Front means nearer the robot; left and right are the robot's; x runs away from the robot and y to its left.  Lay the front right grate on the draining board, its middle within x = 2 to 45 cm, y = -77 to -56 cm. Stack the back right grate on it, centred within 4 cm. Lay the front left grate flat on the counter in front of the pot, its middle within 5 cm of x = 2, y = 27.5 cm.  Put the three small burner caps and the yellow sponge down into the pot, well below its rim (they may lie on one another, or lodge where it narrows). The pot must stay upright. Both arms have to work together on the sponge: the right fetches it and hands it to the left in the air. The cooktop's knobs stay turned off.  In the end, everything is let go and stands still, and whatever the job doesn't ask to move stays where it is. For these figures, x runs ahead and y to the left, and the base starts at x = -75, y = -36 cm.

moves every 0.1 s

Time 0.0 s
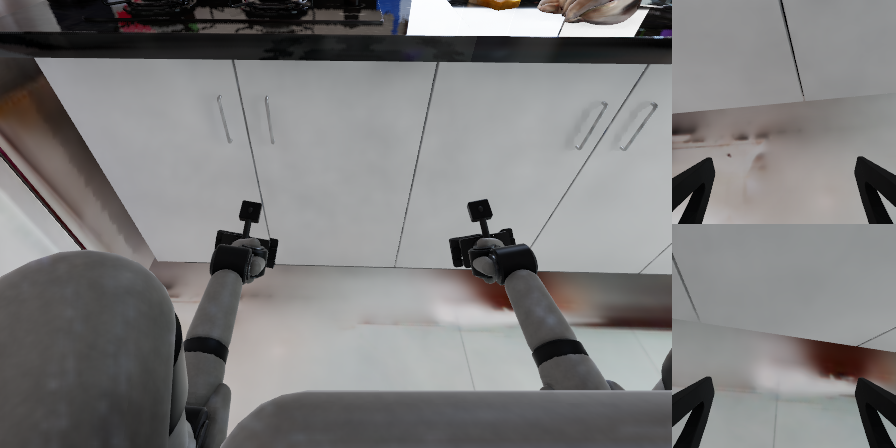C545 R585653387513565575597476504089e577602269 L447655387489566574598520497089e456602269

R503495496497500500500 L500495497498502500500 B500500502
R507488494495500500500 L502492492494504501500
R514474486490500499500 L502481483488508502492
R522465478485500499500 L505474475483511502492
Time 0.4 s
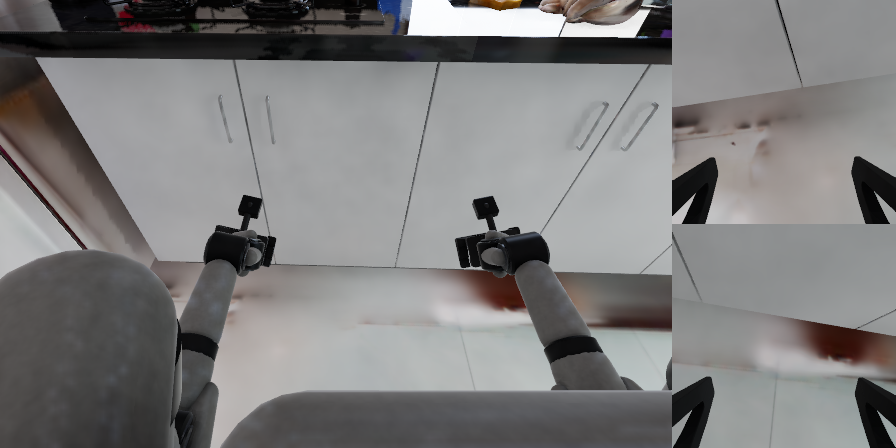C545 R588649381513574565597477507089e581600269 L448649382492574567597522488083e451599269

R530455473481499498500 L503459472480514503487
R533447472479499498500 L502453468477516504491
R533442472479495498500 L500450467476517505486
R533443472479491500500 L498450467476516505491
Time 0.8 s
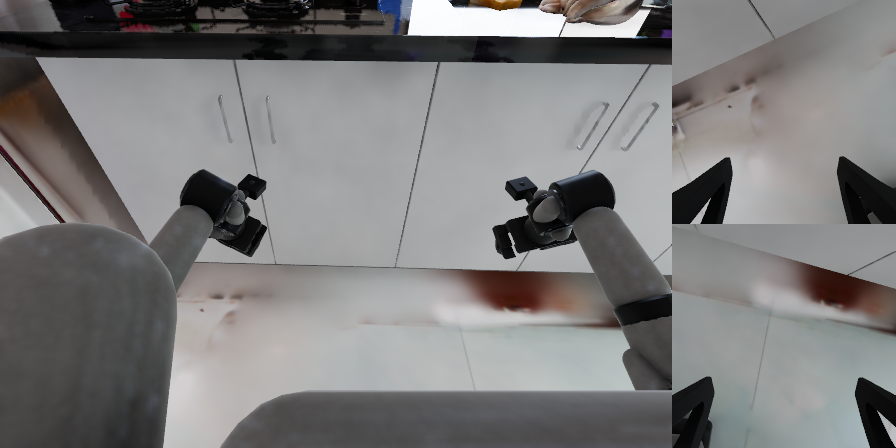C545 R599630368510592539596481519089e598585273 L450631369500591540590518460064e433583274

R535444471478487500500 L495450466476516506487
R536445470477485501500 L492450465476516506491
R541447474481487500500e533386503 L483451465476514506486
R539446480485489500500 L473449468477513507491
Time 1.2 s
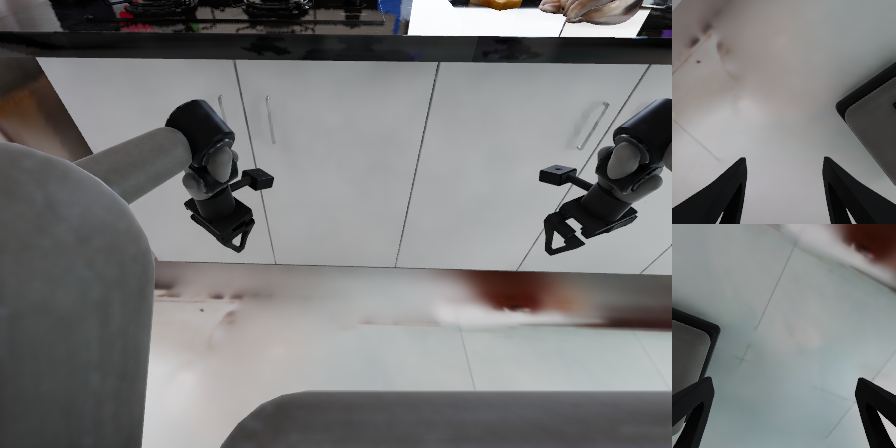C545 R608616355500600509591496542089e617549276 L451617354500600508577505437048e421550283

R526459490491492499500 L471447468492507501491
R517468498497496499500 L468445465505502496500e473441446
R508483503 L458461454507499494493
R504495500 L451475449506497494500
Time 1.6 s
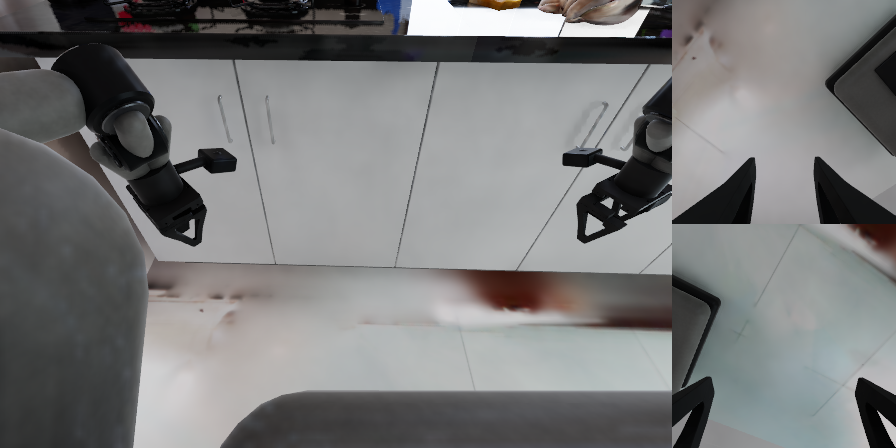C545 R614604352500600501587500549089e617532275 L443597340507600506570500429037e413522266

R502499501 L454477456506497495495
R502499501e497492502 L457479461505496497500
R502499501e497491502 L472487471503497497500
R501495504 L484491480501498497500
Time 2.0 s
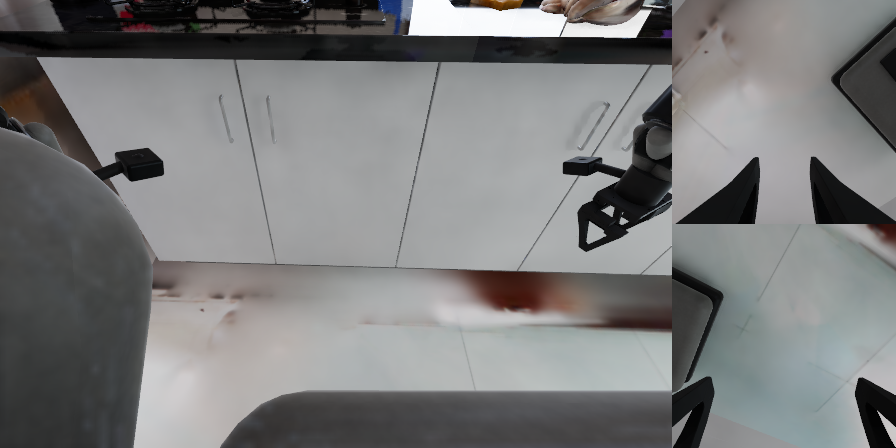C545 R615607349499600497587502549089e616530275 L427589326511598516572503431032e417502242

R500493506 L494496490
L500500494
R499502499 L502501496
L502501496
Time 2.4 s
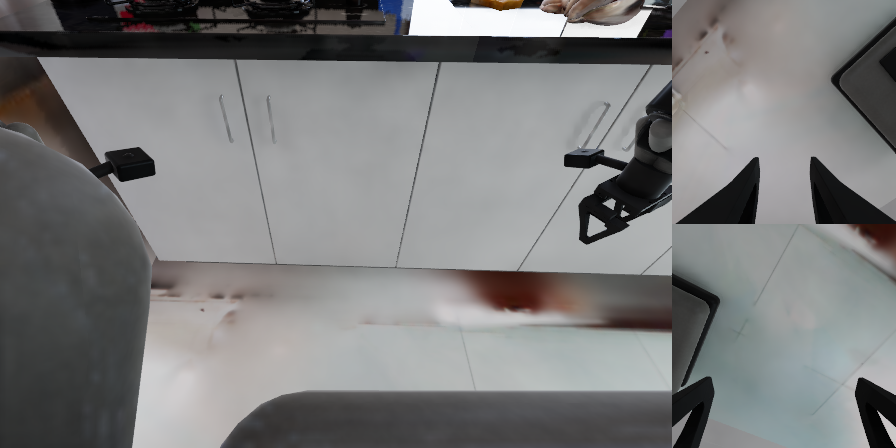C545 R615604351500600500587500549089e616530276 L426588325512598517572503431032e418500240

L501501496
L501501496
L500501497
hold
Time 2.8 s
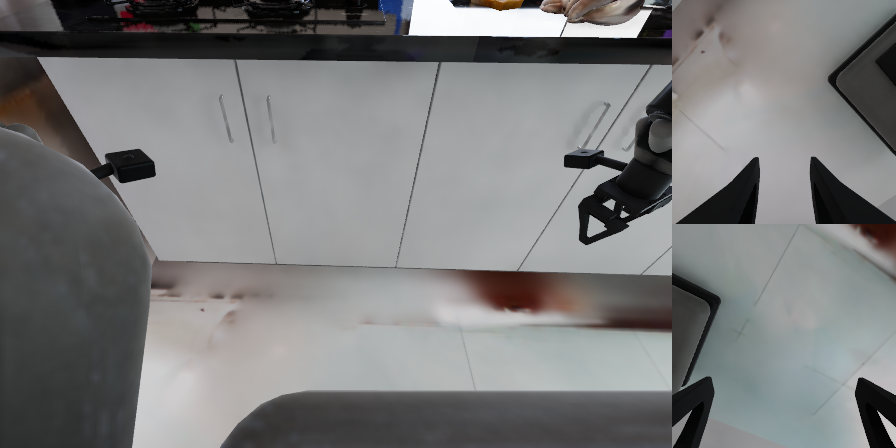C545 R615605351500600500587500549089e616529276 L426588324513598516572502431032e418500240

hold
hold
R500493500e499492501 L500493500e500493500
R500485500e499485501 L500486500e500486500
R501479503e500482501 L499484499e499482500
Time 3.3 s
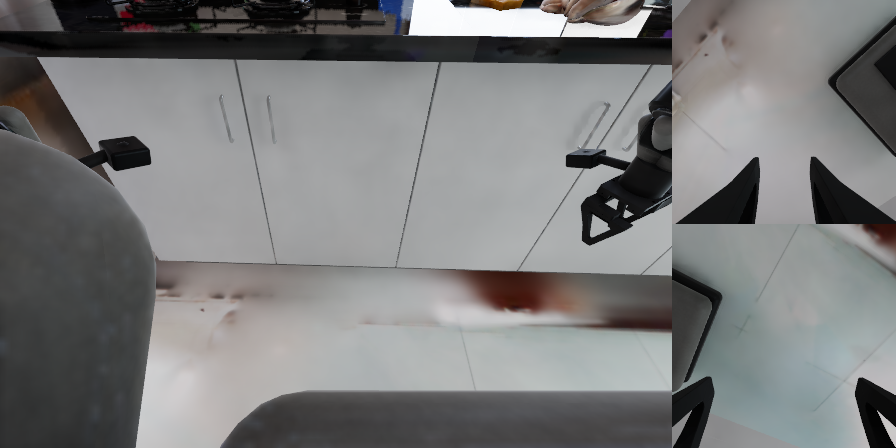C545 R615602351500600499587500549089e615526276 L426584325513598517572502431032e419497239

R500478504e502482501 L499487496e496481502
R499480502e503481502 L499486498e492480503
R498488498e504486502 L500488500e491484503
R499486498e503484501 L499484503e492483503
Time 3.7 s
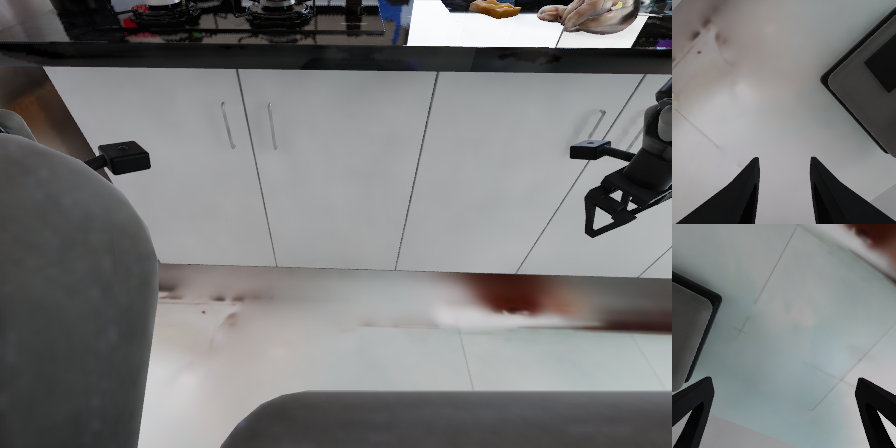C545 R616600347500600500588500547089e614525271 L427584323515598515571499430032e418496240

R499483499e503482501 L497481503e493481503
R500480499e502479501 L497478502e494477502
R500478500e503478501 L497479501e493477502
R501485500e503484501 L499488499e492483503
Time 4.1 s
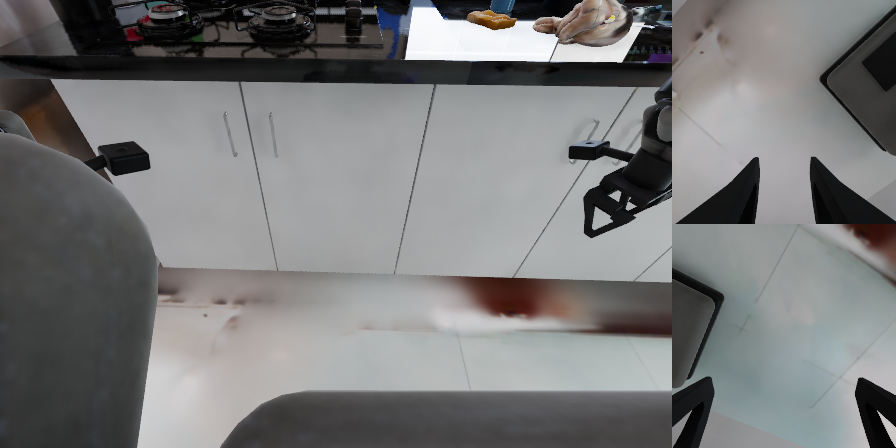C545 R613601346500600500588500548089e612526270 L424586320515598515572499430032e416497236

R500485499e503484501 L498483504e493482503
R500485498e503483501 L497481504e494481503
R500480500e503480501 L498483499e493478502
R500484500e503485501 L499488498e492483503
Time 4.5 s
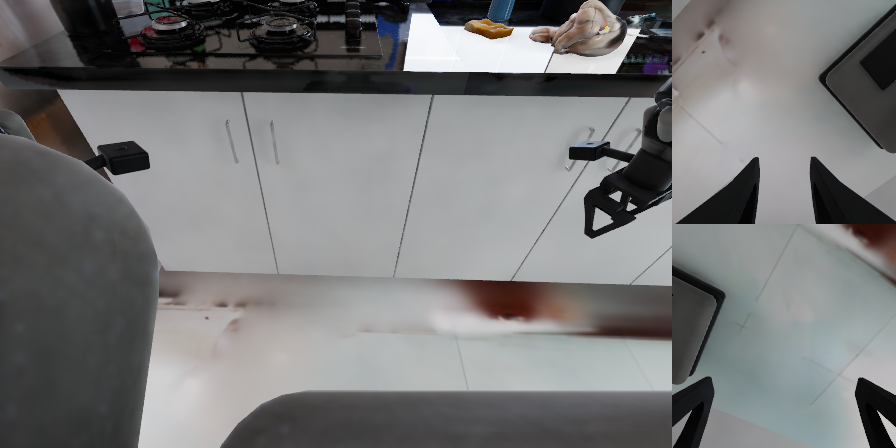C546 R619600348500600500588500548089e618525272 L430584321515598514572499431032e423496238

R500484500e503484501 L498483503e493483503
R500485497e503483501 L496481504e493481503
R500482498e503480501 L498481501e492478503
R500484501e503484502 L500488499e492483503
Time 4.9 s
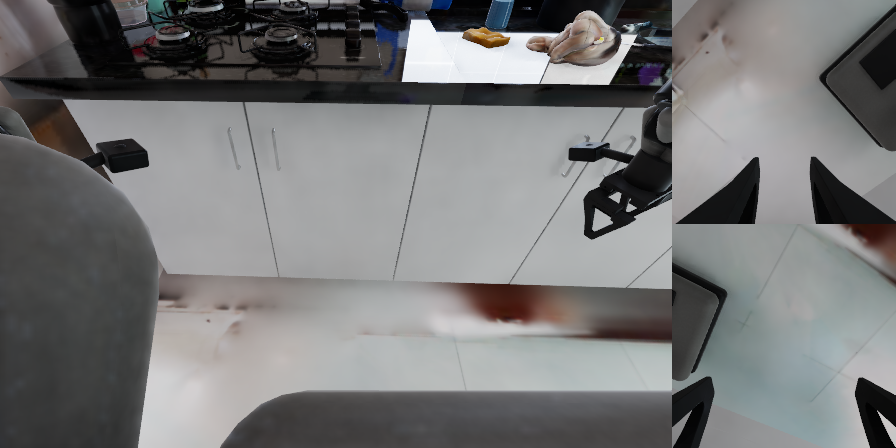C545 R616600350500600500587500549089e616526274 L427584322515598515573500431032e421496238

R500483500e503483501 L499484502e492483503
R500483499e503482501 L497482503e493481503
R500487500e504487501 L498488501e492485503
R499484500e504484502 L500488499e491483503
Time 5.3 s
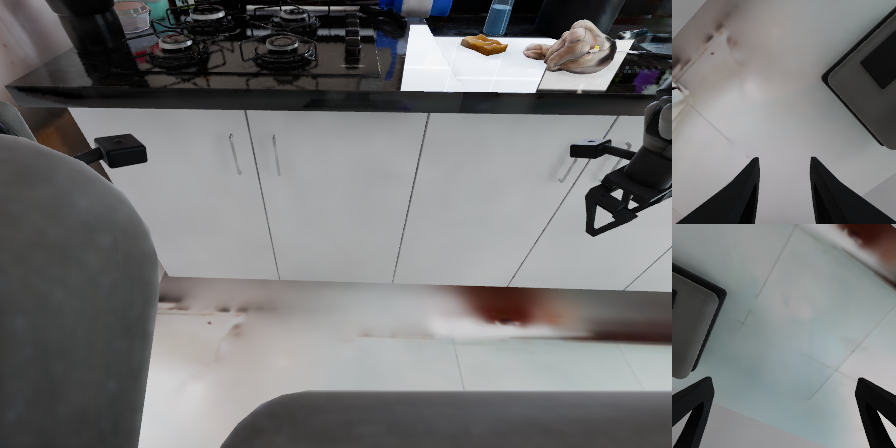C546 R618603352501600500588499547089e616528276 L428587327514598515572500430032e421499243

R500482499e504481501 L499484500e491480503
R500487498e503485501 L498485503e492483503
R500485499e503484501 L496481505e494482503
R500483499e503483501 L497482503e494481503
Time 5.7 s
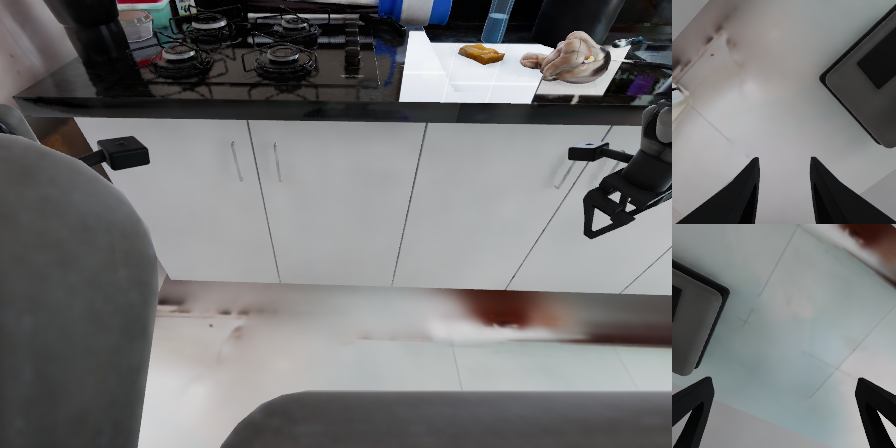C546 R615605352500600500588500548089e614529277 L426588326514598516572501431032e419500242

R501479500e503480501 L498482500e493479502
R501484500e503484501 L499488499e492484503
R500484499e503483501 L498482504e493482503
R500484498e503483501 L496481504e494481503
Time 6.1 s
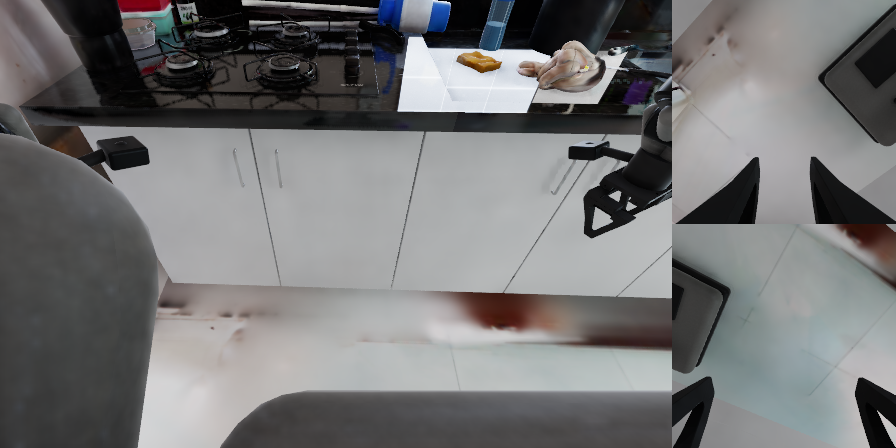C546 R618601346500600500588500548089e617526271 L429584321514598516572501430032e421497237

R501480500e503480501 L498482500e492478503
R501483501e503484502 L499488499e491483503
R501484499e503483501 L497483504e492482503
R501484498e503482501 L496481504e493481503
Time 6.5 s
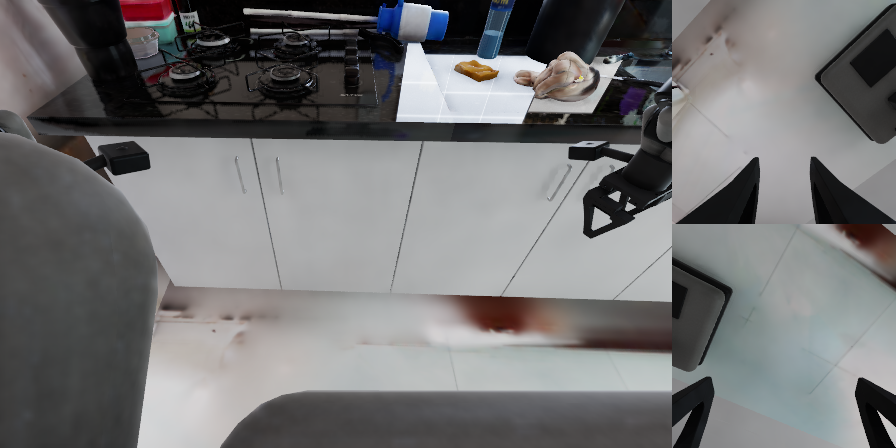C546 R615600347500600500588500548089e614524272 L426584321515598515572500430032e418495238

R500480499e503479501 L497479503e494478503
R500477501e503478501 L497479502e493477503
R501484500e503484501 L499487500e492483503
R501485499e503484501 L498483504e493483503
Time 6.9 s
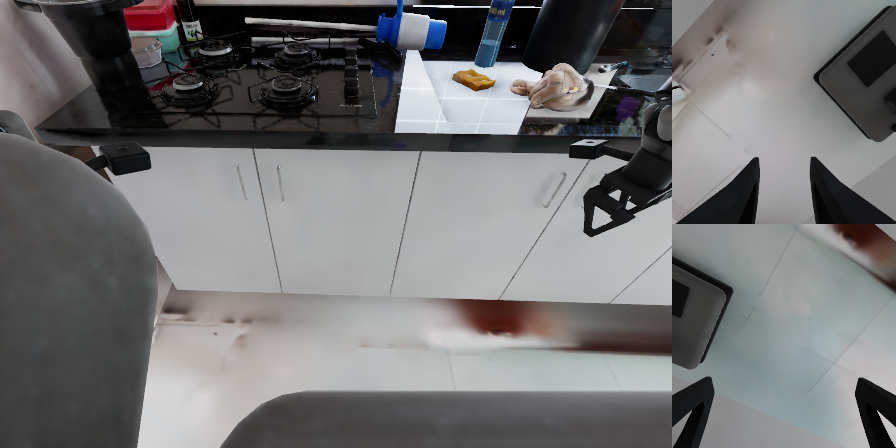C546 R616601349500600500588500548089e615526273 L427585322515598515572500431032e420497238

R500485498e503483501 L497482503e494481502
R500480499e503480501 L497482500e493478502
R500484501e503484501 L499488499e492483503
R500483500e503483501 L498483504e493483503
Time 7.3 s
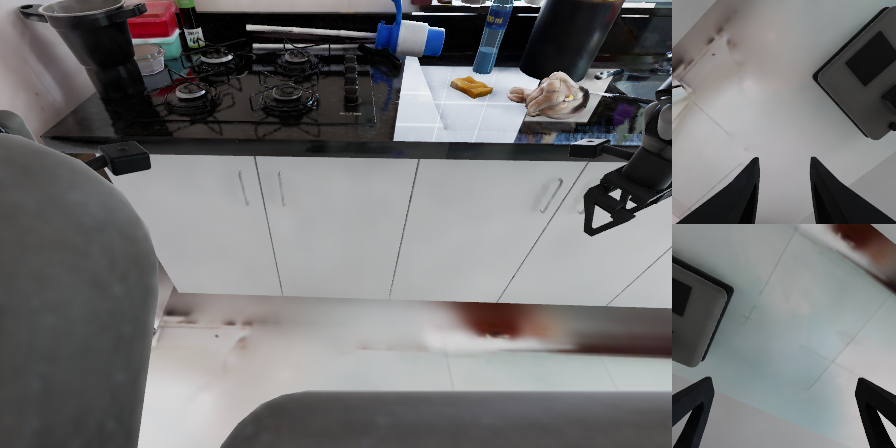C545 R615605352500600501587500549089e614530276 L426590324515598515572500431032e419501240

R500484498e503482501 L496481504e493481503
R500481500e503480501 L497481501e492478503
R500484501e504484501 L499488499e492483503
R499483500e503484501 L498483503e492482503
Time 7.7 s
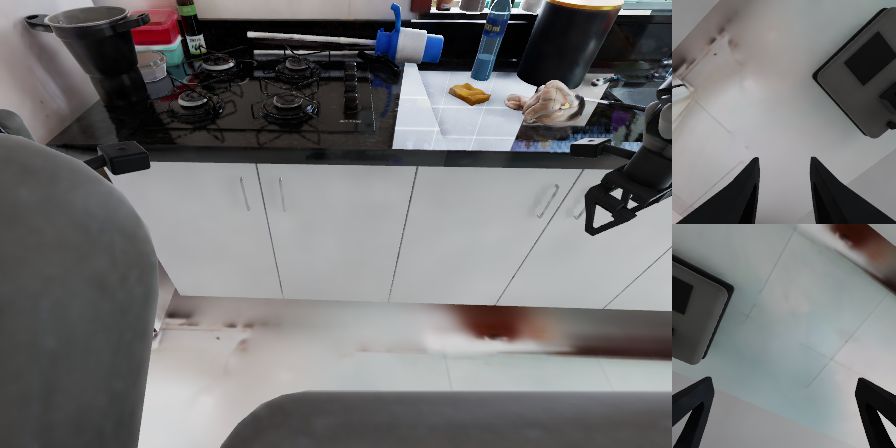C546 R616602349500600501588499548089e615527273 L427587321515598514572499431032e419498238

R499485498e503483501 L497481504e493481503
R500481497e503479501 L497478504e494478503
R501478500e503478501 L497479501e493477502
R501484500e503484501 L499488499e492483503
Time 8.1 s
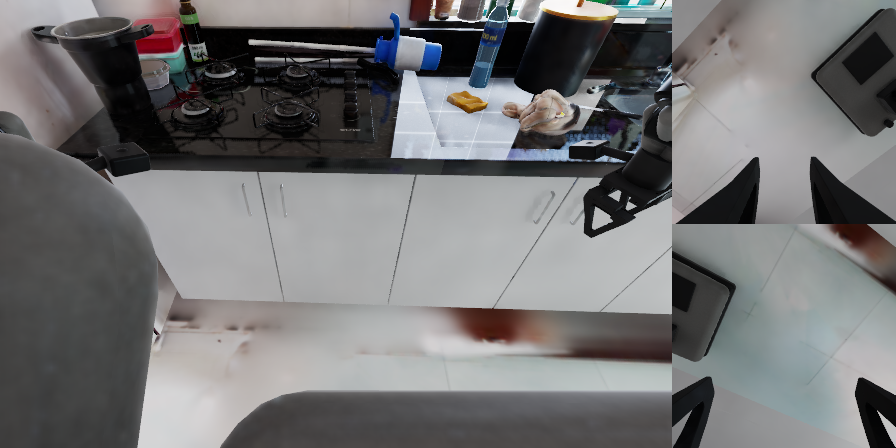C545 R616602349500600500588500548089e615527273 L427587322515598514572499431032e419498239

R500485498e503484501 L497482505e493483503
R499485498e503483501 L496481505e494481503
R500480500e503480501 L497483499e493478503
R500484500e503484501 L500489498e492483503
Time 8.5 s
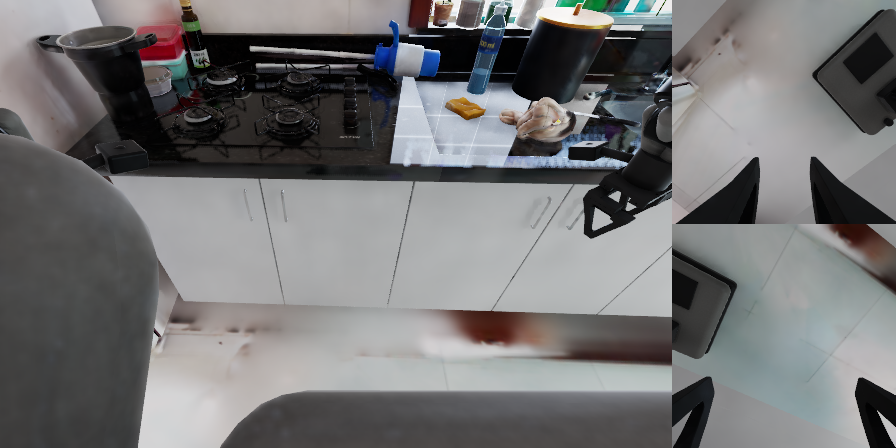C546 R614601347500600500587500549089e614526271 L425585320514598515573500431032e418497236

R501483500e503483501 L499484503e493483503
R500484498e503483501 L497481504e493482503
R500481499e503480501 L498481501e492478503
R499484500e504484501 L500487500e492483503
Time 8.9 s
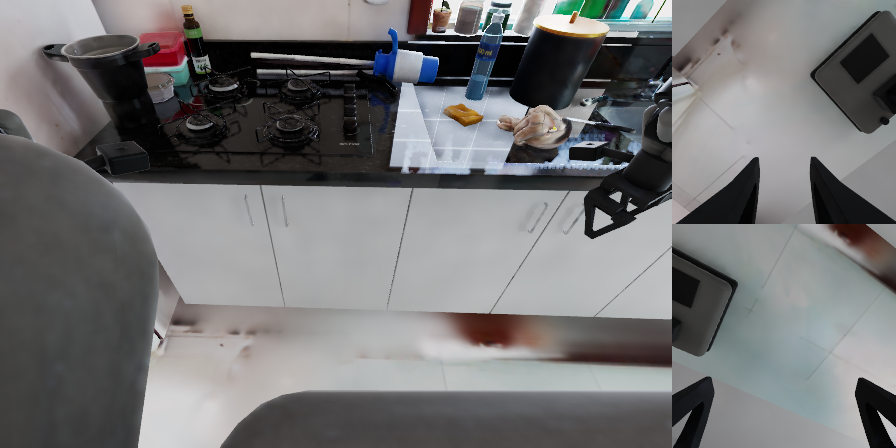C545 R615601350500600500587500549089e615525274 L427585321515598514573499432032e420496238

R500484499e503483501 L498483504e492482503
R500488498e503486501 L496486504e493485503
R500492498e503490501 L497490503e494489502
R500495499e503495501 L497495503e494494502
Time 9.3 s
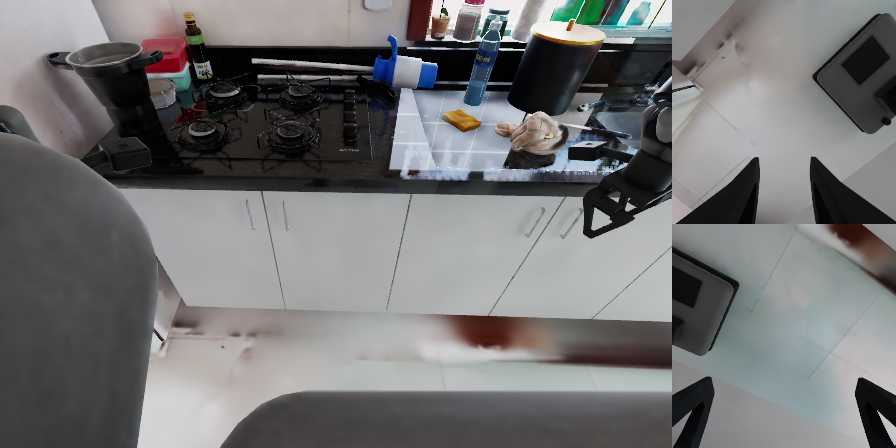C546 R615602350500600500587500548089e614527274 L426585323515598516572500430032e419498238

R500498499e503497501 L496499500e494496502
R501499499e503498501 L496499500e494496502
R500499499e503498501 L496499500e494497502
R500498499 L497499501e493497503
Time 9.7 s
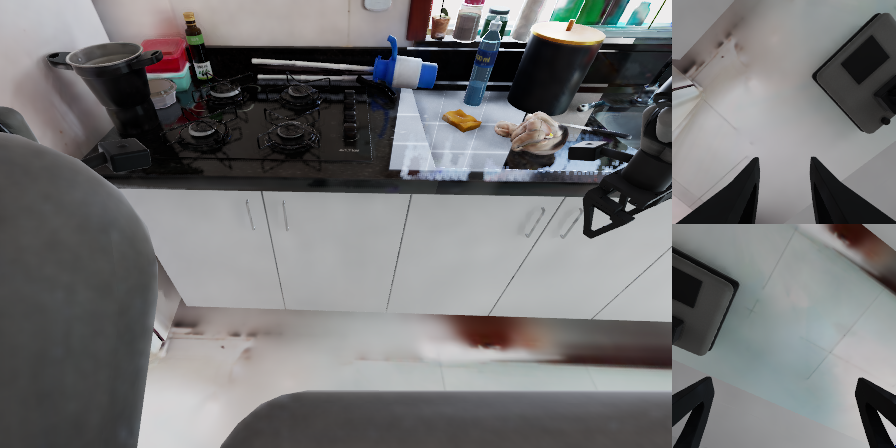C546 R615602350500600500587500548089e614527274 L426586322515598515572500431032e419498238

R501498499 L498500501e493497503
L498499501e494496503
L499498501e494496502
L499498501e494497502
L499498501e494497502
Le494496502
Le494496502
Le494497502
Le494497502
Le494496502
Le494496502
B505501500
B510502500
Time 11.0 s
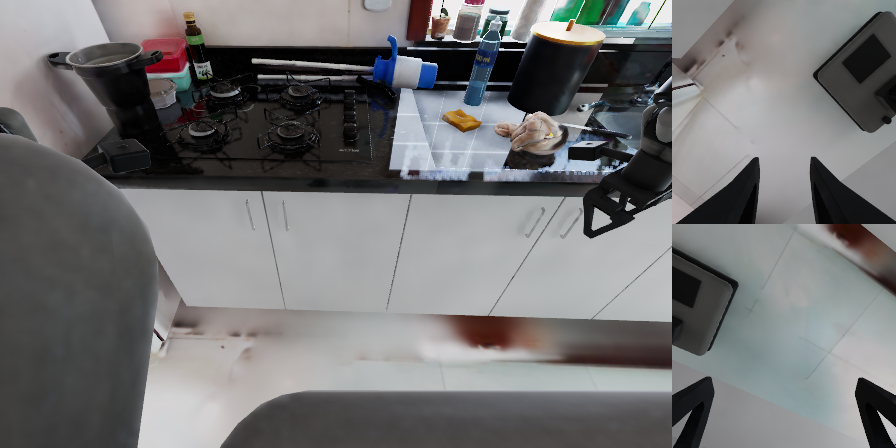C546 R615602350500600500587500549089e614527274 L426586323514598515572500431032e419498239

B515503499
B518504499
B519505500
B519505500
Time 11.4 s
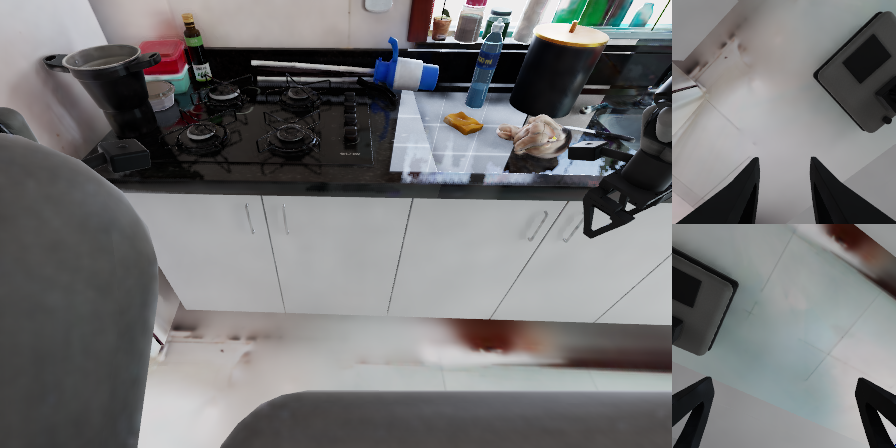C544 R618599353500600500587500549089e618524277 L430583326514598515572500431032e423495242

B519505499
B519505499
B518505499
B518505499
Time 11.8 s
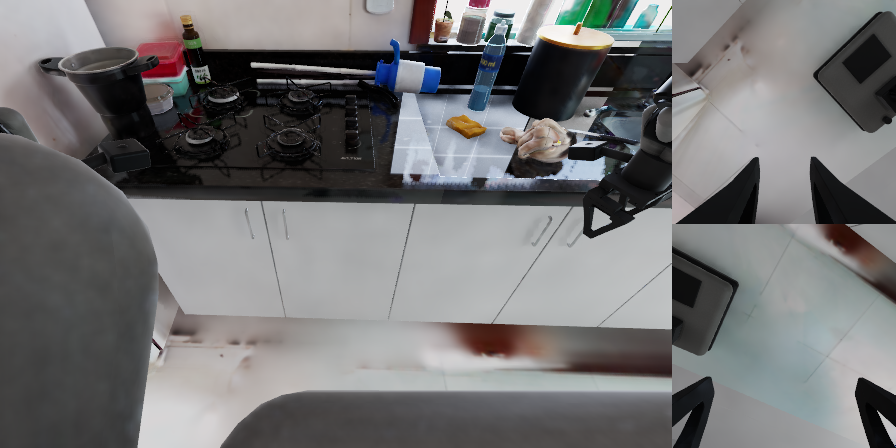C546 R616602350500600500587500548089e615527274 L427585323514598515572500430032e419497239

B518505499
B519505499
B519505500
B519505500
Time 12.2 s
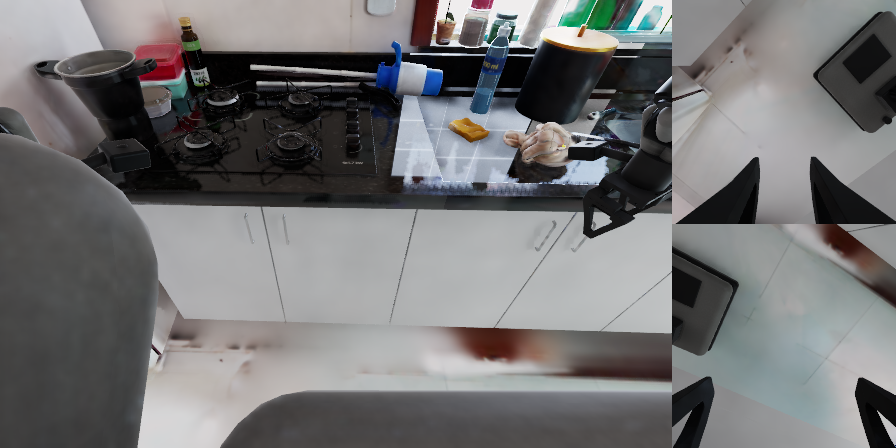C546 R615605352500600500587500549089e615530275 L426588324514598515572501431032e419500240

B519505499
B519505499
B519505499
B519505499
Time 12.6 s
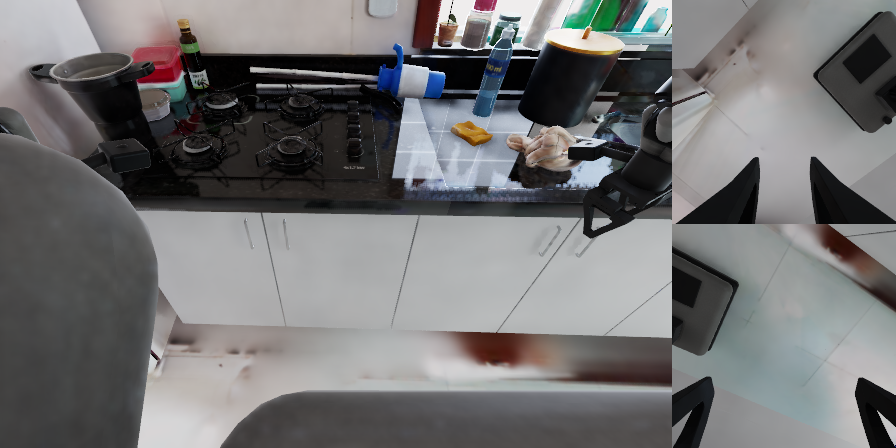C546 R619602346500600500587500548089e618527270 L430586320514598515572501431032e422498236

B519505499
B519505500
B518505500
B518505499
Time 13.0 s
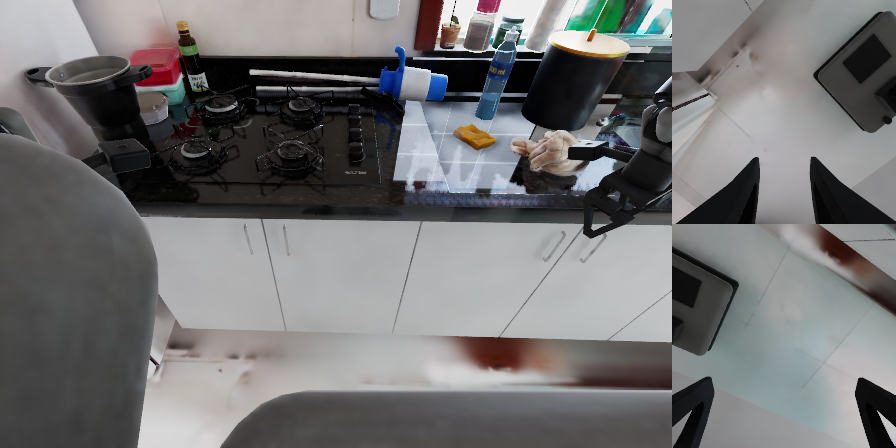C546 R613606350500600500587500549089e613531274 L424590323514598515572501431032e417502239

B518505499
B519505499
B519505499
B519505499
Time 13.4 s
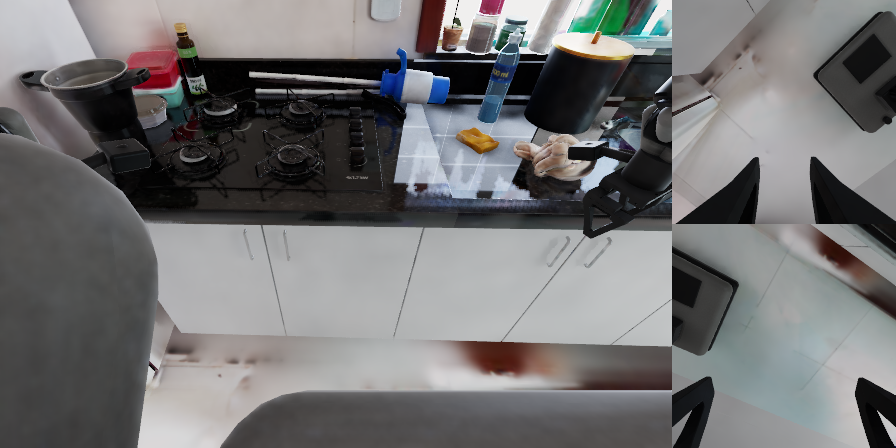C545 R616602351500600500588500548089e616527275 L427586324514598515572501430032e420498240

B519505500
B519505500
B519505499
B519505499
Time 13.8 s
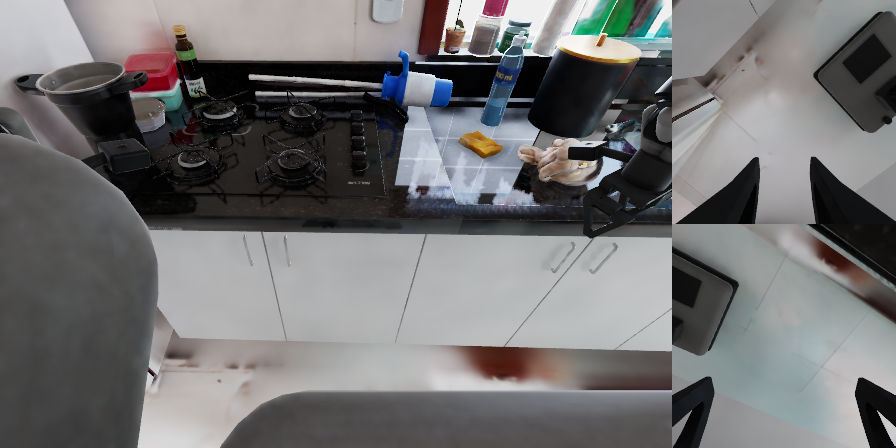C546 R615603350500600500587500549089e615528274 L426587322514598515572501431032e420499238

B519505499
B519505499
B518505500
B518505500
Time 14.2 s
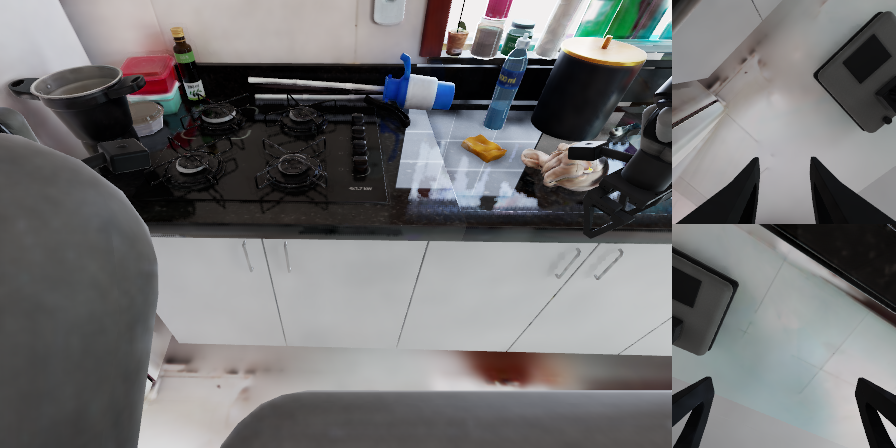C546 R616604350500600500587500549089e616529274 L427588321514598515572501431032e420500237

B518505499
B519505499
B519505499
B519505499
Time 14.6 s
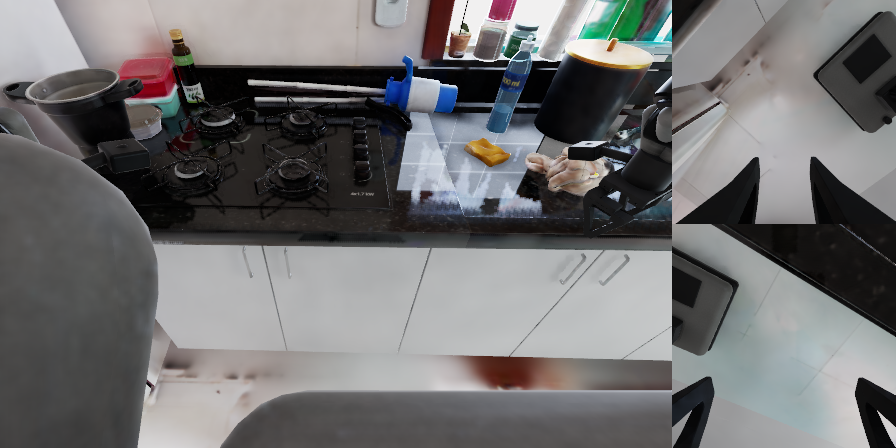C545 R616601349500600500588500548089e615526273 L427585323514598515572501430032e420497239

B519505499
B519505499
B519505499
B519505500
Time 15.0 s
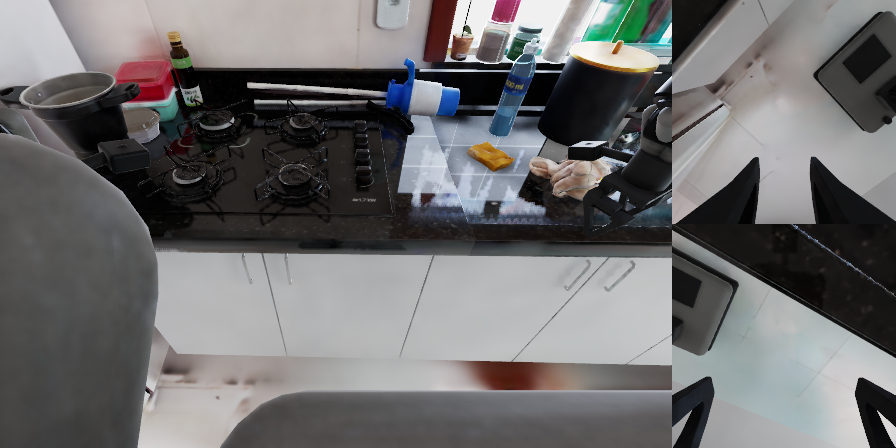C546 R611599353500600500587500549089e612524277 L423583324514598516573501431032e416495240

B519505500
B519505499
B518505499
B518505499
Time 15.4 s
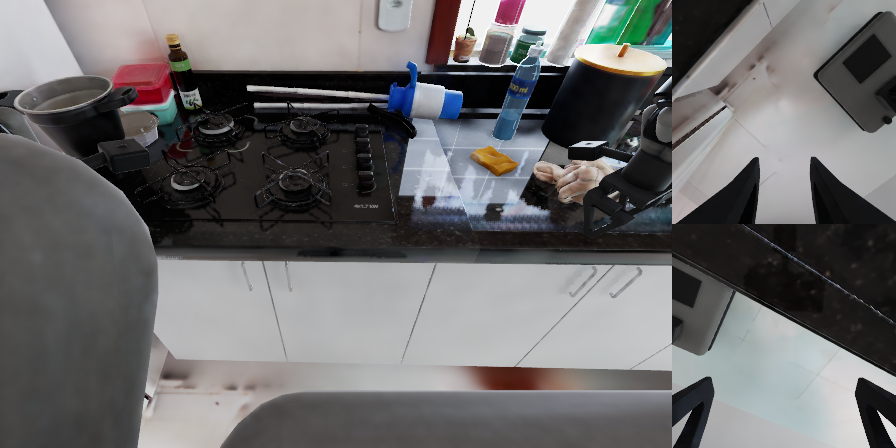C546 R617604350500600500588500548089e616529274 L428588324514598515572501430032e420500240

B518505499
B519505500
B519505500
B519505499
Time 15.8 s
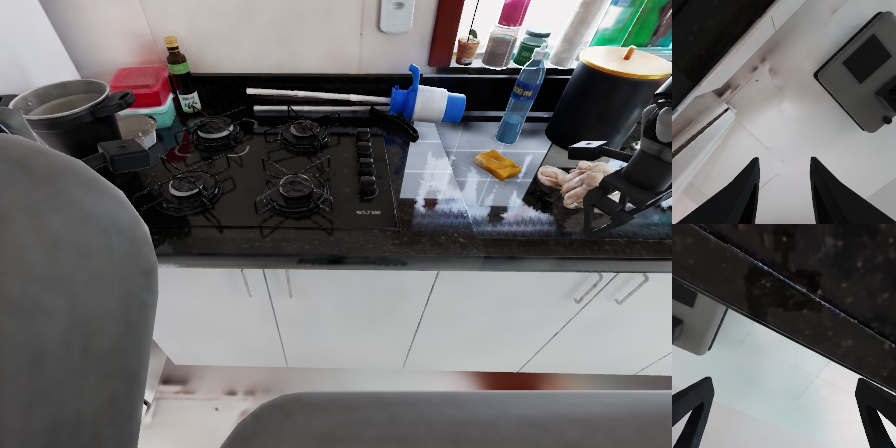C545 R617603353500600500587500548089e617528276 L428587326514598515572501431032e421499242

B519505499
B519505499
B519505500
B519505499
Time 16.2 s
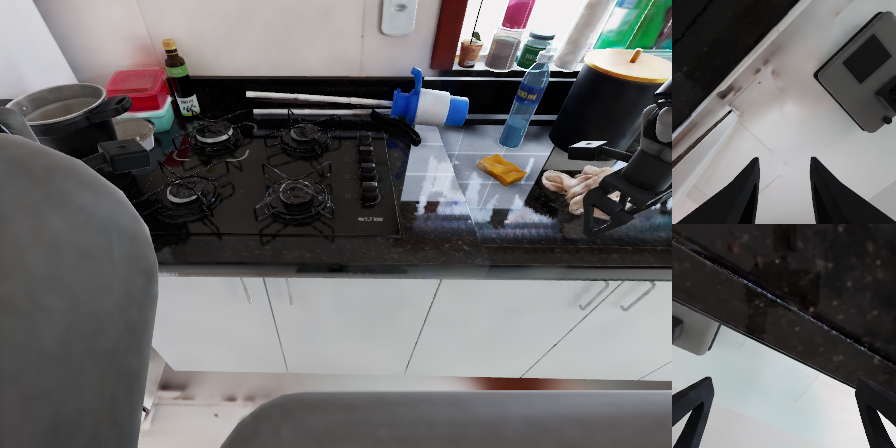C545 R612603349500600500588500548089e611528273 L423587324514598515571501430032e415499240

B519505499
B518505499
B518505499
B518505500
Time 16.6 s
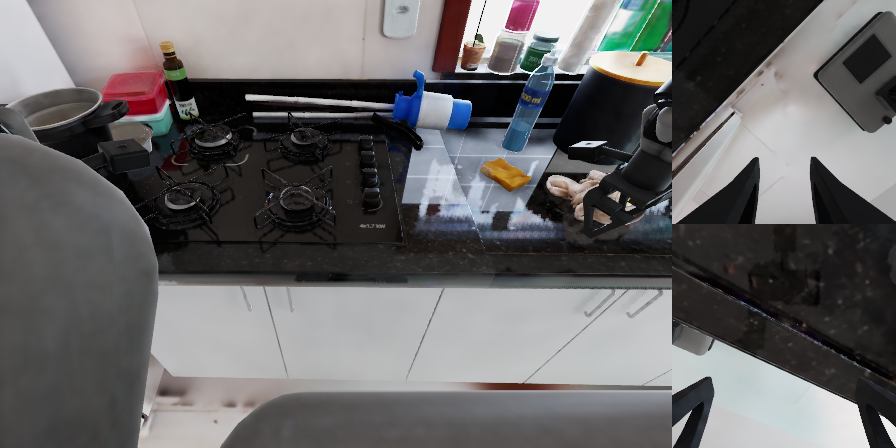C546 R617602348500600500587500548089e616527272 L428586321514598515572501430032e420498237

B519505500
B519505499
B519505499
B519505499
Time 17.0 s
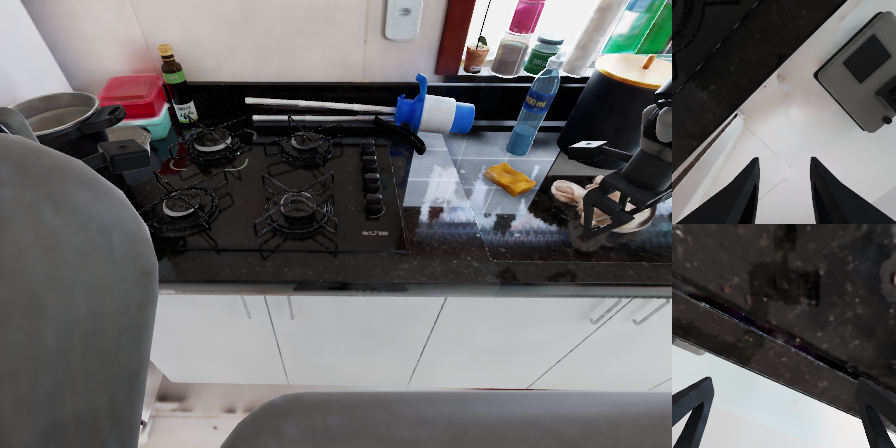C545 R615602349500600500588500547089e614527273 L426586324514598515571501430032e418498240

B519505499
B519505499
B519505499
B519505500
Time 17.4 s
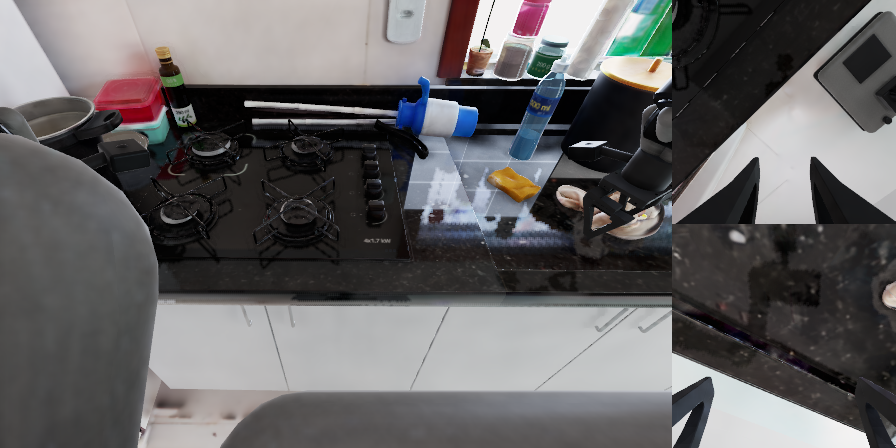C546 R615602350500600500587500549089e615527274 L426586322514598515572501431032e419498237

B519505500
B518505499
B518505499
B518505499
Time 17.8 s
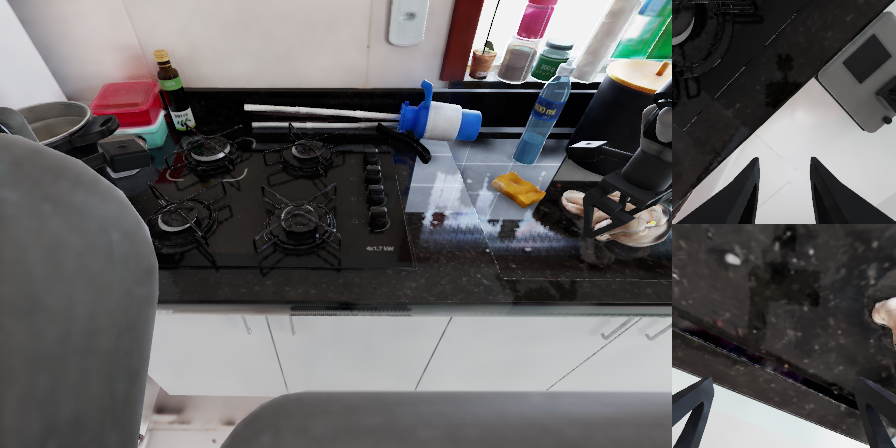C545 R615601347500600500588500548089e614526271 L426584321514598515572501430032e419496237

B519505499
B519505500
B519505500
B519505499
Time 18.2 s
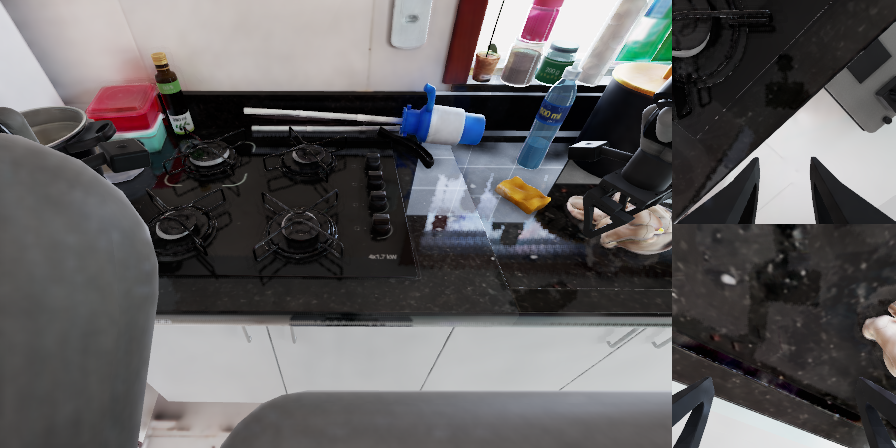C545 R617598348500600500588500548089e617523272 L428582322514598515572501430032e421494238

B519505499
B519505499
B519505499
B519505499
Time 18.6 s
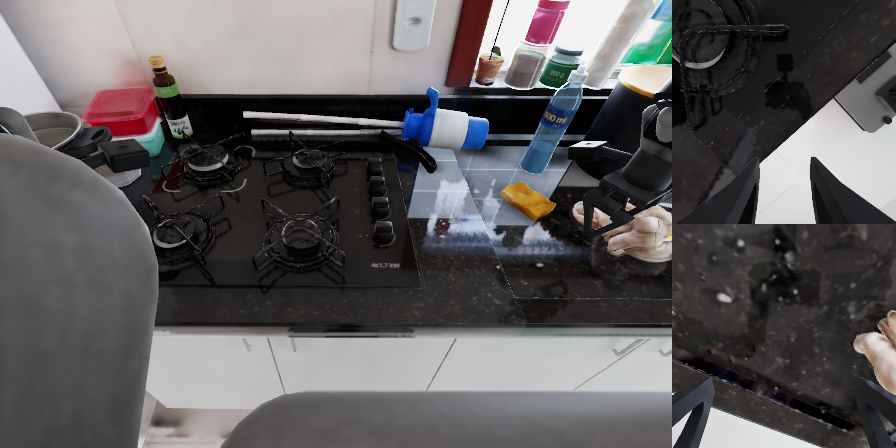C544 R613604349500600500588500548089e613529273 L424588323514598515572501430032e417500239

B518506500
B518506500
B518505499
B519505499
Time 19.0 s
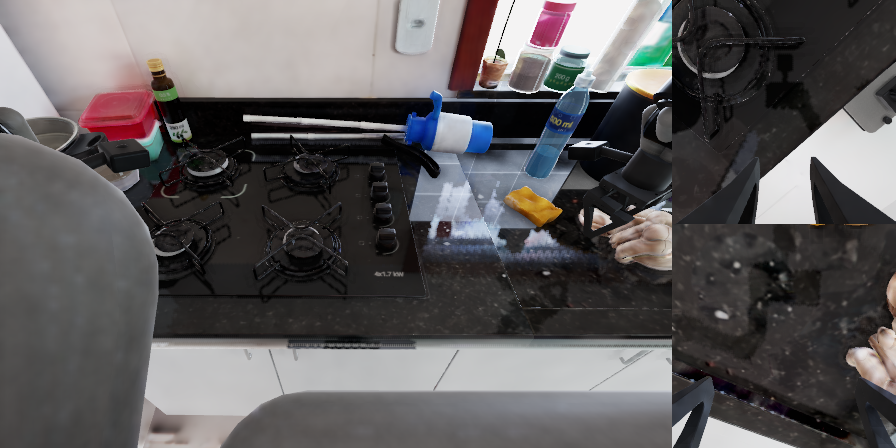C545 R615604353500600500587500549089e616529277 L427588325514598515572501431032e420500241

B519505499
B519505499
B519505499
B519505500
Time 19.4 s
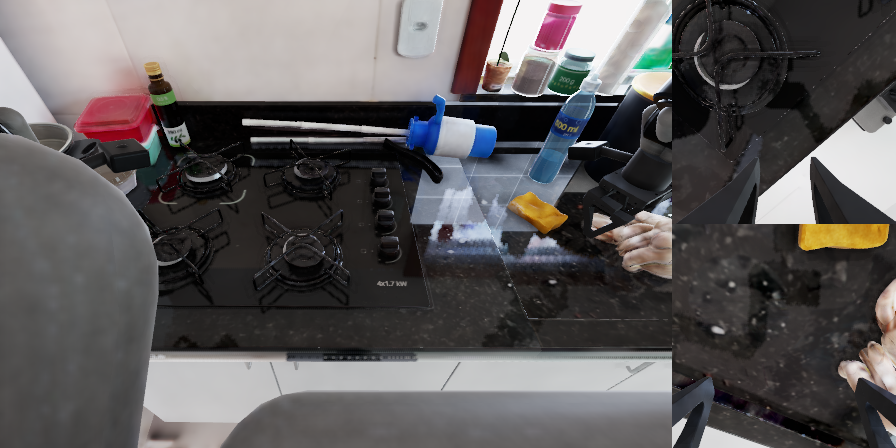C545 R616601350500600500588500548089e615526274 L427585324514598515572501430032e419497240

B519505500
B519505499
B519505499
B519505499
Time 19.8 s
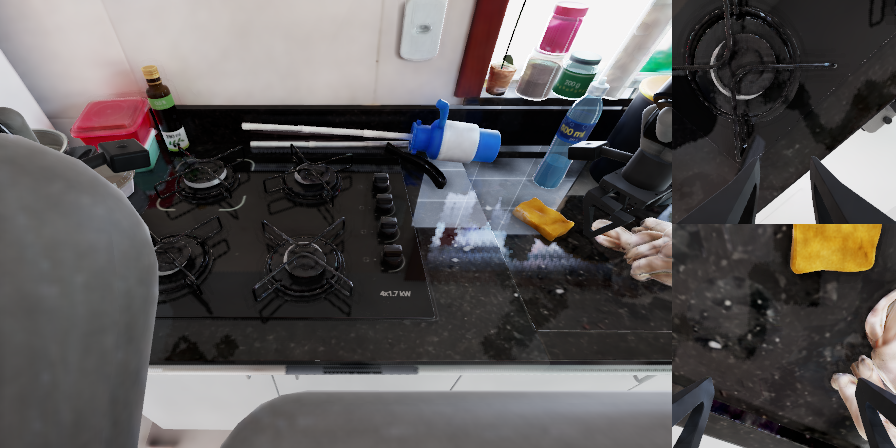C545 R619596351500600500587500549089e619521275 L430580323514598516573501431032e424492239

B518505499
B518505500
B518505500
B519505499
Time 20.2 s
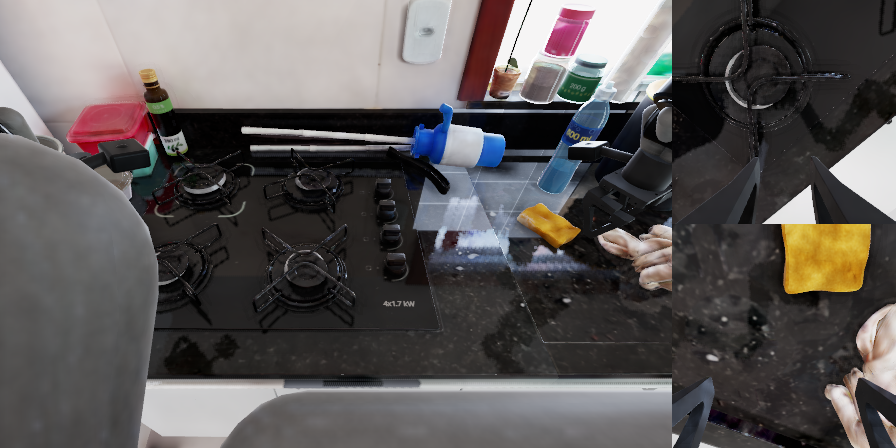C545 R617603351500600500588500548089e616528275 L428586324514598515572501430032e421499240

B519505499
B519505499
B519505499
B519505499
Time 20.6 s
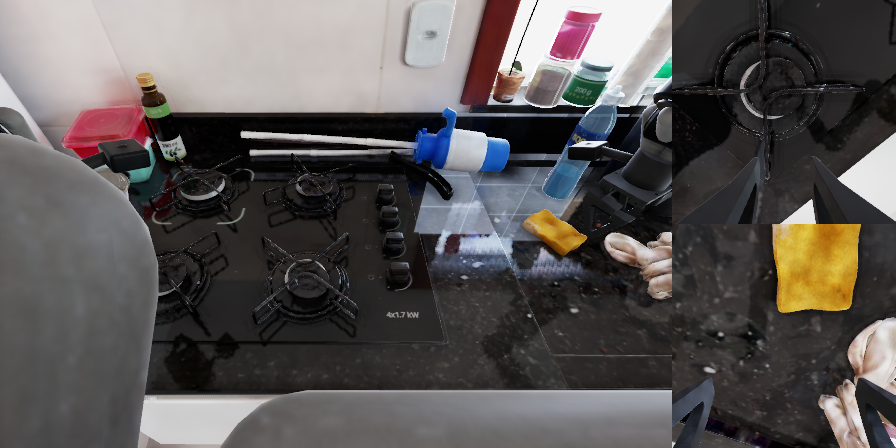C545 R614606348500600500588500548089e613531272 L425589322514598515572501430032e417501238

B519505499
B514504500
B509503500
hold
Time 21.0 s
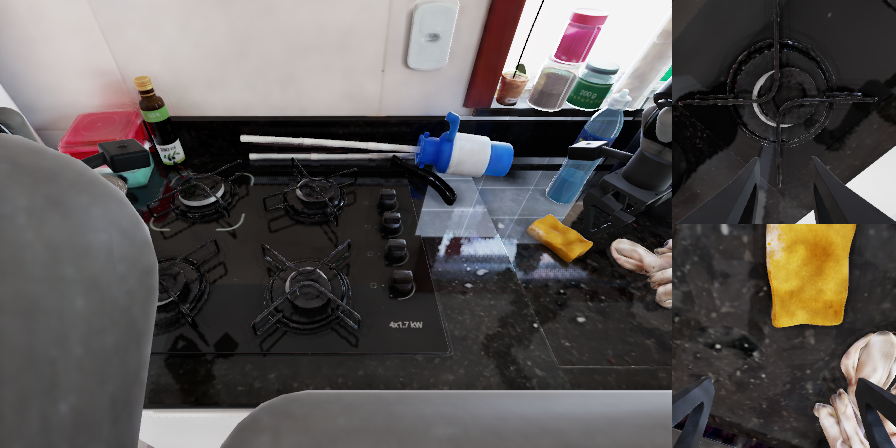C545 R610602352500600500587500549089e611527276 L422585324514598516573501431032e415497240

hold
hold
hold
R499506504 L498506499
R498514507 L497513499
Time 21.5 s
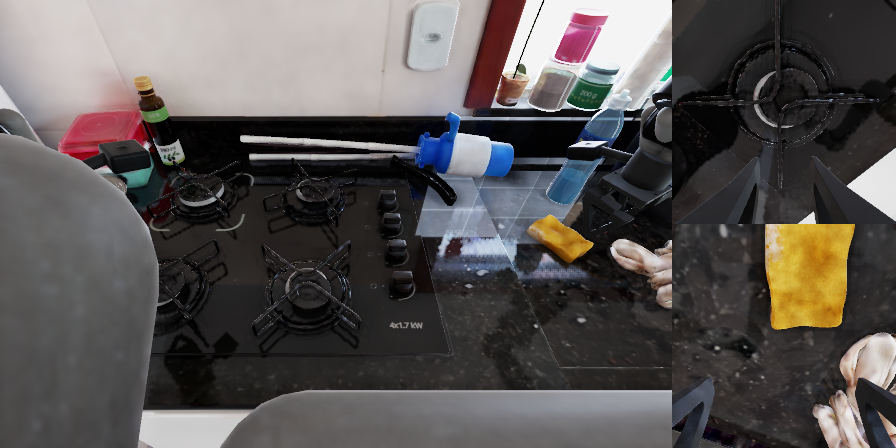C545 R610602353500600500587500549089e610528277 L422586324514598516573501431032e415498240

R496529514 L494529498
R495542520 L490541498
R494537517 L493536496499501499500
R494525511 L496524497
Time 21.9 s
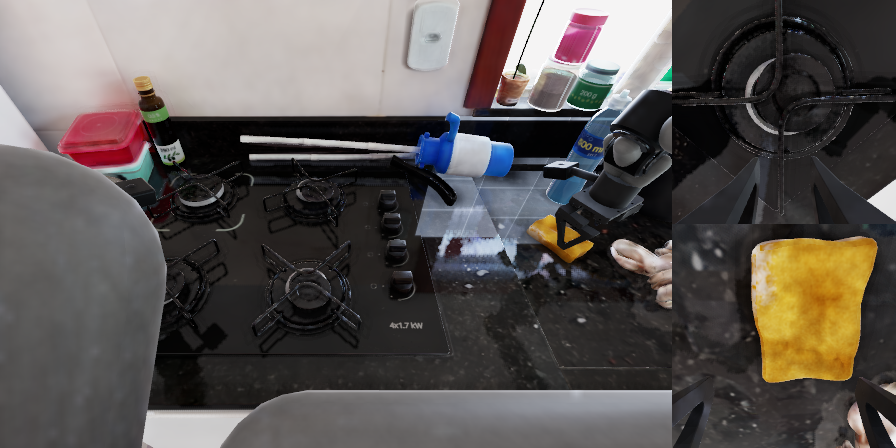C545 R608617358499600499587501549089e608536283 L419600322515598514573499431032e413502244

R498509507 L497509501
R501500505e496497505 L498503502
R502498503e497495503 L500501501
R501497502
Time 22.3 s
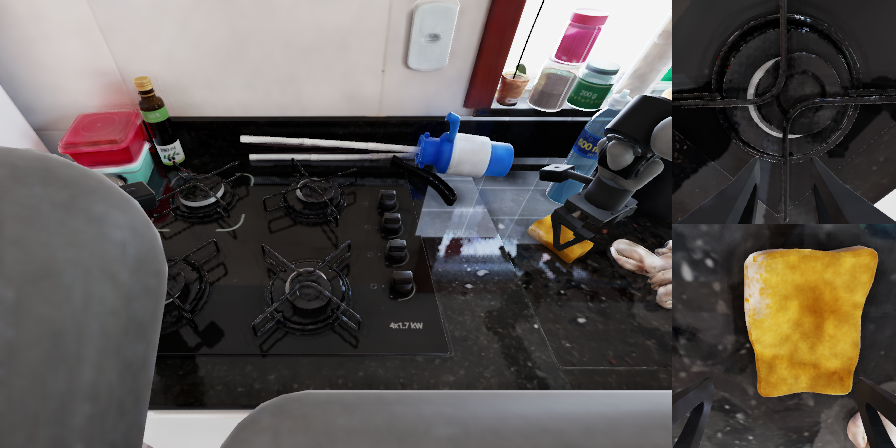C545 R609618359500600499587500549089e606537285 L418601323515598515572500431032e413503244

R499498502
R499499502
hold
hold
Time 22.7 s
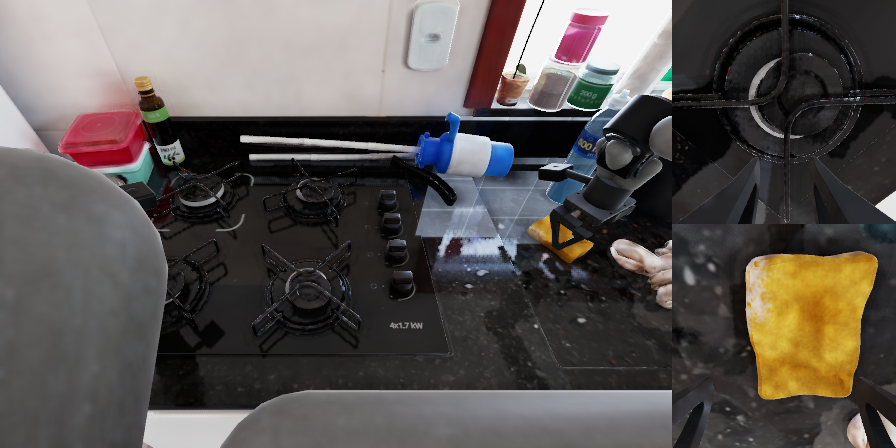C545 R608618360500600500587500549089e606537285 L418601323514598515572500431032e412503244

hold
R501498500
R505501504499500500500 L500504499
R510504508 L501509499500499500500
R507511507499499500500 L502515499
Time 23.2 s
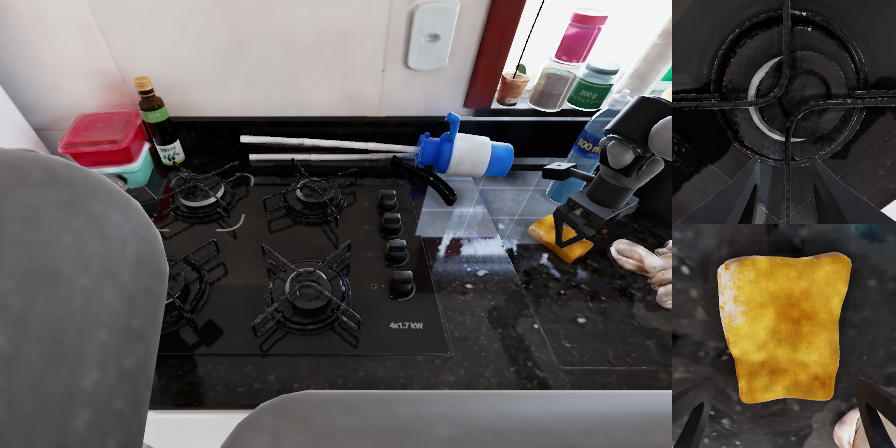C545 R611619362500600500587500549089e605538287 L418603323514598516572501431032e412504245

R503517505 L502517499
R500519502 L502515499
R499519497 L501512500
R499511498499499500494 L500505501500499500494
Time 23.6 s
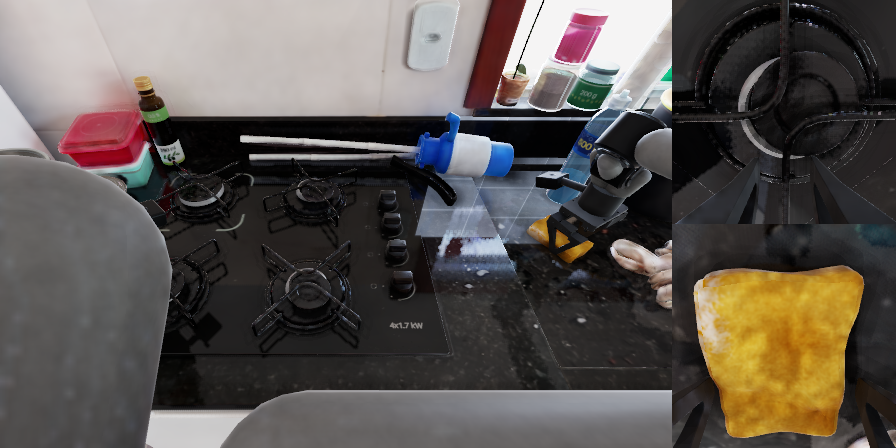C545 R611626363499600499587501550088e603541289 L419610323514598515573500432030e410507248

R501503500500499500494 L500501500500499499494
R501500499500500500488 L500498499500500499488
R501499499500500500488 L501498499500500500488
R501499499500500500488 L501498498499500500489
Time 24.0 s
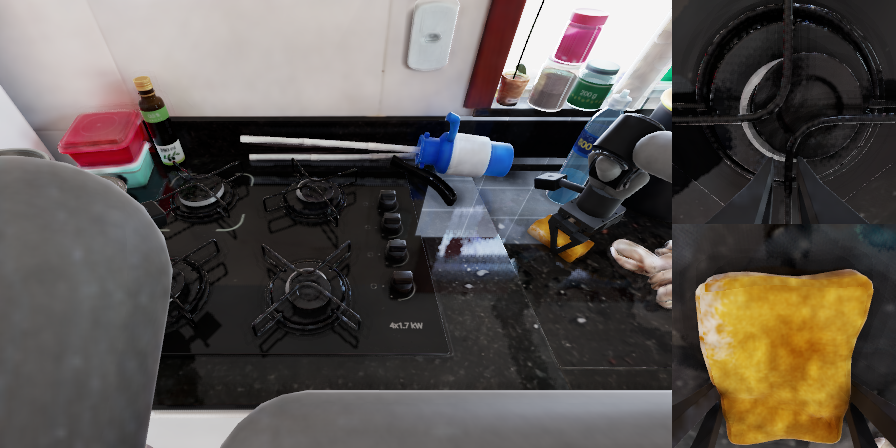C545 R611626363499600499586501551071e603542289 L418610323515598516573500432013e410508248

R501500499500500500488 L500498499499499500492
R500500499500500500488 L501498499500499500494
R500499499500500500488 L500498499500500500495
R500499499500500500488
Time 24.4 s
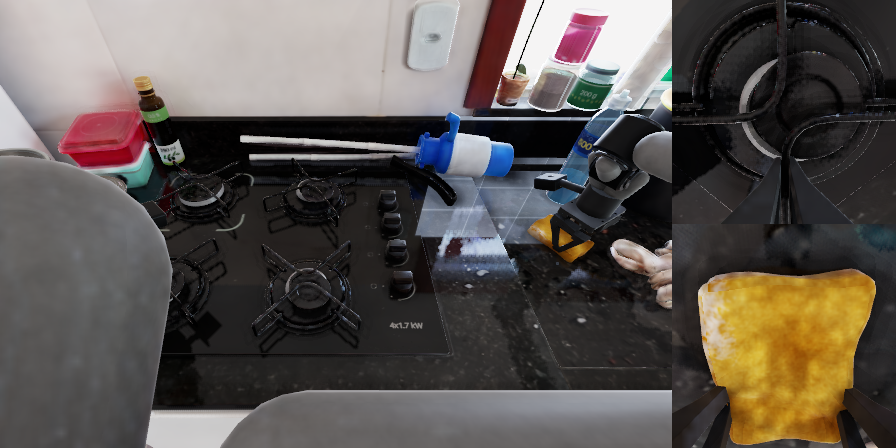C545 R611626363499600499586501551061e603542289 L418610323514598516573501432005e410508248

R500499499500500500494
R501499499500500500494 L501499500500500500504
R501499499499500500494
R500499500500500500504
R500498501
hold
R500493500 L500493500
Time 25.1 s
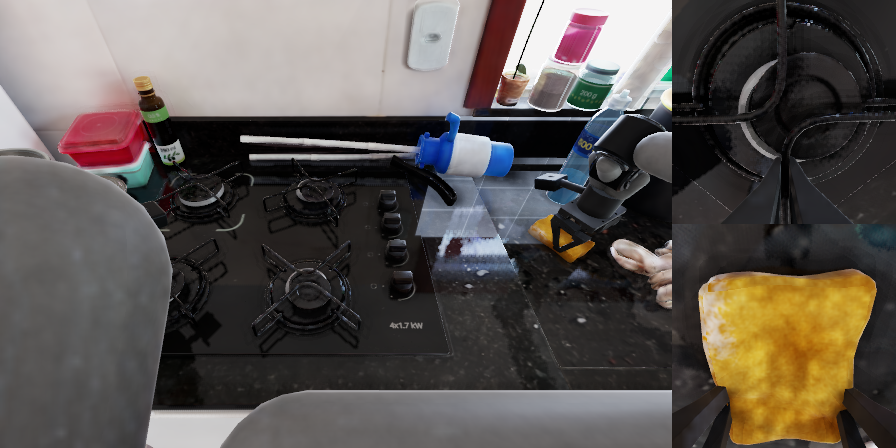C545 R612626363500600499586501551061e603542289 L419610323514598516573500432005e410508248

R500486500 L500487500
R496469499 L499476500
R491454499 L498469501
R478451499506496508500 L497467499
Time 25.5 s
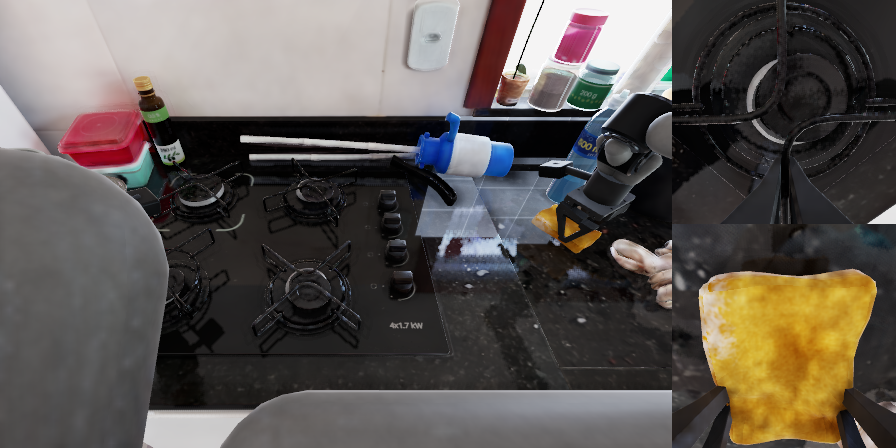C545 R607615362497600500585503552061e606536285 L418603323513598516573501432005e412503245

R467456496511492517500 L495470495
R460466490512490520500 L486481484
R457476483512490520500 L479490476
R450477484512489522500 L468500463
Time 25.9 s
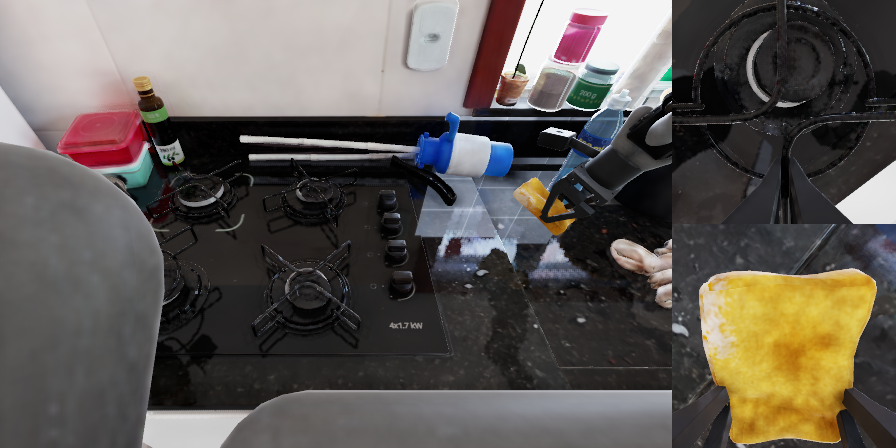C545 R587601358465592514573517566060e613527273 L413598315515598517573500432005e417496238

R451476485512489522500 L459502457499499500500
R451473491514489521500 L450504455e513489483
R449473492513489521500 L449505458e508495489
R448475495512489522500 L450504473
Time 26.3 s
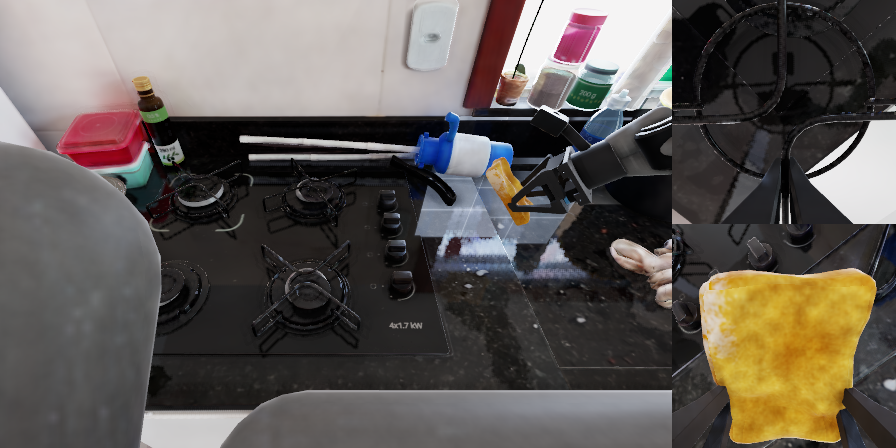C545 R565589356434572523553523581060e615522265 L394601299514598516575500434005e421493234

R447476496512488523500 L450503485
R445475500512488523500 L453508495
R443475502512488523500 L460512504
R440474506513487524500 L474515508499502498500
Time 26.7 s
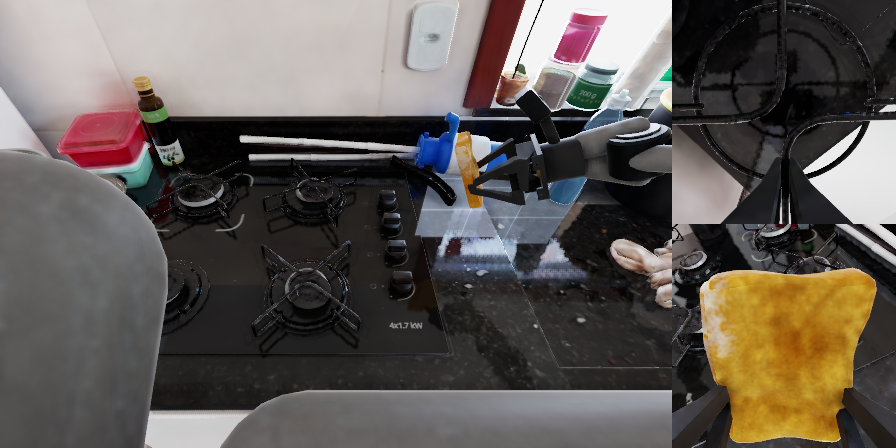C545 R547581356415547522535521591060e616526266 L375603297512598517575502434005e417497238

R439473508513486525500 L485517506
R441471512513487525500 L498520502
R443472513513487524500e483560531 L501519501
R448476511512488521500e478558530 L502514501
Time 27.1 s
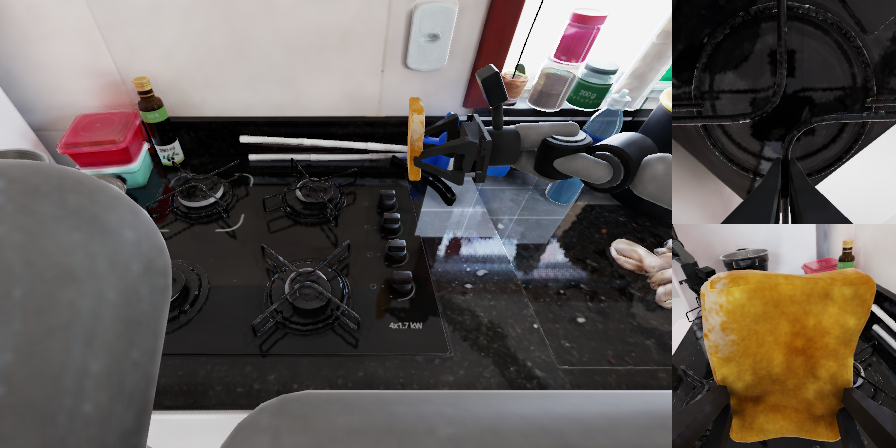C545 R523570360401512510511511599060e612545277 L372611298515598515575499434005e413503243

R453479509510490519500 L499510501
R467486505507493513500 L499505501
R478488503505495509500
R492493503503498504500
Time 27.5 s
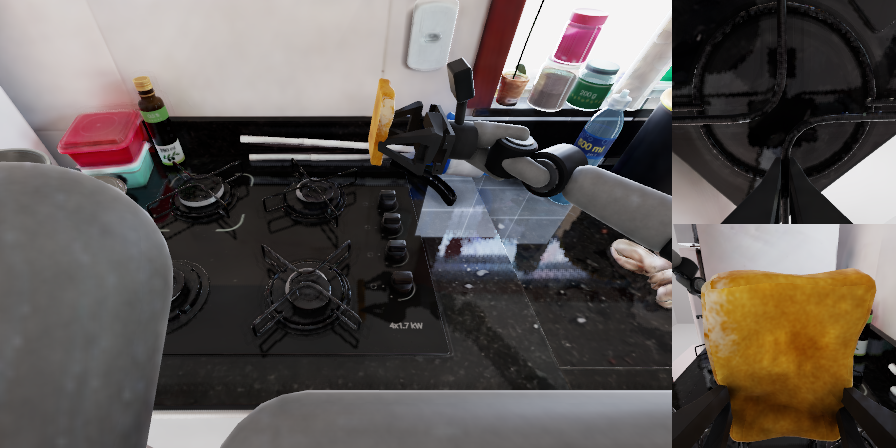C545 R509564363400491500499502600060e603560285 L372613298515598515575499434005e412505244

R498496502
R499498500
hold
R499498500
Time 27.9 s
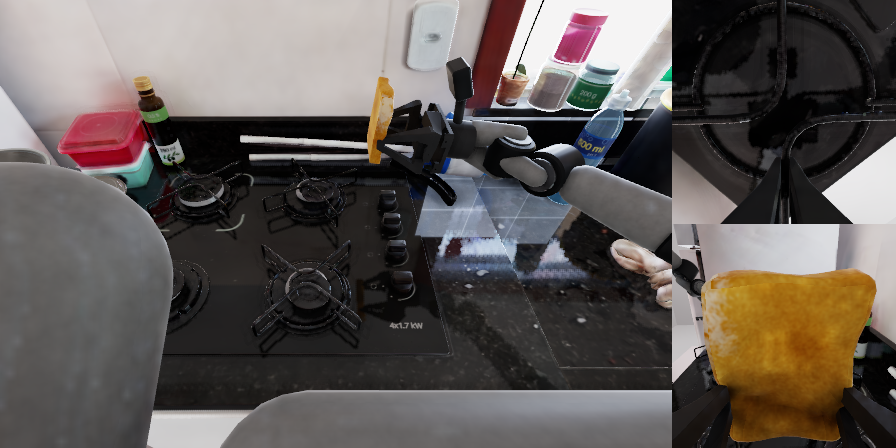C545 R509563363400490499499501600060e603560285 L372613298515598516575499433005e412505244

R500498500
R500498500
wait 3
L500499500500500500522
L500499500500500500522
L500499500500500500514
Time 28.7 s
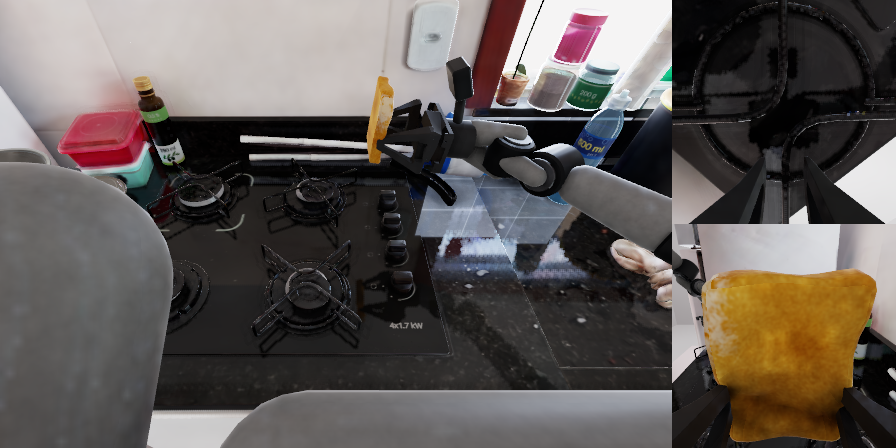C545 R509563363400490499499501600060e603560285 L372613298515598516574500433024e412505244

hold
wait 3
L500492500
L500485500
L505473501
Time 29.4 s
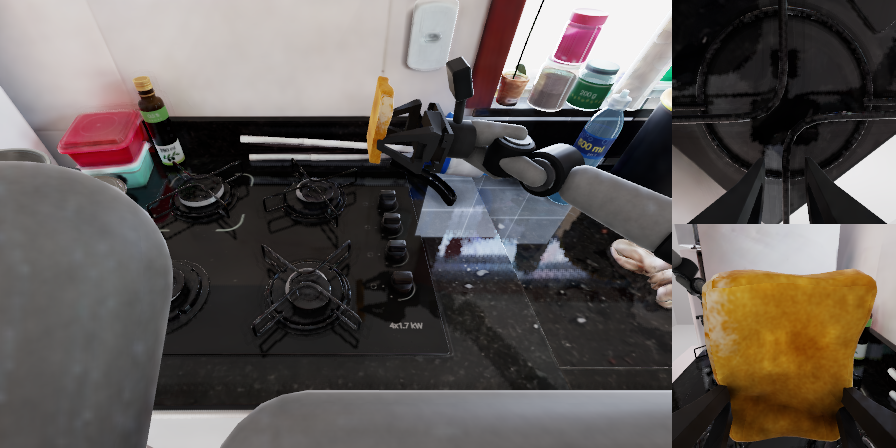C545 R509563363400490499499501600060e603560285 L372612298514598516574500433025e413504244

L508462501
L522465506500500497507
L533472509501501495507
L551478514502502492512
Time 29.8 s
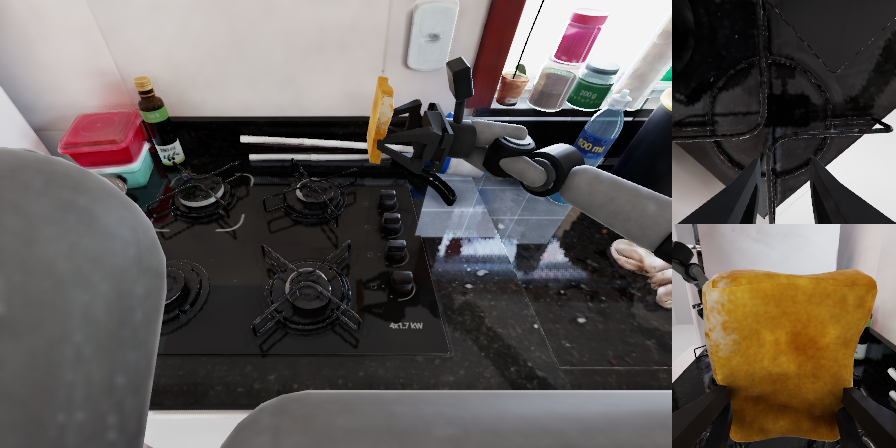C545 R509563363400490499499501600060e603560285 L379601301516597518573500432031e417497238

L559477517502503492509
L560475520502503492511
L558474523503503492507
L558474525505506485510
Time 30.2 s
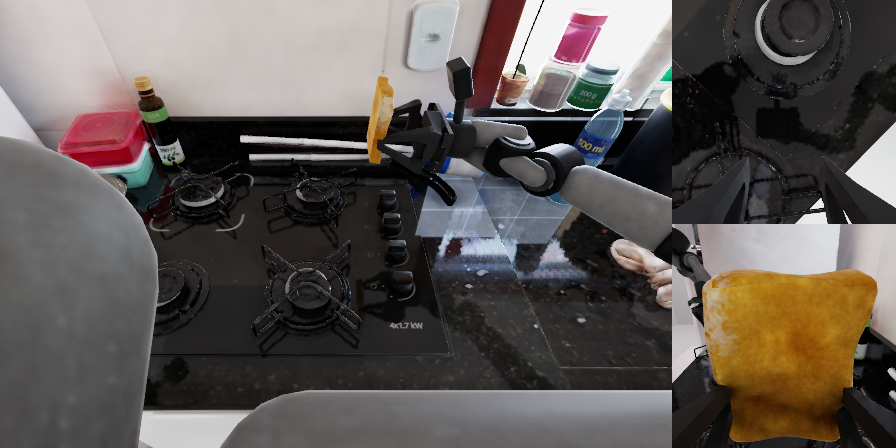C545 R509563363400490499499501600060e603560285 L406592312530593522568495427046e420494233

L559474526508510478508
L558474529509512477510
L560475531509512477507
L560475531509512477509
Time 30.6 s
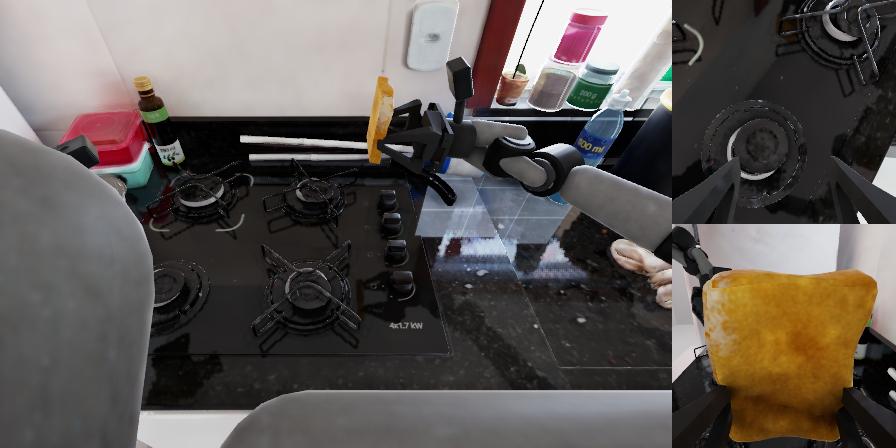C545 R509563363400490499499501600060e603560285 L429583324559576527554487417058e417498236

L559474532509512477506
L559473531508512477508
L559474530508512478506
L559474530508512478509
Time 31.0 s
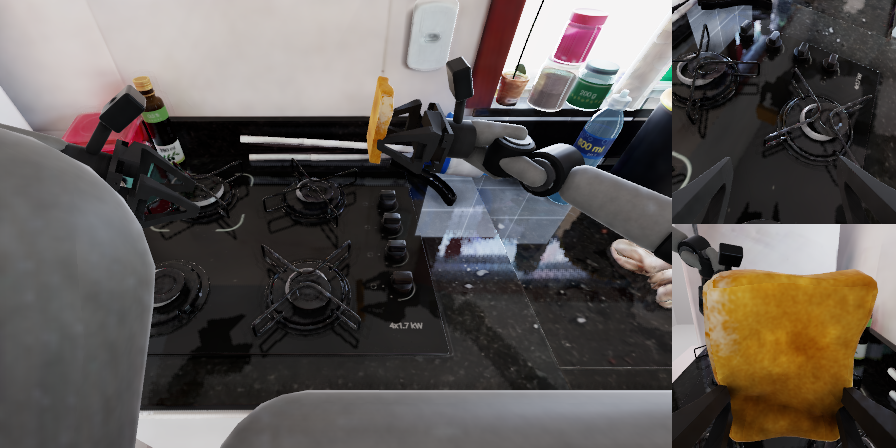C545 R509563363400490499499501600060e603560285 L449574336580554526540486409066e412505243

L560475529508513478507
L560475528508513477509
L559475527508513477506
L559476527508513478509
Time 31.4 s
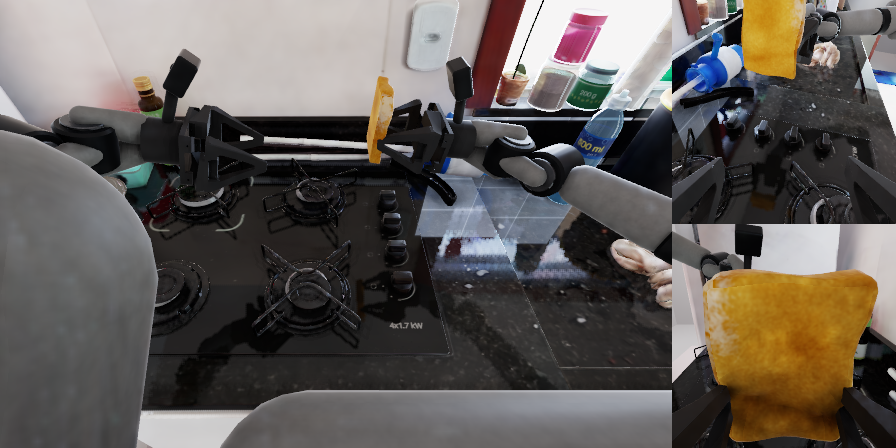C545 R509563363400490499499501600060e603560285 L474563352596522517520491402078e408521260

L559475527508513477507
L554476523508513479508
L547480520507511482505
L532485512505508488500
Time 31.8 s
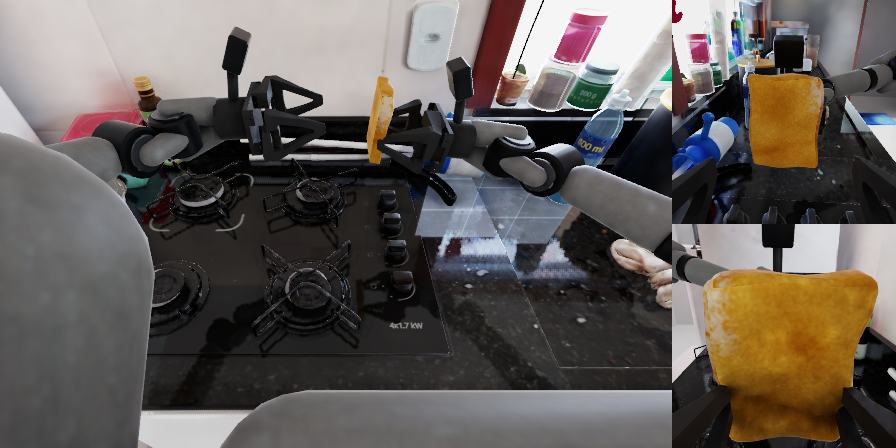C545 R509563363400490499499501600060e603560285 L493555363600495506506499400086e412539276

L522489505503507492500
L509494500502505497500
L502497498501503499500
L501498495
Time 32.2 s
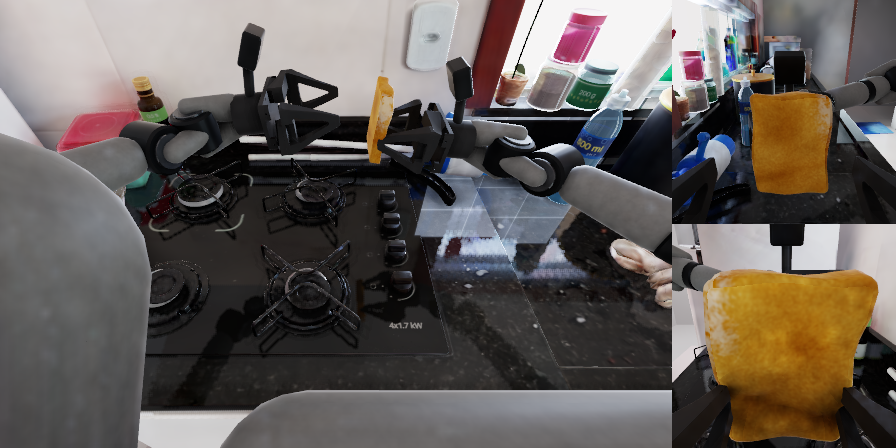C545 R509563363400490499499501600060e603560285 L496554364599490503503500400086e414543280

L500497496
L500497496
L501497496
L500497498
L500498499
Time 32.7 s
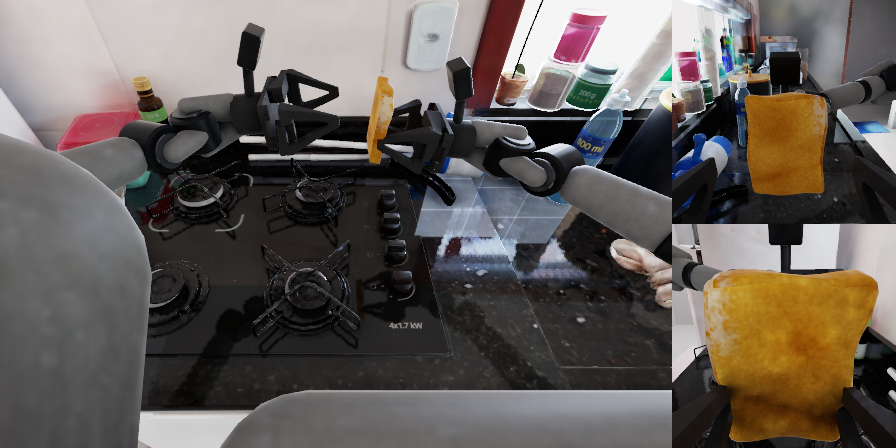C545 R509563363400490499499501600060e603560285 L497554364599490501501501400086e414543280

hold
hold
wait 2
L505500500
L511501499
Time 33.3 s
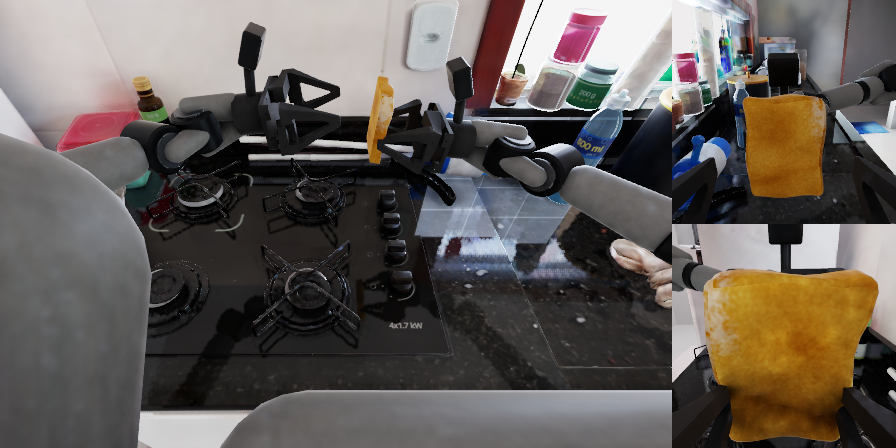C545 R509563363400490499499501600060e603560285 L497553363599490500500501400086e415544281

L523503499498499500500
L531505500
L531504500
L524501501
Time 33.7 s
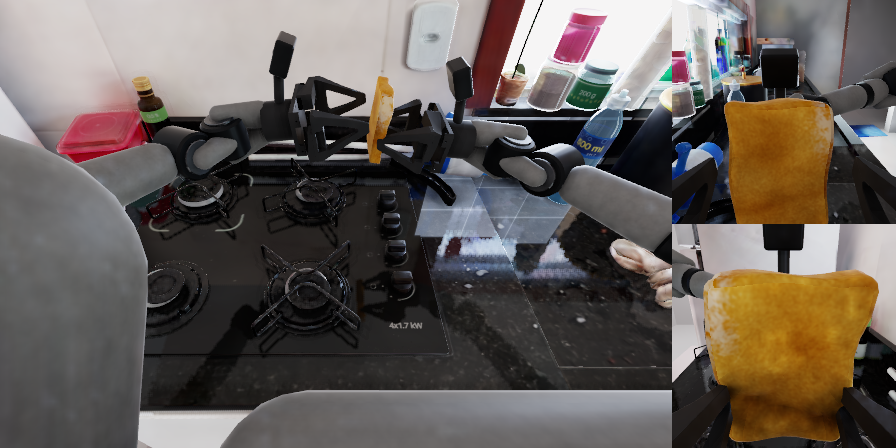C545 R509563363400490499499501600060e603560285 L507555362599489500499499400086e417547283

L518500502
L516501502
L510501502499499501494
L505500502499499501494
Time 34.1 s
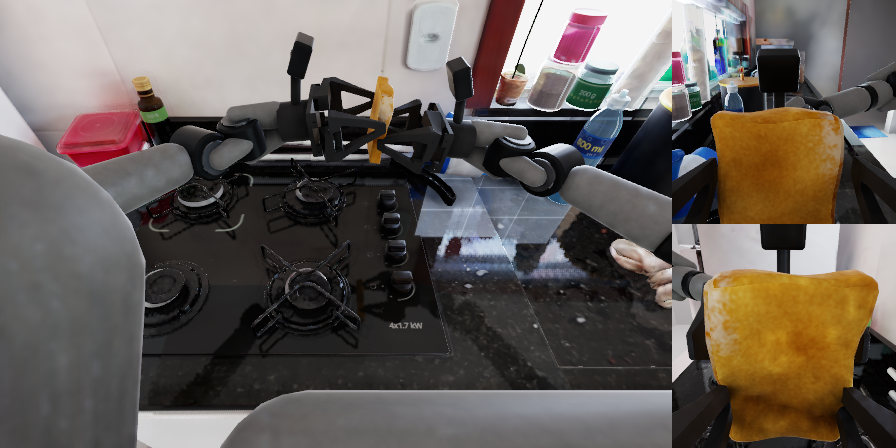C545 R509563363400490499499501600060e603560285 L512556362599488499499499400082e419548285

L501500502499499501488
L501500502499499501488
L501500502499499501488
L501500502500498500488
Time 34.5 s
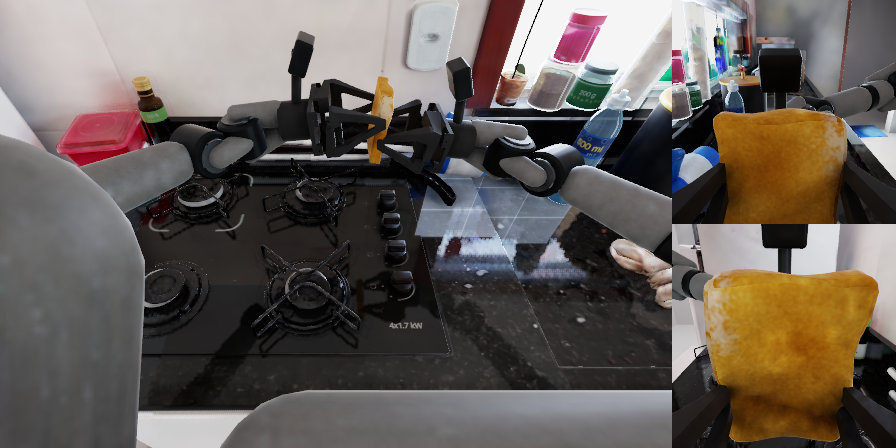C545 R509563363400490499499501600060e603560285 L512556363599489500500499400063e419548286

L501500501500499500488
L500500500500500500488
L500500499500500500488
L501499499500500500494
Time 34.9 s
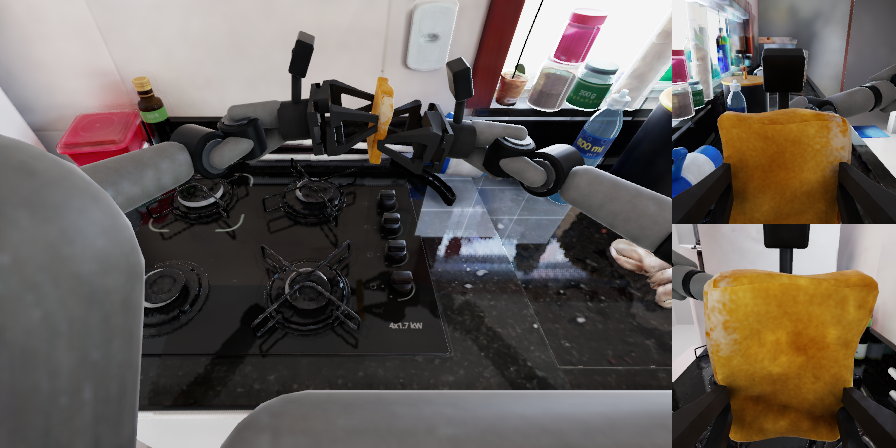C545 R509563363400490499499501600060e603560285 L512556363599489501500499400060e419548286

L500500500500500500494
R500498500 L500500500500500500494
R500498500 L500499500500500500504
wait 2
R500499500500500500516
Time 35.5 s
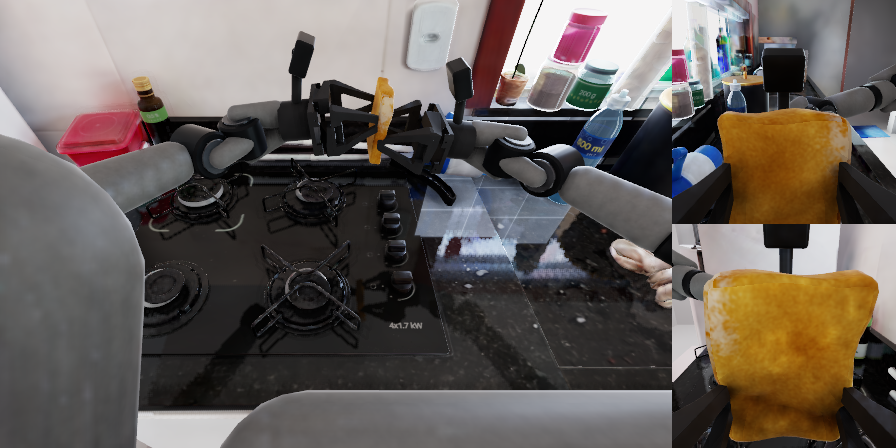C545 R509563363400490499499501600060e603560285 L512556363599489501500499400060e419548286

R500499500500500500516
R500499500500500500510
L499497501
L499497501
L500497500
R506499500 L500497500
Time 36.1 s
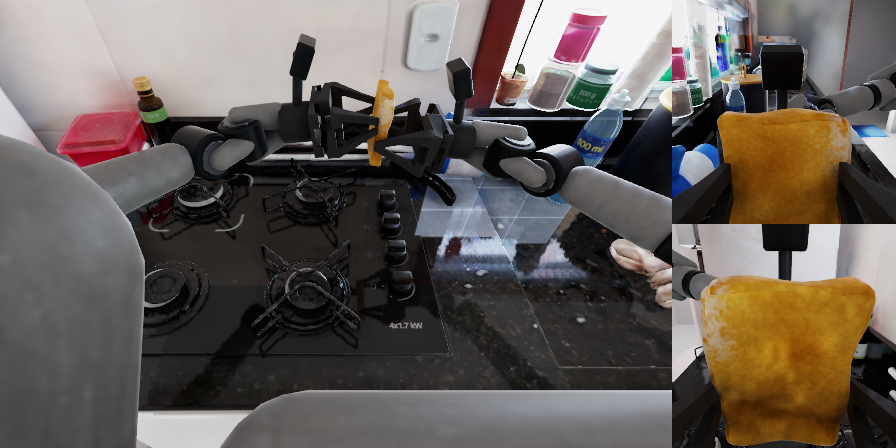C545 R509563363401490499499501600075e603560285 L513556363599489500500498400060e419548285

R513500500 L499497501
R523503498 L492499501
R529509496 L485500500
R520511495500498495500 L467502500499499503500
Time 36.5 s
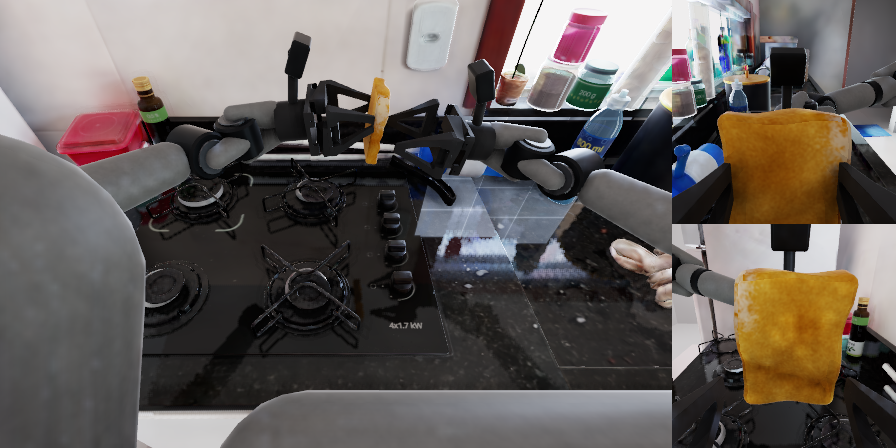C545 R517564362400490498498500600075e605558283 L510556363599490501501499400060e417546284

R509509495502496490500 L450503500497498505500
R501508494507494483494 L435501502495494513500
R499506493510492478494 L429501503492492519500
R496507491510490476492 L426496502492492521500
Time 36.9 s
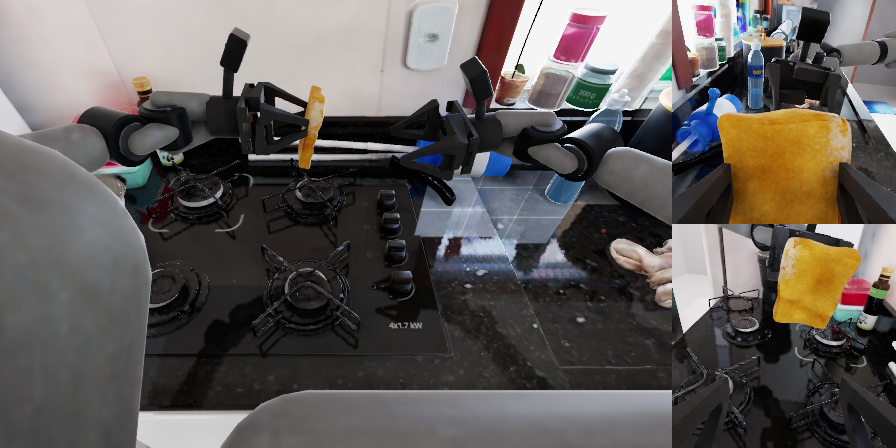C545 R518567360401511491490491599069e606554284 L488559364599506509510492401060e411536276

R493509490510490475500 L428493502492492520500
R489509489511490474493 L427496502492491521500
R486507487511489475495 L428497501492491521500
R484506486511488475493e491484512 L428496498492492521500e497479484
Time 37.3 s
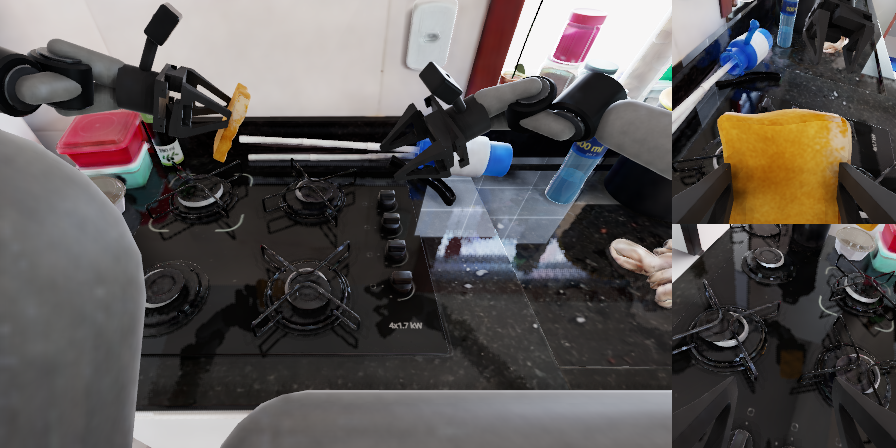C545 R515574356417552483469482593059e604544288 L456558366589540520528486405060e409522266

R485507487511488475500 L428496495491492521500e498483486
R484507486511489476493 L429498490491491520500
R484507487511489475495 L429501485490491520500
R485505488511489475493 L430498482490491520500
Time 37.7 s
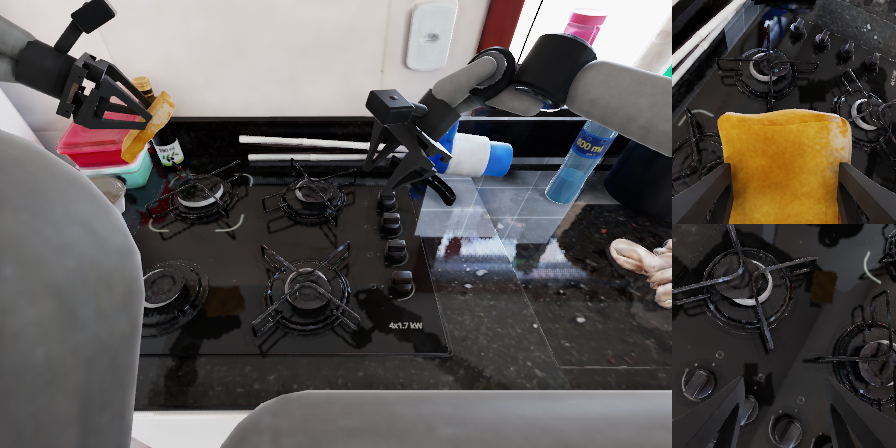C545 R510579351444581482449483584049e599538293 L427559363570567524544485412060e409516262

R485504488511489476500 L431493481492491520500
R474513479511489475491 L432494478492491520500
R463520471512489475493 L432496476491490520500
R458523466511487476489 L432495475491490520500
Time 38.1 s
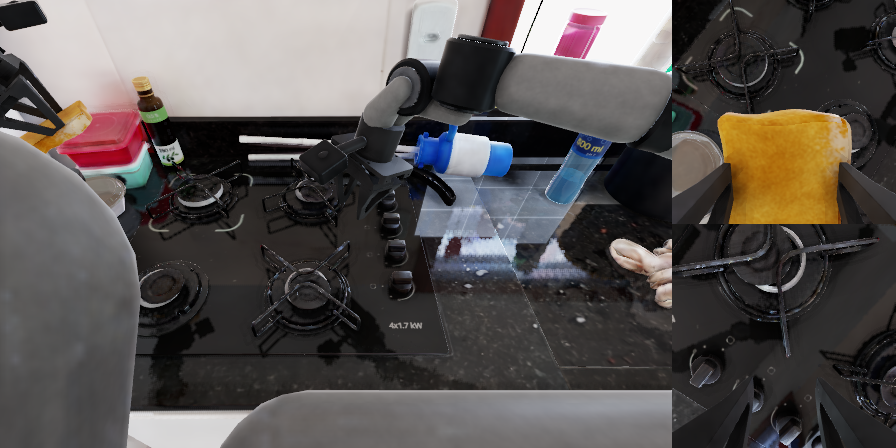C545 R500587342479597491433493573037e588531300 L398558355543587523559492420060e409512259

R462522471511488476492 L433494474491491519500
R471525480508492484495 L440495476491491517500
R478529486504496493500e468495511 L447497478492492515500
R492526496502500497500e484498505 L464498484494494509500
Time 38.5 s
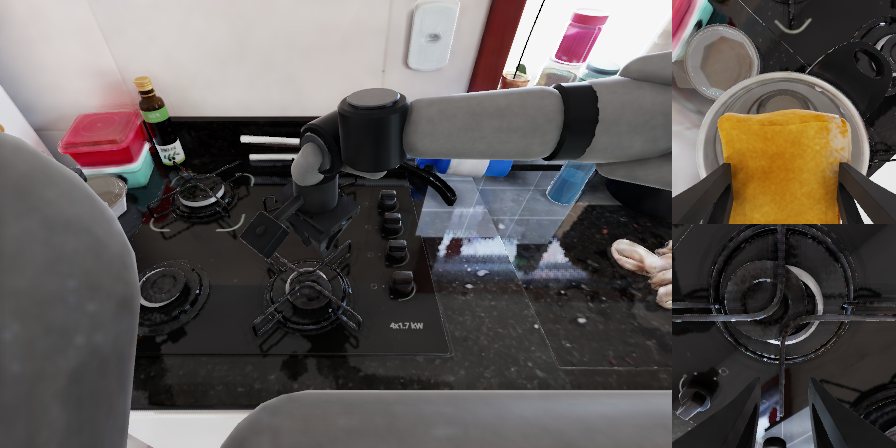C545 R489599334500600498424501565030e573529307 L374556347517597518569501428060e409511258

R499518499 L479500489496497505500
R498505502 L492501494497499502500
R500502501 L498501496
L501499497
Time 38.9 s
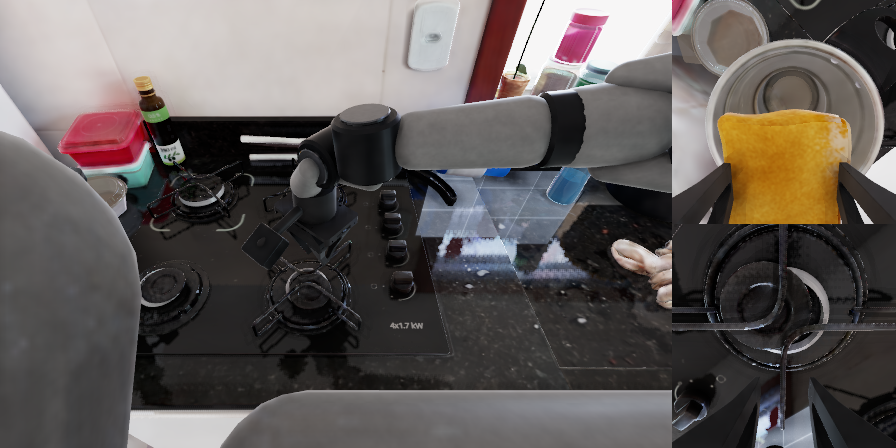C545 R489602334500600500424501565030e572529307 L370557345513598516571502429060e409511258

L501500497
L501500497
L501500497
L500499498
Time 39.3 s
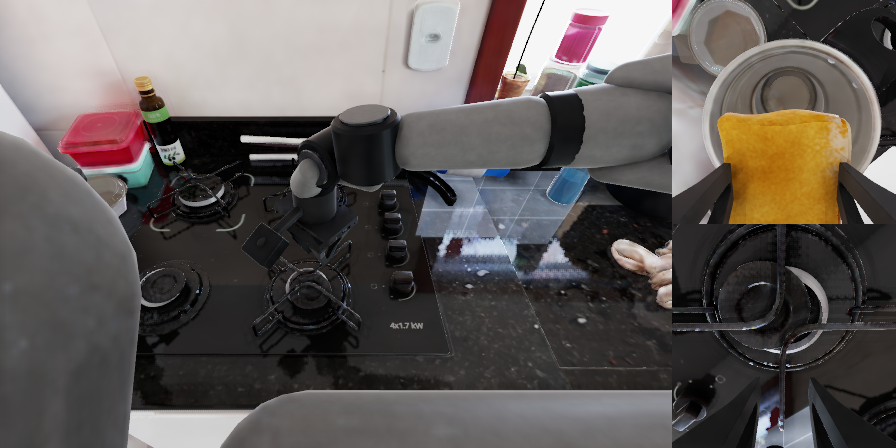C545 R489602334500600500425500566030e571529307 L371557345513598515571501429060e409511258

hold
hold
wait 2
R503503501 L502506500
R505506503500499501500 L503513500
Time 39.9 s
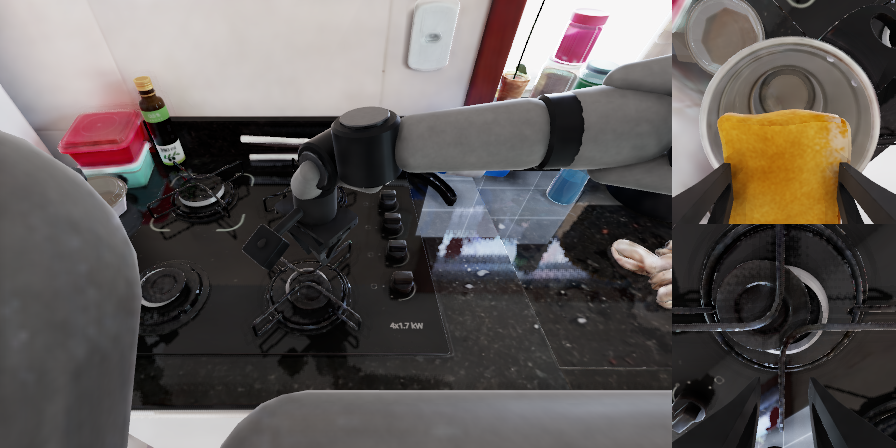C545 R489603334500600500425500566030e572530307 L371558344514598514571500429060e409512258

R505513502 L506531501
R505518502 L506544502
R504517500 L503556500
R501512500 L500562500
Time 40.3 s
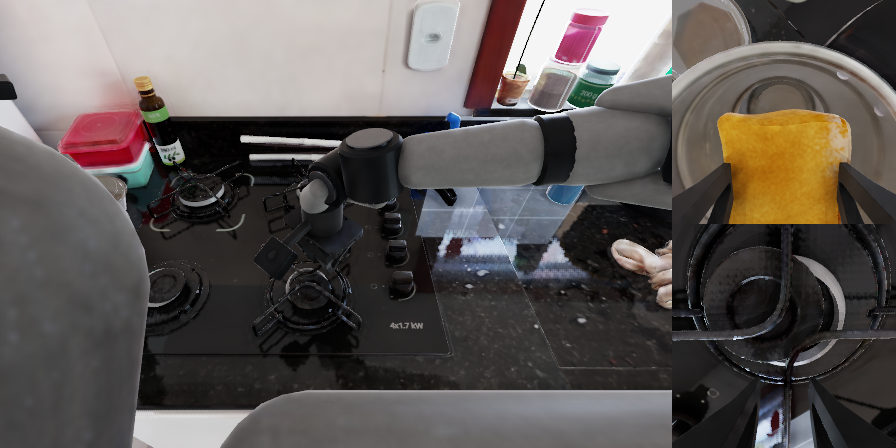C545 R491610335500600500425500566030e572533307 L374577345515598514571499429060e408515258

R499504500500500500494 L499554500
R499500499499499500494 L500543501
R499498499500499500488 L500528504
R500498499500500500488 L499520503
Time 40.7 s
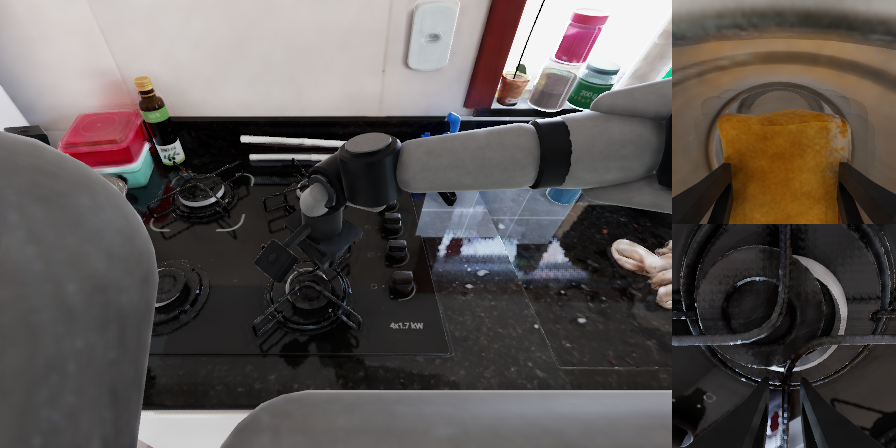C545 R491611336500600500425500566019e572533307 L374592344515598513571499429060e407519260

R499498499500500500489 L499516502
R499498499500499500492 L500515501
R499498499500499500494 L499509501
R500498499500500500495 L499503501
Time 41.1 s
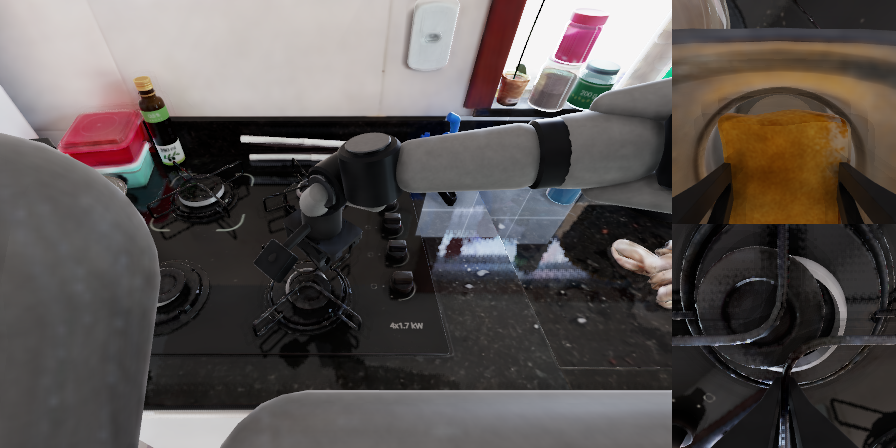C545 R491611335500600500425500566005e572534307 L374598344515598513571499429060e407521261

L499500502
L499500502
R500498499499500500504 L499500502
L499500502
hold
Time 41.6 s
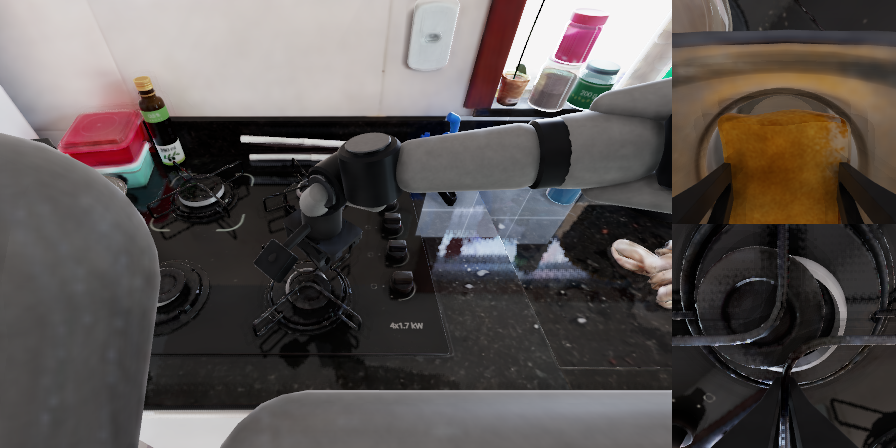C545 R491611335500600500425500566005e572534307 L374598345514598514571500429060e407521261

hold
hold
hold
R500493500 L500499500501500499517
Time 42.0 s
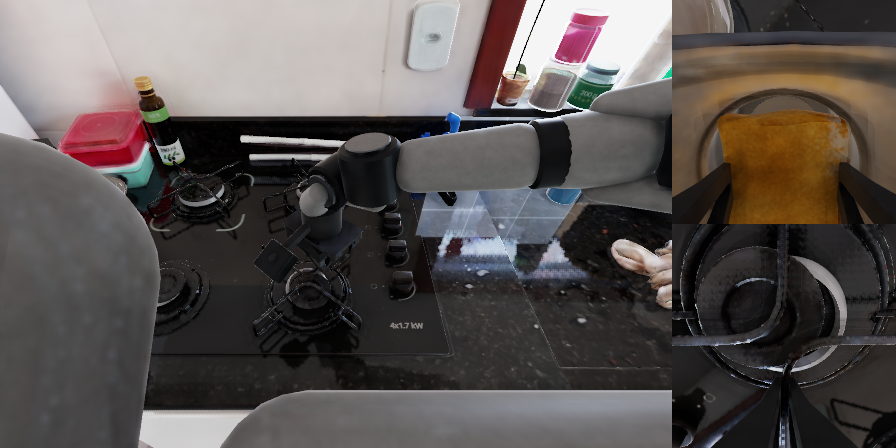C545 R491611335500600500425500566005e572533307 L374598345515598515571500429063e407521261

R500486500 L500499500501500499517
R499476499 L499499499500500500511
R500467502
R505466503 L499491500
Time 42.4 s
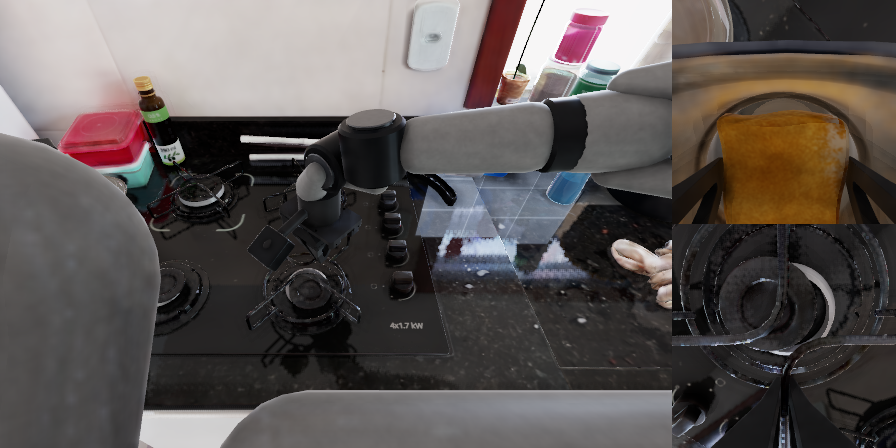C545 R490604334499600499424500566005e573530307 L374598345515598515571500429075e407522261

R512470503 L499485500
R530479506 L500467499
R543485507 L500451499
R559490510e540478470 L499436500
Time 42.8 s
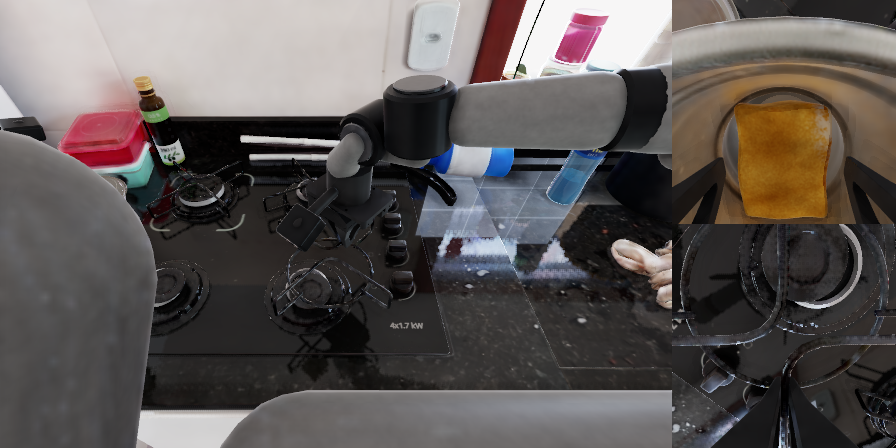C545 R503595336500600498424501565005e583523300 L374586345515598515571500429075e408517259

R566490511501502500500e542477464 L499430499
R569489513502503500500 L507442496
R569491510501503500500 L514455493500502500500
R568493510 L528474487499511500500
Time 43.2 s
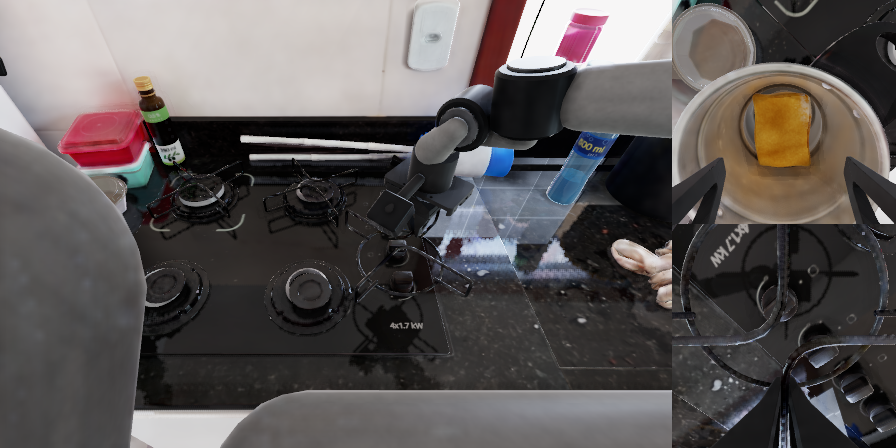C545 R527593339500600498425501566005e597517288 L376567345514598517570503428075e409511256

R568494511 L538486483498517500500
R569499511501503500500 L551496480498522499500
R571502512501504499500 L557499478500524500500
R570506510 L558509477500526501500
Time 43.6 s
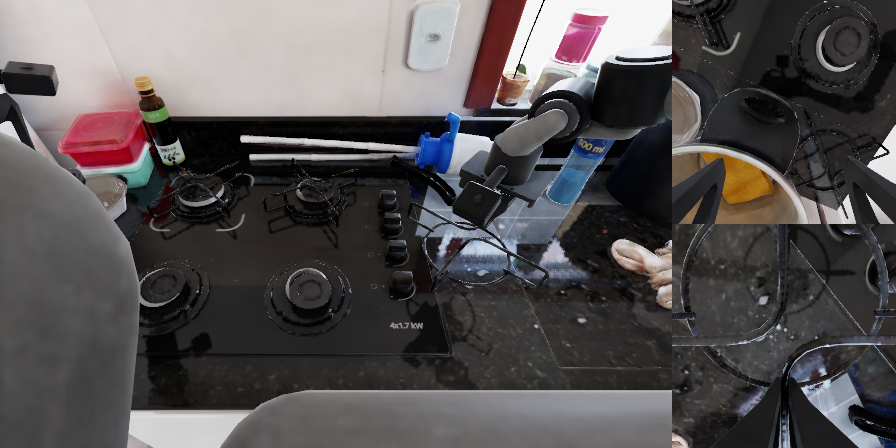C545 R553592343500600499426501567005e606513275 L396567337518598508545499411075e412504246

R569508511501502500500 L555514480501526501500
R569511510 L549528483501526501505
R569514508500503499500 L542538485501525502505
R567515508 L534548487500525502500
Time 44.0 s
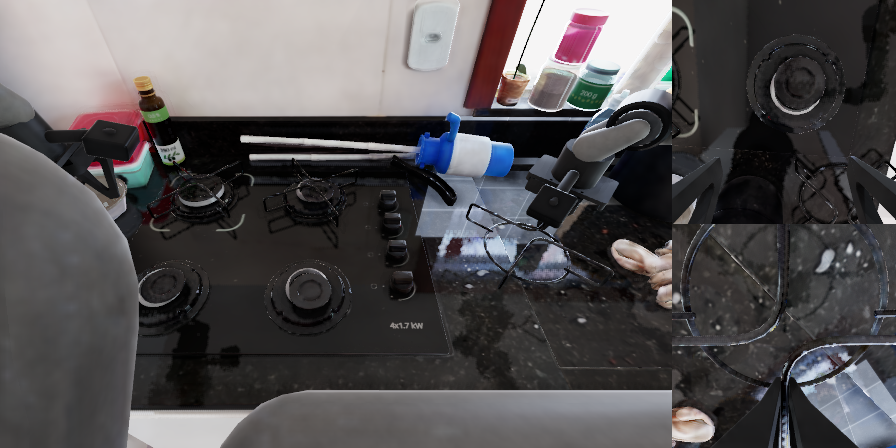C545 R583598348500600499427500568005e609515270 L420581330519598502504502400079e413503242

R566514508 L530555488499526501500
R558518507500502500500e506516504 L521552493499517500500
R550522505e505519507 L518548495499509499500
R530531500 L509532498500504500500
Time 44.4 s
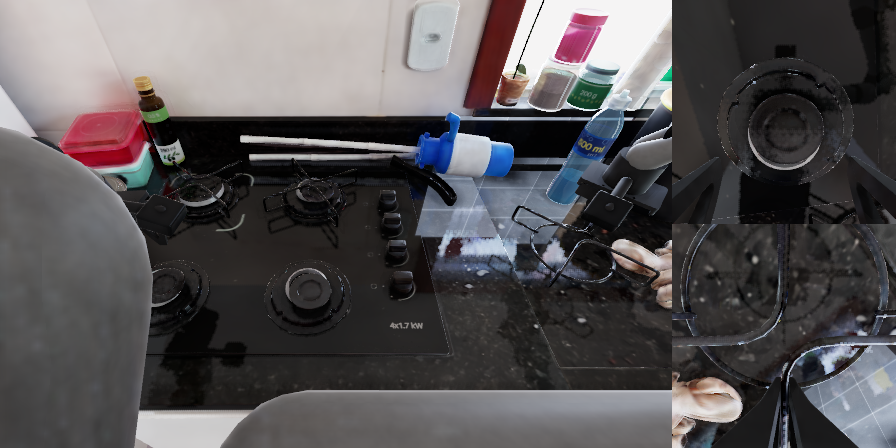C545 R606605351501600501429500571005e611521272 L427601327518598497484500401079e410509248

R516535498 L505521499
R499531500 L501508501
R497524502
R501515502
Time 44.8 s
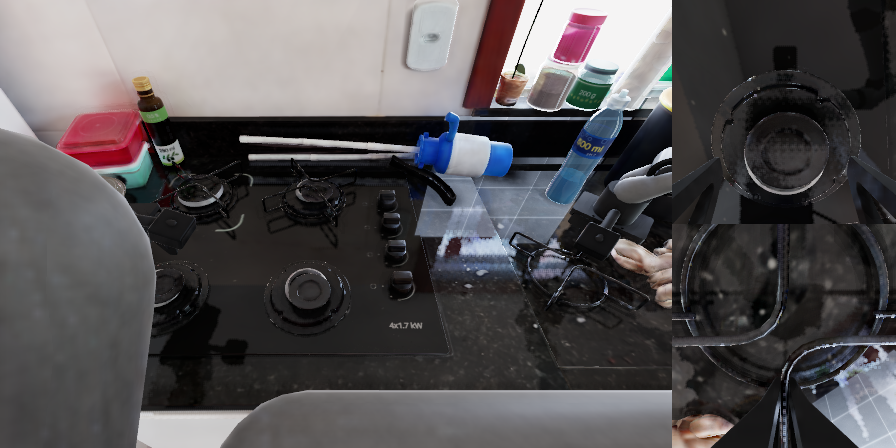C545 R607617349500600498428501570005e611527275 L428604327519598497482501402079e409511249

R501509503 L498499501
R501503503
R501500503
R502498503
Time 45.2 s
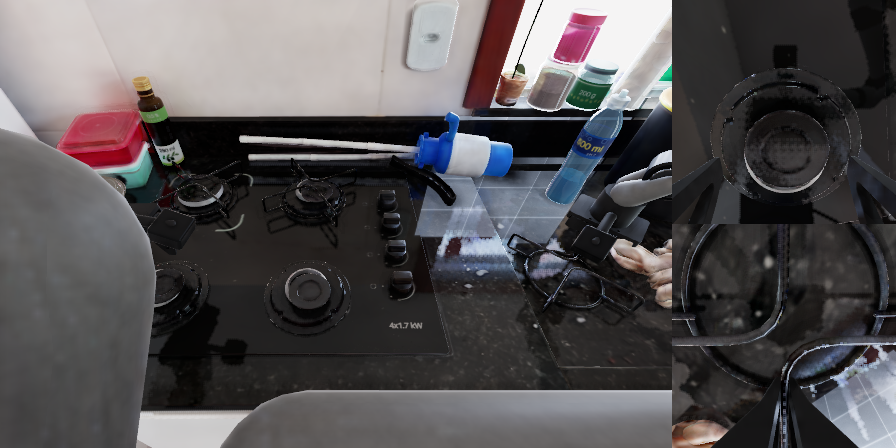C545 R607619350500600499428501569005e611528275 L428605327518598497482501402079e409511250

R501498502
R501499502
R502499502
R501498502
R501498501
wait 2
R500499501500500500522 L500504499
R500499500500500500522 L500509499500499501500
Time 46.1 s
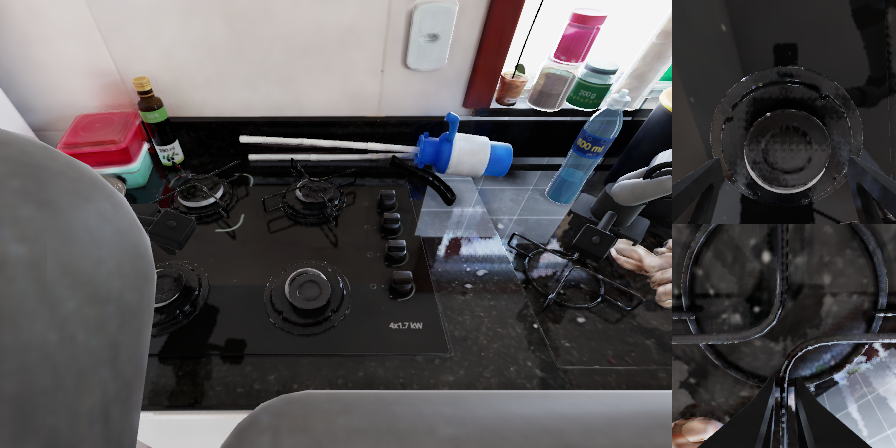C545 R608619351500600499428500570018e611528275 L428606327518598498483501402079e409511250

R500499500500500500513 L501515499
L502518498
R500493499 L502516498
R500486499 L501513498
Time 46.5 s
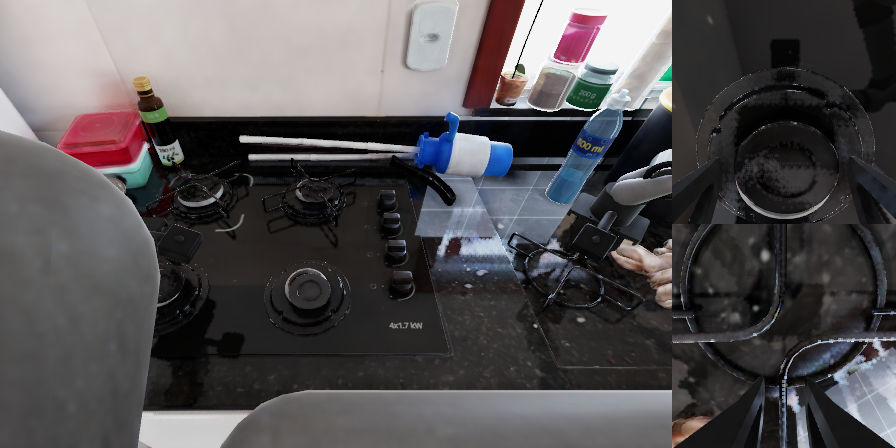C545 R608619351500600499428500570025e611528276 L428612327517598498483501401079e409514252

R495476499 L501506499
R492465500500501500500
R477470501500509504500 L500499500500500501494
R466480501499517508500 L500499500500500501494
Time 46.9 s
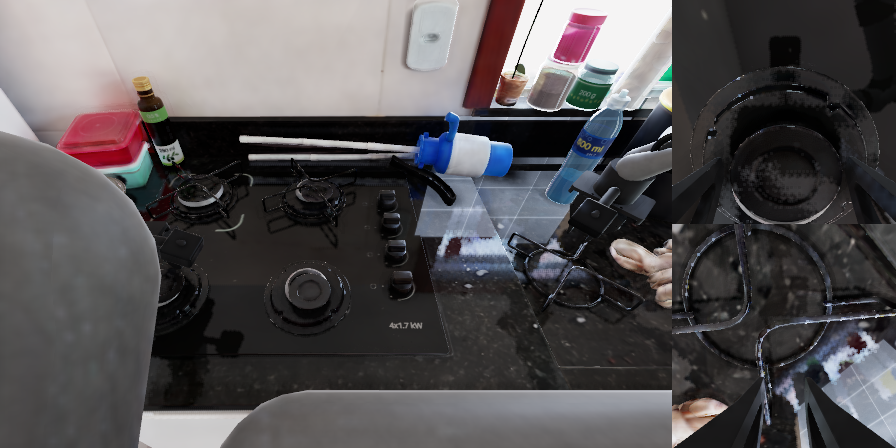C545 R600607352495600501436496576025e611523273 L427613327516599498483500401076e408515252

R450488499497521511500 L501498500500500500488
R441490500497524513500 L501498499500500500488
R436489500497524514500 L501498499500500500488
R437486503498525513500 L501499499500500500488
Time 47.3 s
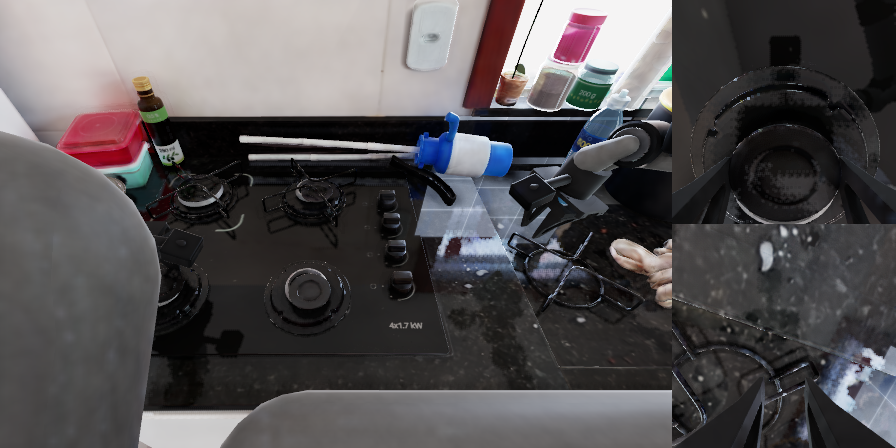C545 R580605352479598500464492593025e610520271 L427614327516599498484501401066e408515252

R435487505498525513500 L501499499499501500494
R431489506498524514500 L501499499499500500494
R432490509498523514500 L500499499500500500494
R433490510497523514500 L500499500500500500504
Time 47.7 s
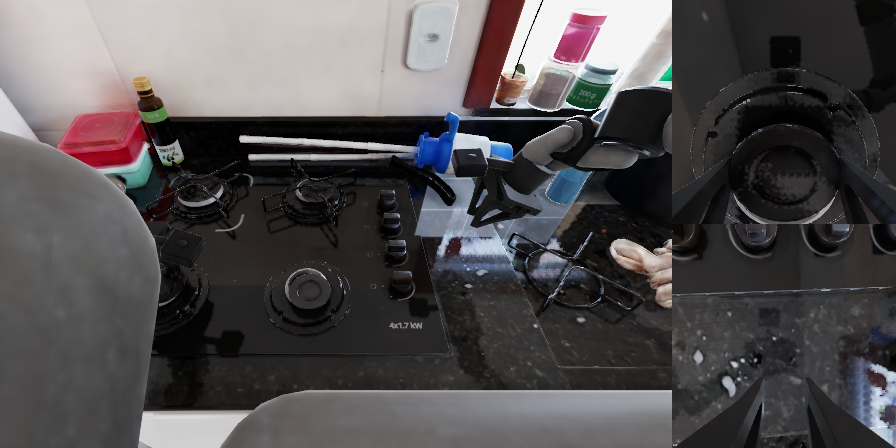C545 R555601355463592509504492600025e608521276 L428614327516599498483501401066e408515252

R433490513498524514500e491523527
R433489517498524514500e489531531
R434496515496523515500
R435498516496523515500
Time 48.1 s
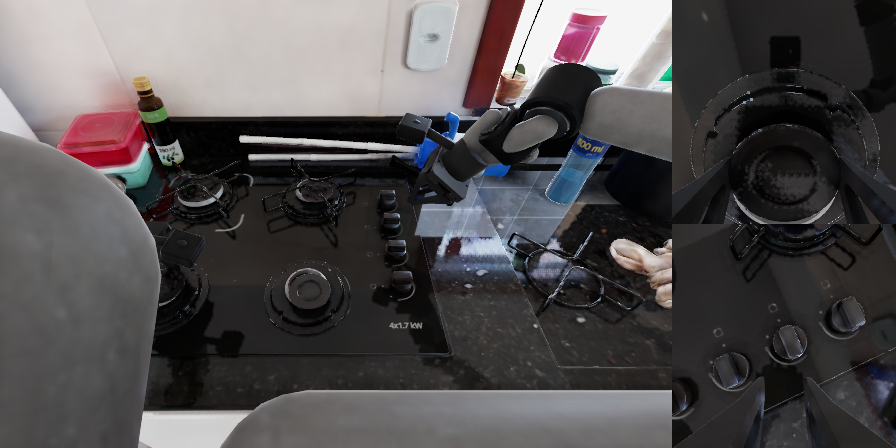C545 R526596365451583526545499589025e601534289 L428614327517599498483501401066e408515252

R436495521496524515500
R436493523496524515500
R435495522496524515500
R435495521496524515500
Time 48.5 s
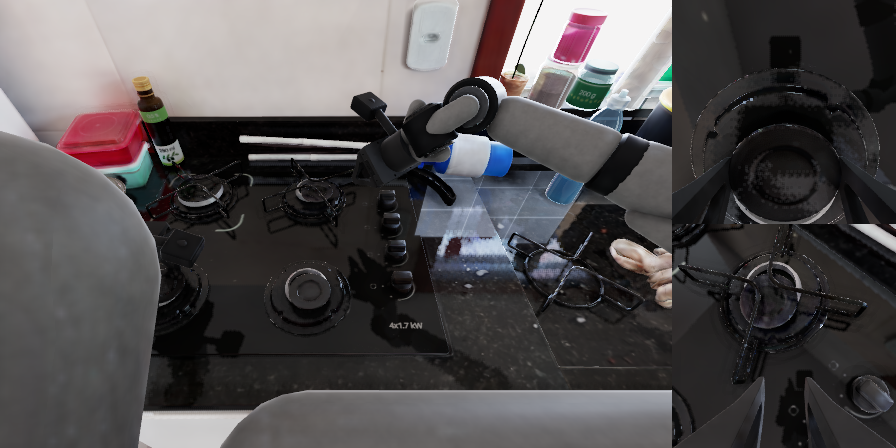C545 R502595374448575541573515566025e586547301 L428614327517599498483501401066e408515252

R444497518497522514500
R463488525501524510500e442410514
R475483533506517506500e452450509
R474496519505504502500
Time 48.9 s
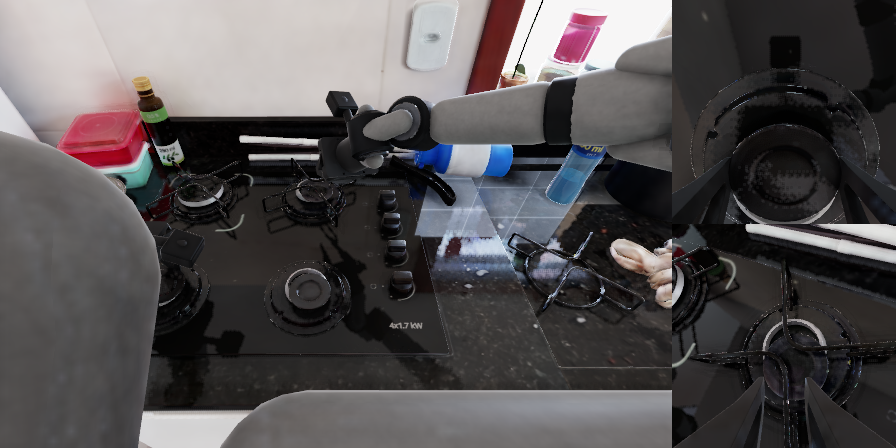C545 R489595382452569554586525545025e569525307 L428614327517599498483501401066e408515252

R482515502
R494522497
R499512499e492496500
R500502502e494492499
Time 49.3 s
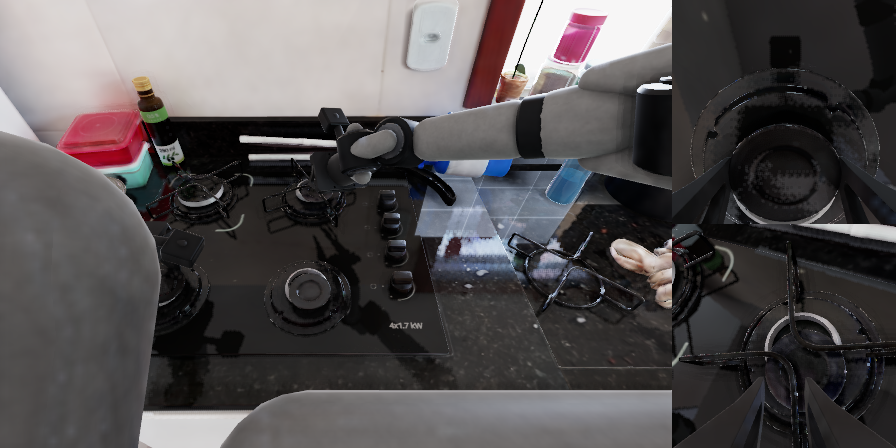C545 R486603382452570553586525545025e564529308 L428614327517599498483501401066e408515252

R496495501
R495491503
R498496501
R499497500
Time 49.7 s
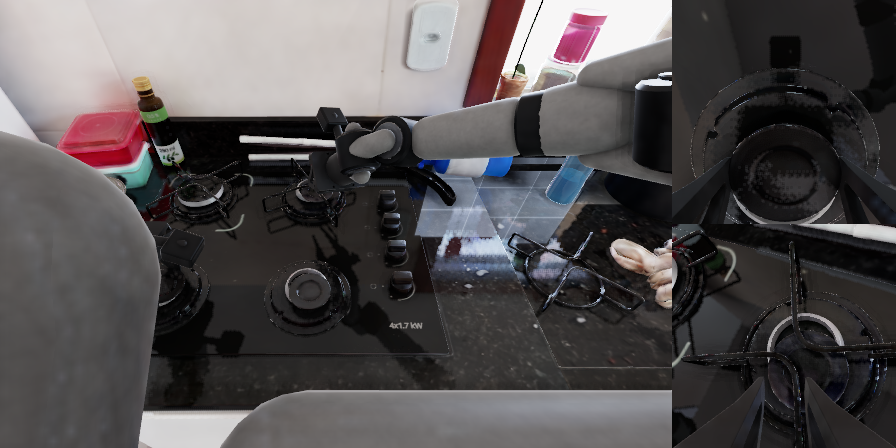C545 R485602382451570553585525545025e564528308 L428614327517599498483501401066e408515252

R499497500
R499498500
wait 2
R502506499 L500492500
R503513499 L500484500
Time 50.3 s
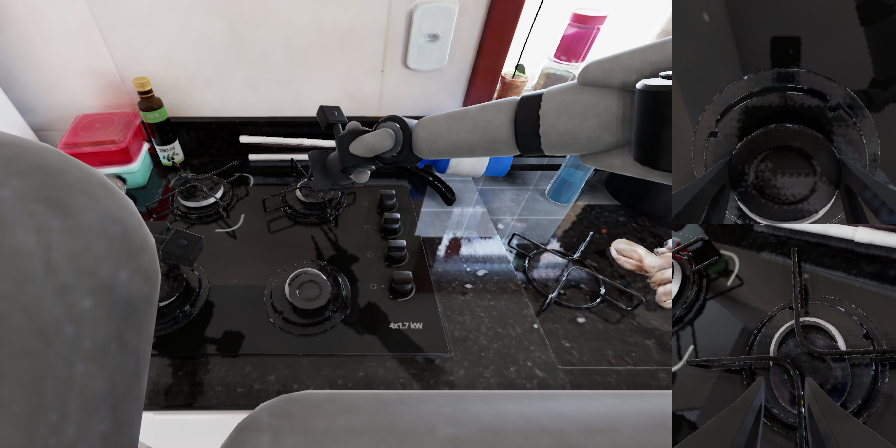C545 R485602383450568553585526545025e564528308 L428613327517599498483501401066e409514252

R504517499 L499466500
R503521498e493502501 L495450499
R500512498500499500494e491496500 L488436504501490500500
R498502498500499500494 L483431505500481500500
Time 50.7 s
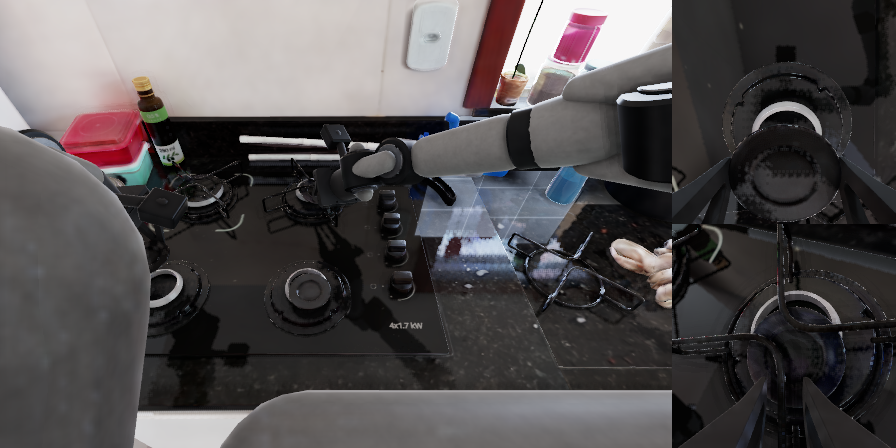C545 R486609381451569552585526546021e562529309 L426594328518598499493501400066e411507246

R498494502501500500488 L477432505500477501500
R500498501500500500489 L475434506500476501500
R500499501500500500492 L472450506500481500500
R500499501500500500495e495493499 L469463508500486500500
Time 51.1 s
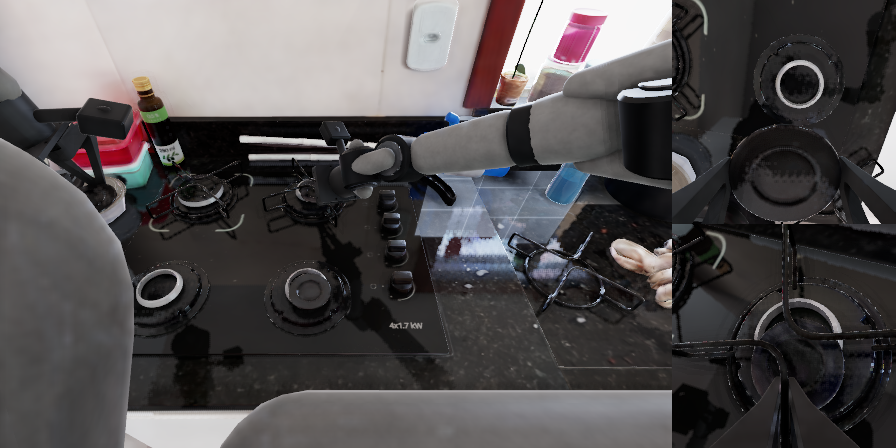C545 R486609382450569553585526546005e562528309 L415571331516599505521502402066e413501240

R500499500500500500495e494493499 L458477509499484499500
R499497500501499500495 L450483513499481499500
L443489516499478499500
R501499500500500500504 L442493518499477498500
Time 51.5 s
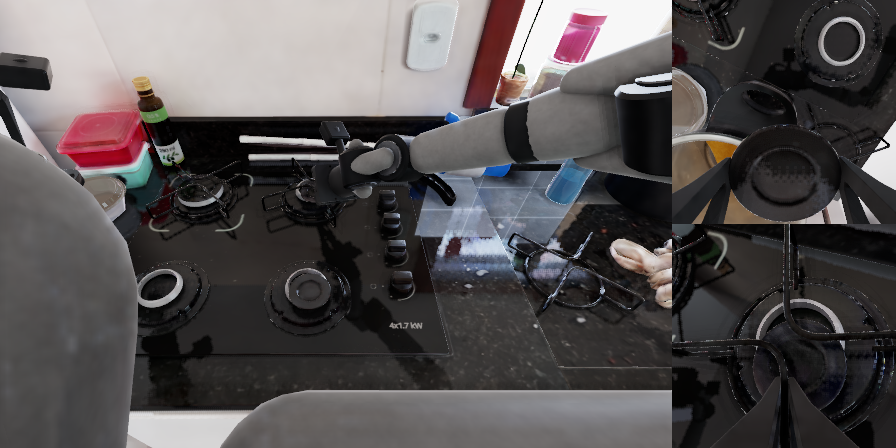C545 R486609382450569552585526546005e561527308 L396564336514599510545503411066e412502244

L446497516499478498500
L451502514498480499500
L466515511498487499500
L478527508499492498500
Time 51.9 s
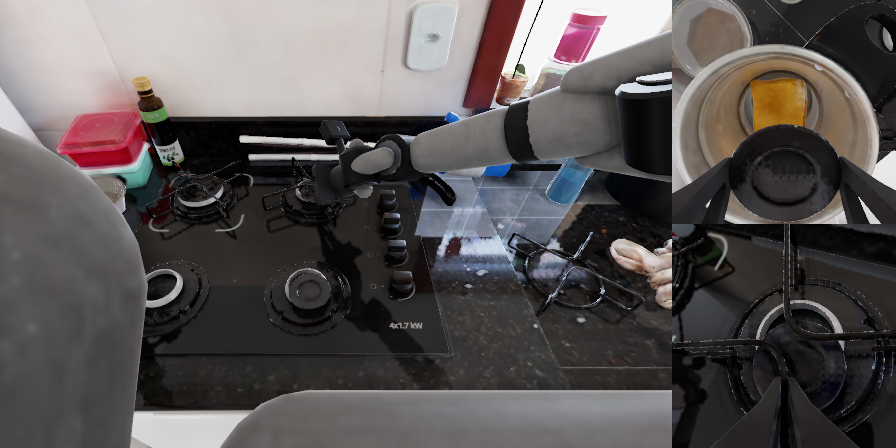C545 R486608382450569553585526546005e561527308 L374565342512598513569501428066e409510255

L490545504499497499500
L495555503
L499552501
L501545501
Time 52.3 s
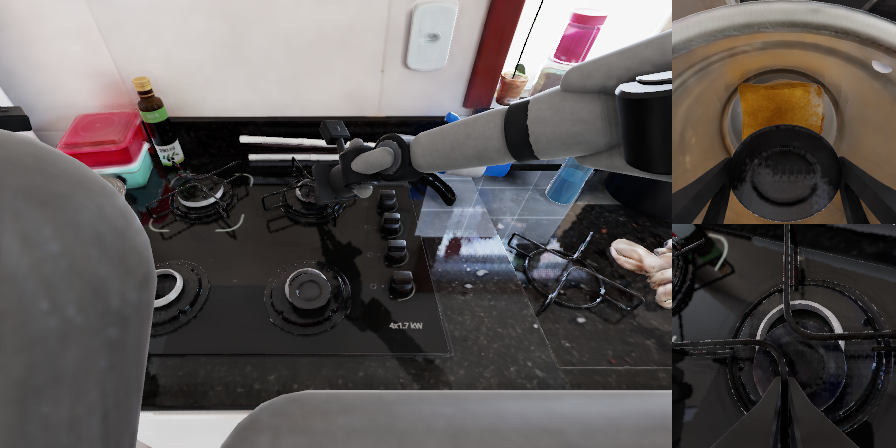C545 R486608382450569553585527546005e560527308 L372584343512599512571500429066e408516258

L500529501
L500519502
L499513502
L499512502
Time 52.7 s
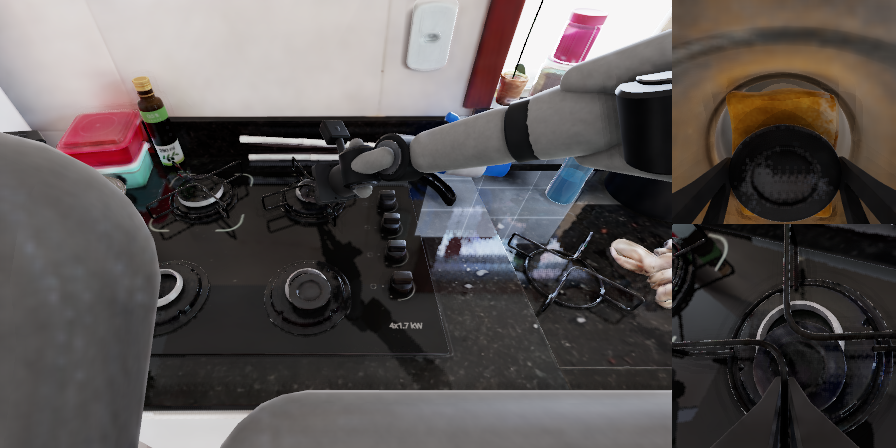C545 R486608382450569553585527546005e560527308 L372594343512599512571500429066e407519260

L500508501
L500503502
L500499502
L500498502
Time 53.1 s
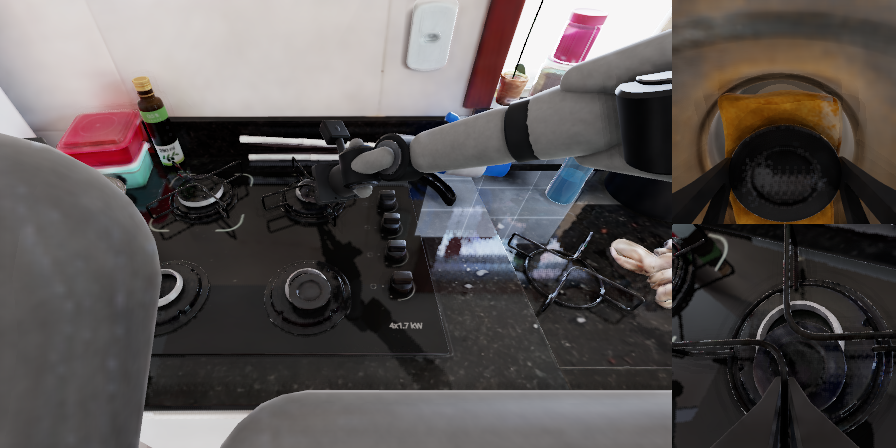C545 R486608382450569553585527546005e560527308 L372596343512599511571499429066e407520261

L500498503
L499498502
L500498501
L500498501
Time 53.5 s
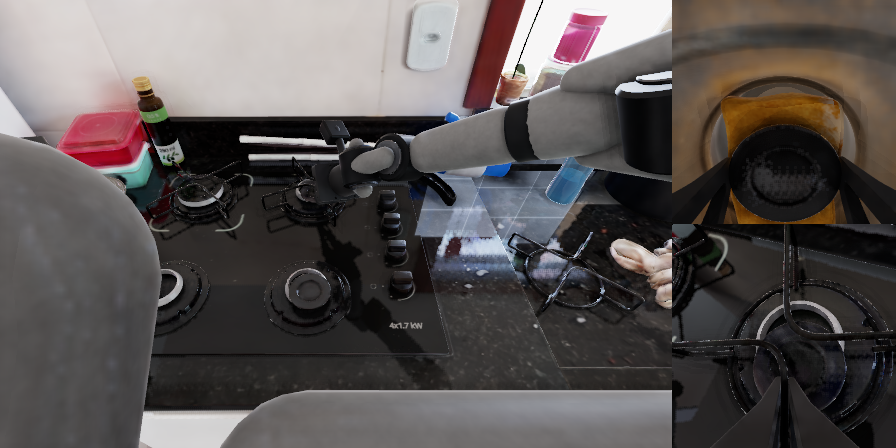C545 R486608382450569553585527546005e560527308 L372596343512598512570500429066e407520261

hold
hold
R500493500500500500490 L500499500500500500514
R500486500 L500499500500500500509
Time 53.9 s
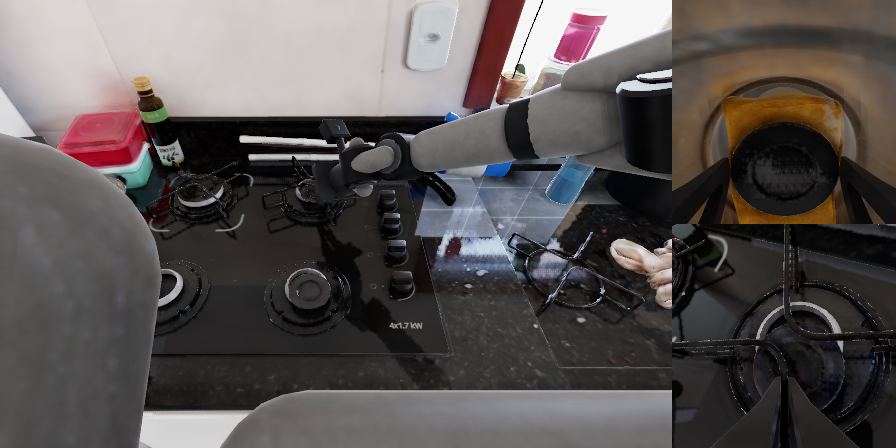C545 R486607382450569553585526546005e561526308 L372596343512598513570500429072e407520261

R501475499 L500499500500500500505
R500467499
R508466499 L500492500
R516470497500499499496 L500485500
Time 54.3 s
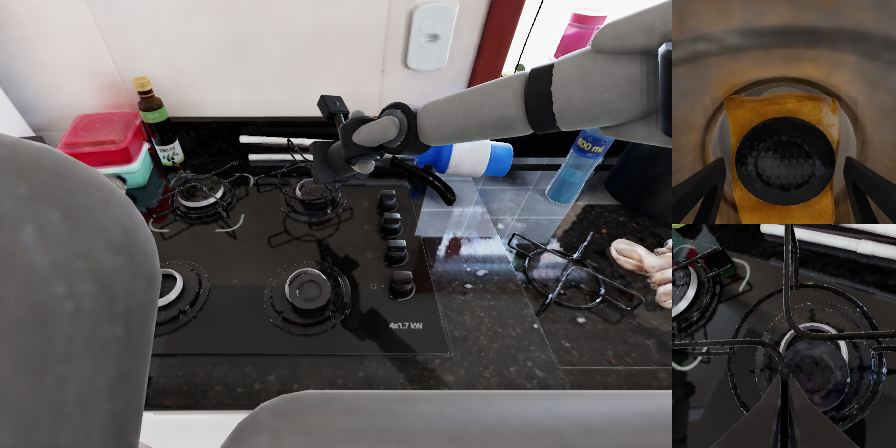C545 R486595381449568552584527547005e564519306 L372595344512598513570501429075e407520260

R536480489500496499496 L500467499
R550484485500494500496 L499451498
R565489481500493498496 L499437498
R571489480500492498496 L499434497
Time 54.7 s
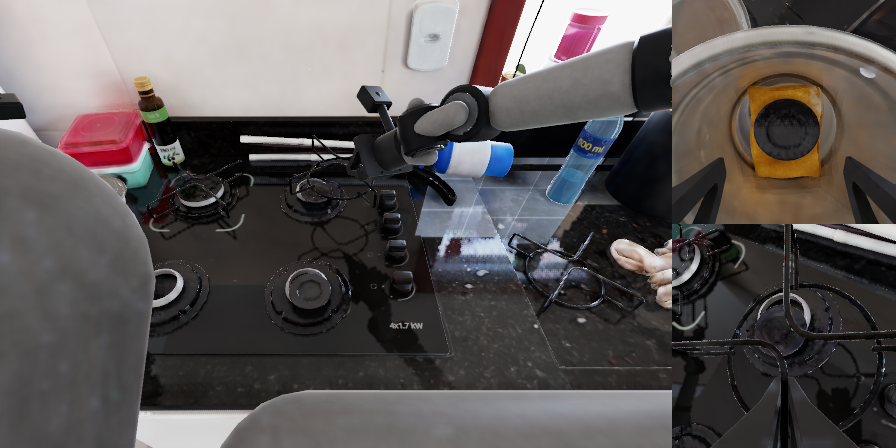C545 R505590374443568547579527556005e577510297 L372577344512598514570501429075e408514257

R570487478500492499496e548485461 L509449496499502500500
R569487478501492500496e545489459 L516463494499505500500
R569490477500492501496 L532481490498515500500
R570494476500492499496 L543492487497523500500
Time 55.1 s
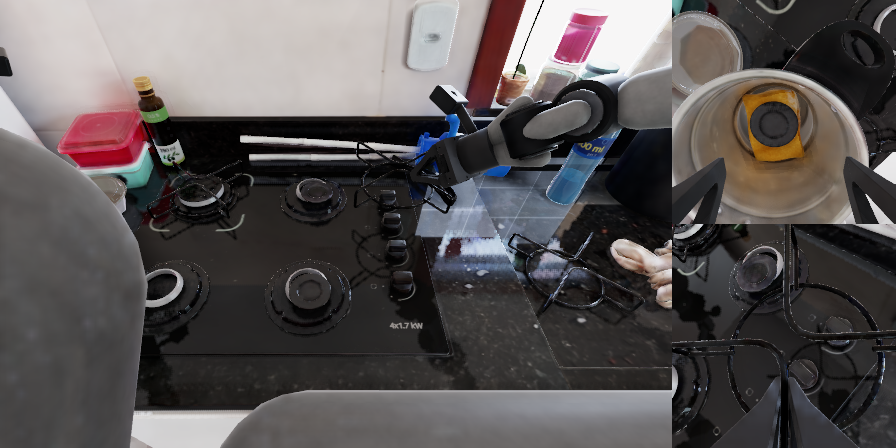C545 R528586366438568539571527565005e592505283 L379565343512598513562503422075e409509253

R569495477500494499496 L555499486498528499500
R567496476500496500496 L560502486499528499500
R568500476e523501462 L561506485499528500500
R569503478e521504463 L561508488500527501500
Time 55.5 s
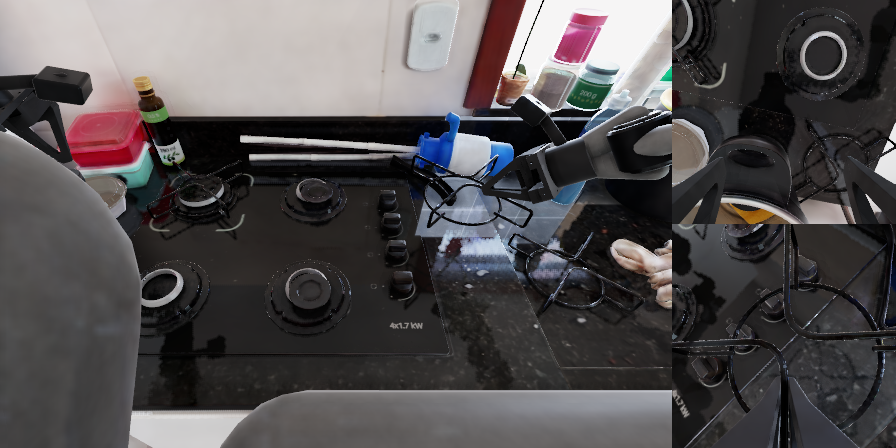C545 R559586356436568535566526571005e601503266 L408568337518598503520499402075e411504246

R569507476 L556510489500528501500
R567512474 L551512490501529501500
R569513475 L550515491501528501504
R569513475 L554517491500529501500
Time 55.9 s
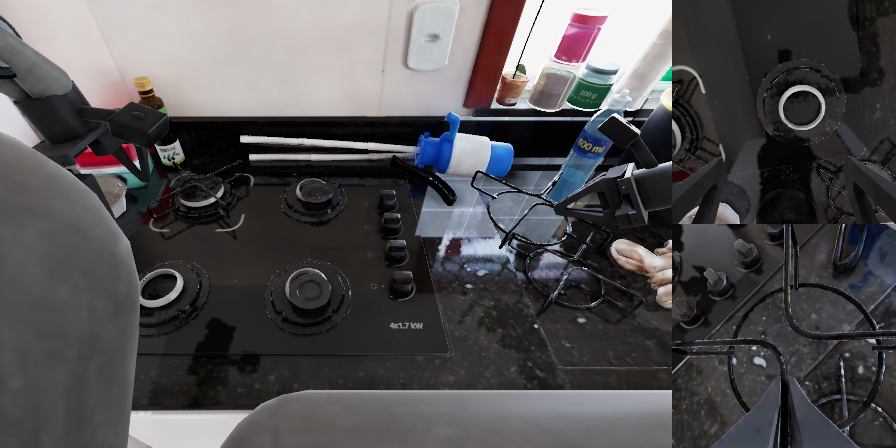C545 R585589347435567535566526571005e606505257 L431573333517598497478501402077e411505246

R563514476 L557520491500530501500
R558515477 L558523490500530501500
R539521482 L558524490500530500500
R525526487 L559523491500530500500
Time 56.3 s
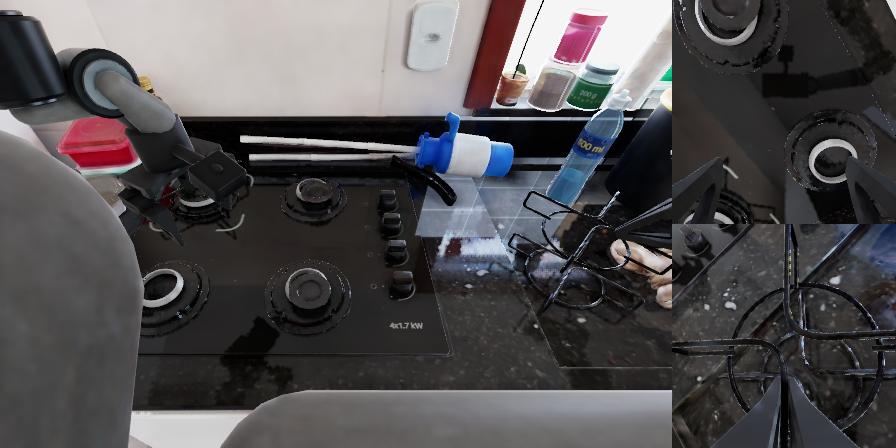C545 R605595340436568537567526570005e608508255 L454582330514599491440502420078e410512255

R510527492 L560524489499530501500
R502527496e506513509 L560524488499531501500
R498520499e505510506 L552524488498531501500
R499516497 L546524490498530502500
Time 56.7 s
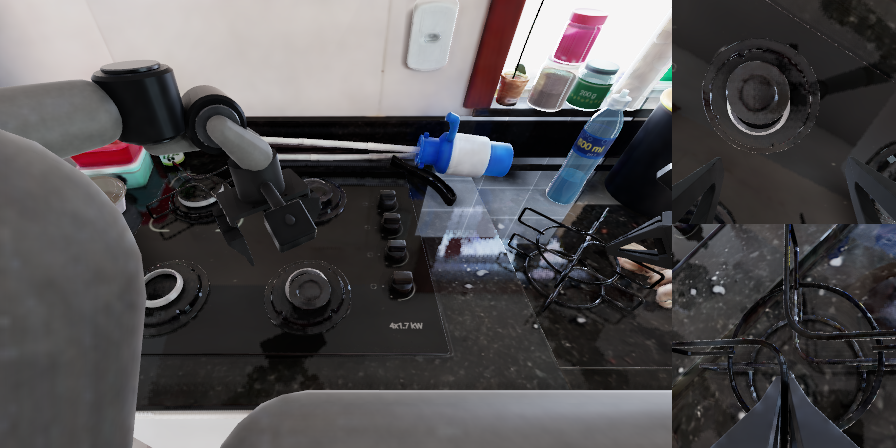C545 R606603340435567535566526571005e610512259 L476590327511599487414503449078e409524268

R502511494 L534528493499520502500
R501504498 L525532495500509501500e511519522
R502501499 L509527497499503502500e508505511
R502501499 L502516504
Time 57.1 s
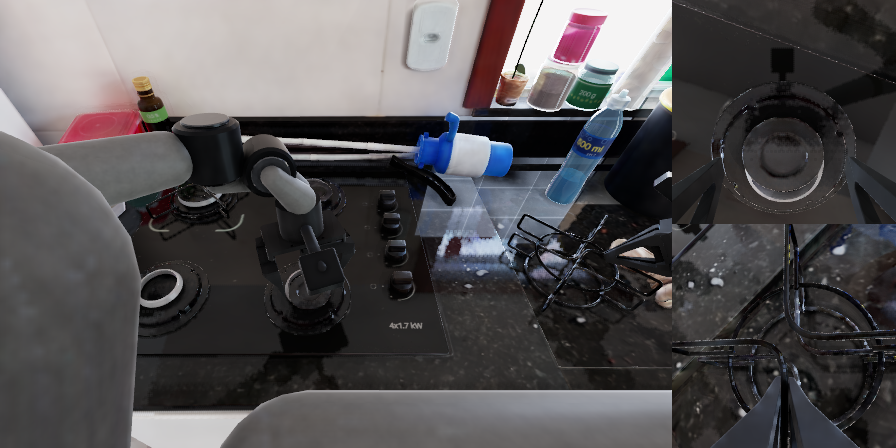C545 R606606339435568535566527570005e610513259 L486604323506598482406500466078e413535277

R502501498 L500503509503500501500
L500501503
L499500502
L499500502
L499500502
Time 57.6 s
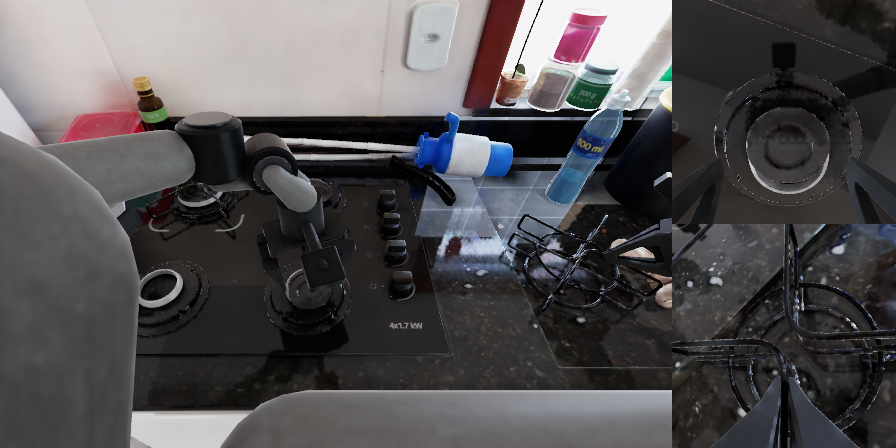C545 R606606339435568535566527570005e610513259 L486604325506598484406500466078e414535278

L499500502
hold
hold
hold
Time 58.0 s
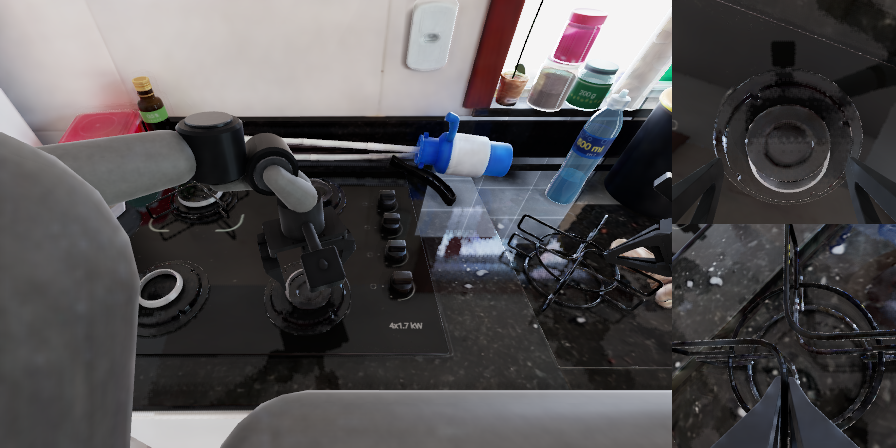C545 R606606339435568535566527570005e610513259 L486604325506599484406500466078e414535278

R500499500500500500522 L499505500498499499500
R500499500500500500522 L498510499496499498500
R500499500500500500516 L499516497494500498500
L501518497494500497505
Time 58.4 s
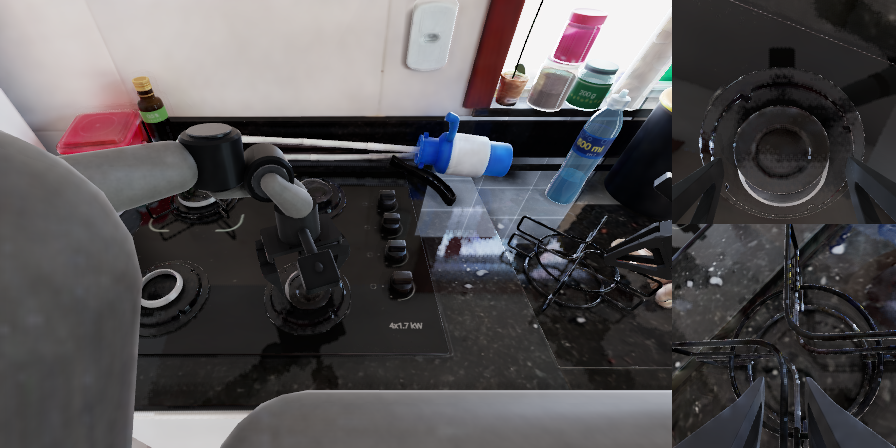C545 R606606339435568535566527570025e610513259 L485609325507598480406499465078e414538279

R500493500 L502515497496500498500e504502505
R500487500 L502512498e504497504
R500473498 L503502501
R499462497 L502496504
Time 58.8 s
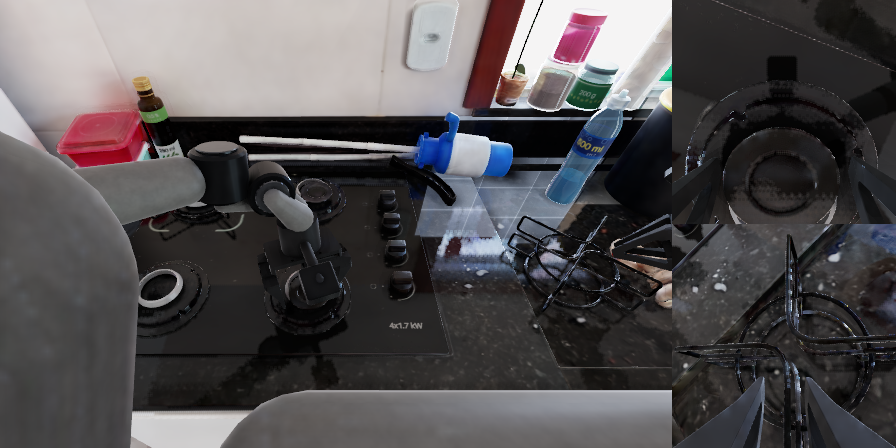C545 R607599339436568536567526570025e609510255 L485615324508597476407499464082e415539281

R503451488 L501496502501501499460
R506447478 L501497502501501499460
R508452476 L500497501501500500460
R507459479 L500498501501500500460e502491501
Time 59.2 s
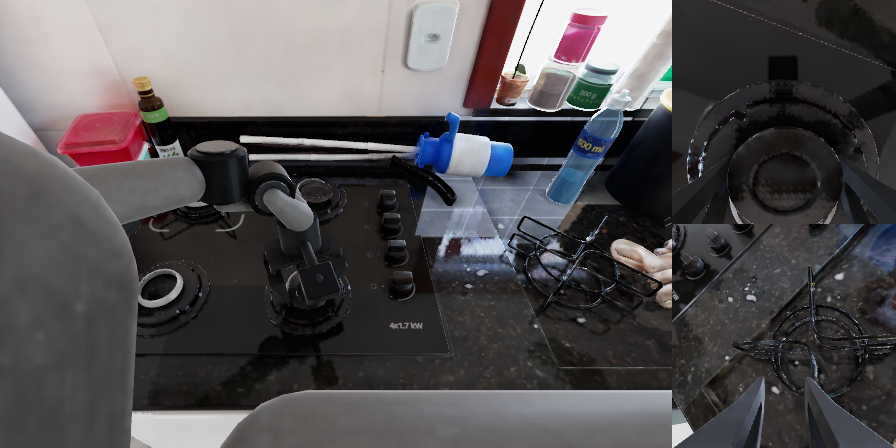C545 R610580332436568536567526570025e608504242 L486614324508597477406500465066e415538281

R502474485 L500498501501500500460e502490502
R500483490 L499497502500500500460
R498492495 L500498500
R497497498
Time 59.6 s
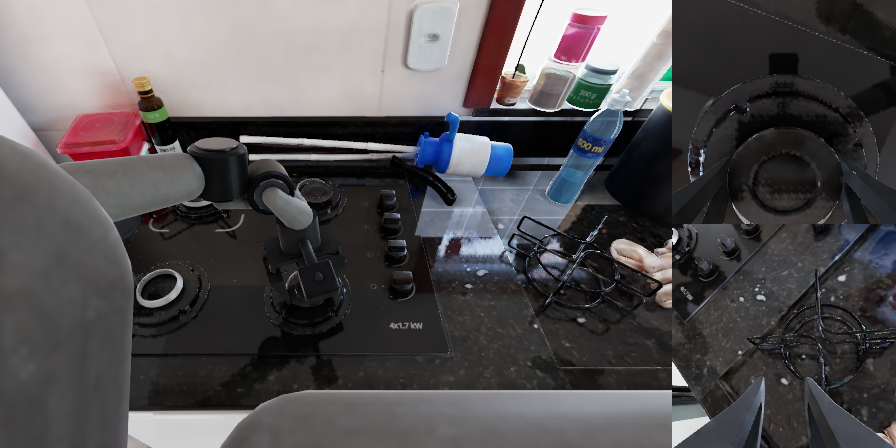C545 R611575328436568536567525570025e607503236 L485614325508597477406500465066e416537281

R497499499 L501499498
R497499499
R497499499
R497499499
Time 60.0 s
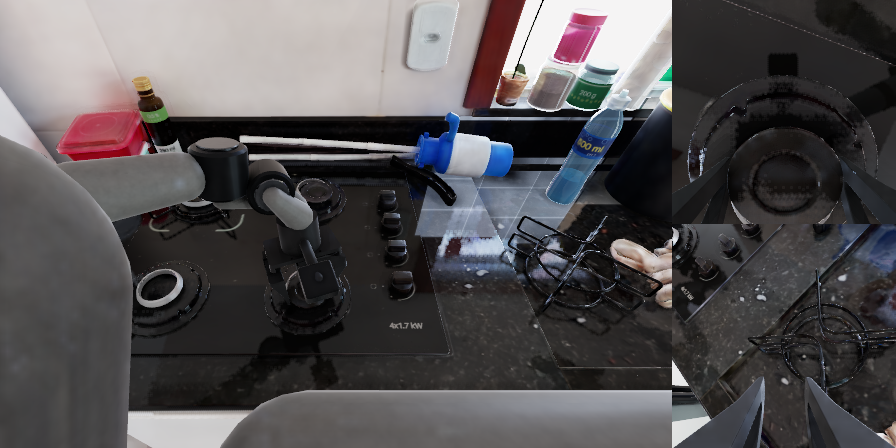C545 R611575328436568536567526570025e607503236 L485614324508597477406500465066e416537281

R497498499
R498499500
hold
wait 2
L500492500
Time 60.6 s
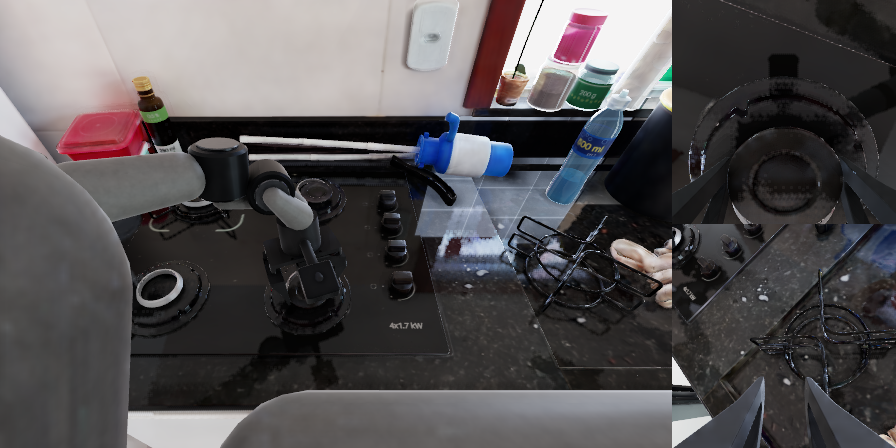C545 R611574328436568536567526570025e607503236 L486614324508597477406500465066e416537281

L500485500
L492469502
L485457503501499502490
L466457508501486503490
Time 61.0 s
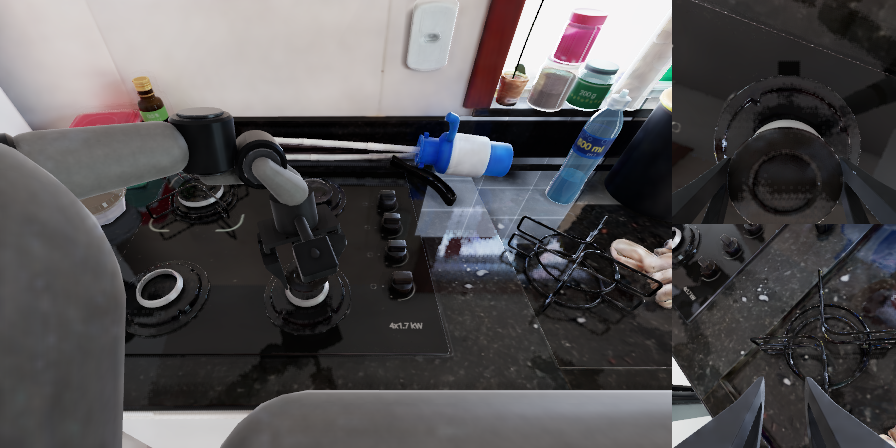C545 R611574328436568536567526570025e607503236 L485601325512597477407503463066e414529277

L453464508500475503490
L439471510500469503490
L437470513501468502490
L436470512501467502490
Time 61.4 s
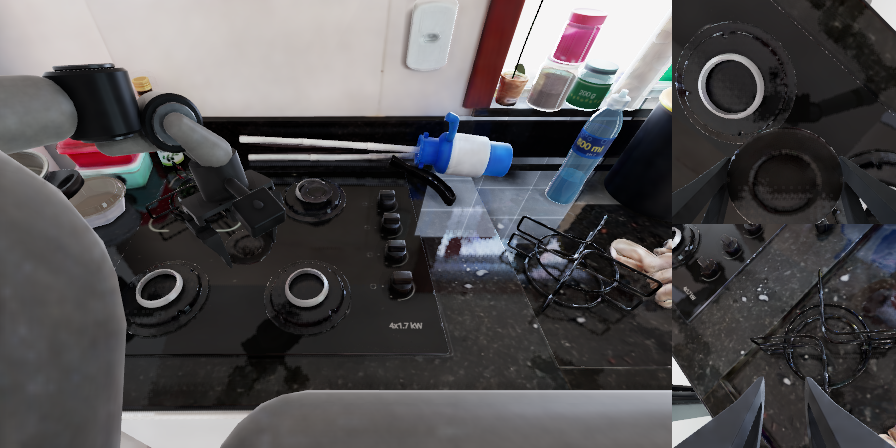C545 R611574328436568536567526570025e607503236 L466591327518596481425501433066e411516263

L435471513501467502490
L435470512501468502490
L436470512501468502490
L437471511500468501490
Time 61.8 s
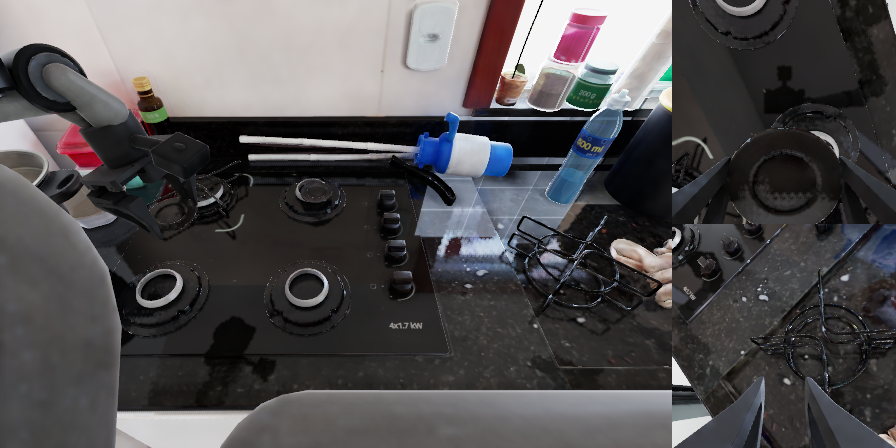C545 R611574328436568536567526570025e607503236 L439579332525597492467501405066e411507250

L437472510500468501490
L439475508499468501490
L442477508499469501490
L439479508498470501490
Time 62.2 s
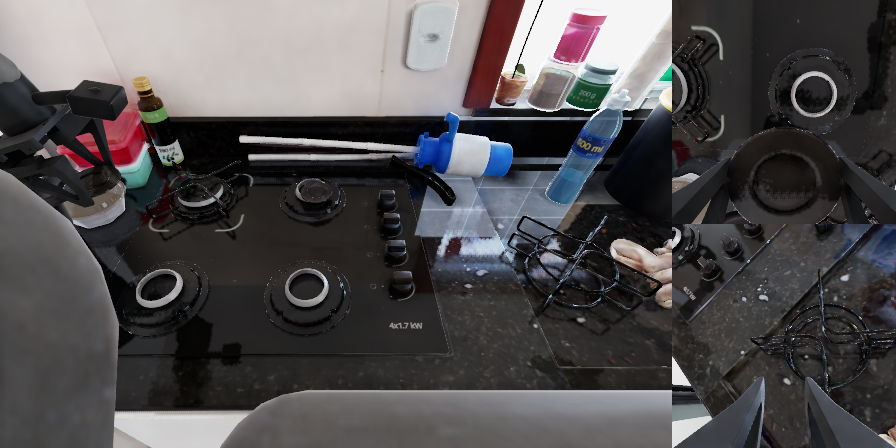C545 R611574328436568536567526570025e607503236 L414569338525597505512502401066e412504246

L436480509498471501490
L435485510498470500490
L440491510497470498490
L448500509497472498490
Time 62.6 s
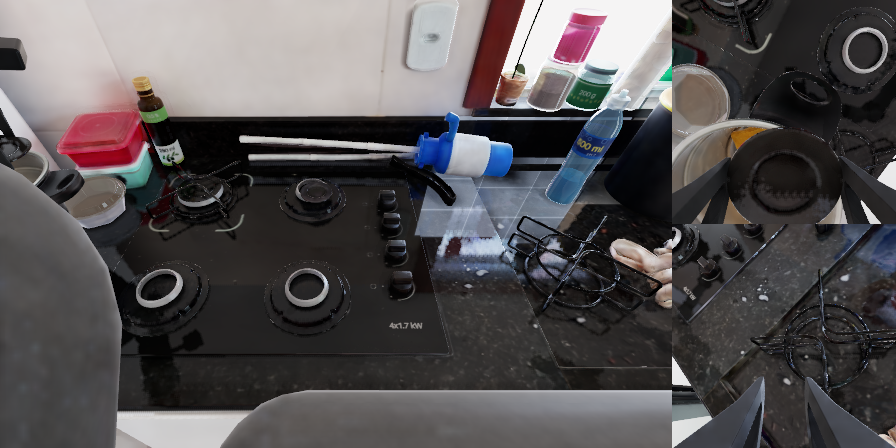C545 R610574328436568536567526570025e607503236 L386562343520596517554503416066e411506250

L455505508497474499490
L468518506497483499490
L479528504498492499490
L490547500498497500490
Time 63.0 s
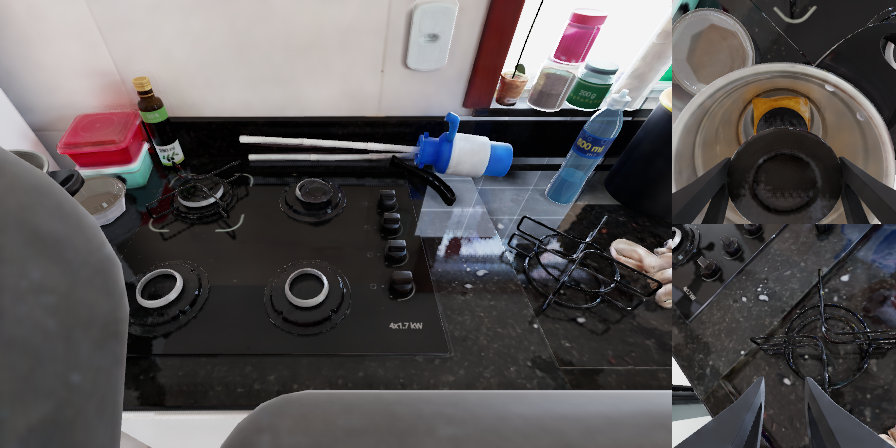C545 R610574328436568536567526570025e607503236 L375568345518597519570500429066e410510257

L496558500
L500556498
L501549498
L500532499
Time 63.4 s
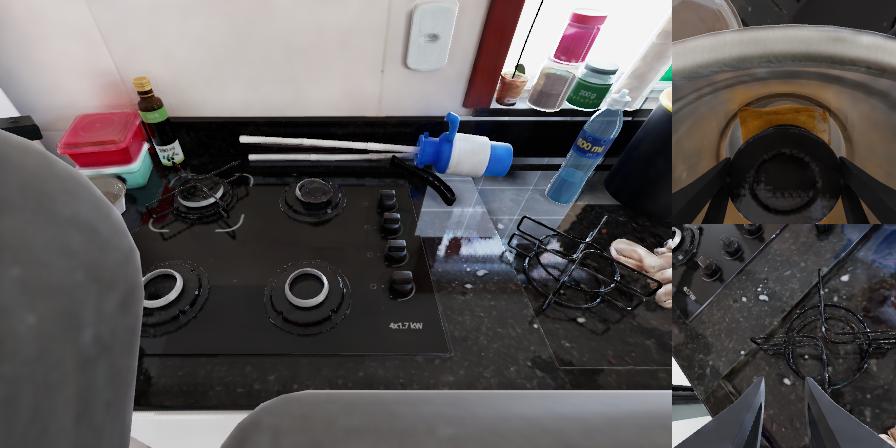C545 R610574328436568536567526570025e607503236 L374591346518597518571500429066e409517261

L499522498
L499515499
L499514499
L500509498
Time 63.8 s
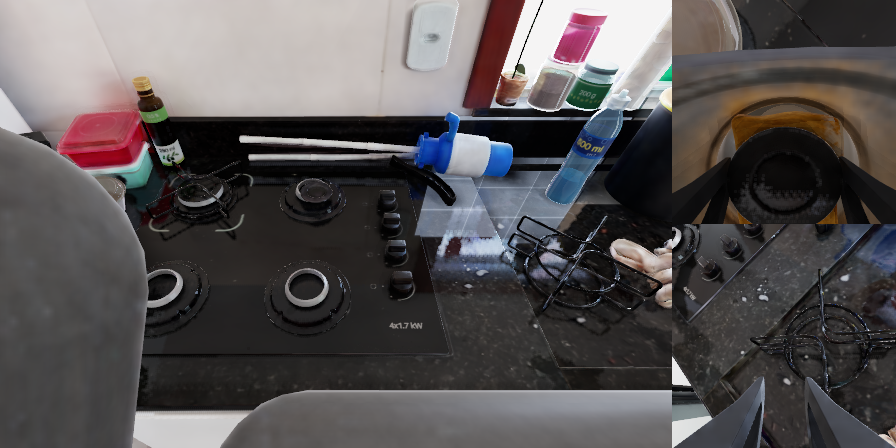C545 R610574328436568536567526570025e607503236 L374596346517597519571501429066e409519262

L501504498
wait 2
L499500498
L499501498
hold
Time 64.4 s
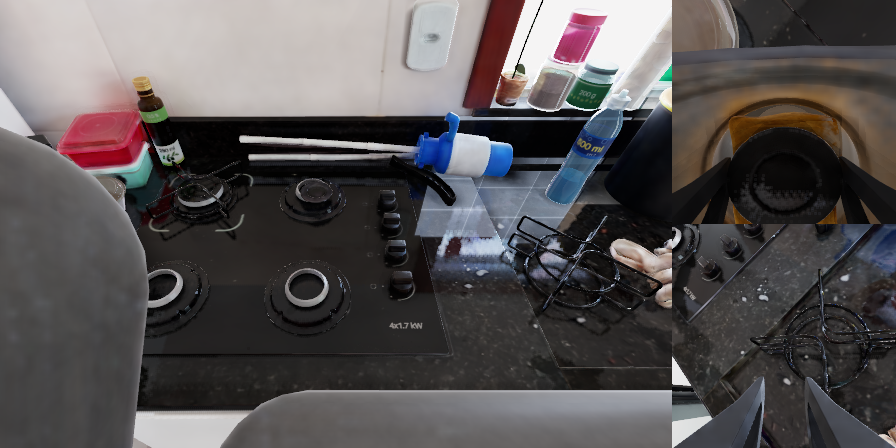C545 R610574328436568536567526570025e607503236 L374597346518597518571501429066e408520262

hold
hold
hold
hold
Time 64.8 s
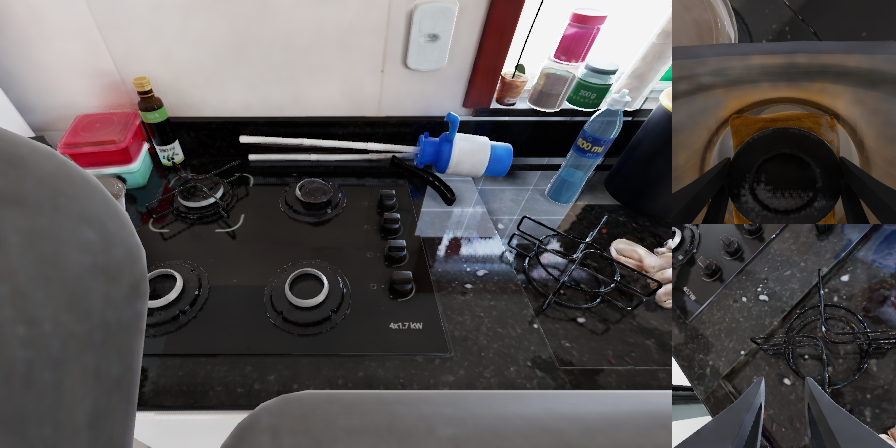C545 R610574328436568536567526570025e607503236 L374598346518597518571500430066e408520262

hold
hold
hold
hold
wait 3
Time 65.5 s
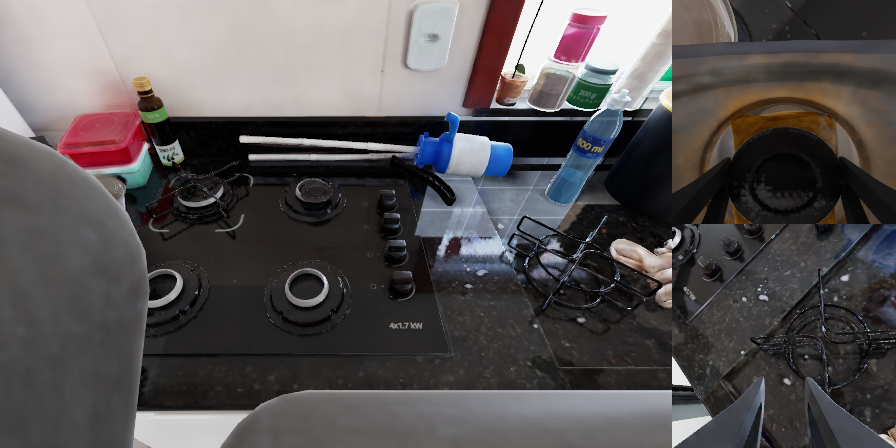C545 R610574328436568536567526570025e607503236 L374598346518597518571500430066e408520262

hold
hold
hold
hold
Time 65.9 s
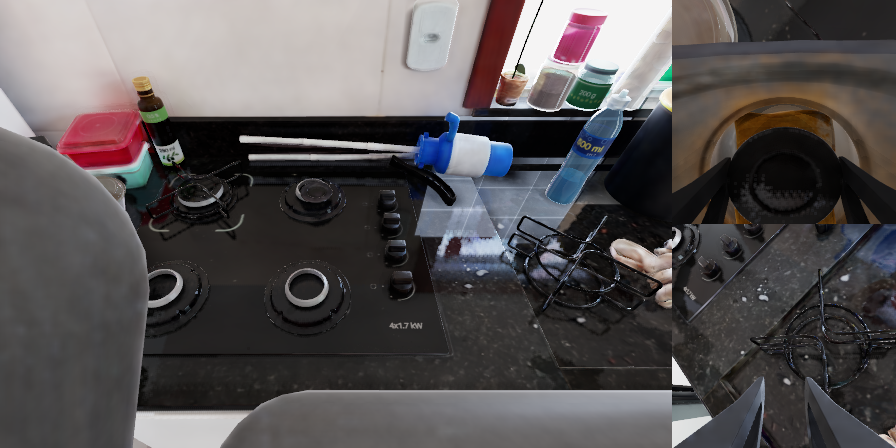C545 R610574328436568536567526570025e607503236 L374598346518597518571500430066e408520262

hold
hold
hold
hold
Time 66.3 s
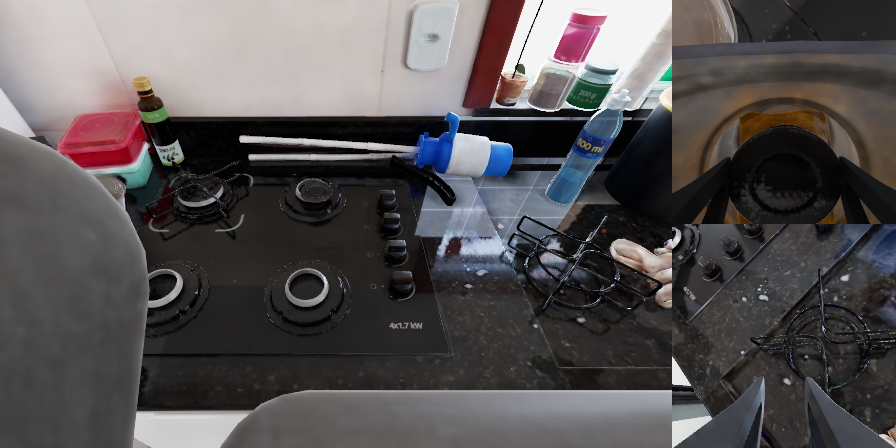C545 R610574328436568536567526570025e607503236 L374598346518597518571500430066e408520262

hold
hold
hold
hold
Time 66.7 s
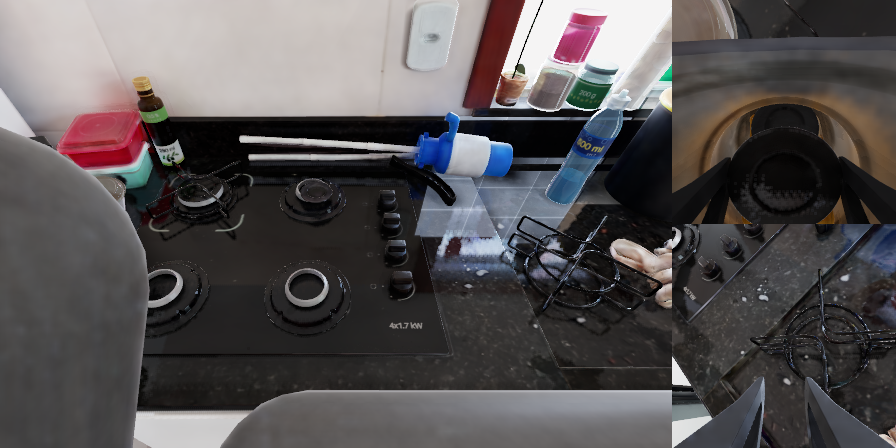C545 R610574328436568536567526570025e607503236 L374598346518597518571500429066e408520262

hold
L500498500500500500514
L500498500500500500509
L500498500500500500508
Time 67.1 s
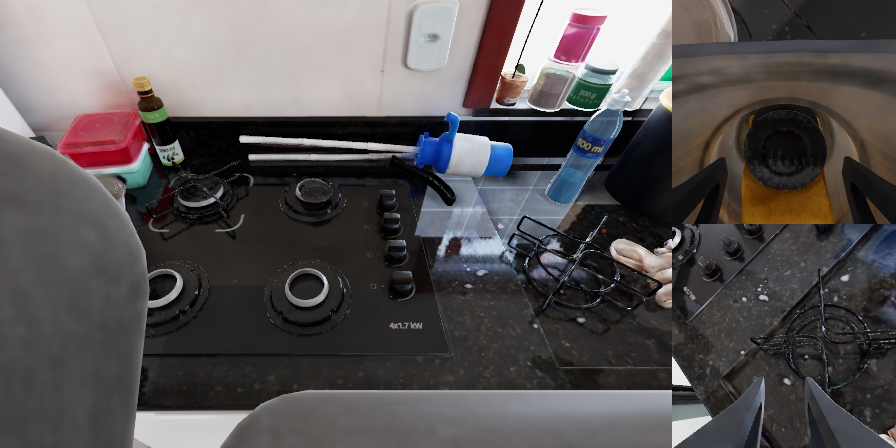C545 R610574328436568536567526570025e607503236 L374598346518597518571500429073e408520262

hold
hold
hold
L500493500
L500486500
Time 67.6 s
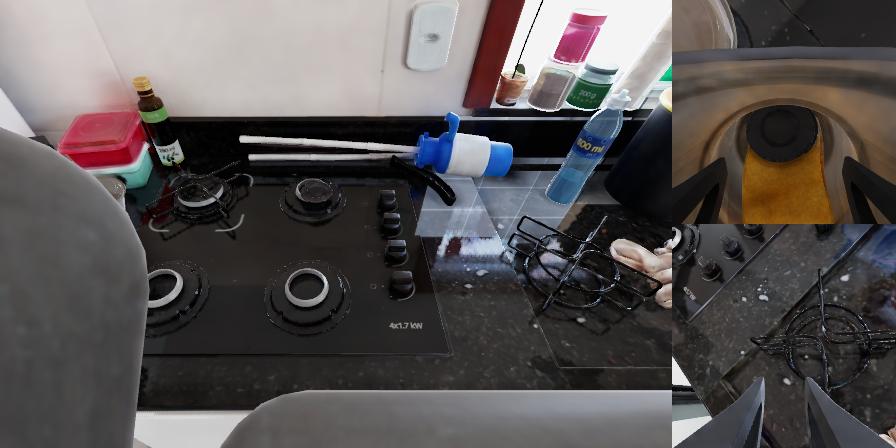C545 R610574328436568536567526570025e607503236 L374597346518597519571501429073e409519262

L499468499
L498453498
L497438498
L497434497
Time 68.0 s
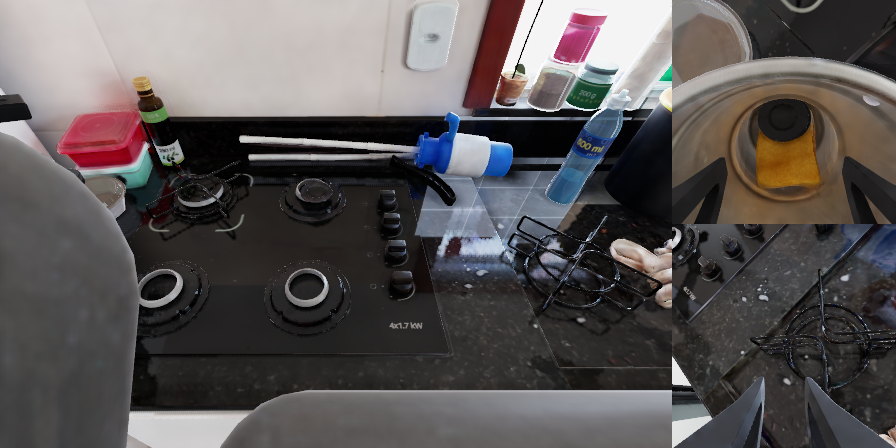C545 R610574328436568536567526570025e607503236 L375579347518597519570501429073e409514259

L505444499
L512457501499501500500
L527475506498508499500
L537487510498513499500
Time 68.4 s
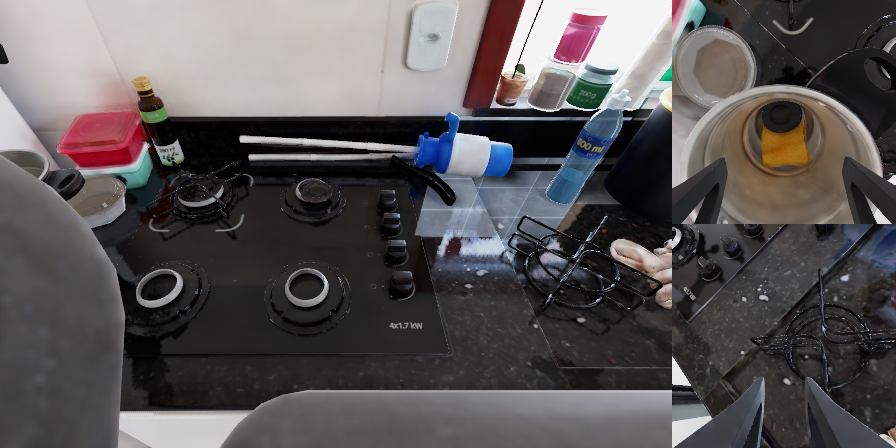C545 R610574328436568536566526570025e607503236 L381564349518597519566502425073e411510257

L553499516498517499505
L561505518499518499505
L564511519499518499505
L562512521499517500500
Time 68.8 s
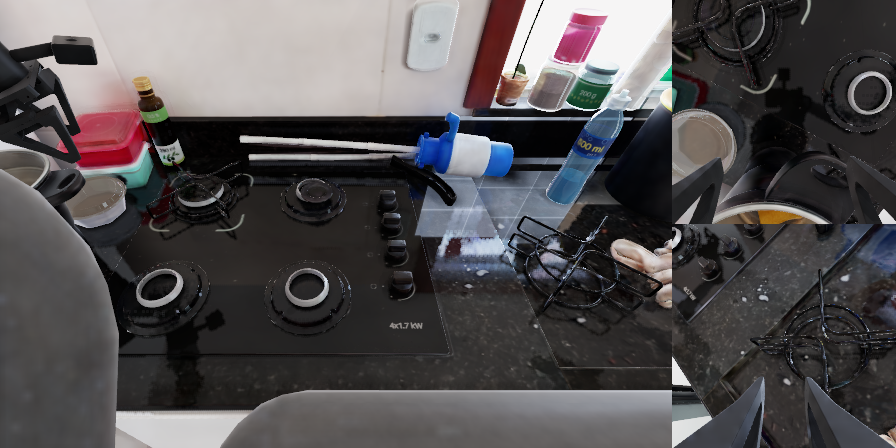C545 R610574328436568536567526570025e607503236 L405567356523597512546500411079e411511261

L560513523499518501500
L560514523500520500500
L560517521499520500500
L560519521499520500500
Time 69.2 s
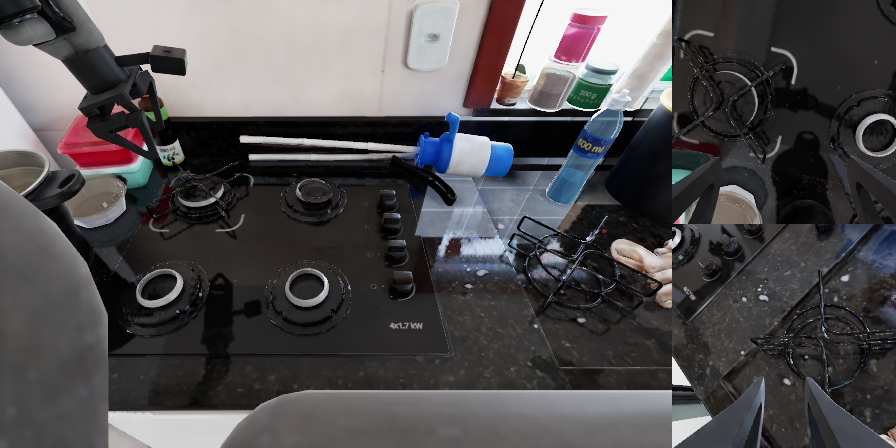C545 R611574328436568536567526570025e607503236 L428572367524597508521503402079e414517272

L562522521499520500505
L562523519498520500505
L560522519497519500505
L559521519497519500500
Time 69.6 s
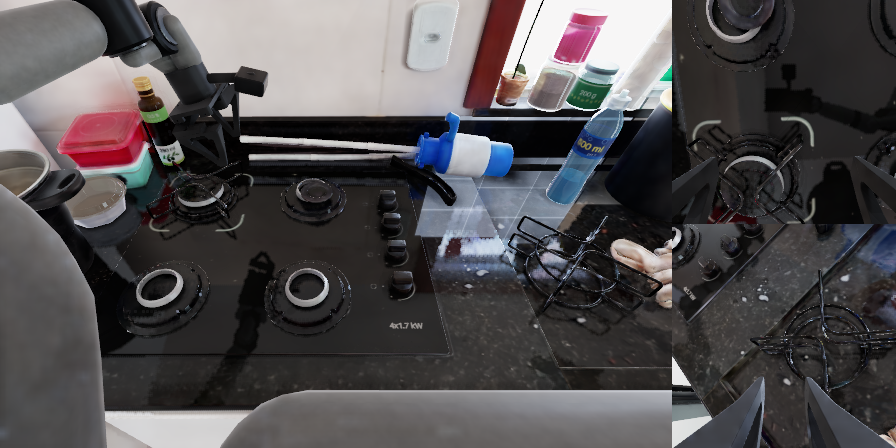C545 R611574328436568536567526570025e607503236 L453581376525597501493503400085e420525286

L561520519498519500500
L562520519498519500500
L559523518498520500500
L557525517498521500500
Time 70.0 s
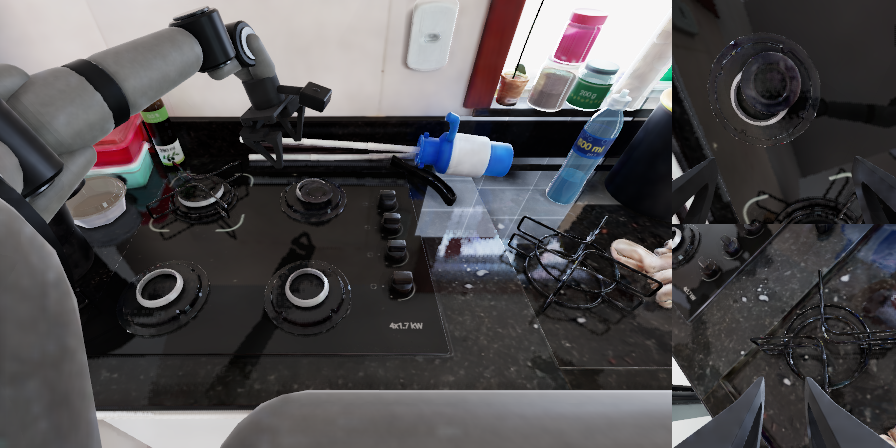C545 R611574328436568536567526570025e607503236 L473588385525597496470503405085e432534299

L543530511497513500500e542510525
L531534505497506500500e533505516
L514526503
L505515503
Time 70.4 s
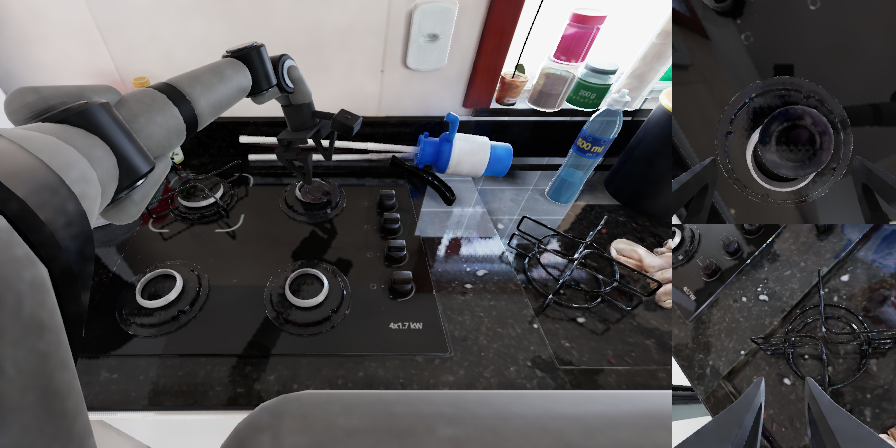C545 R611574328436568536567526570025e607503236 L487601388524596489458500409085e445538307

L499508501
L498505500
hold
hold
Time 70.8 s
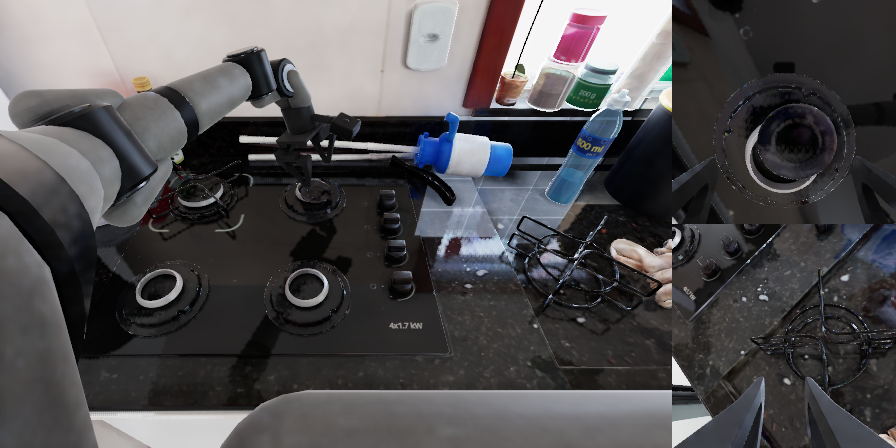C545 R611574328436568536567526570025e607503236 L486602388524597489458500409085e446539307

hold
hold
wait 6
L500505499
L501511497
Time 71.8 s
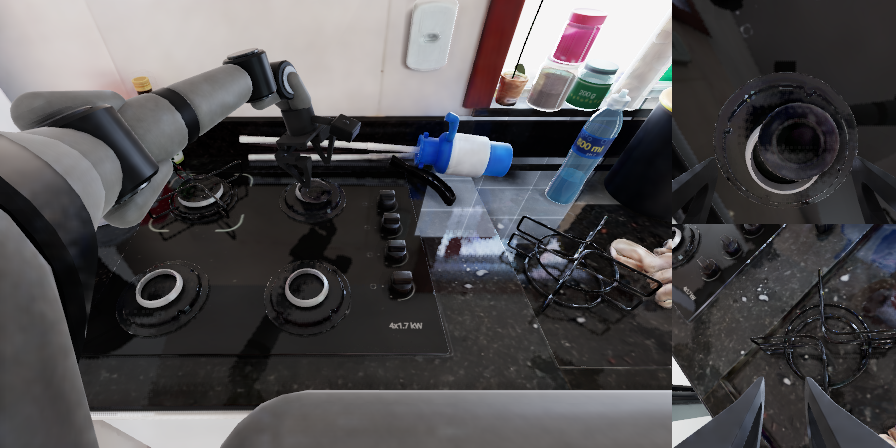C545 R611574328436568536567526570025e607503236 L486603388523597490458501409085e446539307

L501519495
L500525494
L500521496
L501515498e506499502
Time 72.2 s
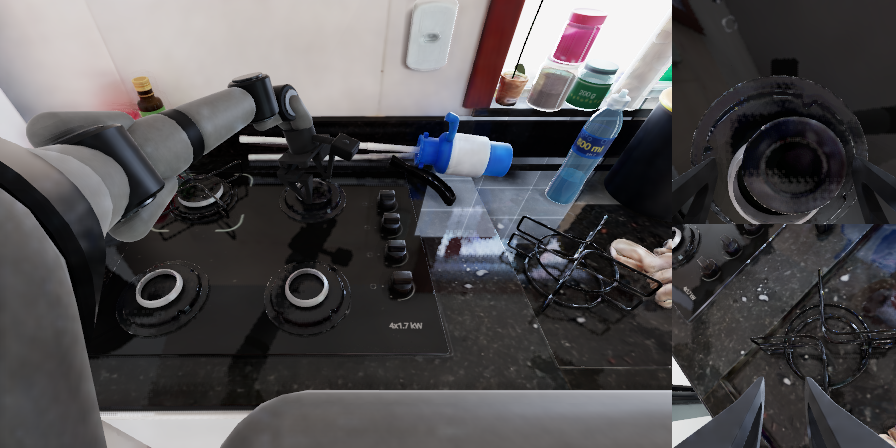C545 R611574328436568536567526570025e607503236 L486613386523597490458500409085e446543307

L501507499e505495502
L502498500
L503493503501501500460
L504494503501501500460
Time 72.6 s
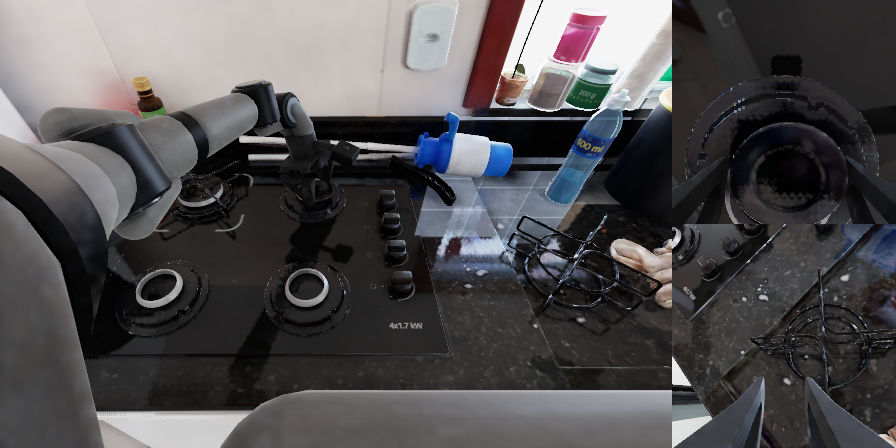C545 R611574328436568536567526570025e607503236 L487614387524597491458502409069e447543307

L503496501499501500460
L499498500498500501460
L499496499498500501460
L500496499499500500460
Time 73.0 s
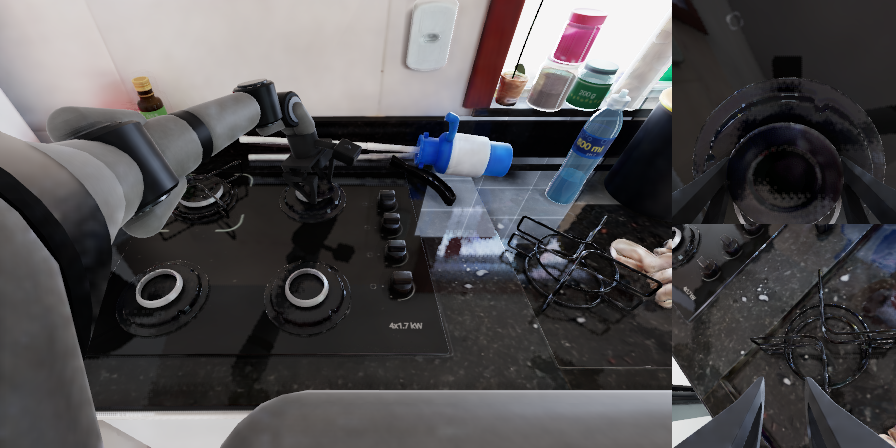C545 R611574328436568536567526570025e607503236 L487614388524597491458502409066e449543308

L500496499
L499496499
L498497499
L499496499
L499497499
L499497499
L500498499
L500498499
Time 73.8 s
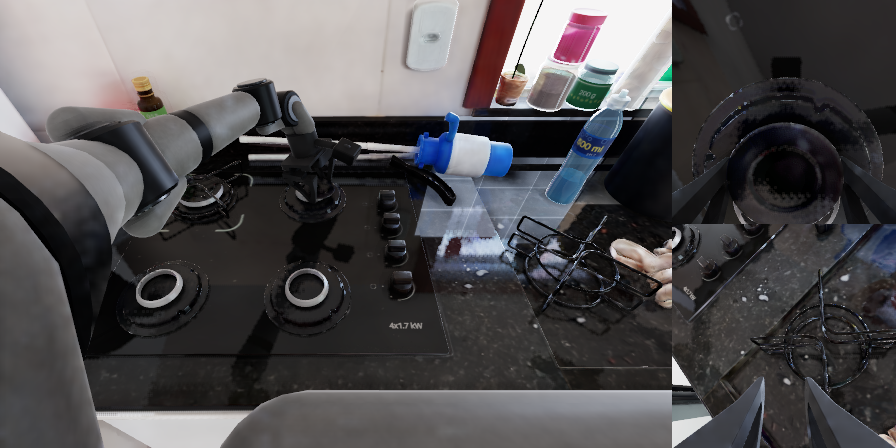C545 R611574328436568536567526570025e607503236 L487614388524597490458501409066e449543308

L500498499
hold
hold
hold
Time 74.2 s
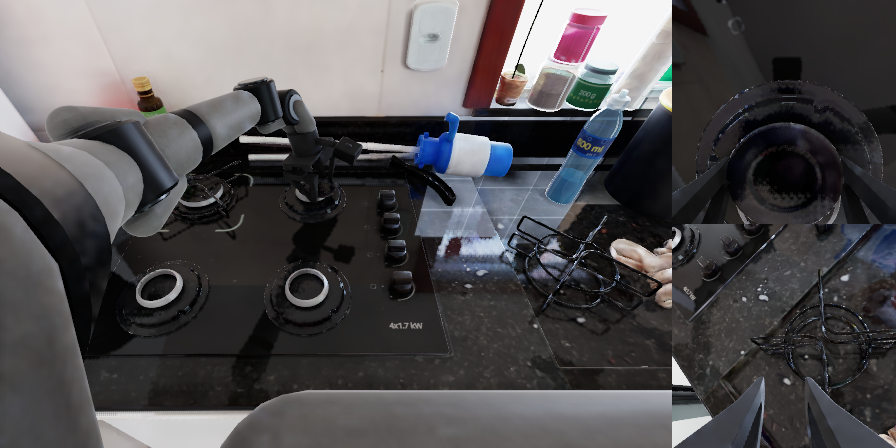C545 R611574328436568536567526570025e607503236 L488614388524597491458502409066e449543308

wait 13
L500492500
L500485500
L494469500
L488457498
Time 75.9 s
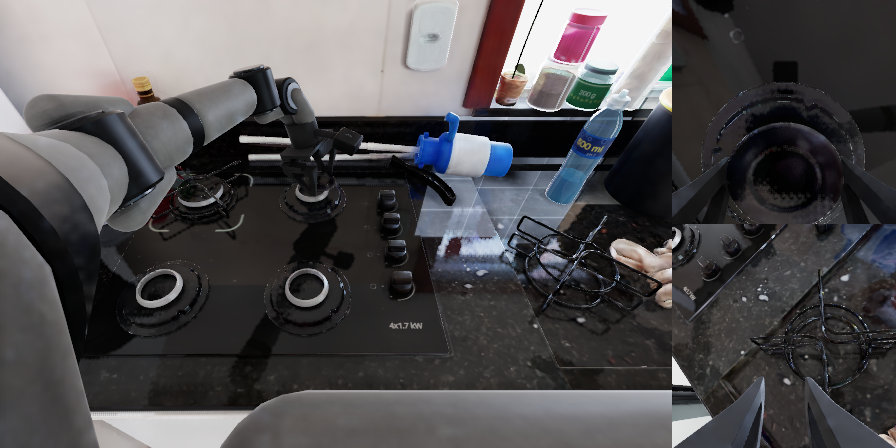C545 R611574328436568536567526570025e607503236 L488609387524596489457501410066e447540307

L471457493501489501490
L457464489501478501490
L441471485501473501490e459465467
L433472485502472501490e462465463
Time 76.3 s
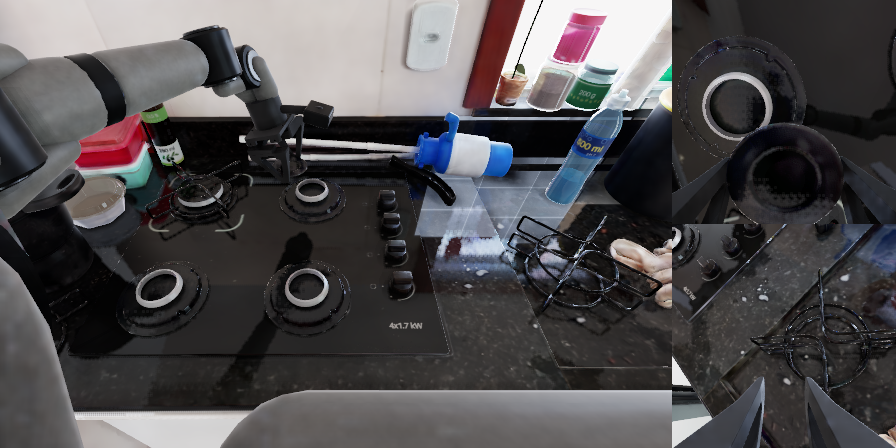C545 R611574328436568536567526570025e607503236 L471594378526596493484497401066e431527296

L432469486503472502490
L436467486504473501490
L437469484504473501490
L435471483503472502490
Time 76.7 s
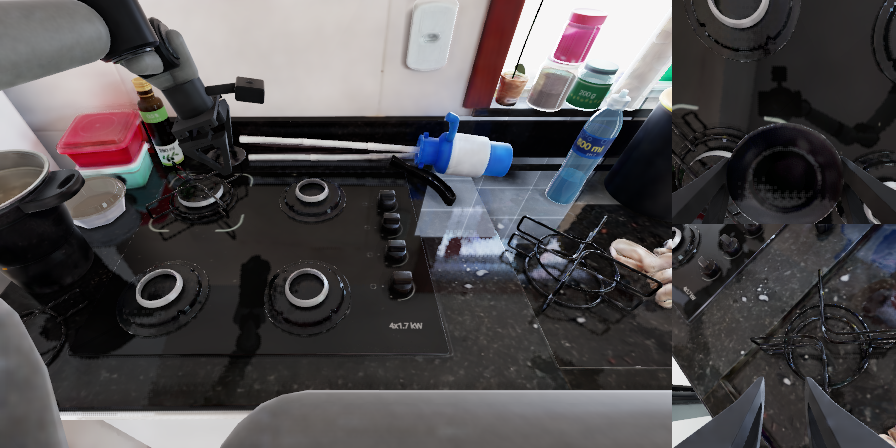C545 R611574328436568536567526570025e607503236 L449583371526596502518498402066e421517282

L435471483503472502490
L437470484503473501490
L436472483502472501490
L435474482502471502490
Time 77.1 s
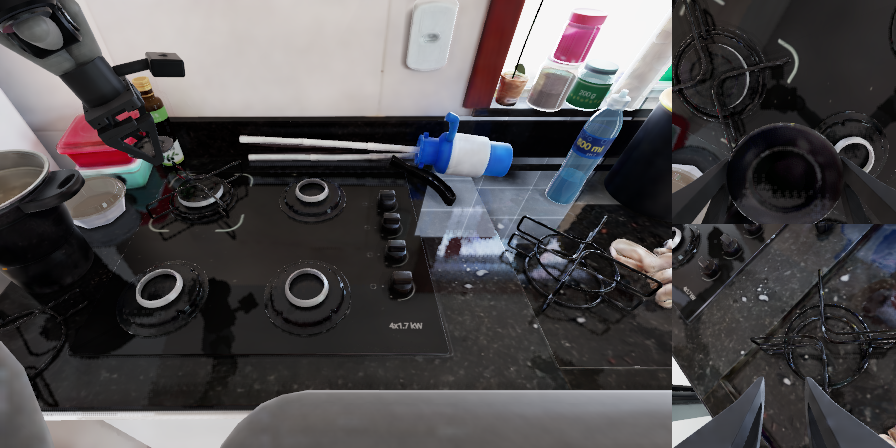C545 R611574328436568536567526570025e607503236 L425573362523597511554497416066e416509269

L433477482503480503490
L432478482503489502490
L431482480502495501490
L432485479
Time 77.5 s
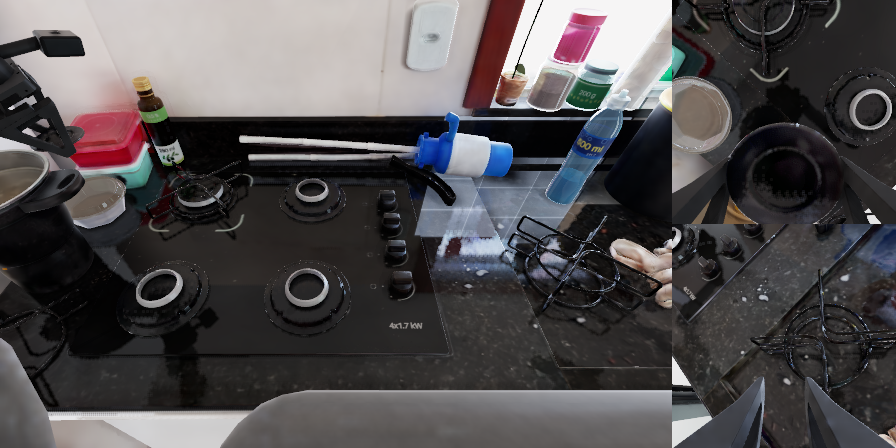C545 R610574328436568536567526570025e607503236 L395564353519596519570500429066e414506260

L439495480
L446502482
L462516488
L474527491e493512502
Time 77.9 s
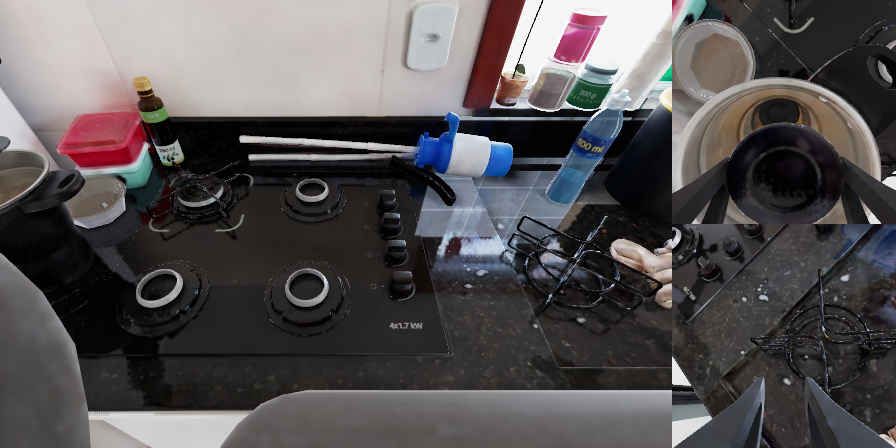C545 R610574328436568536566526570025e607503236 L377566346519596519571499430066e413508259

L487546496e492516504
L492561499
L496560499
L498548501
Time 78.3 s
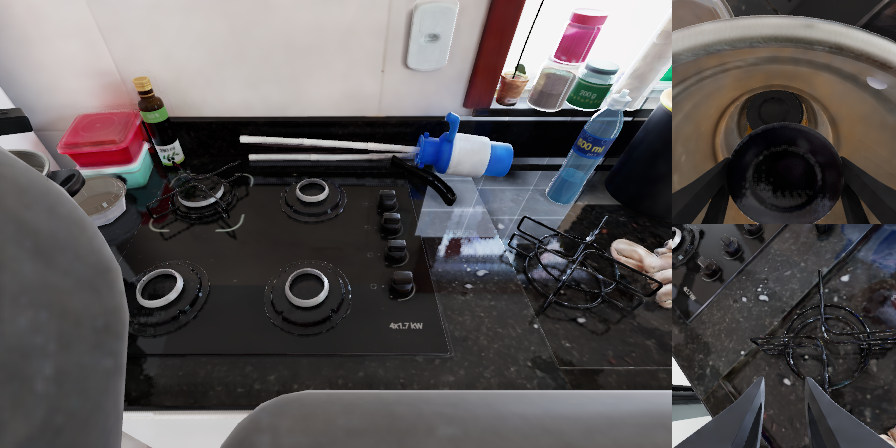C545 R610574328436568536567526570025e607503236 L374588344519597516571497430066e410515261

L499530505
L499521505
L498516505
L498514504
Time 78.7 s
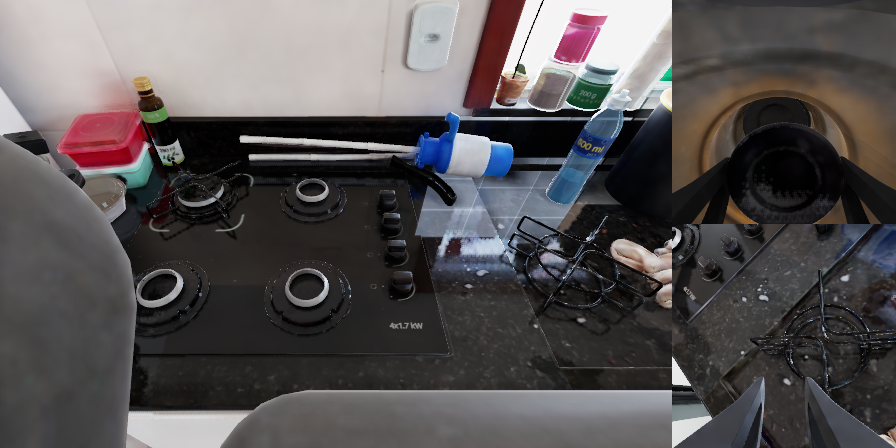C545 R610574328436568536567526570025e607503236 L374596344519597517571498430066e410518263

L499509504
L499504505
L498501505
L498500505
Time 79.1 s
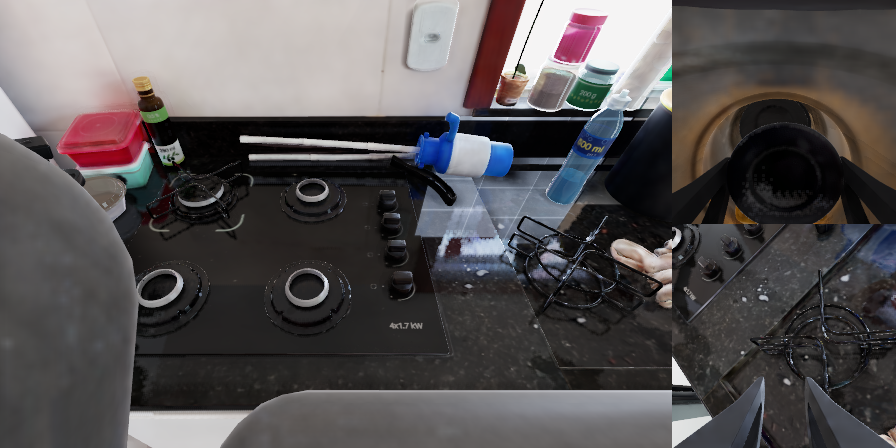C545 R610574328436568536567526570025e607503236 L374597344520597516571498430066e410518263

L498500505
L498500505
L499500502
hold
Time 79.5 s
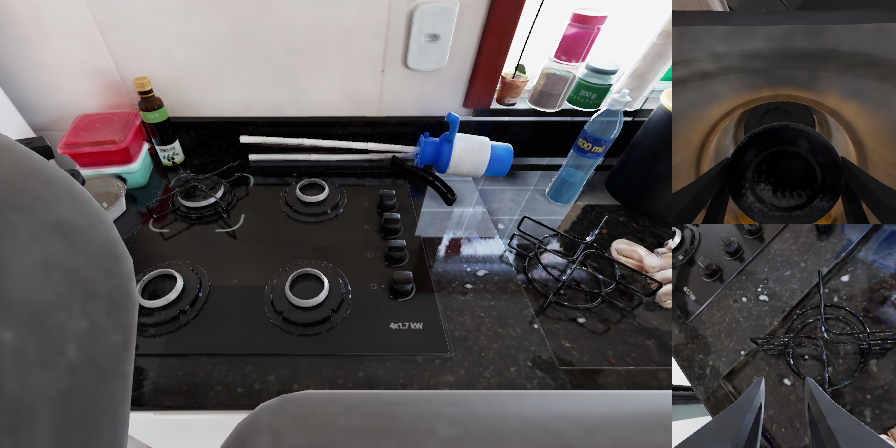C545 R610574328436568536567526570025e607503236 L374598345519597518571499429066e410519263

hold
hold
hold
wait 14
L500499501500500500514
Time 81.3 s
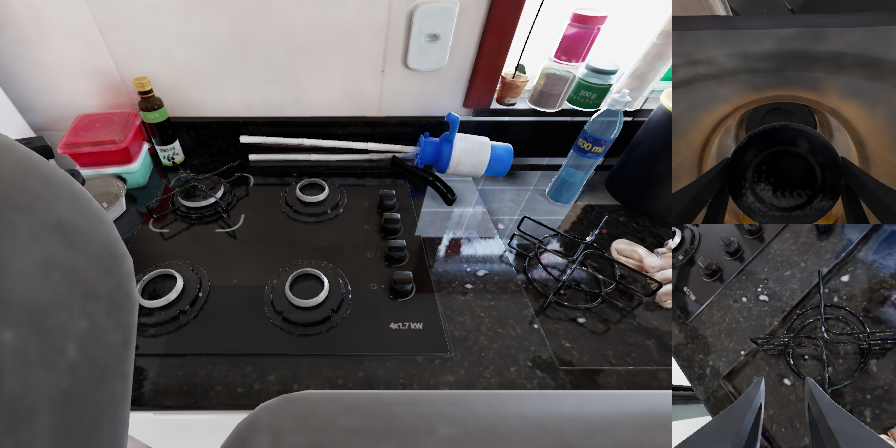C545 R610574328436568536567526570025e607503236 L374598345518597518571500429066e410519263

L500499500500500500509
L500499500500500501508
hold
hold
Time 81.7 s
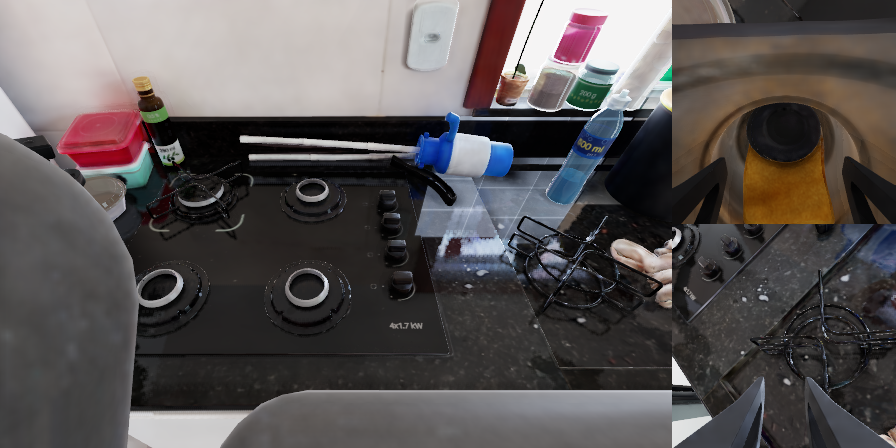C545 R610574328436568536567526570025e607503236 L374598346518597519571500429073e410519263

hold
L500494499
L500488500
L500472500
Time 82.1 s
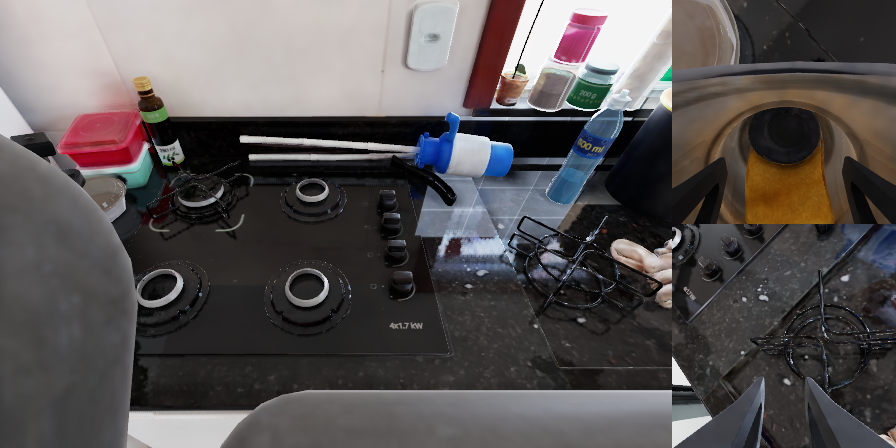C545 R610574328436568536567526570025e607503236 L375596346518597519570501429073e410518263

L498459498
L499445497
L499437498
L501434494
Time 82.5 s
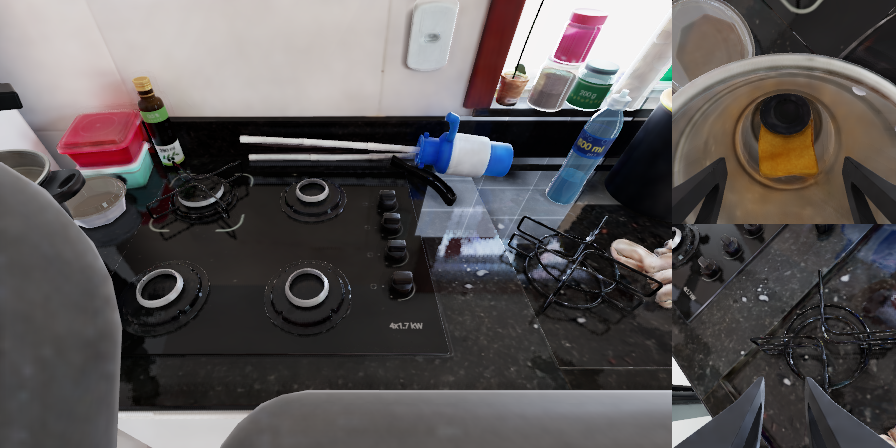C545 R610574328436568536567526570025e607503236 L374575346517597519570501429073e411511259

L503436489
L506447481
L508457477
L506473479
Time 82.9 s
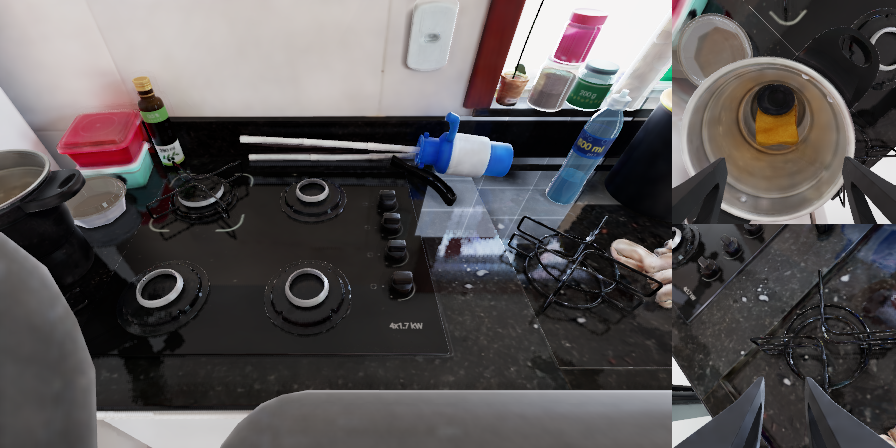C545 R610574328436568536567526570025e607503236 L377557341517597520570503429073e412505252

L504485483
L503494489
L503498494498500498500
L503498496
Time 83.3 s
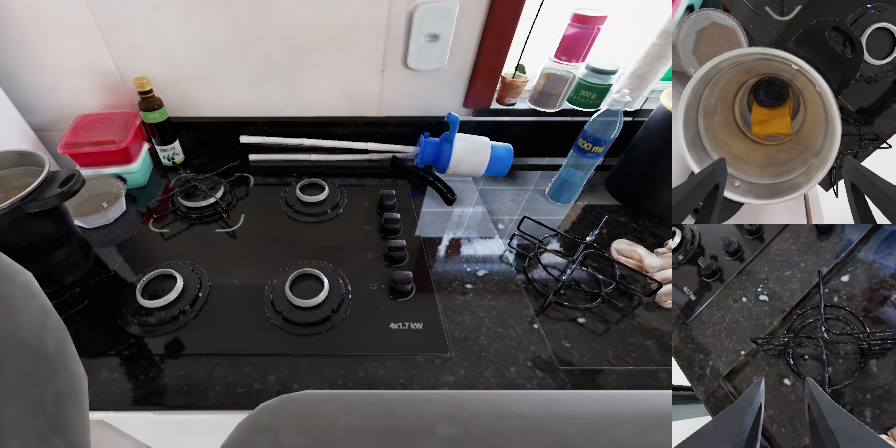C545 R610574328436568536567526570025e607503236 L377554338516597520570503429073e413503248

L503498497
L502498497
L502498497
L502498498
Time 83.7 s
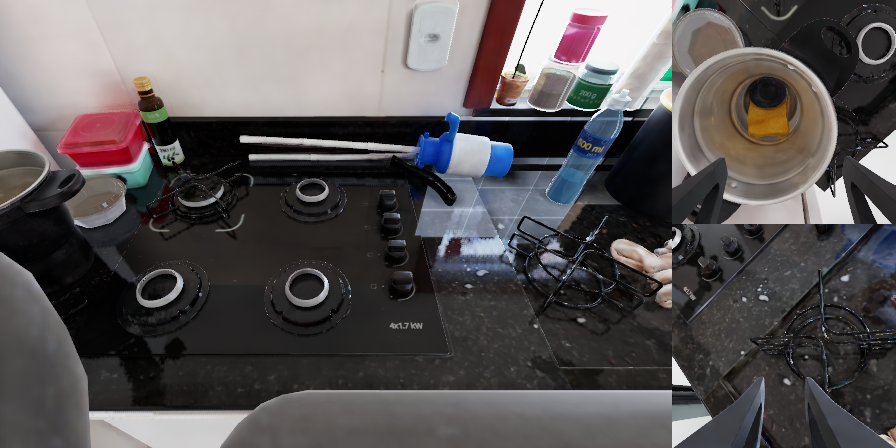C545 R610574328436568536567526570025e607503236 L378554337517597519570502429073e413503248

L501498499
L500498499
hold
hold
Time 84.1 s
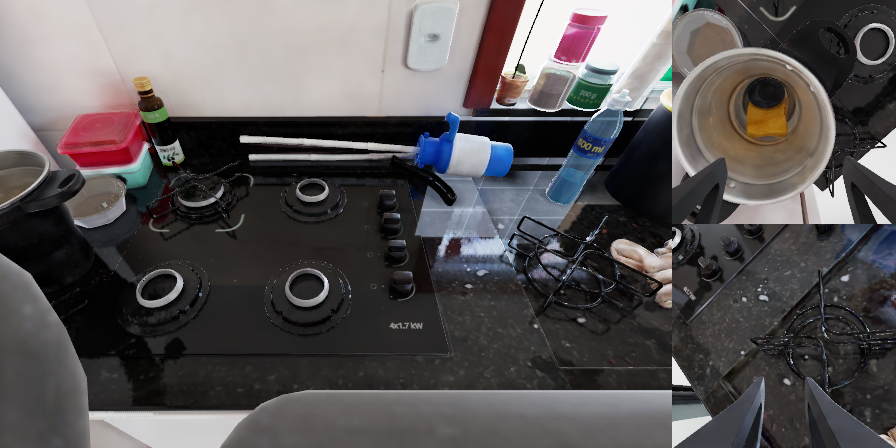C545 R610574328436568536567526570025e607503236 L378554337517597518570501429073e413503248

hold
hold
hold
hold
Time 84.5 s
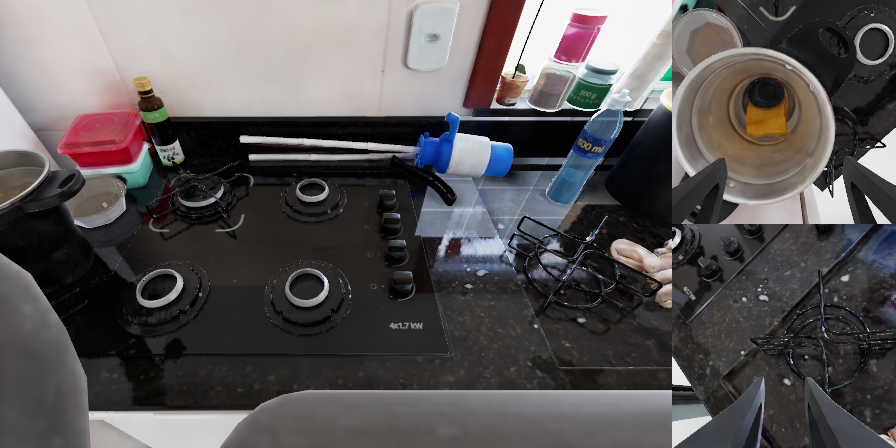C545 R610574328436568536567526570025e607503236 L378554337517597518570501429073e413503248

hold
hold
hold
hold
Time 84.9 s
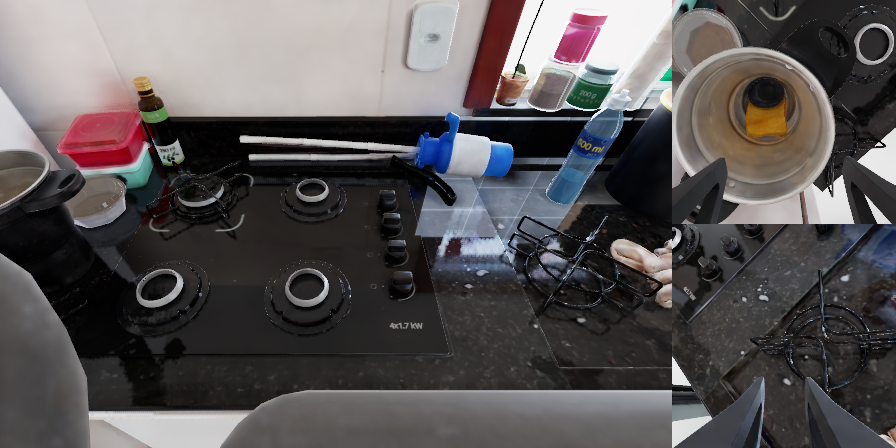C545 R610574328436568536567526570025e607503236 L378554337517597518570501429073e413503248

hold
hold
hold
hold
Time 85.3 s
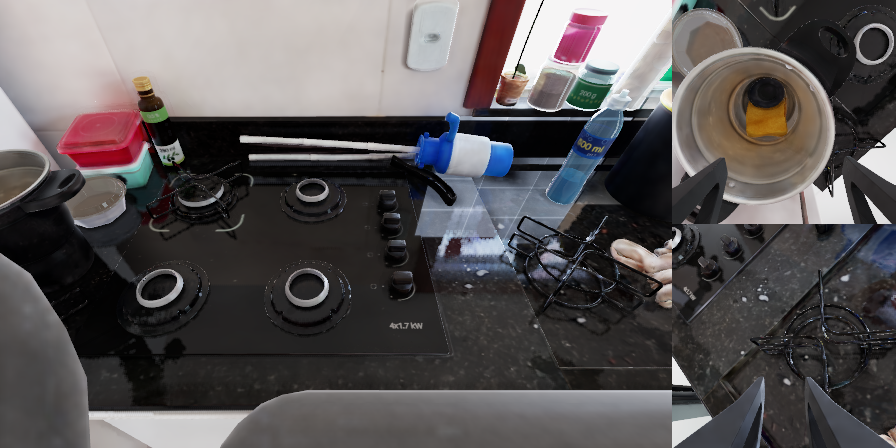C545 R610574328436568536567526570025e607503236 L378554337517597518570501429073e413503248

done
